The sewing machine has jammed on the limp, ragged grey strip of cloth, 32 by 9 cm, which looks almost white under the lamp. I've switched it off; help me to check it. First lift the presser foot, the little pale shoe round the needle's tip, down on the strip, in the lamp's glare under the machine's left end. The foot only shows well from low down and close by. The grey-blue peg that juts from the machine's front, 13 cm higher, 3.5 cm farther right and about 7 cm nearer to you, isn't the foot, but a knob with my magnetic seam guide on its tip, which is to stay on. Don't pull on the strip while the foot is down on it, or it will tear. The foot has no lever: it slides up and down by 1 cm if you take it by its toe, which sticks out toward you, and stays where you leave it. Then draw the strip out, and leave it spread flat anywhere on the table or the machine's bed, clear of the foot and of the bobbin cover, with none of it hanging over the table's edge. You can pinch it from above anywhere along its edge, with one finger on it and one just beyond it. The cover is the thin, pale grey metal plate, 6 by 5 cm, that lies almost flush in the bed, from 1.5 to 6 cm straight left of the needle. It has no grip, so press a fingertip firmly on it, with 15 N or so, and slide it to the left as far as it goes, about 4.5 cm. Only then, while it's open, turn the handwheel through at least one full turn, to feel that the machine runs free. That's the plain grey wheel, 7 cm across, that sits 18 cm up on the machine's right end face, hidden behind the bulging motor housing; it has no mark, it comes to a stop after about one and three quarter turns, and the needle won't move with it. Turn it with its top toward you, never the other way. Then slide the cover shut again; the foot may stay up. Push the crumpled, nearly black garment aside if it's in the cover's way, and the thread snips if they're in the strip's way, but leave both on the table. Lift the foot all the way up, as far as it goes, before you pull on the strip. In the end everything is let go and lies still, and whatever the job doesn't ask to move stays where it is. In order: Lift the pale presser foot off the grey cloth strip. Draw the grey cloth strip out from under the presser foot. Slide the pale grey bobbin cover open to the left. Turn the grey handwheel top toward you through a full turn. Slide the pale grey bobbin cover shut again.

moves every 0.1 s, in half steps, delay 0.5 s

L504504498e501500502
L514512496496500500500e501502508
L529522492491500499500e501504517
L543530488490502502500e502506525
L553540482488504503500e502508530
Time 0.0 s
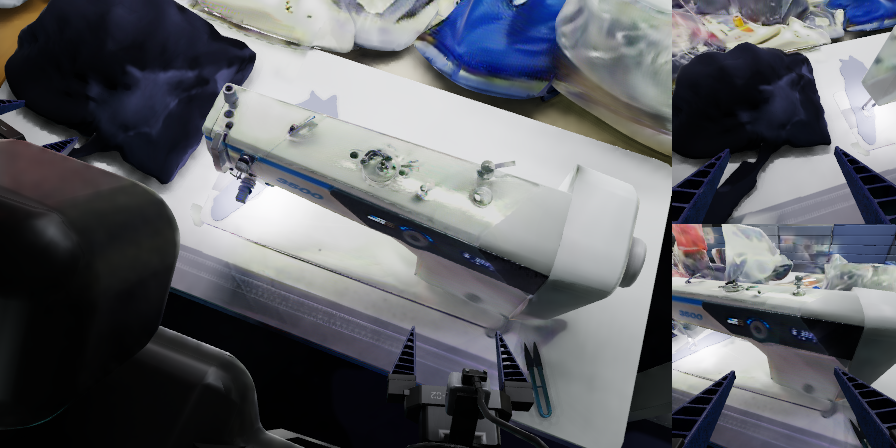C568 R538701294507524597600498494104e511641175 L397703372546559567582502443103e340677268

L562544476488502503500e503508533
L566546472488502503500e503508538
L568544467489502505500e505508542
L564542466492500506500e506506545
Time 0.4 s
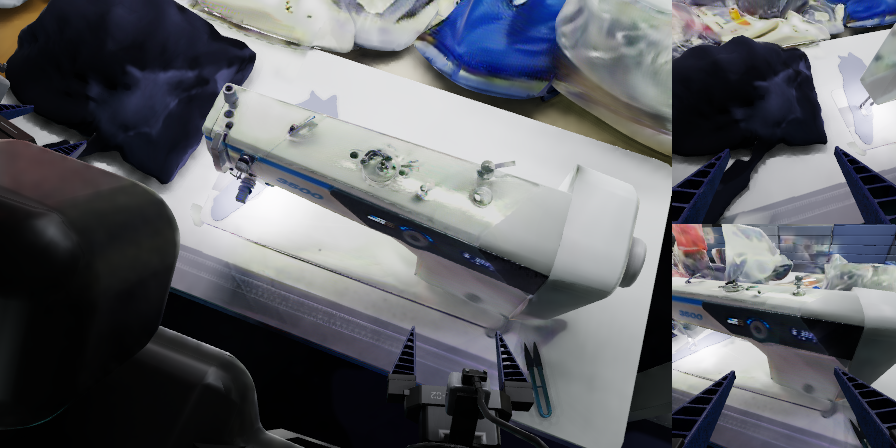C568 R538701294507524597600498494104e511641175 L400707372545561565582500443103e340677271

L563536465493500505500e506504545
L555532461495498504500e506502545
L552524463500498504500e505500543
L545518463502498504500e507500543
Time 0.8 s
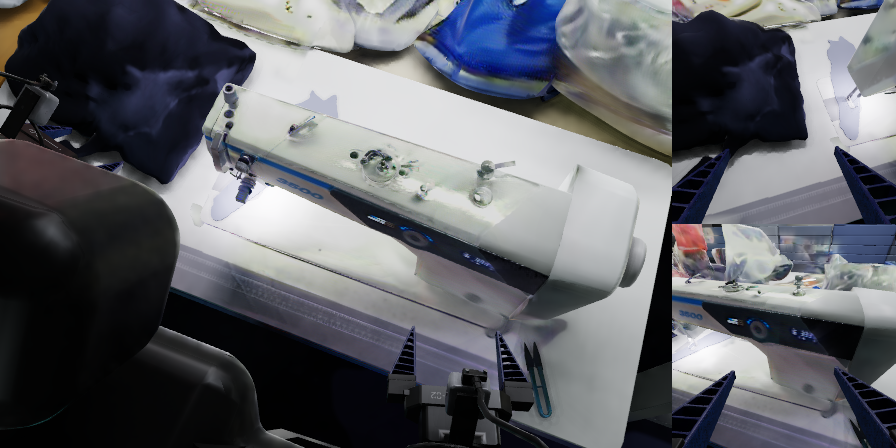C568 R538701294507524597600498494104e511641175 L412716367543568560583497444103e341679278

L539512464503498501500e506498539
L532508467506496499500e504494535
L526504469507496497500e503494533
L522500471506498498500e502492530
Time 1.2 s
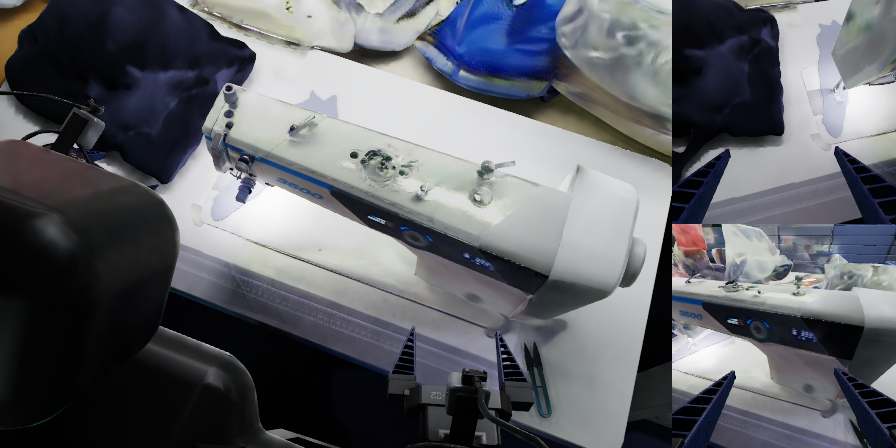C568 R538701294507524597600498494104e511641175 L423723361539571559585498447103e342680287

L517498478506498498500e502494525
L513494484505500496500e502494519
L507498486503500497500e499494513
L505498491e501496508
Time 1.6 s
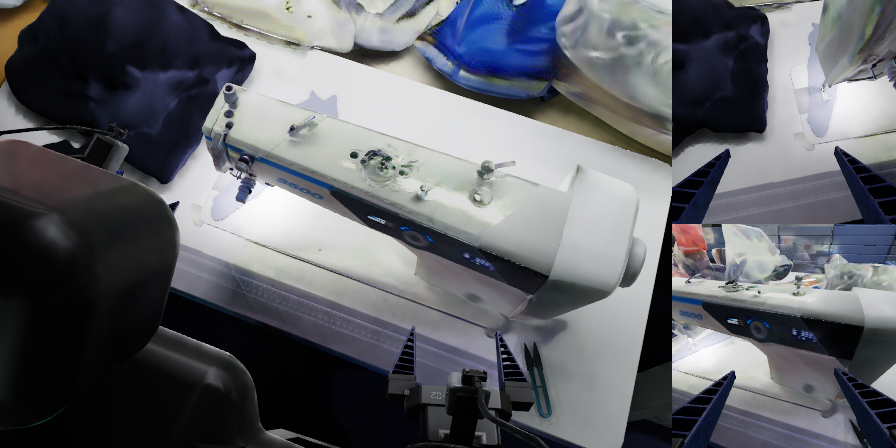C568 R538701294507524597600498494104e511641175 L430725355536569563587500450103e343679294

L502500495e502500504
hold
hold
hold
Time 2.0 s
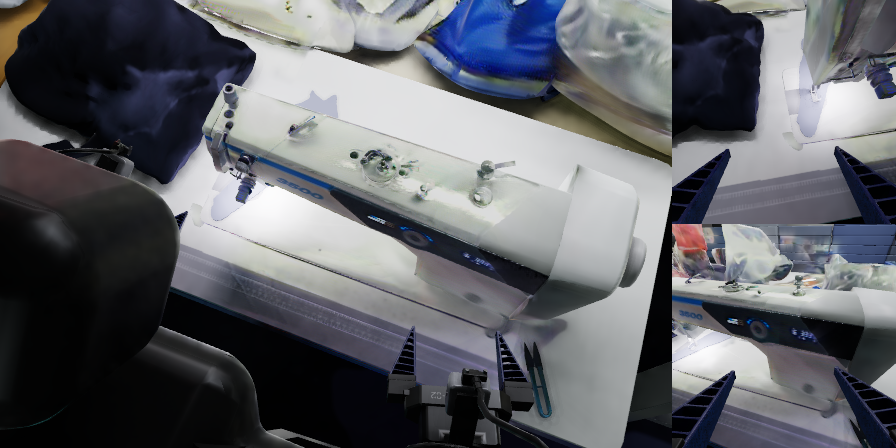C568 R538701294507524597600498494104e511641175 L433725351537565566588499452103e344678299

hold
R485522511491496499460 L520520511510502493460
R472542521484490498460 L541540520519502490460
R455558537478484499460 L550566516521504489460
R446572542473482498464 L559570521524506485460
R441572545471482499477 L557576521525506487466
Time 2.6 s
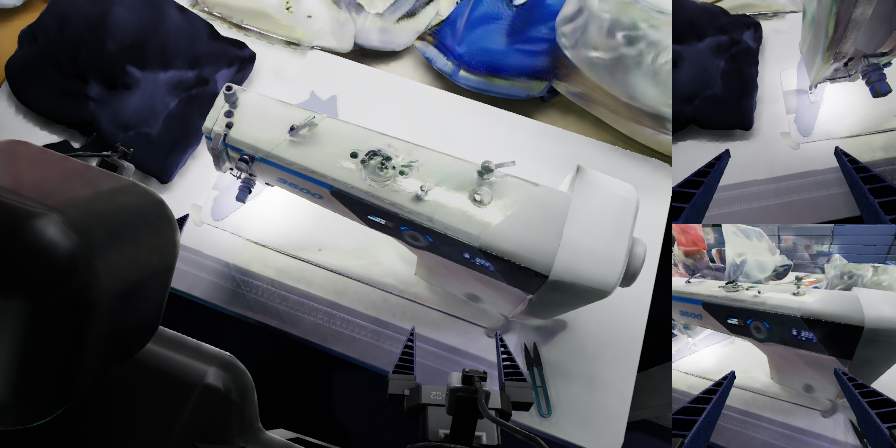C568 R538701294507524597600498494104e512642176 L434724350537565566588499452103e344678299

R443574544471482499491 L558578523525504487482
R441574545471480499500 L552572519523504488495
R443576544471480497500 L547566519520504491500
R444578543471480497500 L524540511509502496500
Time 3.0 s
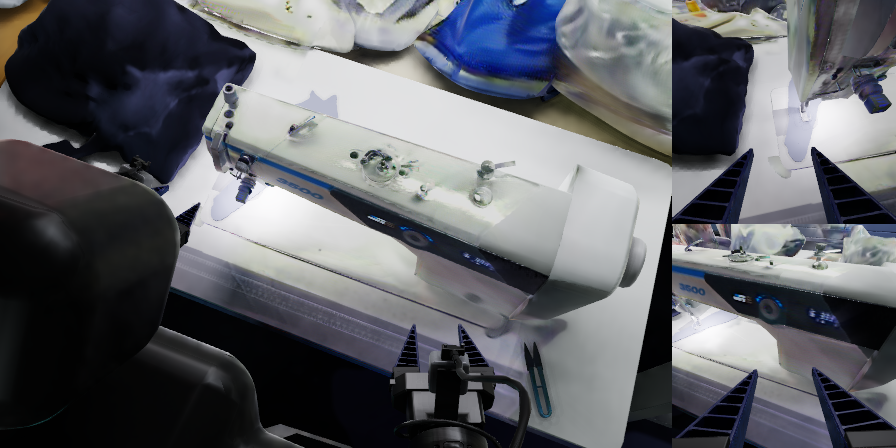C568 R532711299500537593600496501051e523643180 L443731355544549575586498450050e349684294

R444578543471480497500 L505518502
R455564538475484498500
R464550533481486497500
R482528519490492498500
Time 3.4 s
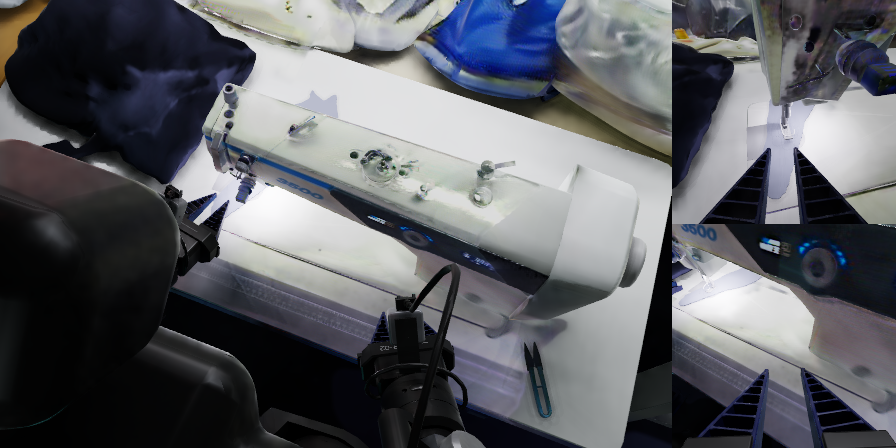C568 R521728307489557581599497515035e543650197 L455744360551529581585498447024e361693288

R497508508
hold
hold
hold
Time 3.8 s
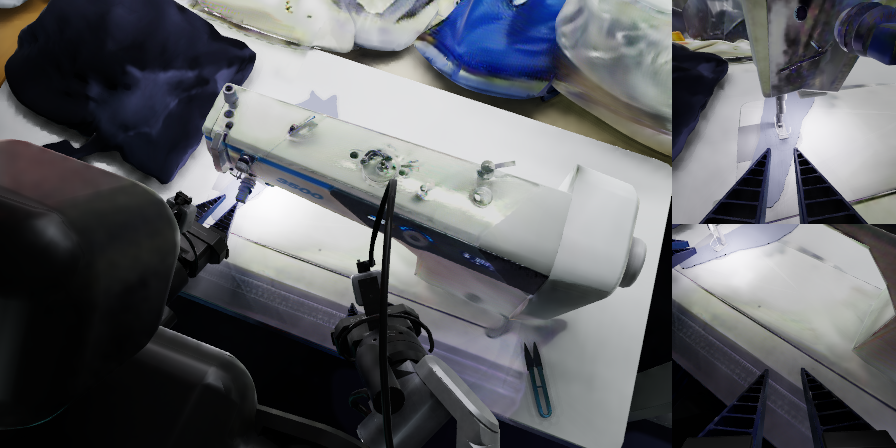C568 R510742315481572567596500527035e553659218 L457747361552526581584499446024e365695288

L512506519
L524512536
L530512544
L529514542
L518518527
L507522512
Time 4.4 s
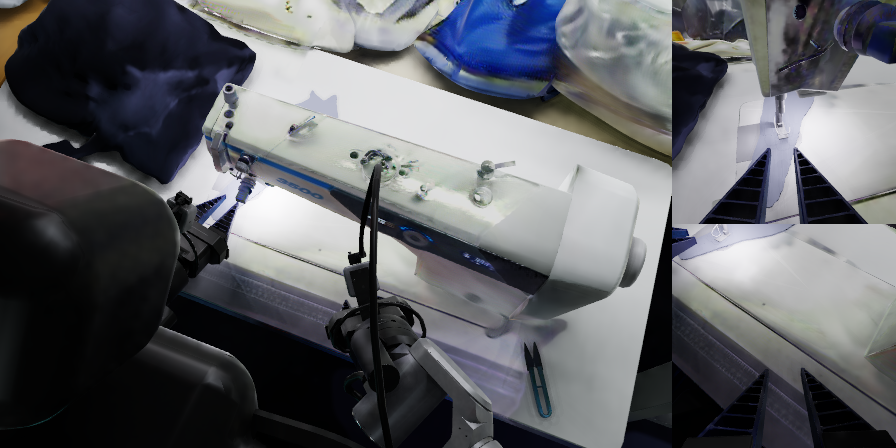C568 R509744316480574564596500529035e553661223 L458748361552527581584499446024e366695289

L501520502
L503512497
L503506497
L502502499
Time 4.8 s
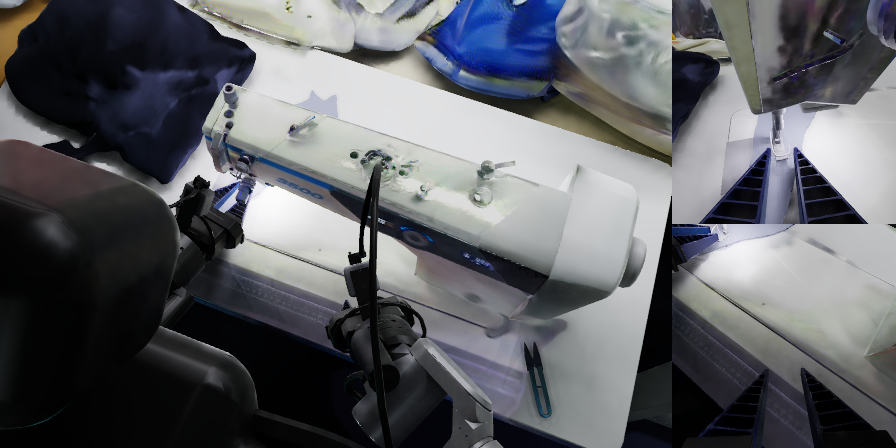C568 R509745316480574564596500529035e553661223 L463750369552526581584499446024e372697293

L502500499
hold
hold
hold
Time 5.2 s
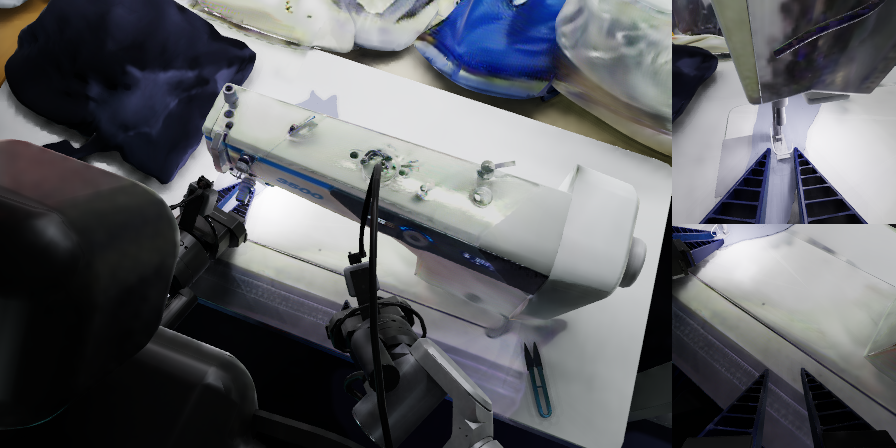C568 R509745316480574564596500529035e553661223 L463754370552526581584499446024e374697294

hold
hold
hold
hold
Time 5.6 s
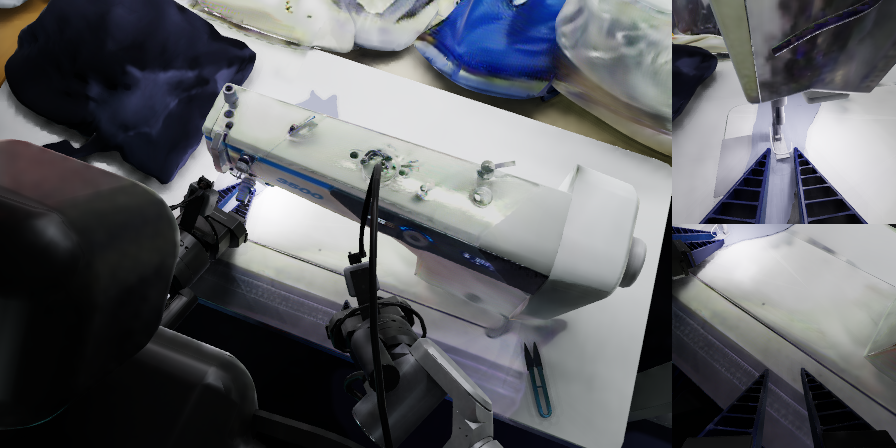C568 R509745316480574564596500529035e553661223 L463754370552526581584499446024e374697294

L500500500500500500484
L500500500500500500484
L502500499500502500492
L501500497500502500493
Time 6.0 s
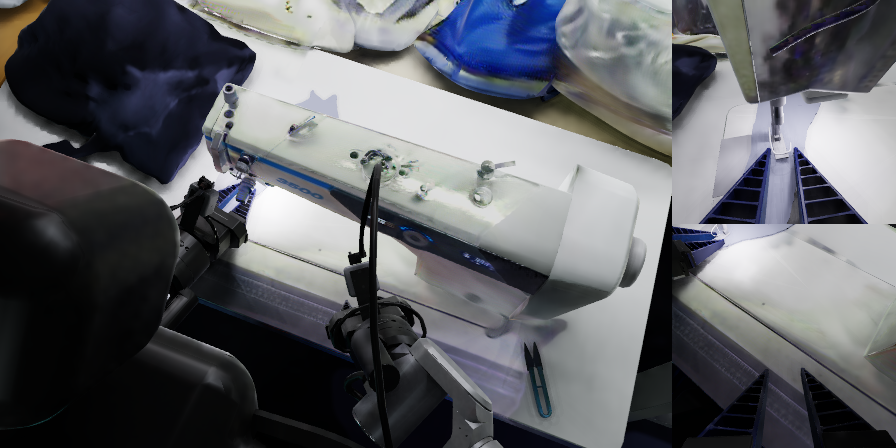C568 R509745316480574564596500529035e553661223 L464754370552526581584499446024e375697294

L501500497500502500493
L502500499500500500493
L502496499
L502490499
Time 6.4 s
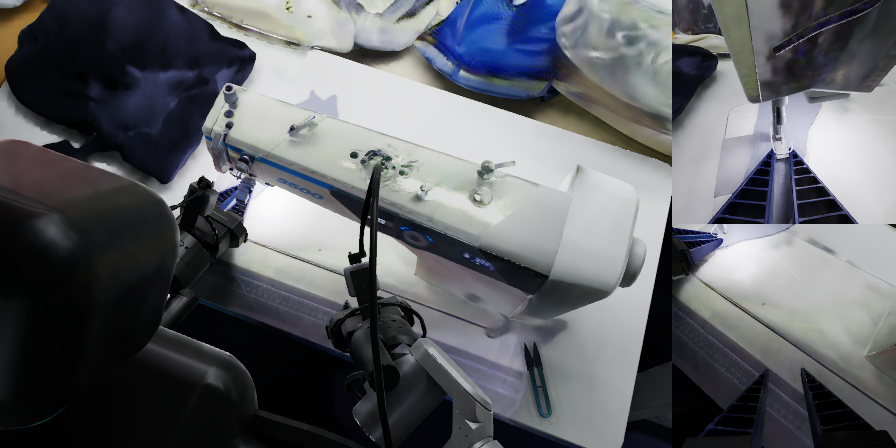C568 R509745316480574564596500529035e553661223 L463754370552526581584499446015e375697294

L502488499
L502486499
L502488499
L502490499
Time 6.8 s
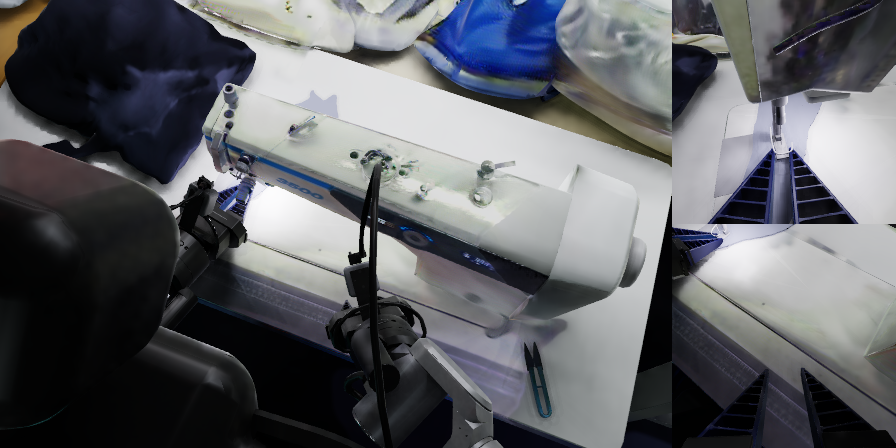C568 R509745316480574564596500529035e553661223 L463754370552527581584499446015e374697295

L502492499
L502492499
L502494499
L502496499
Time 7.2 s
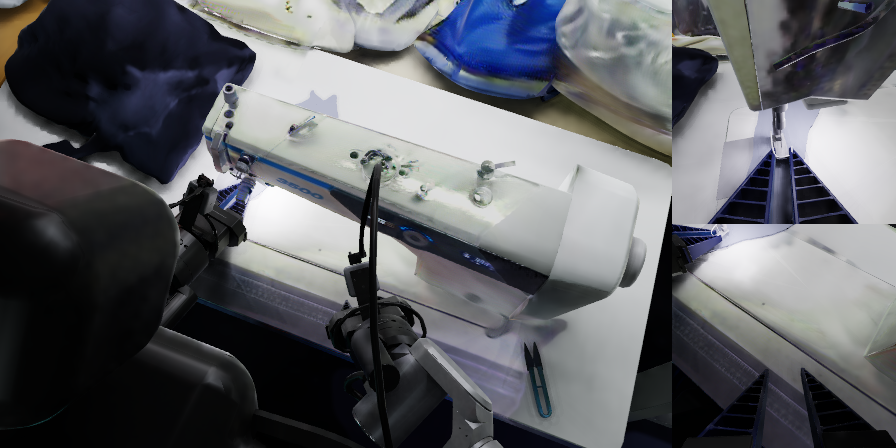C568 R509745316480574564596500529035e553661223 L463752370552527581584499446015e374697294

L502496499
L502496499
L502496499
L502496499
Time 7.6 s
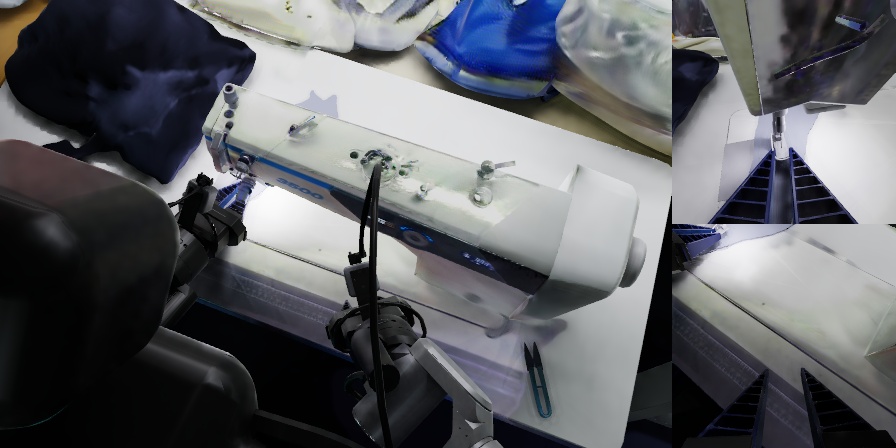C568 R509745316480574564596500529035e553661223 L463751370552527581584499446015e373697294

L502496499
L502496499
L502496499
L502496499
L502496499
L502496499
L502496499
L502498499502500499516
L502498499502500499516
L500502500500500500511
L495502504
L486496488
L479488472
L474492465494508507500
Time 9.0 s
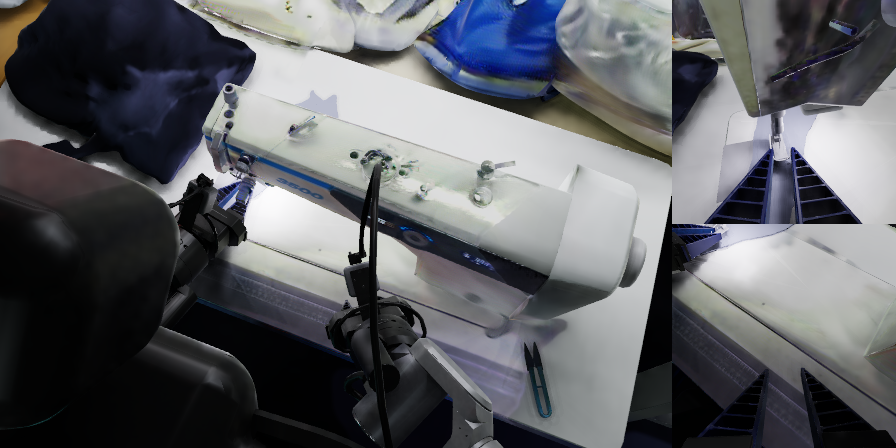C568 R509745316480574564596500529035e553661223 L464751369553526581584499446024e373697294

L475496472489514511500
L474496479485522515500
L475498478482528519500
L476492480482530519500
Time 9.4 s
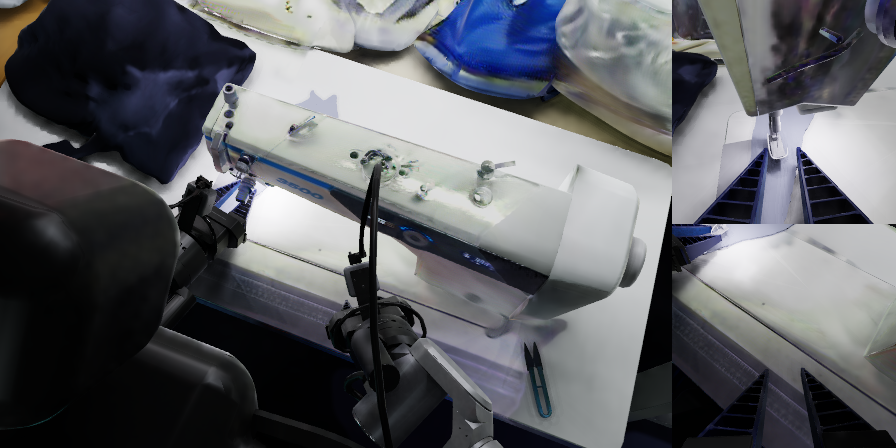C568 R509745316480574564596500529035e553661223 L463750368553526581584499445030e371696294

L480494478480532519500
L481494482484530518500
L483494485487526514500
L493504494490518513500
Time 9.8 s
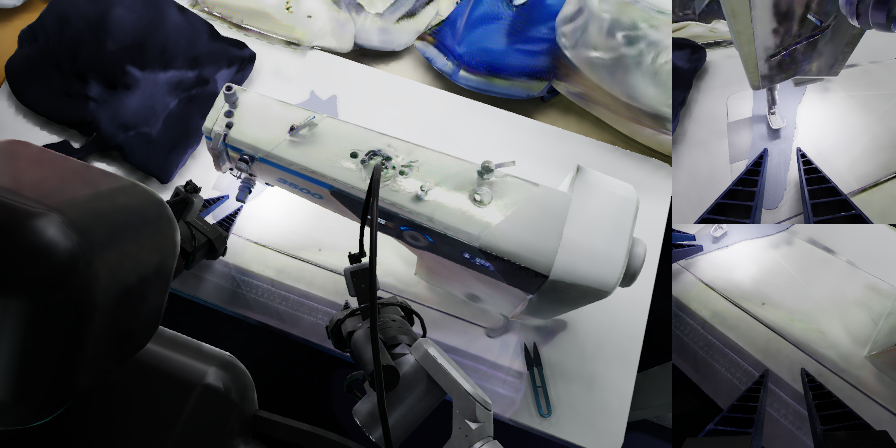C568 R509745316480574564596500529035e553661223 L458751361559540570576501435030e360690297

L503510507496512510500
L509516511497508508500
L506518515499506507500
L505510511
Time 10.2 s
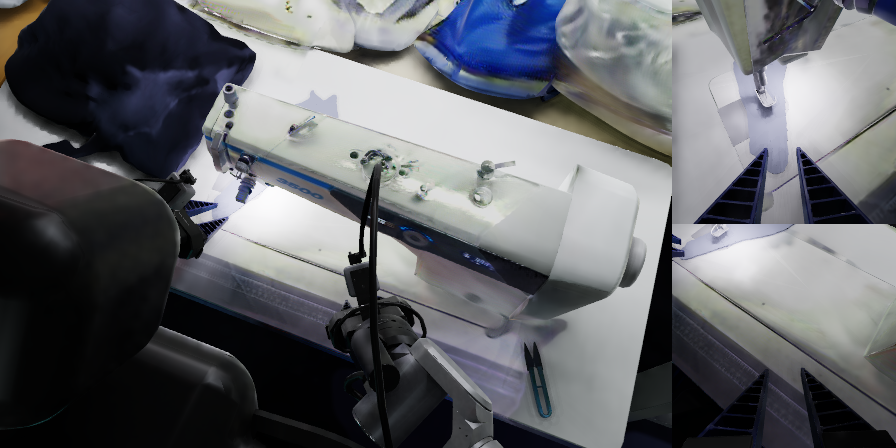C568 R509745316480574564596500529035e553661223 L453751356566557549560499420030e351677313

L501504506
L497502503
L498502505
L498502505
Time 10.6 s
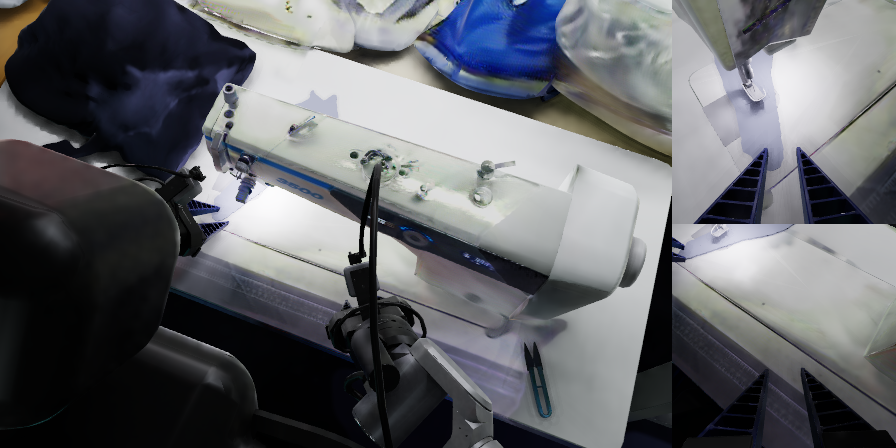C568 R509745316480574564596500529035e553661223 L454753355566564540553499415030e352672321

L498502505
hold
hold
hold
hold
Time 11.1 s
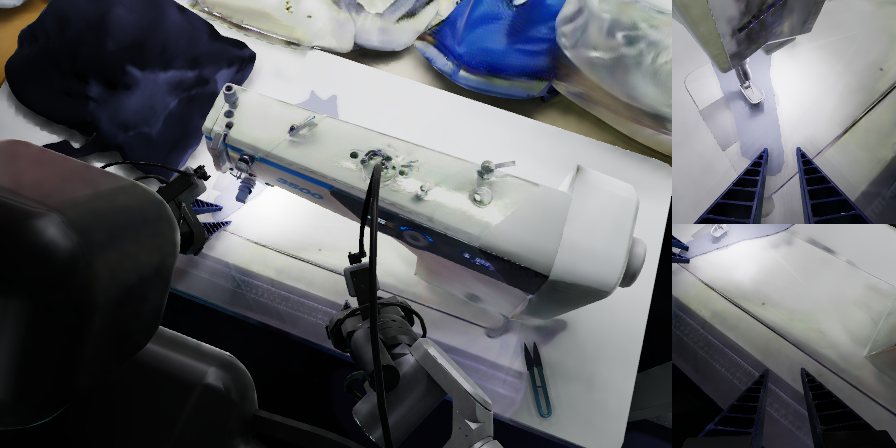C568 R509745316480574564596500529035e553661223 L454754356566564539552499415030e354671323

hold
L500500500500500500471
L500500500500500500471
L500500500500500500484
L500500500500500500492
L500500500500500500492
L500500500500500500492
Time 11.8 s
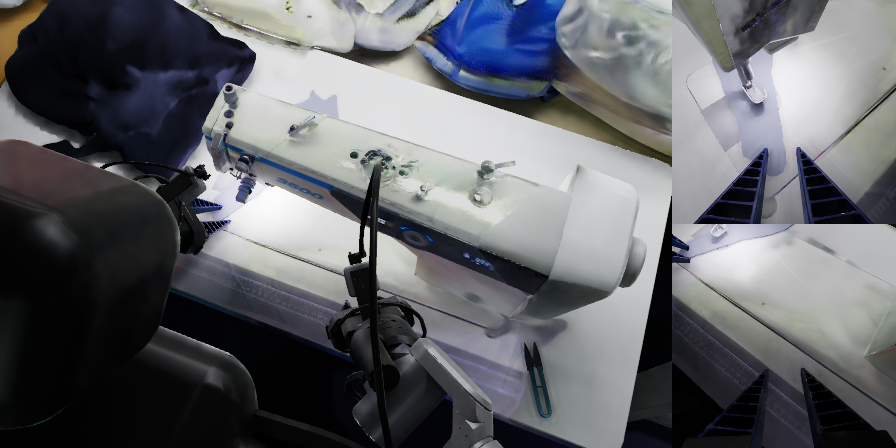C568 R509745316480574564596500529035e553661223 L454754356565564540552500415023e354671323

hold
hold
hold
hold
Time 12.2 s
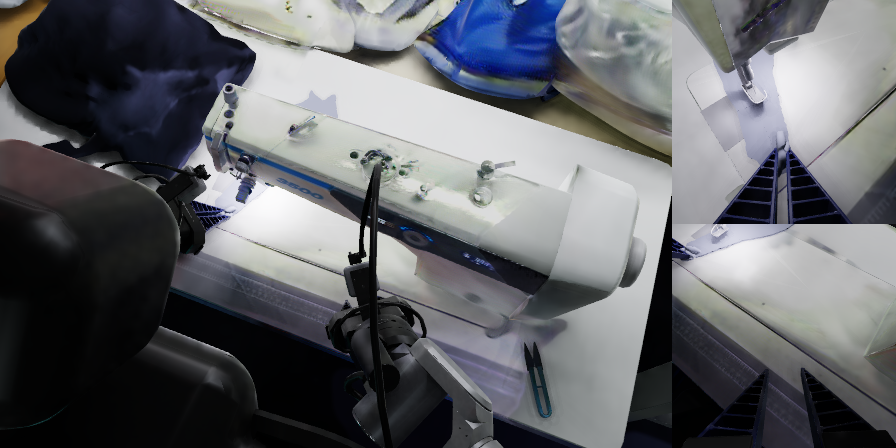C568 R509745316480574564596500529035e553661223 L454754356565564540552500415010e354672322

L504500474498498501492
L509500450497496503492
L516500430493494505492
L516500430493494505492
L520500429495494504492
L521502432496494506492
L525502431493494505492
L527500434493494505492
L525502437494494507492
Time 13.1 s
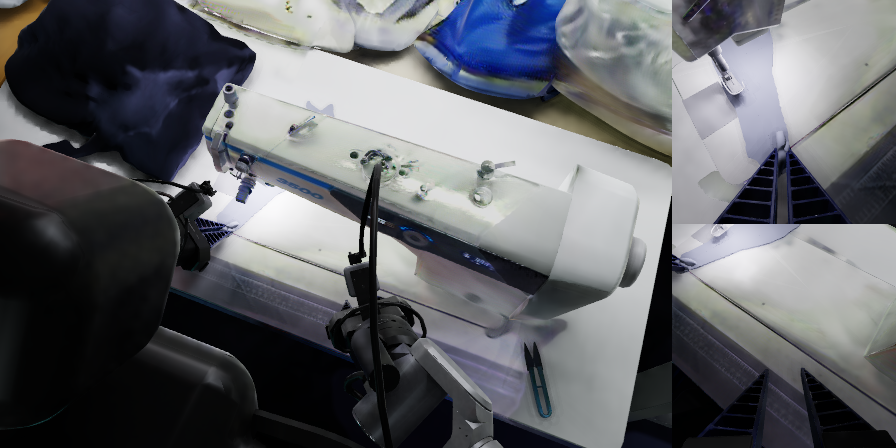C568 R509745316480574564596500529035e553661223 L456754347562567541555500417009e355675320

L526502439496494506492
L514502461
L502502484
L496502502
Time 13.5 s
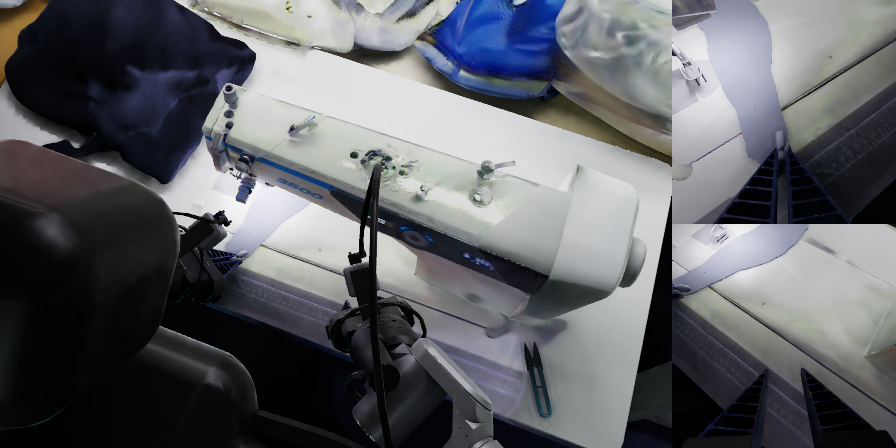C568 R509745316480574564596500529035e553661223 L461754334557570542560499420009e360682315

L496502502
L496502502
L496502500
hold
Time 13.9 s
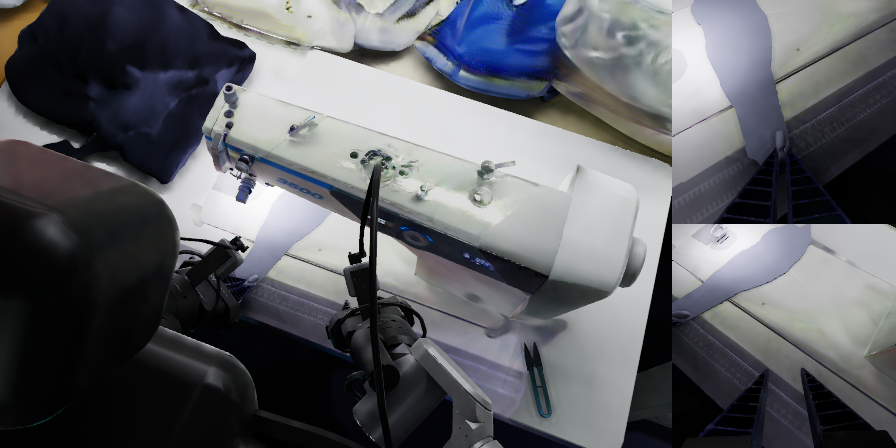C568 R509745316480574564596500529035e553661223 L466754325554573542562499422009e367688311

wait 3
L498498501500500500514
L500498500500500500514
L503494501500500500510
L504490500
L499470509503498497500
L495454519504496494500
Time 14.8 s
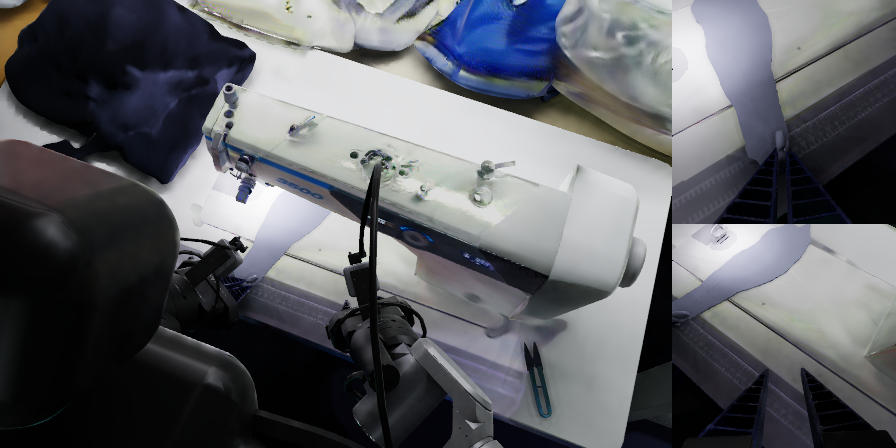C568 R509745316480574564596500529035e553661223 L465754325554573542562500422010e366688311

L474468552512484486500
L456488582520476481500
L443504587521474482500
L445504586520474481500
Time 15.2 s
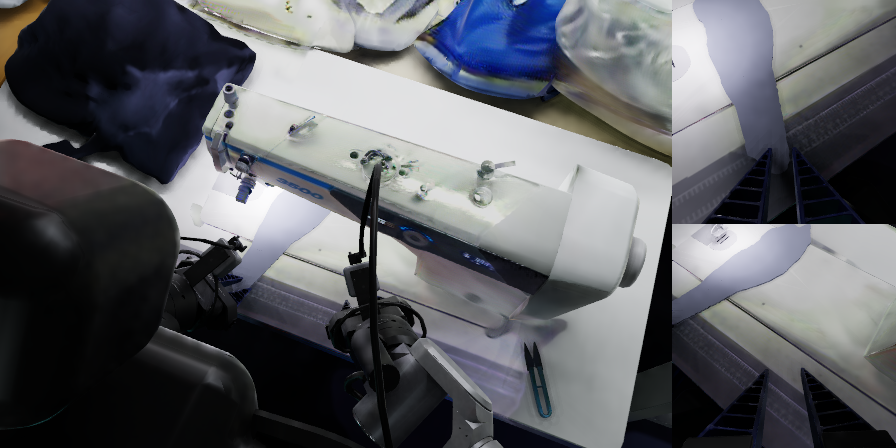C568 R509745316480574564596500529035e553661223 L464753325553573542563500422022e365688311

L461506586519474483500
L474512587518476486500
L504510585516482487500
L515516581514486492500
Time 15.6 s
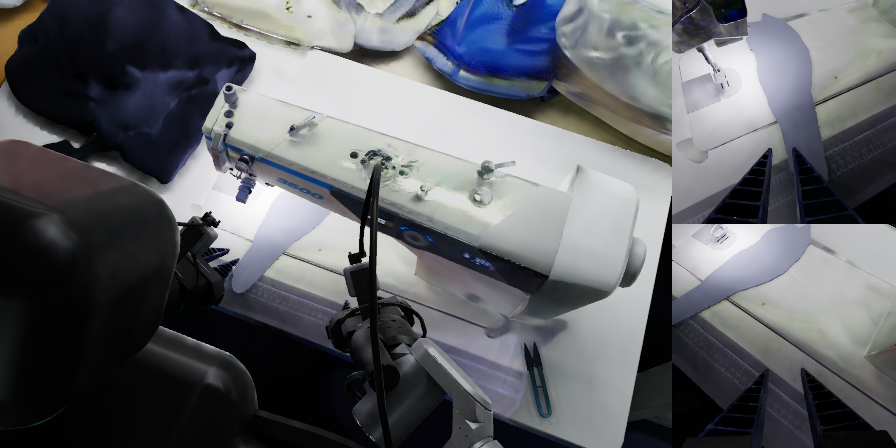C568 R509745316480574564596500529035e553661223 L458747338554562557572500431022e359686308

L527510573512488493500
L525510565510490493500
L516504537507496497500
L505500513
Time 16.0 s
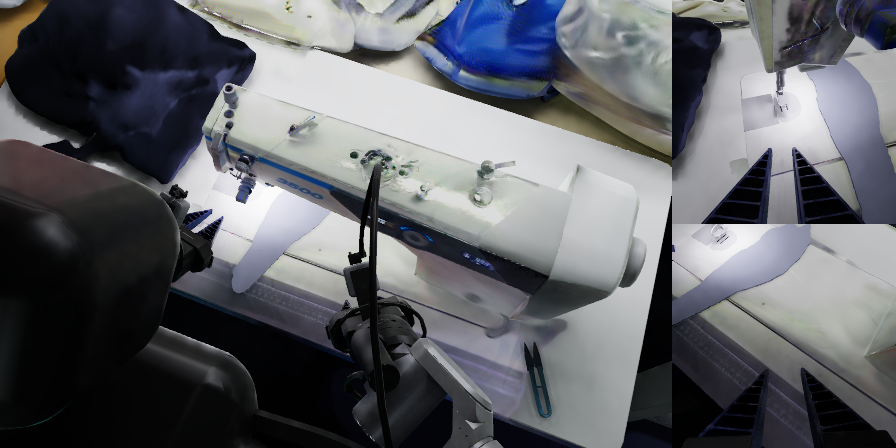C568 R509745316480574564596500529035e553661223 L451748356549547574583499445022e358687303

L504498500
L504496500
L504496500
L504496500
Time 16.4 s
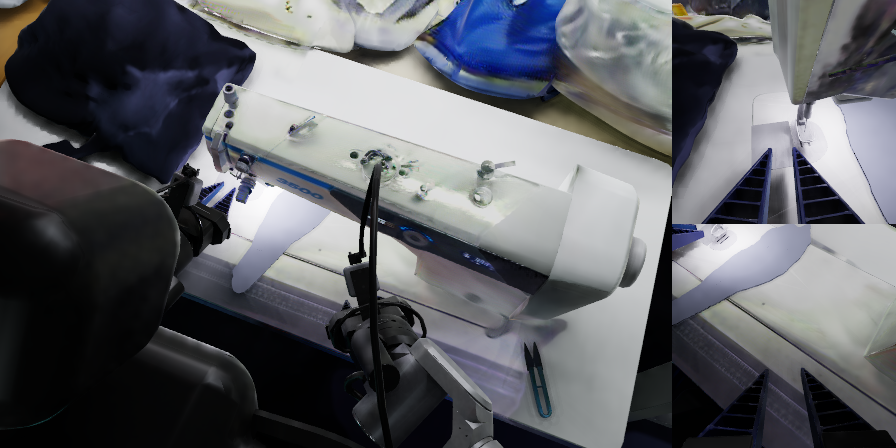C568 R509745316480574564596500529035e553661223 L455751369545538581588499452022e366691304

L504498500
hold
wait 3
R500496500500500500540 L500500500500500500479
R500492500500500500540 L500500500500500500479
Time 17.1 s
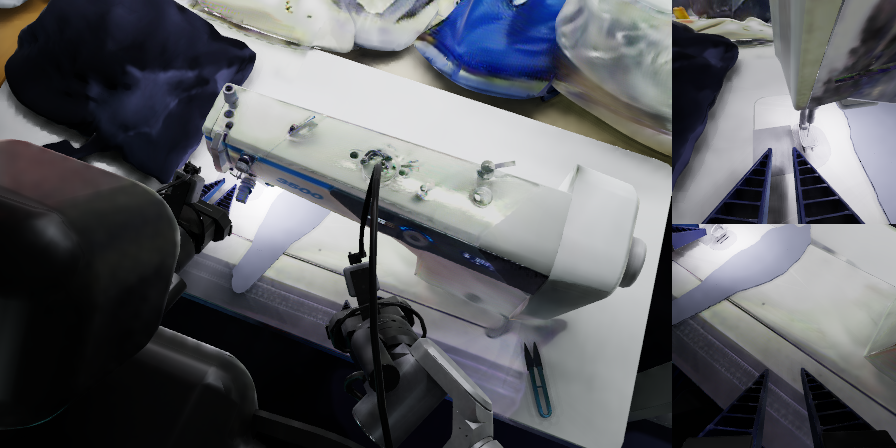C568 R509745316480574564596500529035e553661223 L456751370545538581588500452022e367692304

R521480493502512506540 L500508500500500500491
R542474487506522508522 L500516500
R570478470506536515510 L500520500
R586478461509546520500 L499518498
R601484451507556521500 L499516498
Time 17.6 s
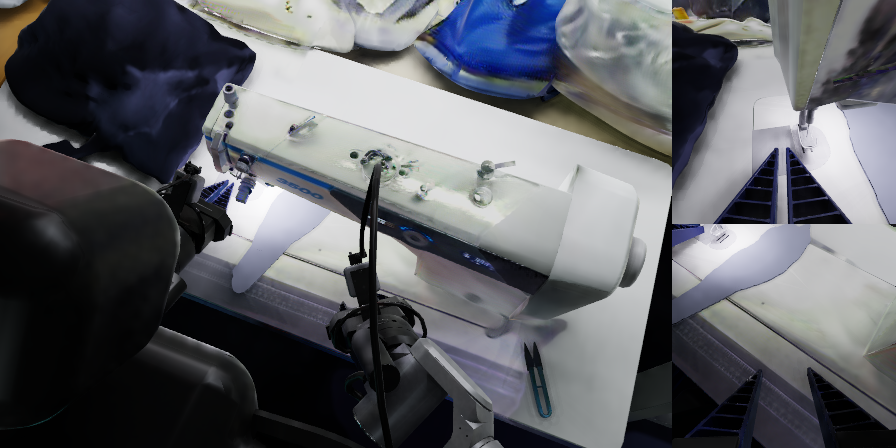C568 R509744316480574564596500529058e553660222 L456751370545538581587500452005e367692304

R606490447506564524500 L499514498
R601492446504568524500 L499514498
R596494444504568524500 L497516497
R590494447502568525500 L494516496
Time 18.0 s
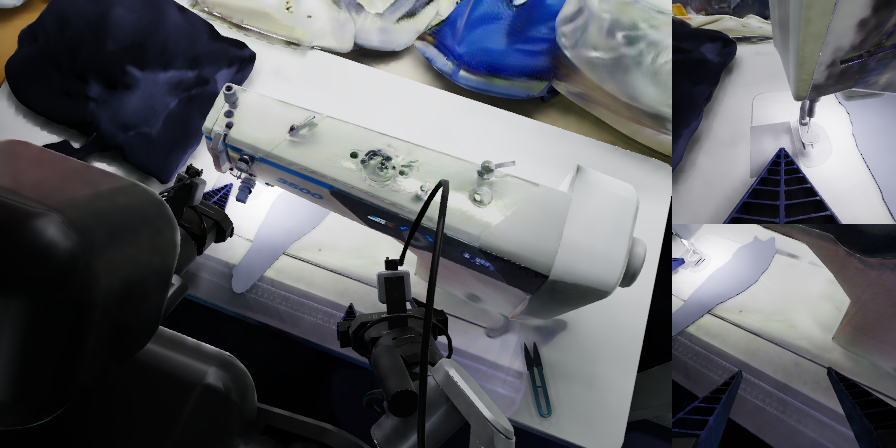C568 R520739313488570571599508509090e552655213 L456753370545537581588500452000e368692304

R588494447502568525500 L491516495
R584492451502566525500 L486516497
R579494451500566526500 L482516499
R579490456498566527500 L470516502
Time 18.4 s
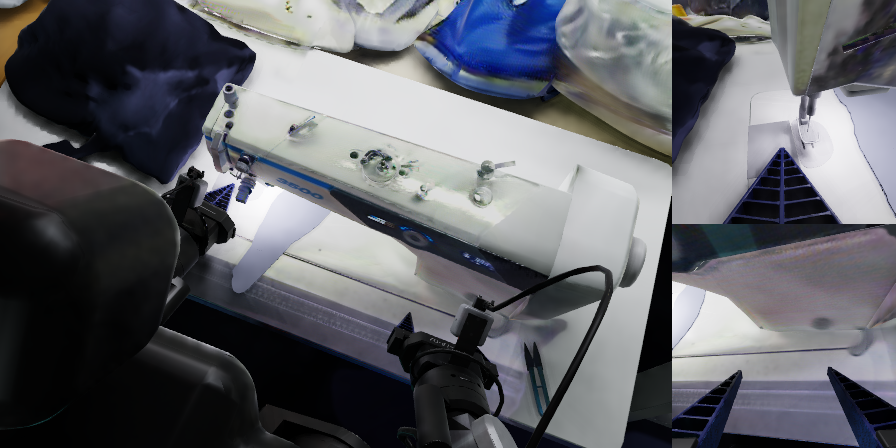C568 R541737303510566574590526465090e542653197 L456754371545536582587500452000e369693303

R577488461499564529500 L459516506
R581482470501562528500 L454516509
R583482471497564529500 L452516510
R589474484495562530500 L456516508
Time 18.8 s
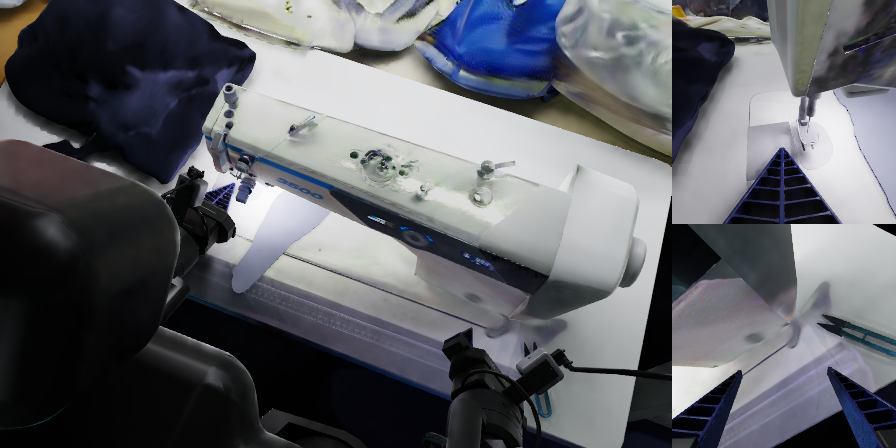C568 R558736292532570564555541427090e532655189 L457754371546536581587499451000e369693304

R592464496496560532500 L459516506
R594446523496546532500 L467516503
R593434545496532532500 L468516503
R582420571500512526500 L471516499
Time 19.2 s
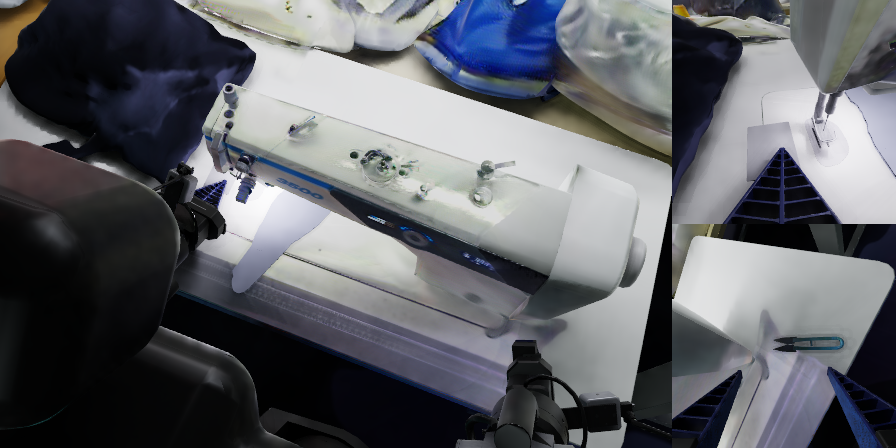C568 R574734284541580544505547412090e533657191 L452754373547536581587499451000e366691304

R566416585503494523500 L471516499
R550414592506482519500 L480512498
R542414593510478518500 L483510496
R527426580509480516500 L485498495
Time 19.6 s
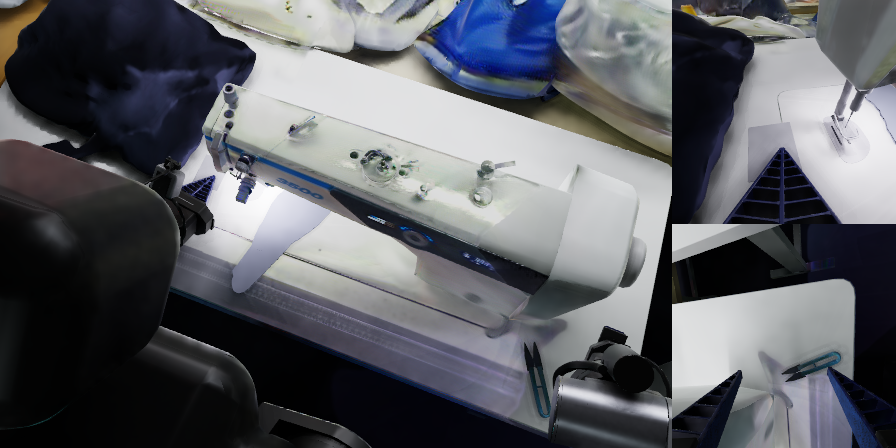C568 R591727285532591526461538416090e547654205 L447754375546536581587499451000e363689305

R518436564508486514500 L487488495
R509466535506494508500 L493480499
R503492512 L498476501
R497504499 L496486502
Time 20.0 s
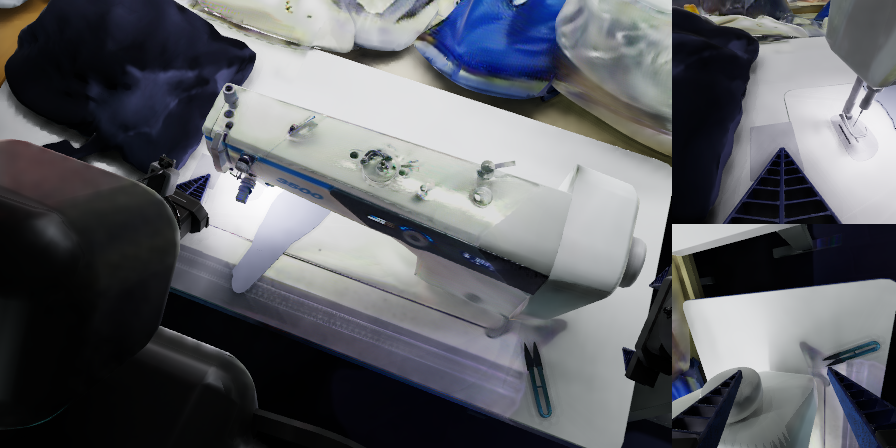C568 R602709302514594529461533414090e560645226 L445754376546536581587499451000e361689305

L496496502
L494500501
L494500501
L496500500
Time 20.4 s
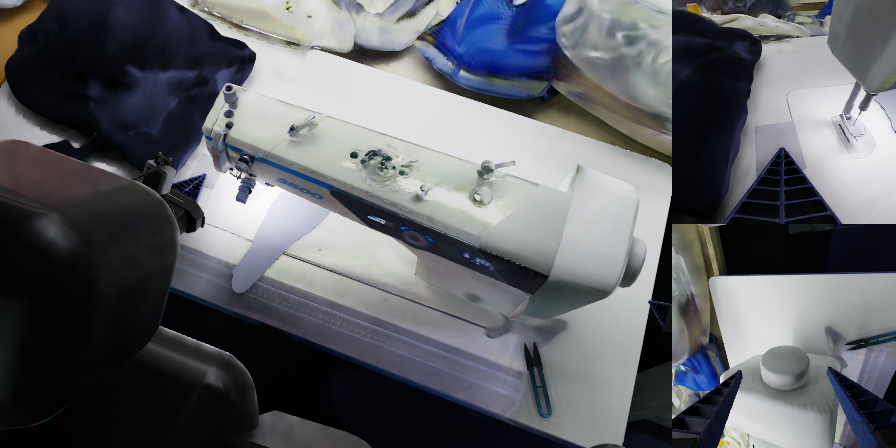C568 R606699313505594535467535412090e563641242 L444752375545538581587500451000e359687305

hold
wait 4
R493520509494500502500
R487540521491500504500
R483548527489500505500
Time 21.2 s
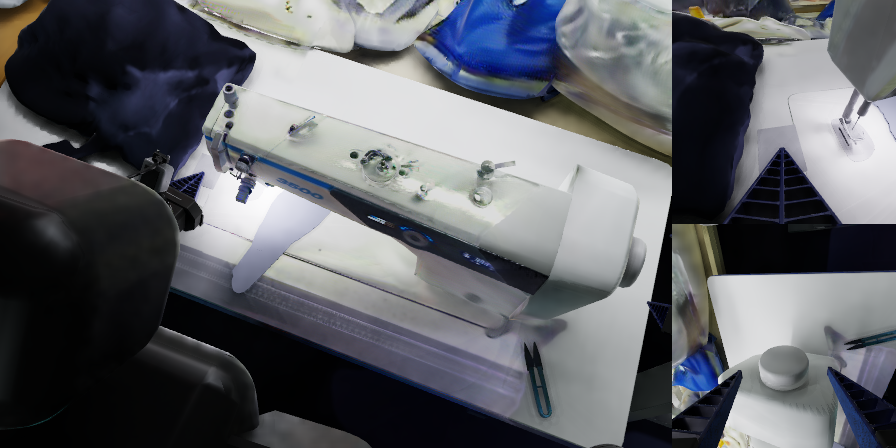C568 R606699313504594535466534412090e563642243 L444751375545538581587500451000e358687306

R485546526489500505500
R485546526489500505500
R487544525486500504500
R491524515492500501500
R498504505
R504498498
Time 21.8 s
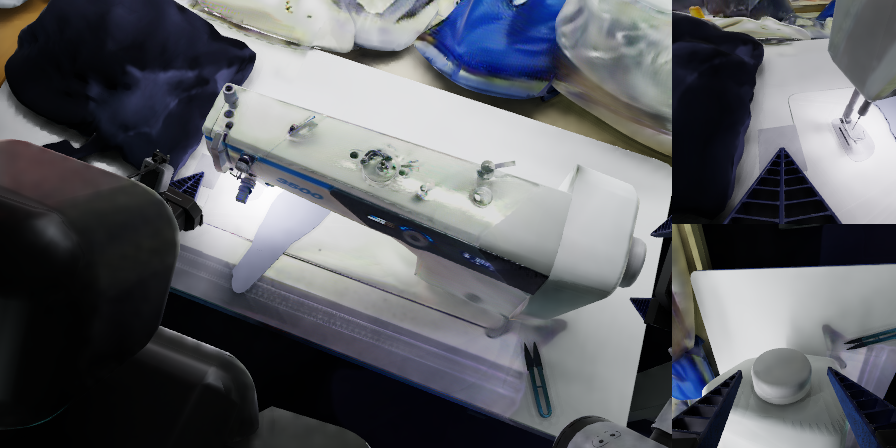C568 R603707317502596529466527410090e562644250 L443751375545538581587500451000e358687306

hold
hold
hold
hold
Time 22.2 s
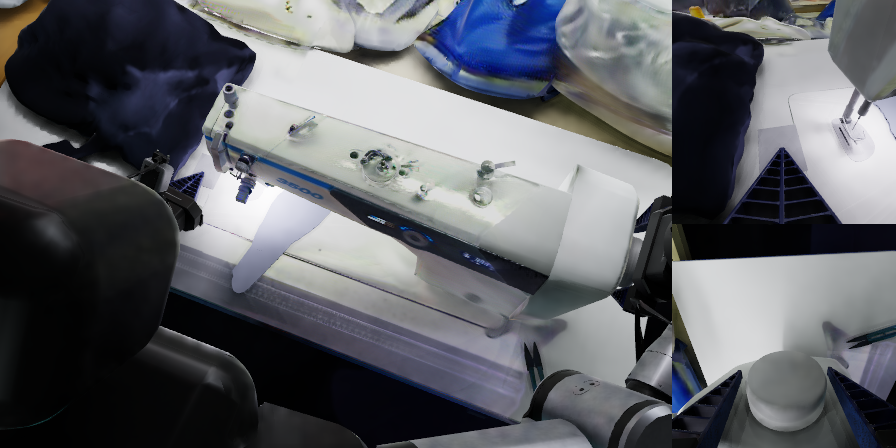C568 R600714320500598522465521408090e560646259 L443751375545538581587500451000e358687306

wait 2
R502500499500500500472
R504500498500500500472
R502498499510498502484
R501498502519498503492
R502498504536496502492
R502496506550492500492
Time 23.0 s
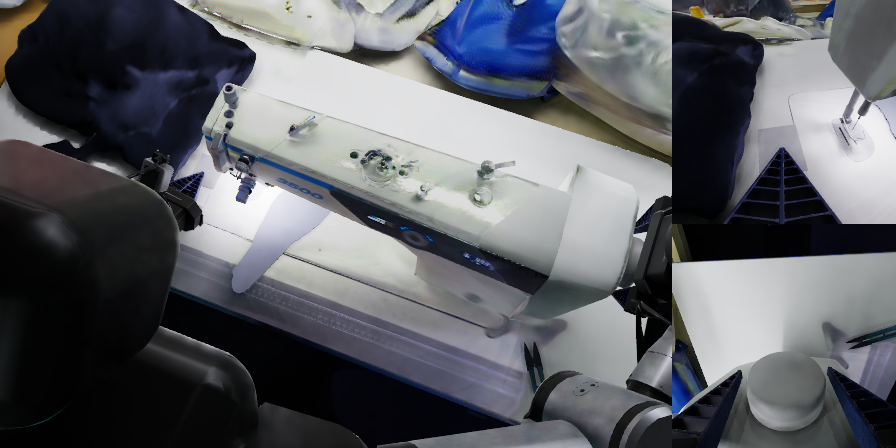C568 R600714320500598522465521408084e560646258 L443751375545538581587500451000e358687306

R502496506559490497490
R503494503561492491490
R503494501562496487490
R503494501560496483490
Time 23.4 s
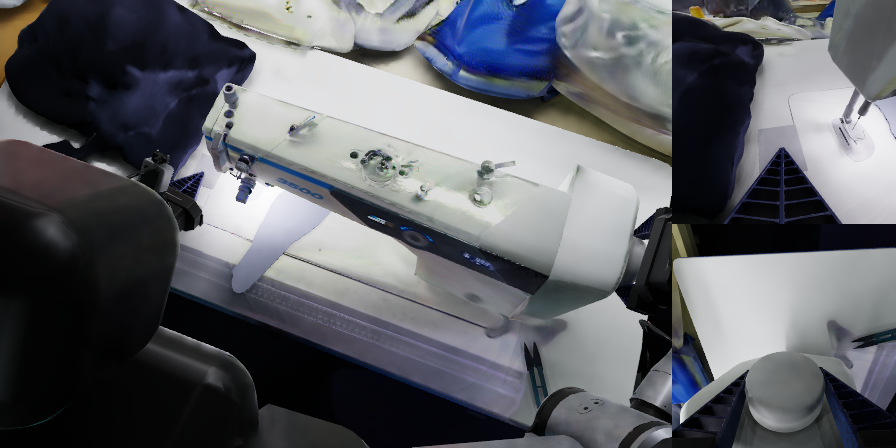C568 R600714321497595532466529411071e560648253 L443751375545538581587500451000e358687306

R504494500557502480490
R504494498556506478490
R504496498555512477490
R504496498555516477490
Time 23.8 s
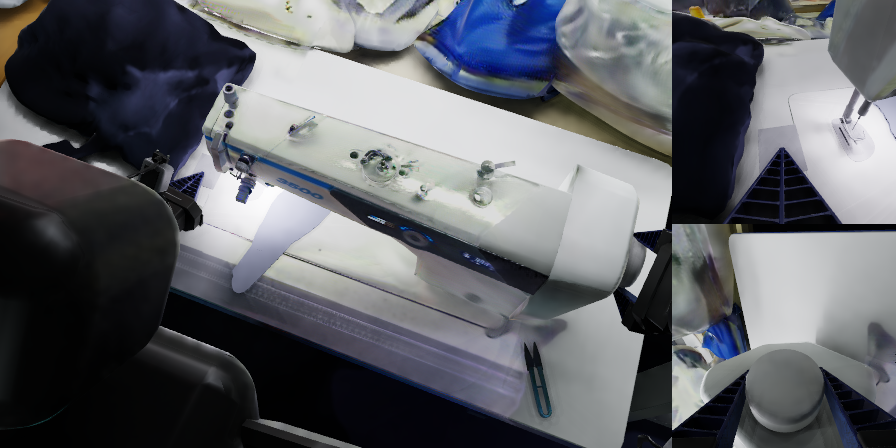C568 R600713322497573569474566429071e556660234 L443751375545538581587500451000e358687306

R503496497552520478490
R503498497549524482490
R503500497535518490490
R503502497521512498490
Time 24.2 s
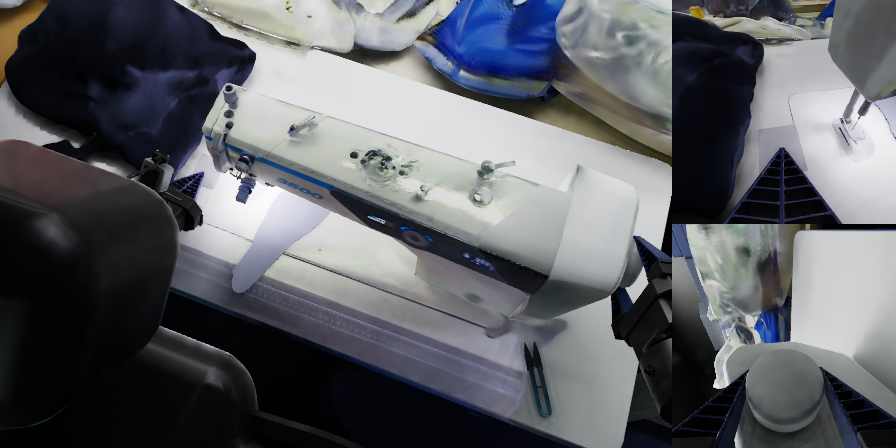C568 R601712323507537593487592464071e544676228 L443751375545538581587500451000e358687306

R501504497509506501490
R501504497
R501504497
R501504497
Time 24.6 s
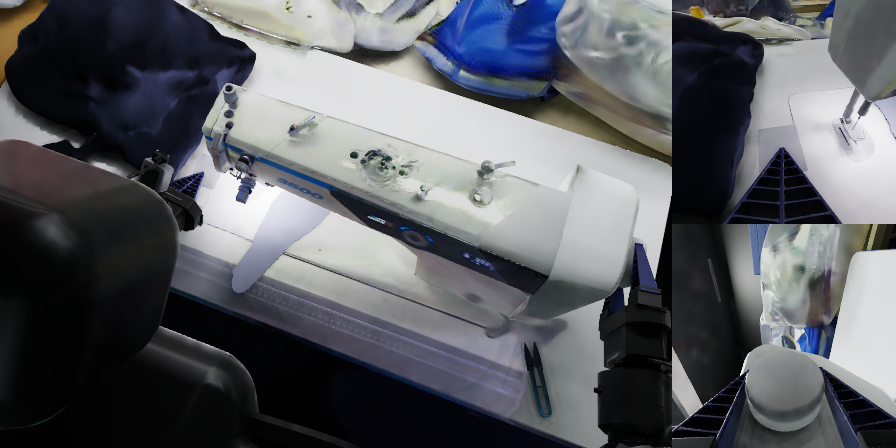C568 R601710323523499597502600500071e531688233 L443751375545538581587500451000e358687306

R501504497
R501504497
R501504497
R501504497
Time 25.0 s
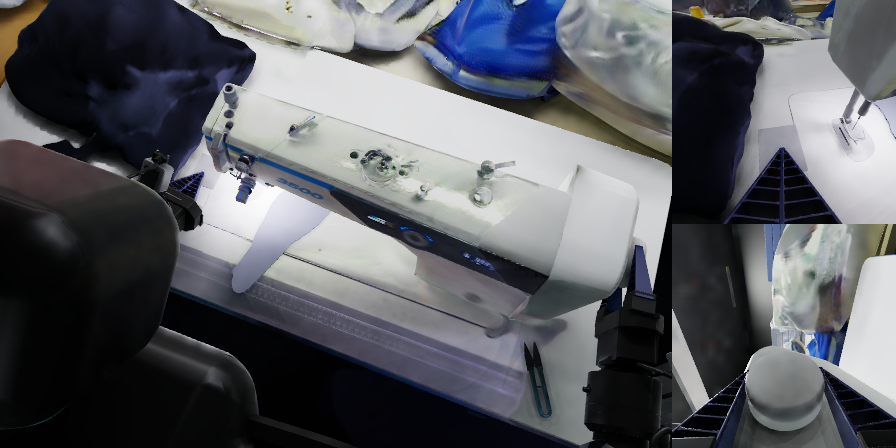C568 R601710323526493596504600507071e530690236 L443751375545538581587500451000e358687306

R501504497
R501504497
R501504497
R501504497
R501504497
R501504497501502502523
R501504497501502502523
R498502501500500500515
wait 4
R499500503490494502500
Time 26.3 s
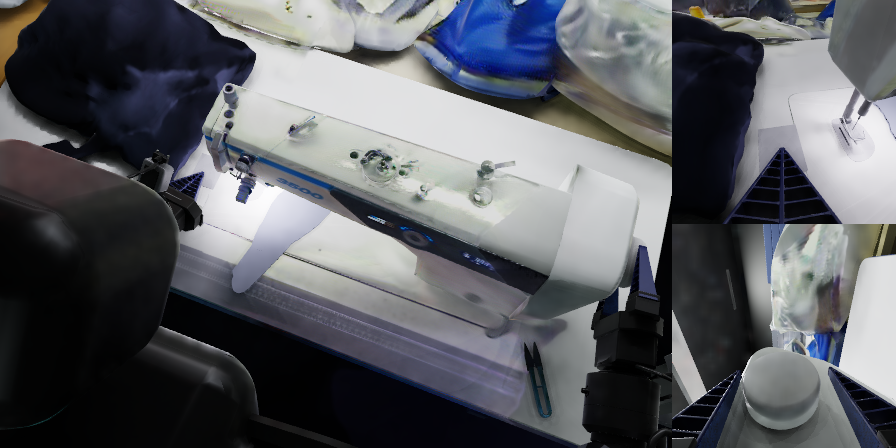C568 R602711323527493596502600507092e529690236 L443751375545538581587500451000e358687306

R499502503481488506500
R499500498462480514500
R495506498447476523500
R497502499440478521500
R495508498437482525500
R495506498435490525500
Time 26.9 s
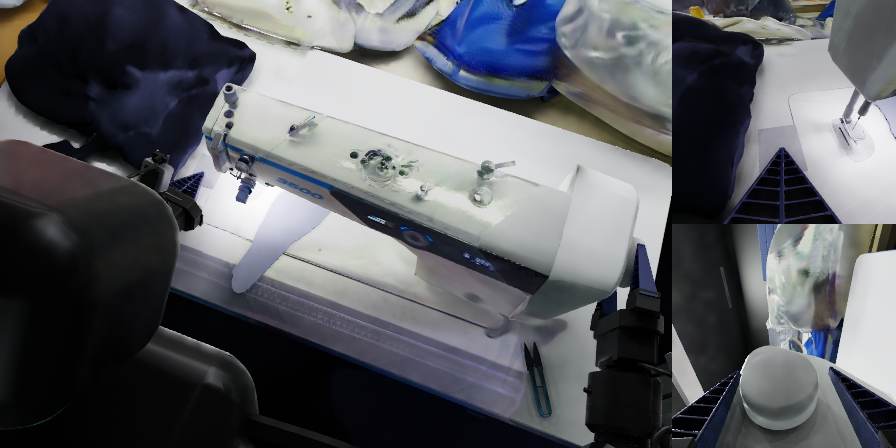C568 R601711323525498597500600502092e531688234 L443751375545538581587500451000e358687306

R496504500434496524500
R496502500433500517500
R498504496431506512500
R498502496431508506500
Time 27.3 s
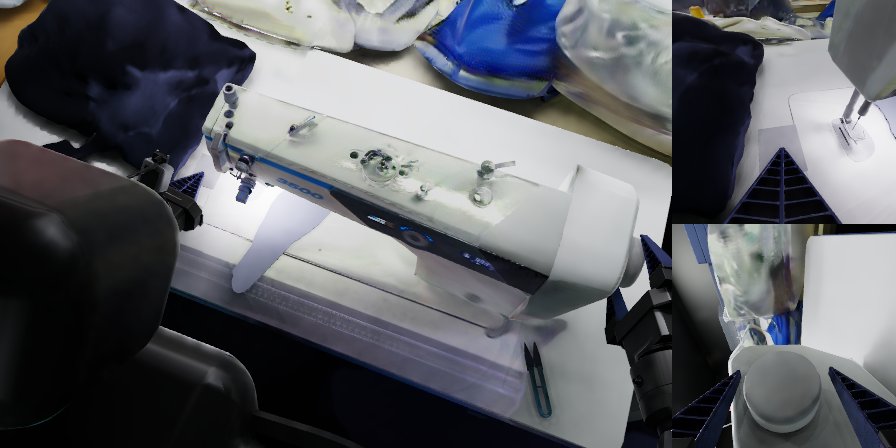C568 R601712322507538592484592464092e544676228 L443751375545538581587500451000e358687306

R501500497433508500500
R501496502451506497500
R500494504471504497500
R500500500487502499500
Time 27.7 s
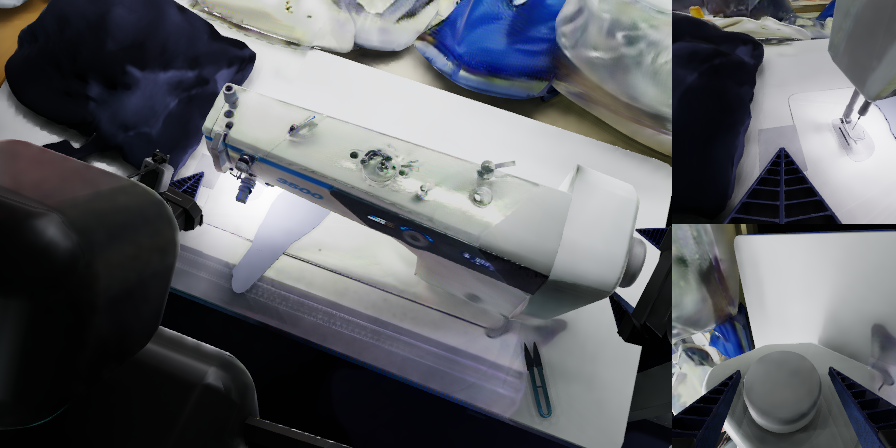C568 R601714321497578563471559425092e557658236 L443751375545538581587500451000e358687306

hold
hold
hold
hold
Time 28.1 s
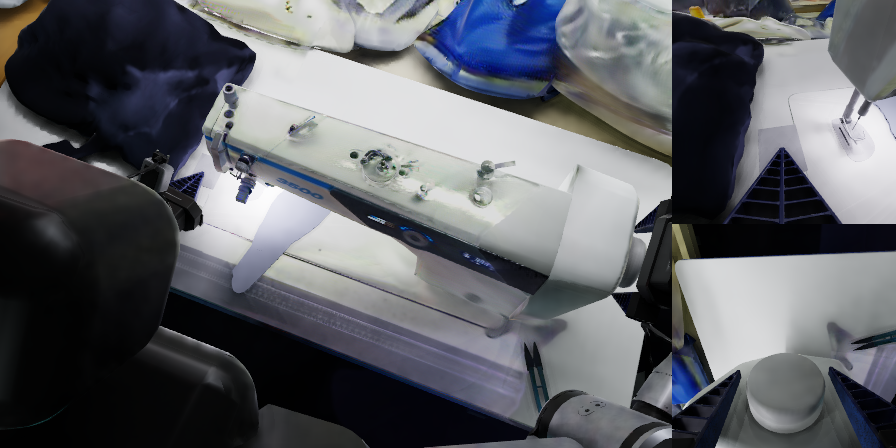C568 R601714320499597526466524409092e560646255 L443751375545538581587500451000e358687306

R500500500500500500470
R498500501500500500470
R498498501507500501482
R500498504518498501492
R499498507538494503492
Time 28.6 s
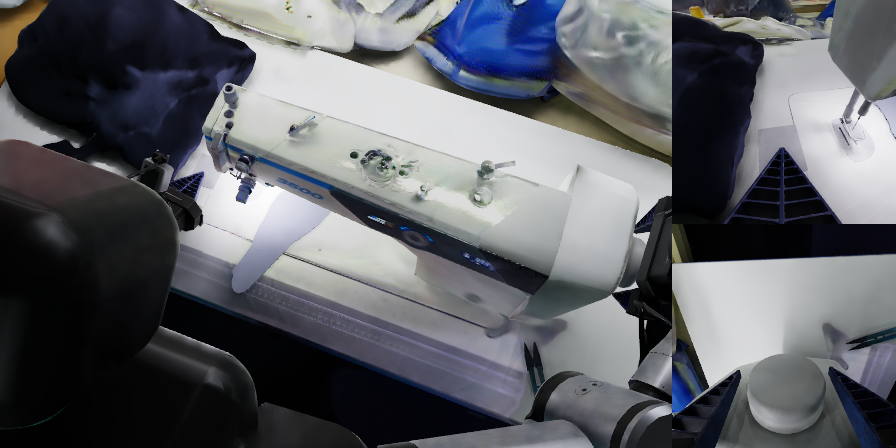C568 R601714320499597523466521408092e560645259 L443751375545538581587500451000e358687306

R499496507553492502492
R501496506559492497490
R502494504562492493490
R502494504563494489490
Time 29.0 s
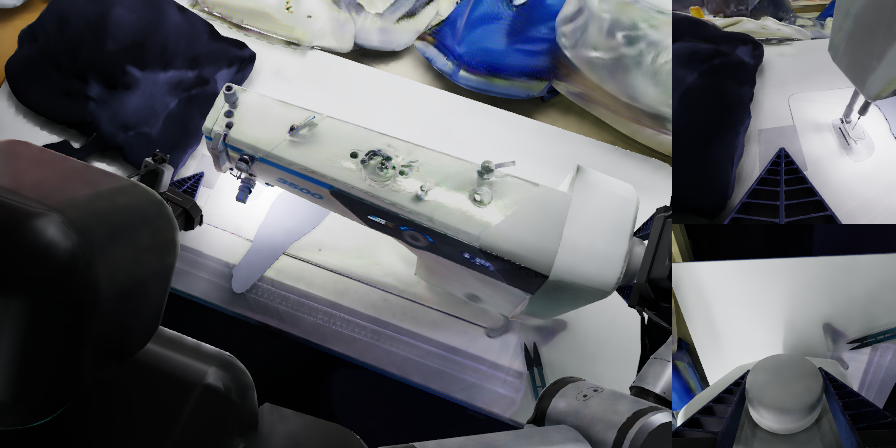C568 R601714320499597526466524409070e560646255 L443751375545538581587500451000e358687306

R502494504561498485490
R503494501557502480490
R503494501556506478490
R504494500557512476490
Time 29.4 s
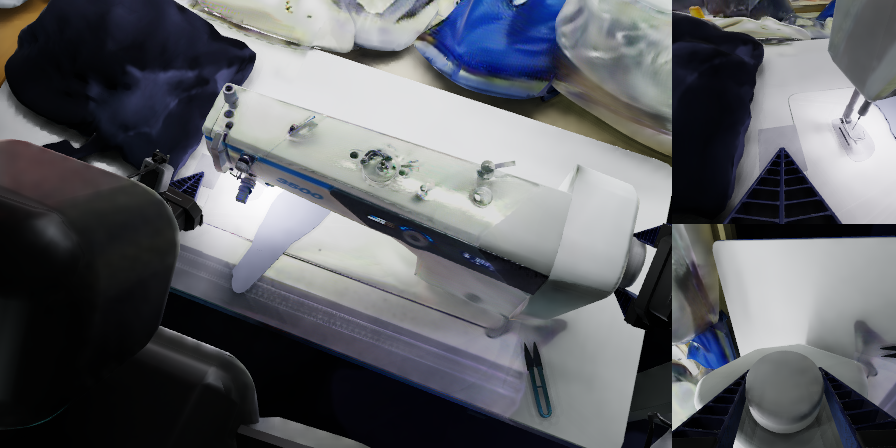C568 R600713321496580560472556422070e558655238 L443751375545538581587500451000e358687306

R504494498557516476490
R503494497552520478490
R503496497547524482490
R501498497532518489490
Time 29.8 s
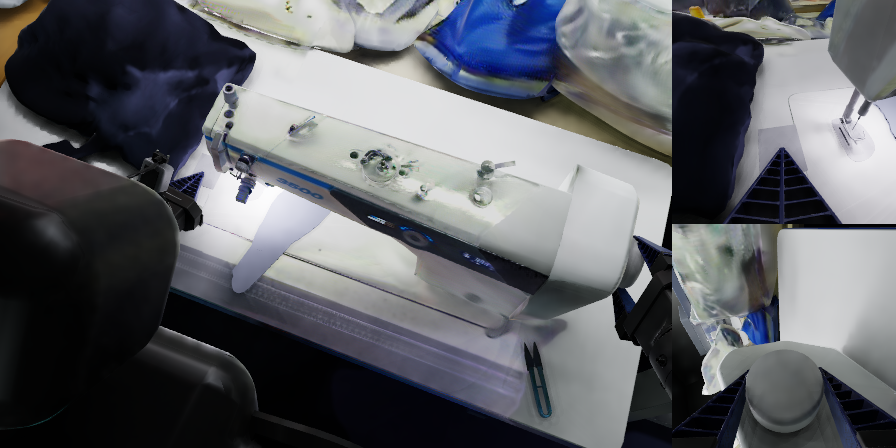C568 R601712323503547588484587454070e548671228 L443751375545538581587500451000e358687306

R499500498519512494490
R499502498510504498490
hold
R497504499
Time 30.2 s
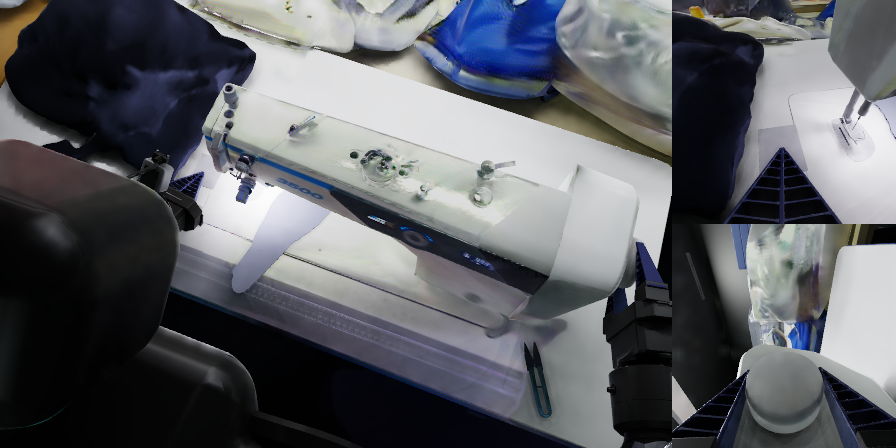C568 R602710323520507598498600493070e534686231 L443751375545538581587500451000e358687306

R497504499
R497504499
hold
hold
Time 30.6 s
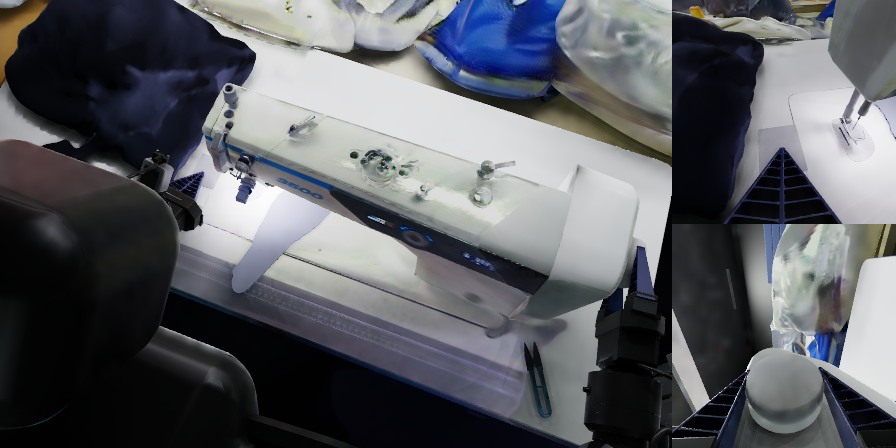C568 R602710323527493596503600507071e530689236 L443751375545538581587500451000e358687306

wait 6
R497502499500500500523
R497502499500500500523
R502500499499500498516
R504496498
R502496499
R503496501
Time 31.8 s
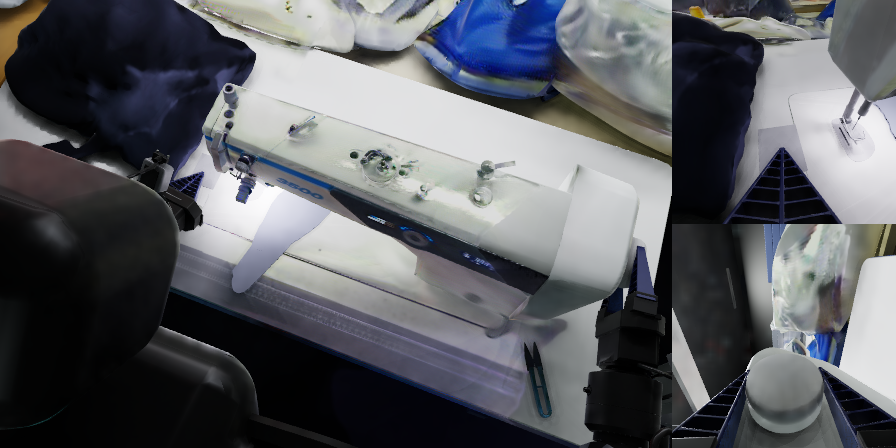C568 R602710323527493596502600507074e530689236 L443751375545538581587500451000e358687306

hold
R500500500491496504500
R498502501482490508500
R499502498462480514500
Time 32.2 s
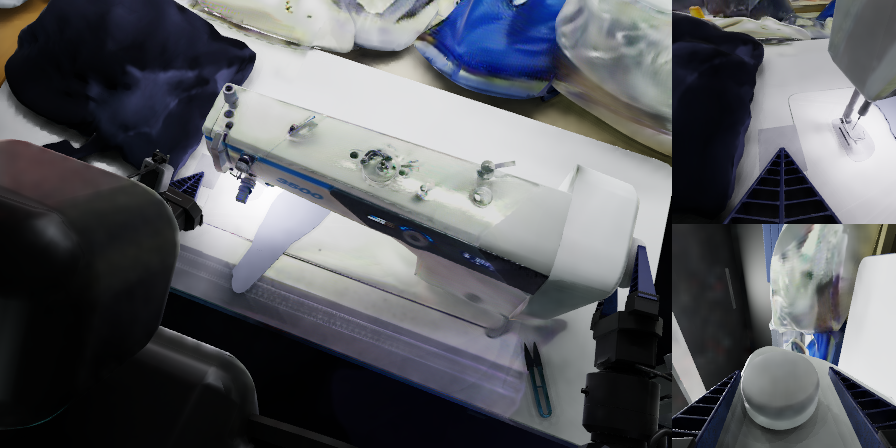C568 R601711323527493596502600507092e530689236 L443751375545538581587500451000e358687306

R497506499446474521500
R497500499440478521500
R495506498437484525500
R495508498435490525500
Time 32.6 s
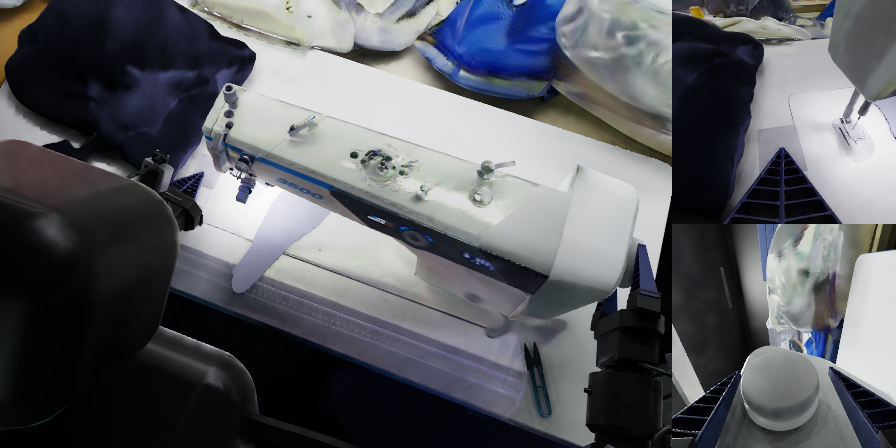C568 R601711323525498597499600502092e531688234 L443751375545538581587500451000e358687306

R496504500436496523500
R497504497433502517500
R498506496430506514500
R499502498431508506500
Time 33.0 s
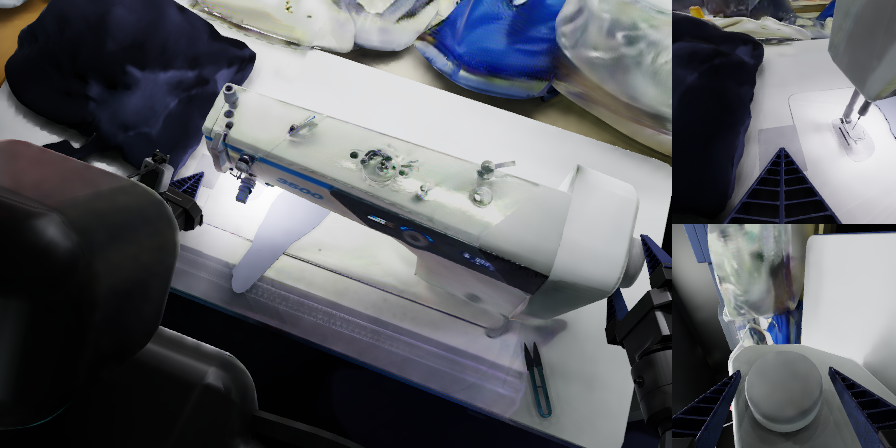C568 R601712322507538592484592463092e544676228 L443751375545538581587500451000e358687306

R501498497433508500500
R500496500453506496500
R501494506471504497500
R500502500485502500500
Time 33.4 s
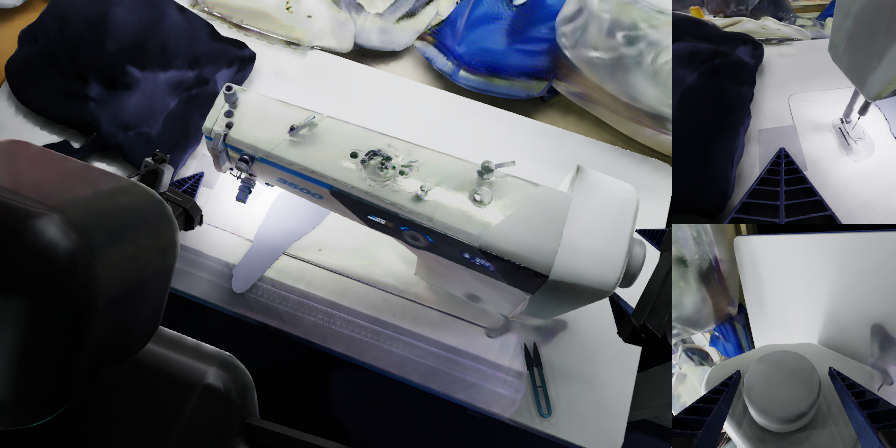C568 R600714321497578563471559425092e557657235 L443751375545538581587500451000e358687306

R498498505
hold
hold
hold
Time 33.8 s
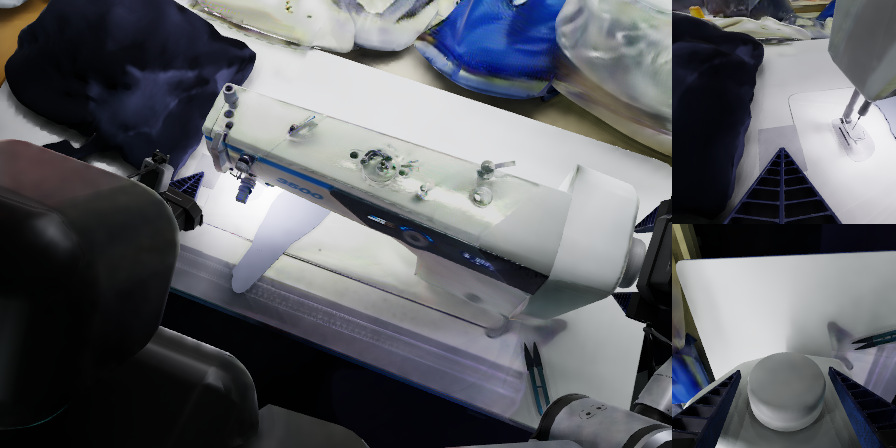C568 R601714320499597526466524409092e561646255 L443751375545538581587500451000e358687306

R499500498500500500470
R499500498500500500470
R500500500509498501482
R499498503518498501493
R499498503536494502493
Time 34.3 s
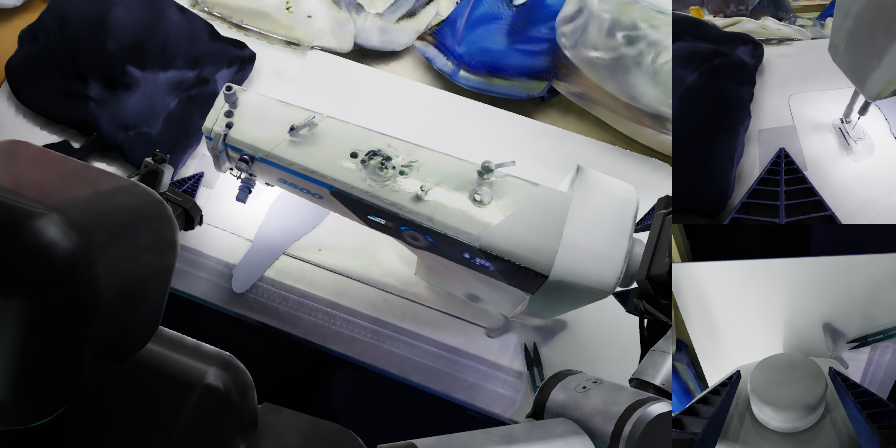C568 R601714320499597522465521408092e560645259 L443751375545538581587500451000e358687306

R500498504551492502493
R501496502559490497490
R501496502562492493490
R501496502560494488490
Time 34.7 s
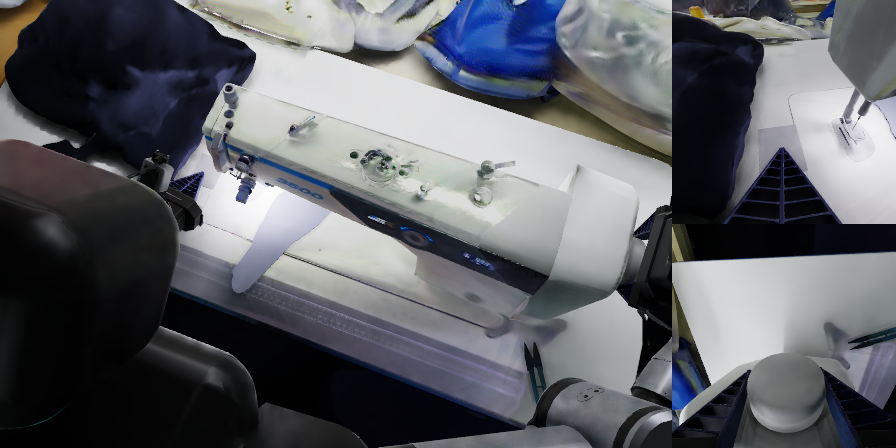C568 R601714320499596526465524409070e560646255 L443751375545538581587500451000e358687306

R501496502558496484490
R502494499559500479490
R502496499557506476490
R502496499554512475490
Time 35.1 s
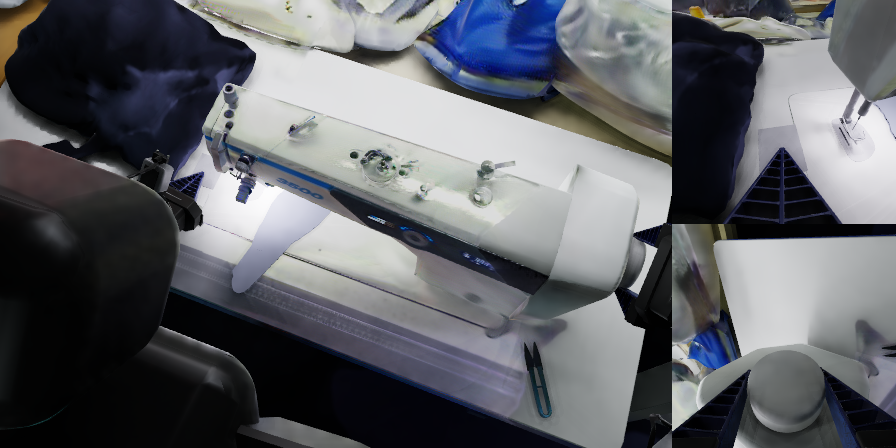C568 R601713322496580560471557423070e559655238 L443751375545538581587500451000e358687306

R501496497554516475490
R503496497552520478490
R503498497548522484490
R501500497533518490490
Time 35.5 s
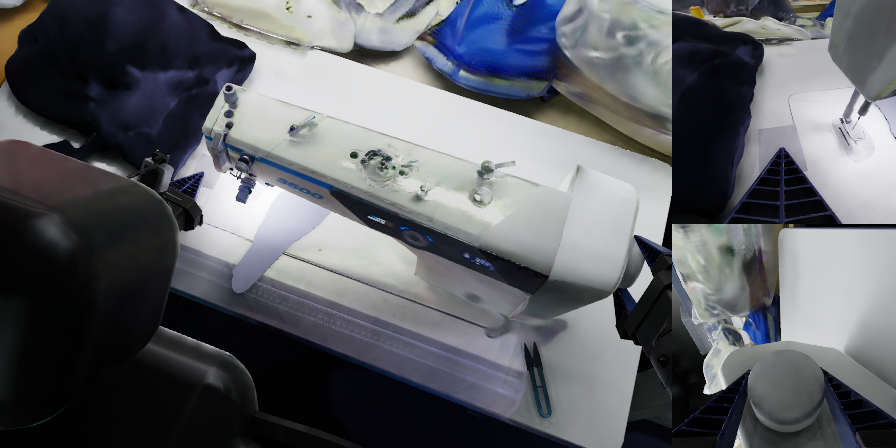C568 R601712323503546589483588455070e548671228 L443751375545538581587500451000e358687306

R501502497521514498490
R499504498511506500490
R499506498
R499506498
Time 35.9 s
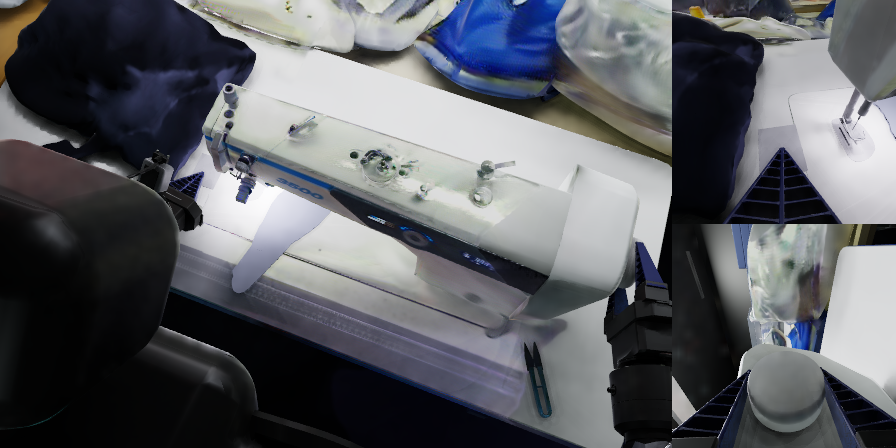C568 R602710323520507598499600493070e535685230 L443751375545538581587500451000e358687306

R499506498
R499506498
R499506498
R499506498
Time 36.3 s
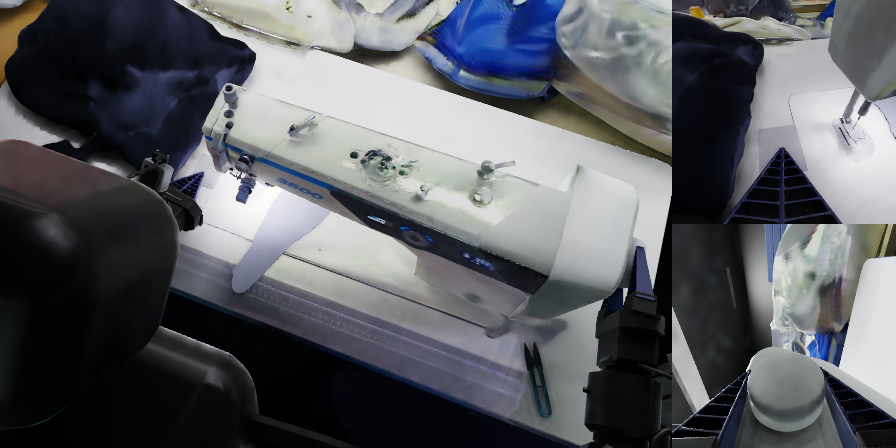C568 R602710323527492596504600507070e530689236 L443751375545538581587500451000e358687306

R499506498
R499504498
R499504498
R499504498
R499504498
R499504498
R499504498498500501524
R499504498498500501524
R502498499498500496516
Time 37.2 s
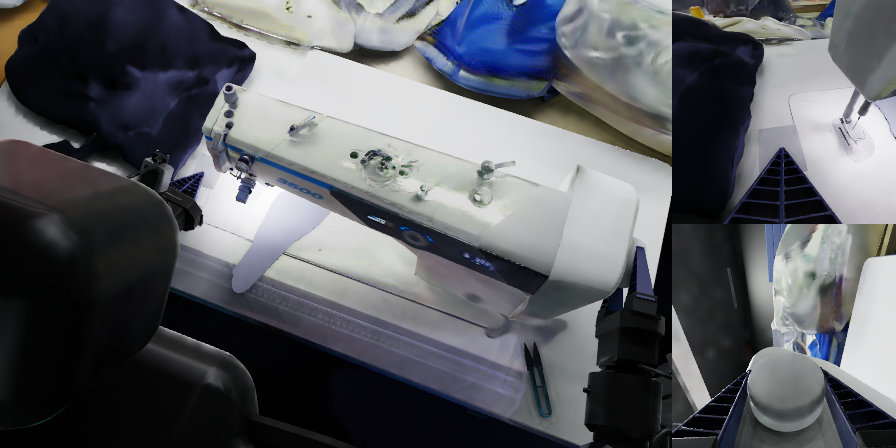C568 R602710323527492596503600507070e530689236 L443751375545538581587500451000e358687306

R503490503
R503490503
R502492504
R501496502
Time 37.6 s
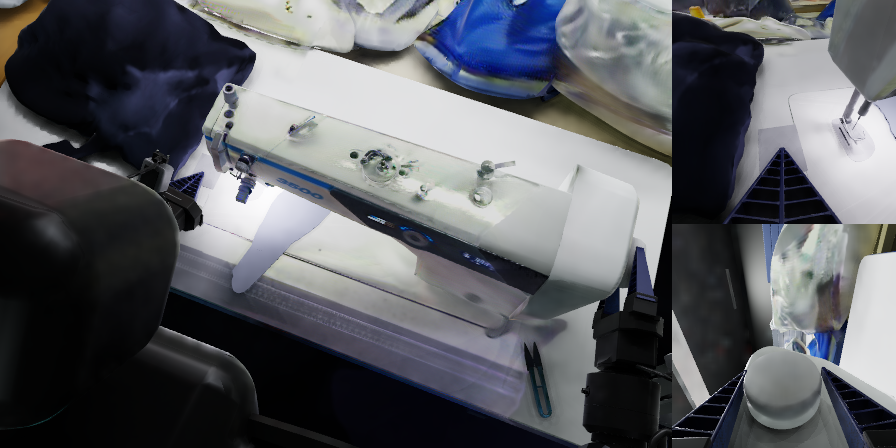C568 R601711323527493596501600507084e530689236 L443751375545538581587500451000e358687306

R501500502491496504500
R499500503482490508500
R497502499462480514500
R495510498446474521500
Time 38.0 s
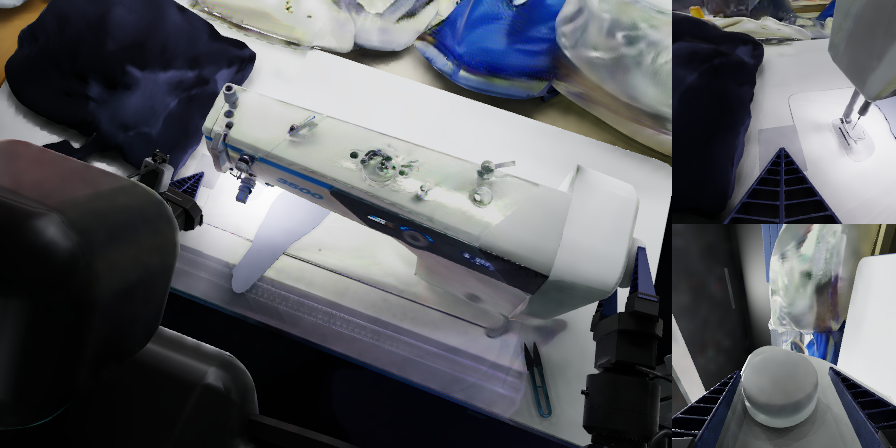C568 R601711323527494596502600506093e530689235 L443751375545538581587500451000e358687306

R496506495440478523500
R494510496437484527500
R493510494434490524500
R494506496433494522500
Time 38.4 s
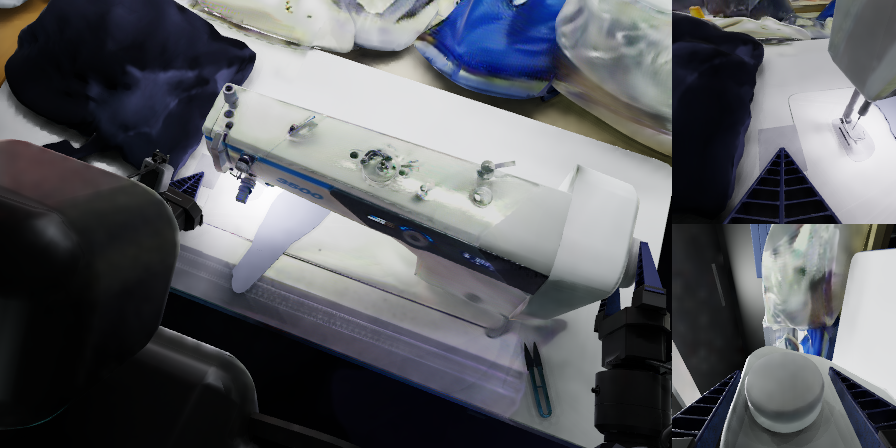C568 R601711323521505598496600496093e533686232 L443751375545538581587500451000e358687306

R495506498432500518500
R500506496430506514500
R498504494431508507500
R500502496433510500500
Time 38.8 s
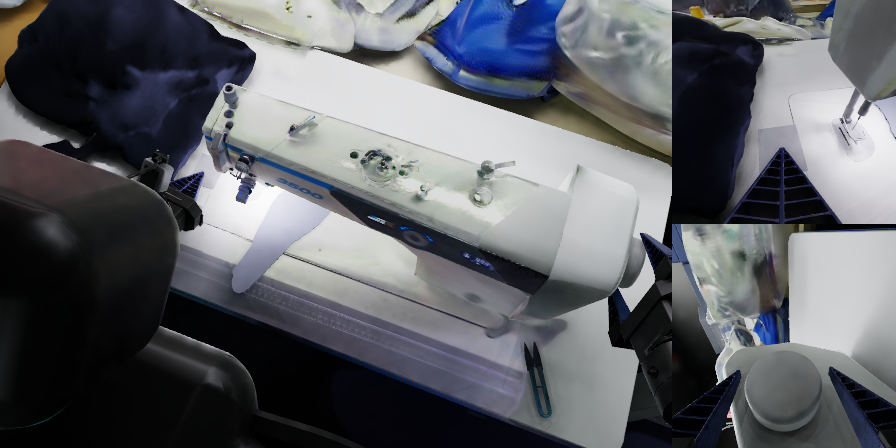C568 R601712322504549587480586453093e548671228 L443751375545538581587500451000e358687306

R499500498451506497500
R499496503471504497500
R501502497484502498500
hold
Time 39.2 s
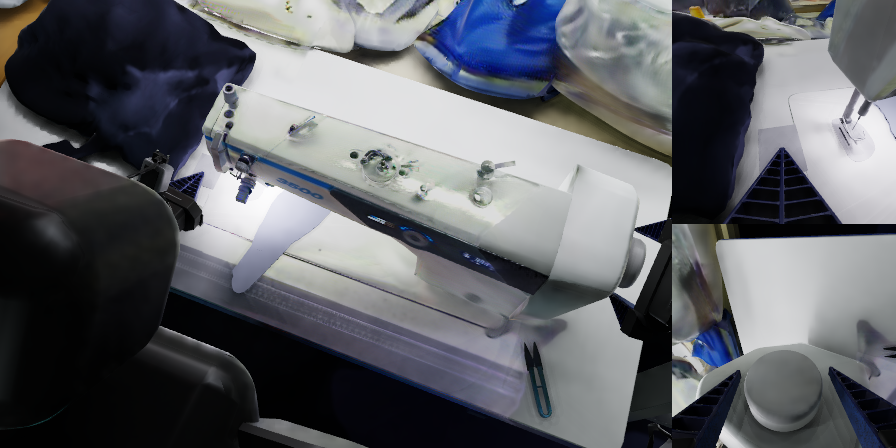C568 R600714321496585552469549418093e559653240 L443751375545538581587500451000e358687306

R498502496
R498502496
R498504496
hold
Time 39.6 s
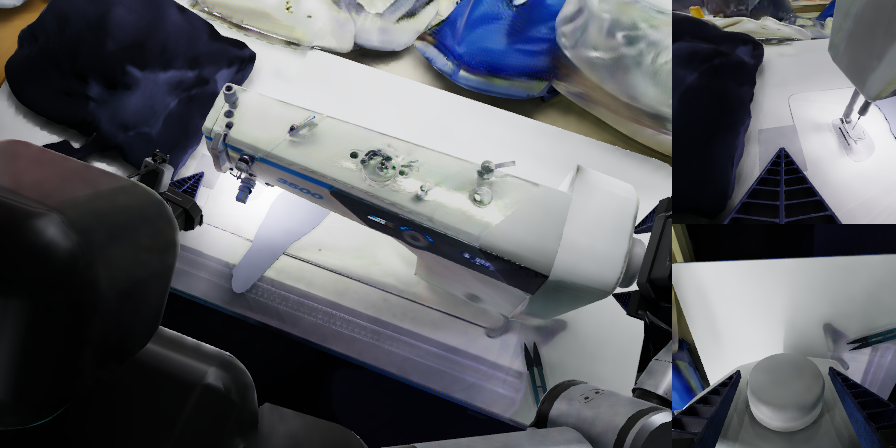C568 R601714320500597523466522409093e560645257 L443751375545538581587500451000e358687306

hold
hold
hold
R500500500500500500470
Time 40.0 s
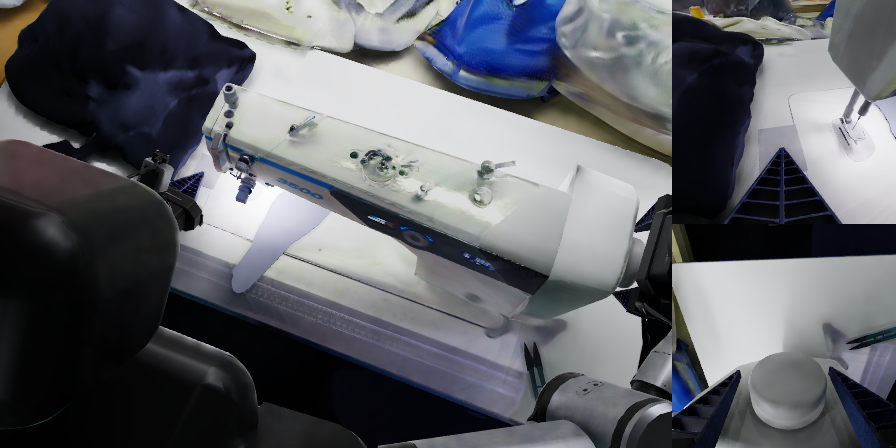C568 R601714320500598522466521408093e560644259 L443751375545538581587500451000e358687306

R500500500500500500470
R500500500510500502482
R499500503519498503492
R500500504536496502491
R501498506551494502491
R501498506559492497490
R500498504562492493490
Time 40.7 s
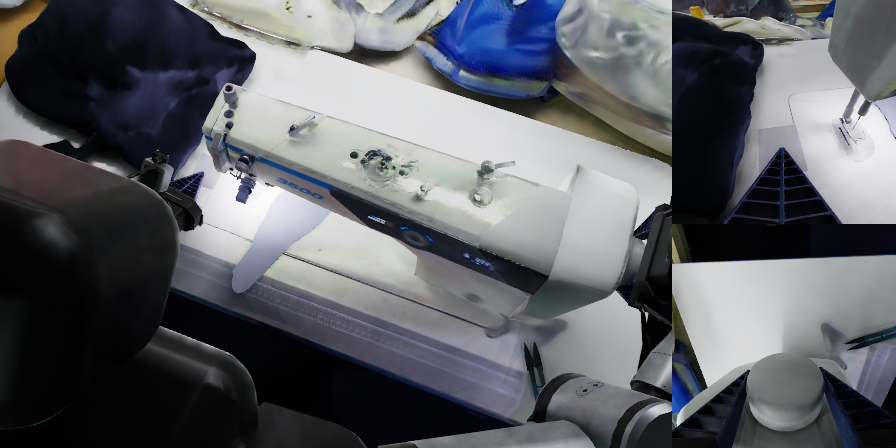C568 R601714320499597523466522408071e560645257 L443751375545538581587500451000e358687306

R502496504562494487490
R502496504560496483490
R501496502557502480490
R503496501556506478490
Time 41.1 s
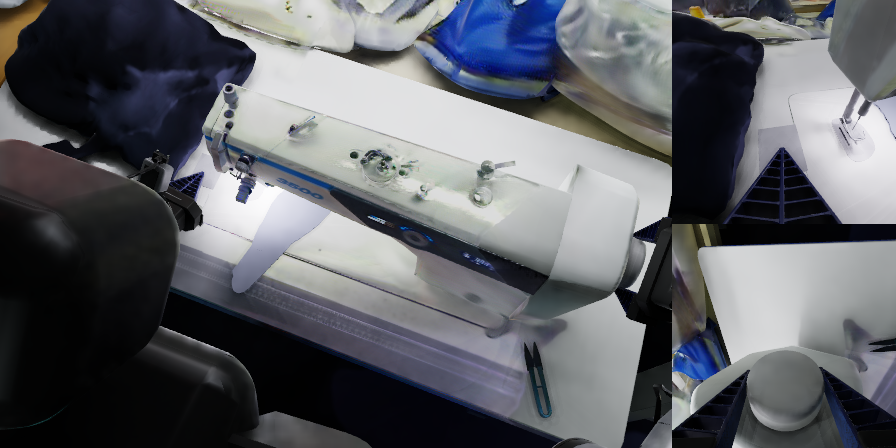C568 R600713321496586550469547417071e560651242 L443751375545538581587500451000e358687306

R503496501555510477490
R502496499555516477490
R502496499552522478490
R502498499547524482490
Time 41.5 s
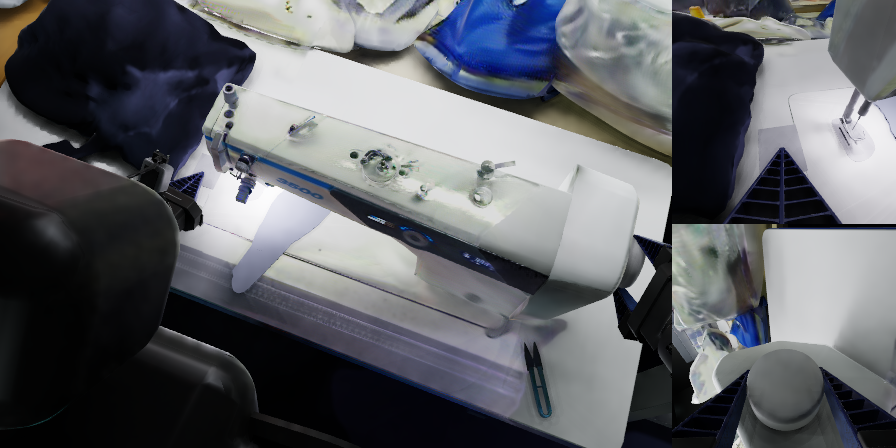C568 R601712322501556583480581445071e551666228 L443751375545538581587500451000e358687306

R501500497532516489490
R499502498522510495490
R499504498510506498490
R499504498
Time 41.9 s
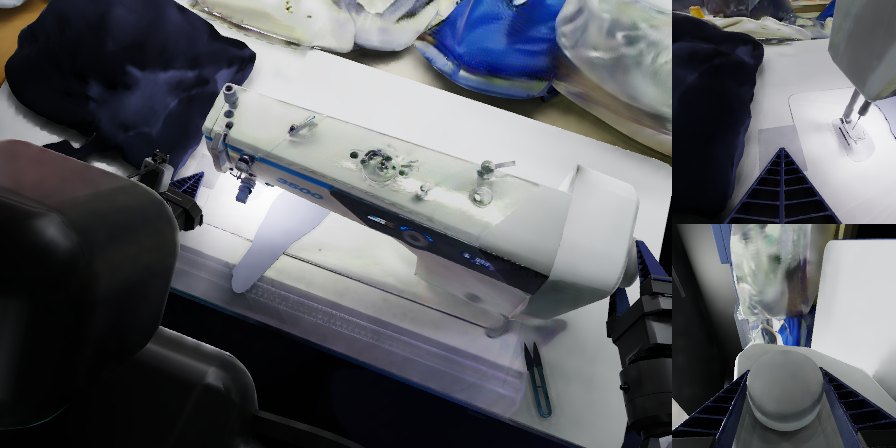C568 R601711323516516597495599484071e538682228 L443751375545538581587500451000e358687306

R497504499
R497504499
R497504499
R497504499
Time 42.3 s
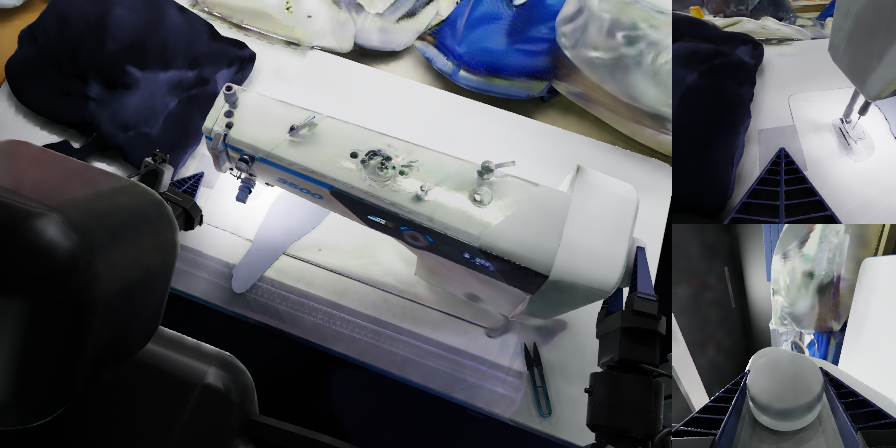C568 R602710323527493596503600507071e530689235 L443751375545538581587500451000e358687306

R497504499
R497504499
R497504499
R497504499
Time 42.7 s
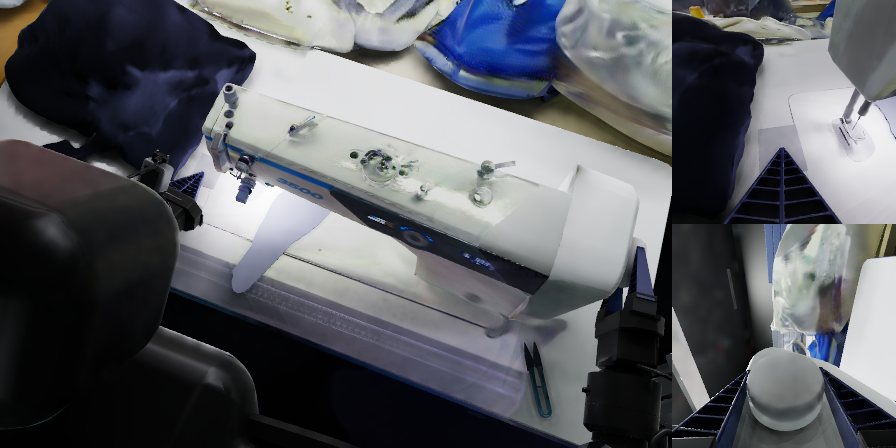C568 R602710323527492596503600507071e530689235 L443751375545538581587500451000e358687306

R497504499
R497504499
R497504499
R497504499498500501522
R497504499498500501522
R501500502500500500515
R503496503
R501496502
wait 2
R500502500491494504500
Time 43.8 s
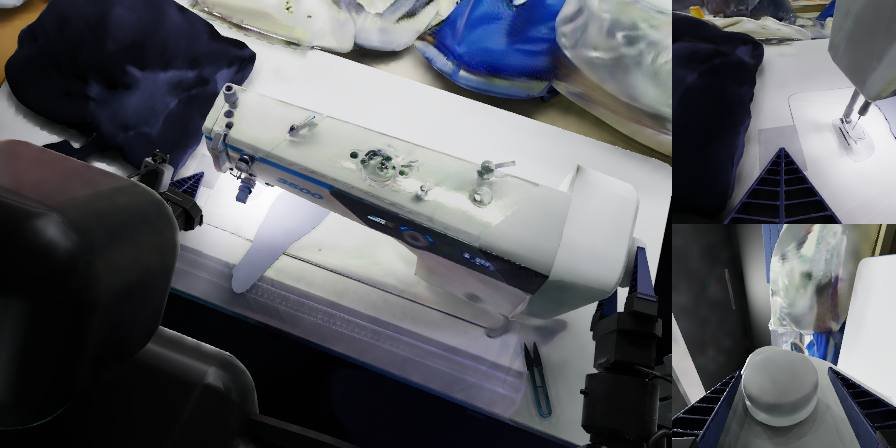C568 R601711323527494596502600506091e529690235 L443751375545538581587500451000e358687306

R500502500482488508500
R500502500462482514500
R496508500446476521500
R495502498440476521500
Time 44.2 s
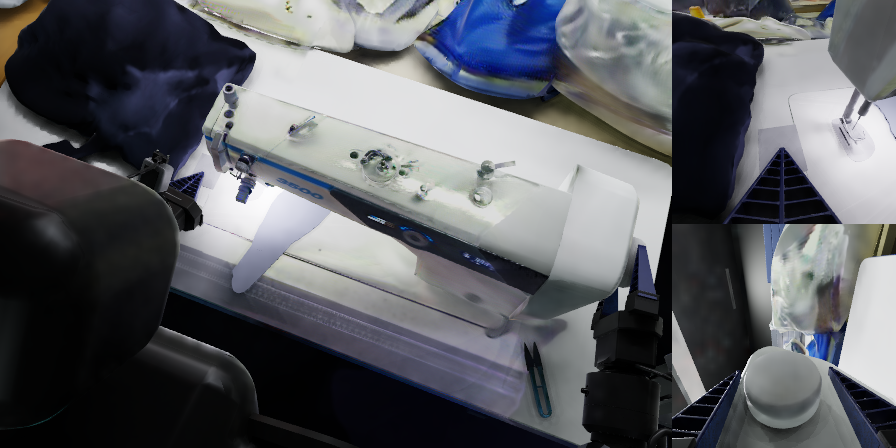C568 R602710323527493596503600506092e530689235 L443751375545538581587500451000e358687306

R495508498437482525500
R494510496435490525500
R495506498434496524500
R495504498433500517500
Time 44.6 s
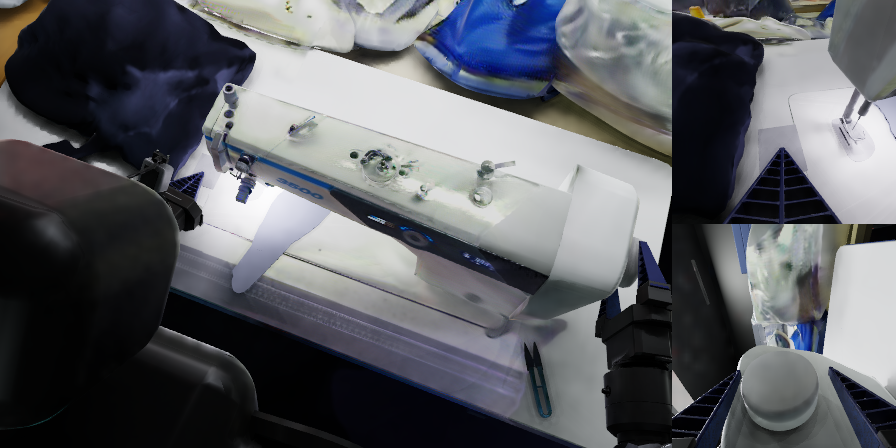C568 R601712323517515597492599486092e536684230 L443751375545538581587500451000e358687306

R500504496431504512500
R500502496431508506500
R501498497433510500500
R501496502453506496500
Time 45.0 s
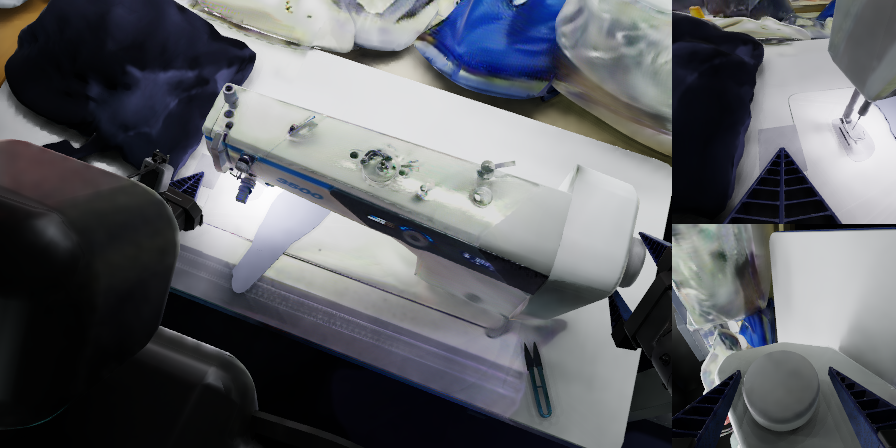C568 R601713322500559580476578442092e552666229 L443751375545538581587500451000e358687306

R502496504470504495500
R501500497484502498500
hold
hold
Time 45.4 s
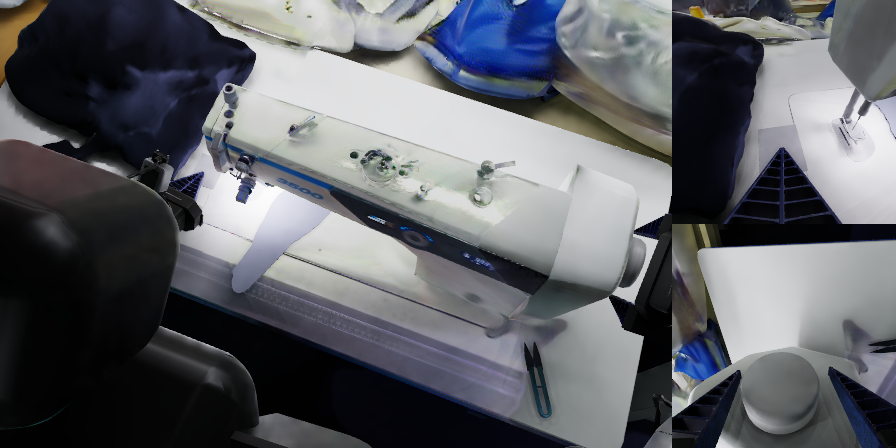C568 R600715320497591541467538413092e561650244 L443751375545538581587500451000e358687306

hold
hold
R500500500500500500470
R500500500500500500470
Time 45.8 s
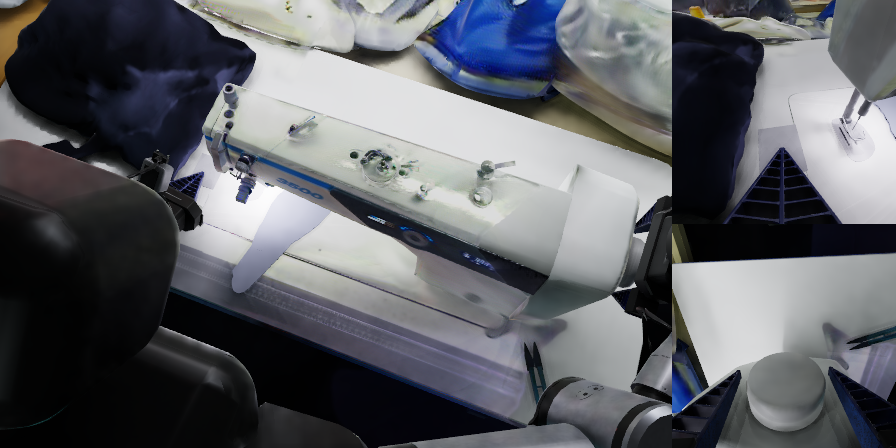C568 R601714320500597523465521409092e560644258 L443751375545538581587500451000e358687306

R501500502509498501482
R501500502517498504494
R500500504536494502494
R500498504551492502493
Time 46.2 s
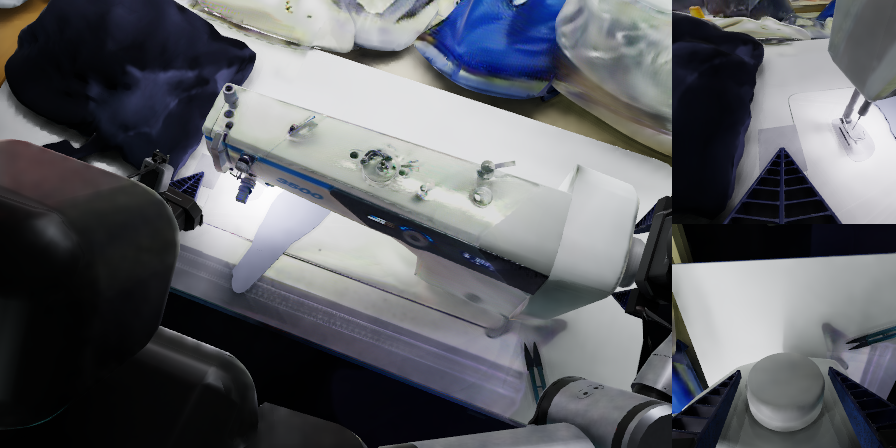C568 R601714320500597522465521409086e560645258 L443751375545538581587500451000e358687306

R502498504559492497490
R502496504562492493504
R501496502563496489500
R503496501559498486490
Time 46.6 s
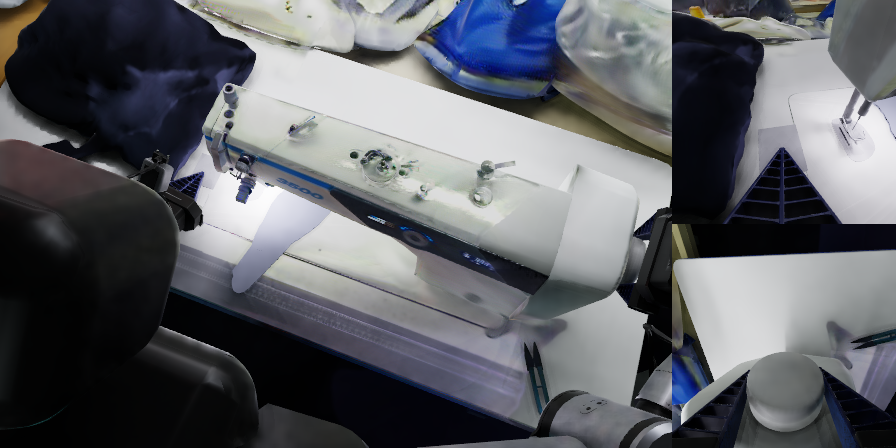C568 R600714320498595532467529410069e560647252 L443751375545538581587500451000e358687306

R502496499558502482490
R502496499557506480504
R504496498556514478500
R504496498555518477500
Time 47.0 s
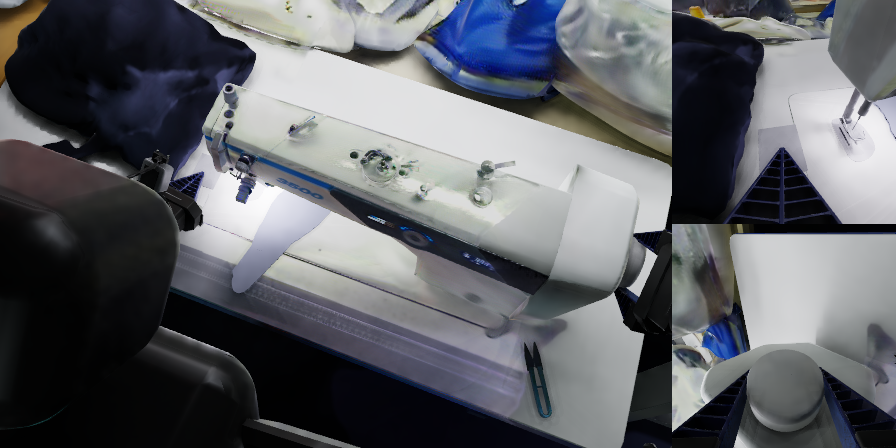C568 R601713322497573568475566429069e557657234 L443751375545538581587500451000e358687306

R503498497552522478490
R503498497549524482490
R501500497533518490504
R501504497520512496500
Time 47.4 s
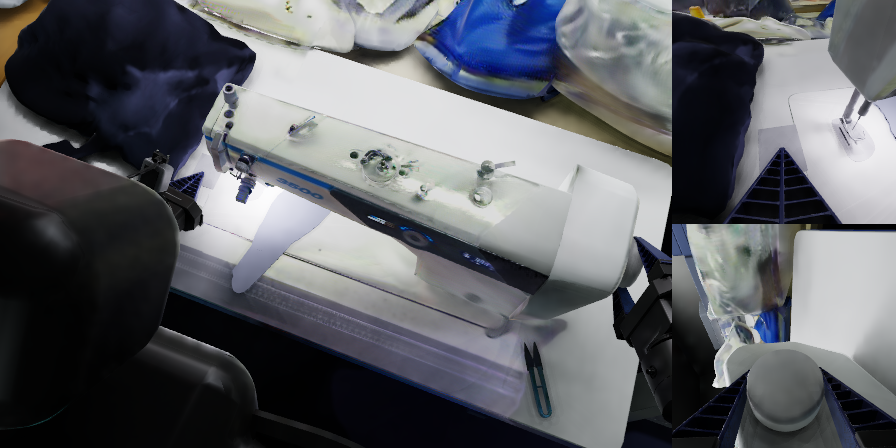C568 R601711323507537593488592464069e545674227 L443751375545538581587500451000e358687306

R499504498510506498500
R499506498503502501490
R499506498499500503504
R499506498
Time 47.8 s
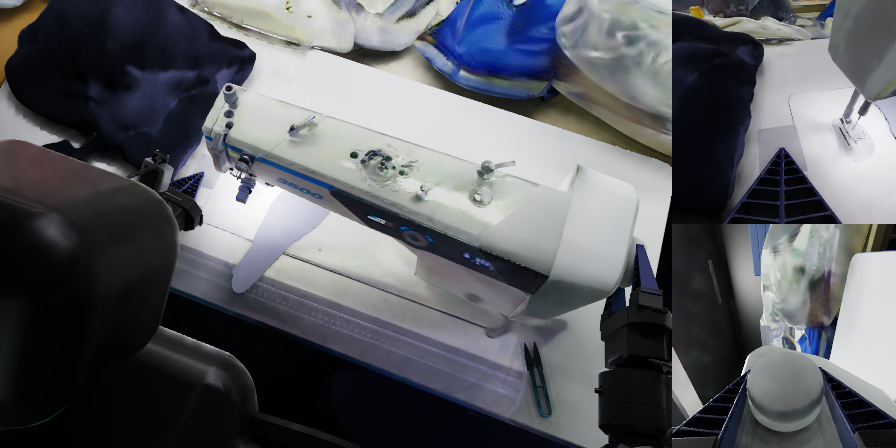C568 R602710323524499597501600500069e532687232 L443751375545538581587500451000e358687306

R499506498
R499506498499500503490
R499506498
R499506498499500503504
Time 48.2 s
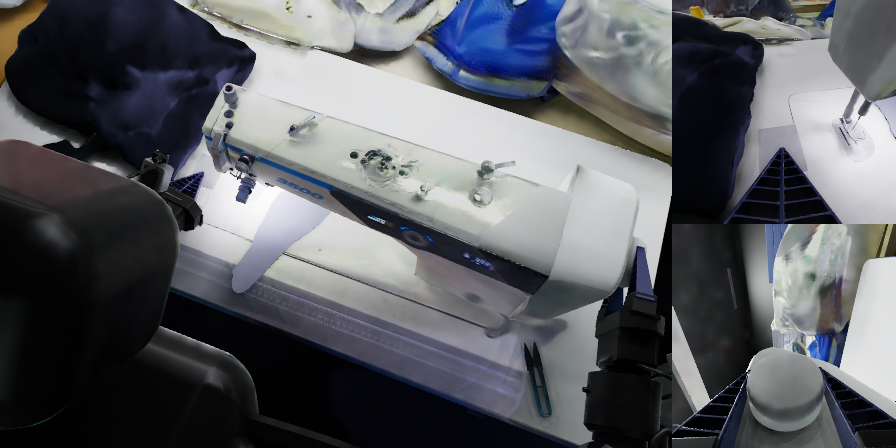C568 R602710323527492596503600507069e530689235 L443751375545538581587500451000e358687306

R499506498
R499504498500500500490
R499504498
R499504498500500500504
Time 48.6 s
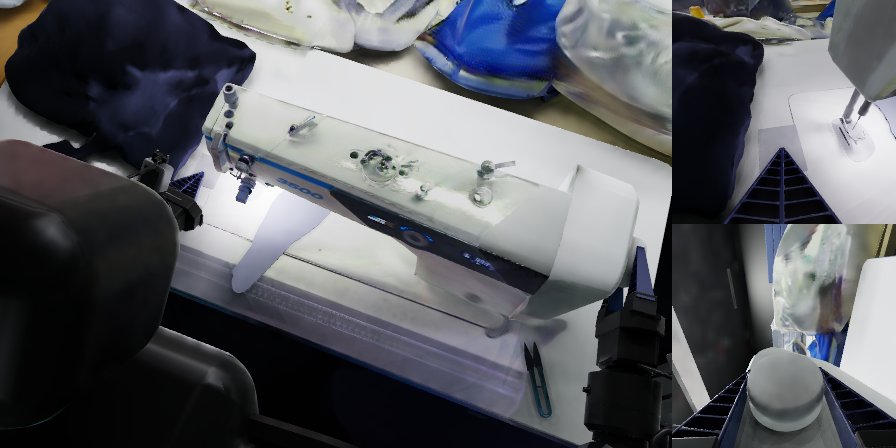C568 R602710323527492596503600507069e530689235 L443751375545538581587500451000e358687306

R499504498
R499504498
R500504500498500501521 L496508502
R500504500498500501521 L494514502
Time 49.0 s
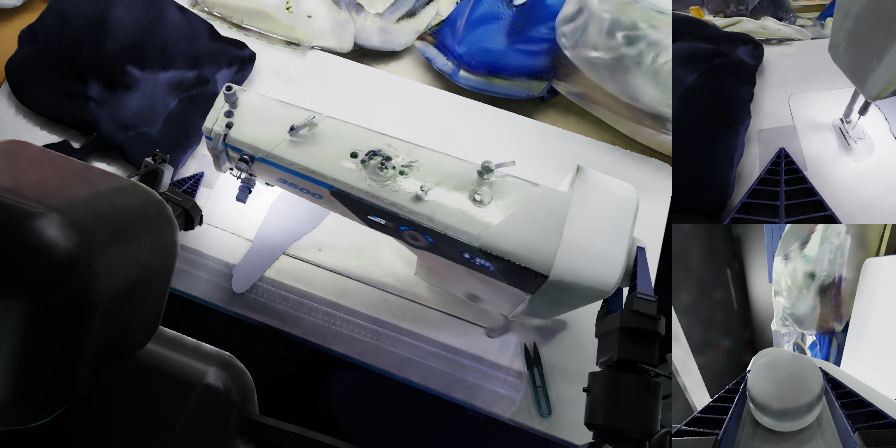C568 R602710323527492596502600507069e530689235 L443751375545538581587500451000e358687306

R502498499499500498514 L496520502
R504494498 L502520499
R498496470 L501516497
R493496442 L501514497
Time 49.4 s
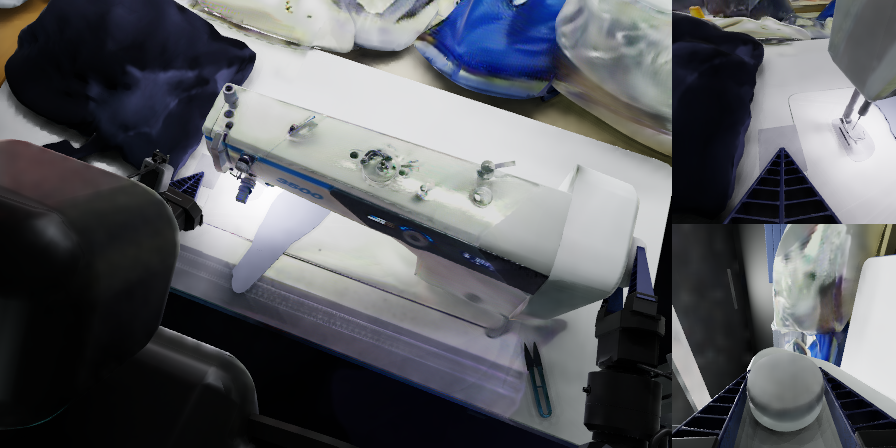C568 R602710323527493596502600507073e530689235 L443751375545537581587500451000e358687305

R488500420 L502512499
R484496416 L501516497
R474492409 L499516494
R465486408 L499516492
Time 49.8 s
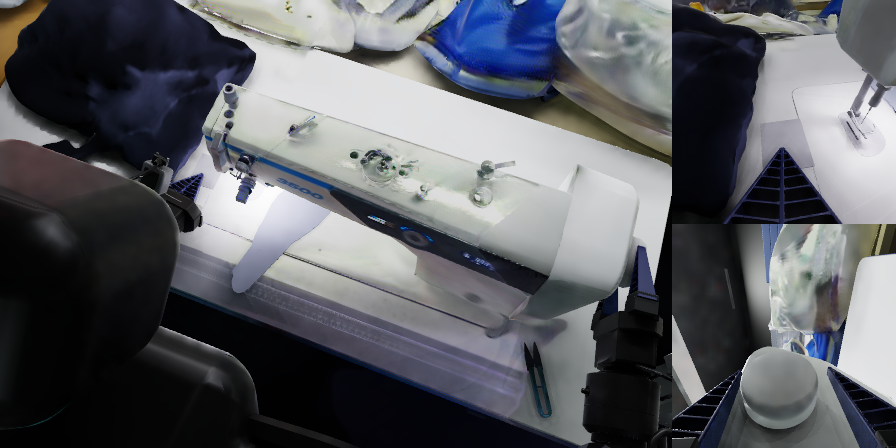C568 R601711322527493596502600506090e529689234 L442754376545537581588500452000e359688305

R465486417 L504516490
R469486426 L508516488
R483490459 L515516485
R495496487 L521516482
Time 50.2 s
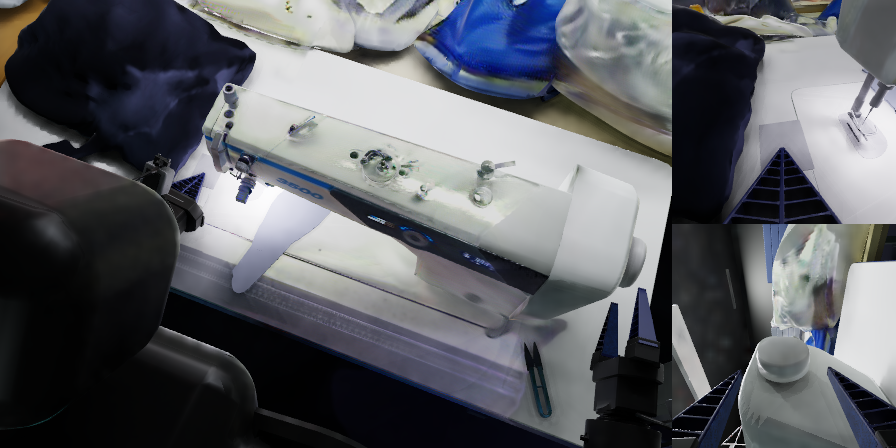C568 R598711306527493596502600506090e525690225 L443754376545536582588500452000e360688305

R499494503 L528516479
R499496503 L528516479
R499496503 L526516478
R499496503 L520516481
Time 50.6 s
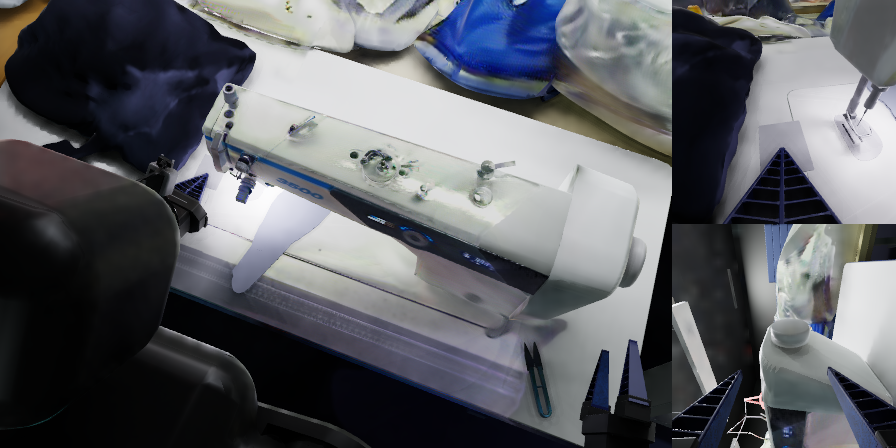C568 R592709290527493596502600506090e517690215 L445754376545536582588500452000e362689305

L516516482
L513516484
L509516485
L509516485
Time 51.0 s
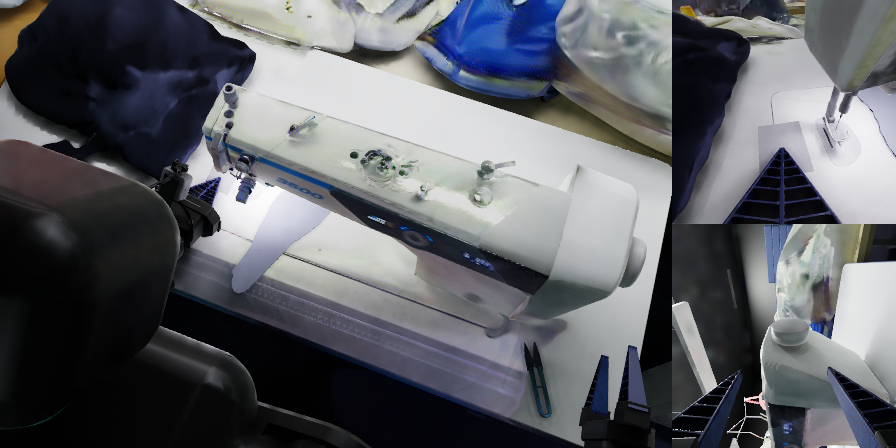C568 R592708289527494596502600506090e517690214 L451754374545536582588500452000e366691304

L507512486
L503510486
L501498487
L500488489
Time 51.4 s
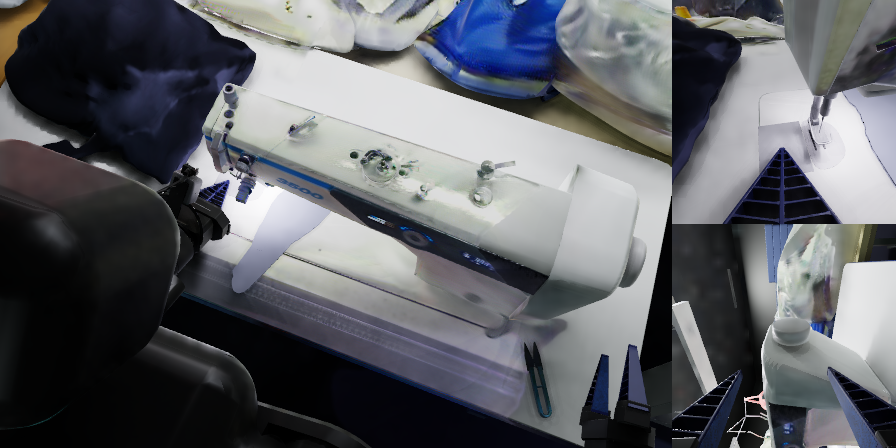C568 R592708290527493596502600506090e517690214 L454754373545535582588500452000e368692304

L499480494
L502476499
L500486500
L500494500
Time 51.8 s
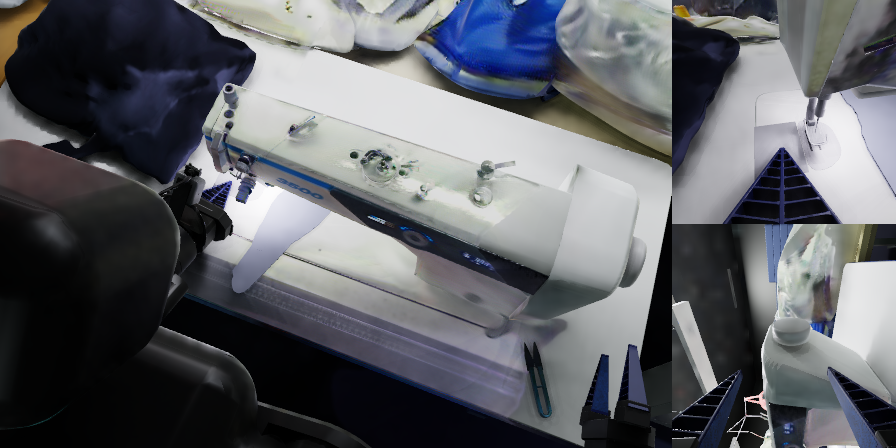C568 R592708290527493596502600506090e517690214 L455754372545537582588500452000e369693304

hold
hold
L490490481500498500540
L484480461500498500540
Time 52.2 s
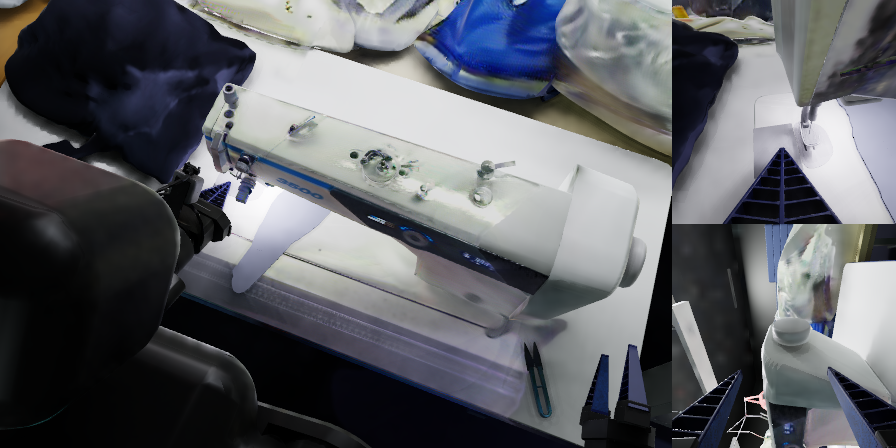C568 R592708290527493596502600506090e517690214 L455751370545538581587500451000e367692304

L480470443496500500540
L473462437494502501539
L471454436493502503526
L467450438489500505511
L473452446488500503500
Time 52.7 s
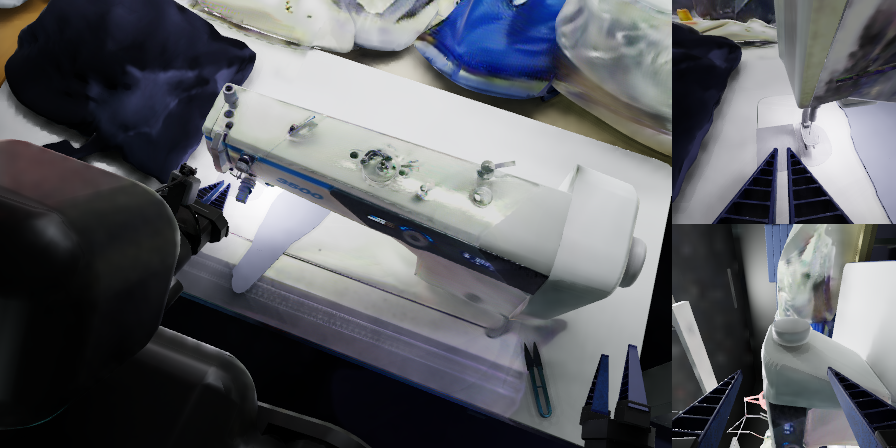C568 R592708290527493596502600506090e517690214 L454749368544537581588500452021e365691303

L477458456490500502500
L489478474
L499494492
hold
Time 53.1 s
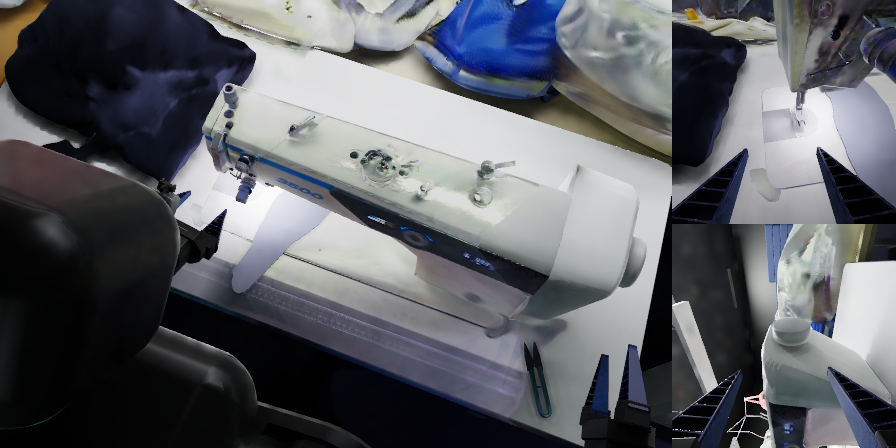C568 R592708290527493596502600506090e517690214 L447741356543542580588500452069e356688299

hold
hold
hold
hold
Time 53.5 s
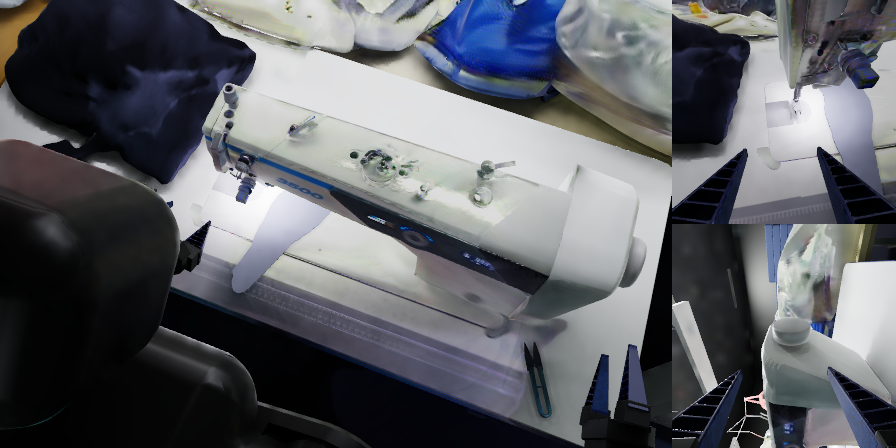C568 R592708290527493596502600506090e517690214 L444735349543547577588499452069e351685297

hold
hold
hold
hold
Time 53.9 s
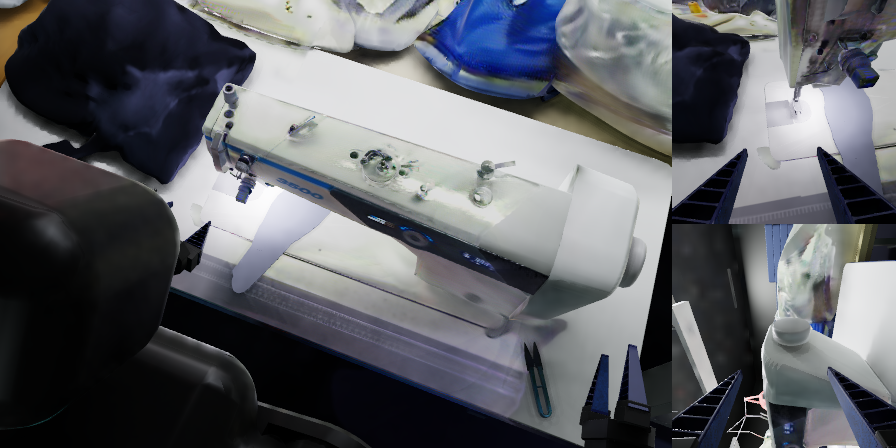C568 R592708290527493596502600506090e517690214 L444735349543547577588499452069e351685297

hold
hold
hold
hold
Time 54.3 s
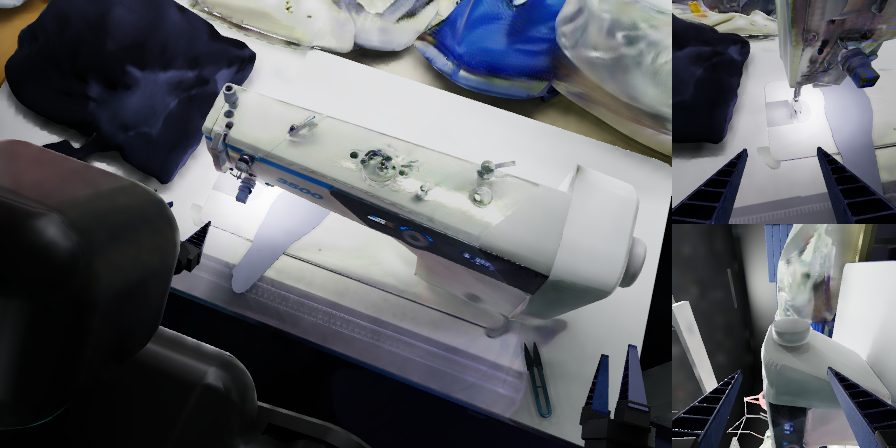C568 R592708290527493596502600506090e517690214 L444735349543547577588499452069e351685297

done
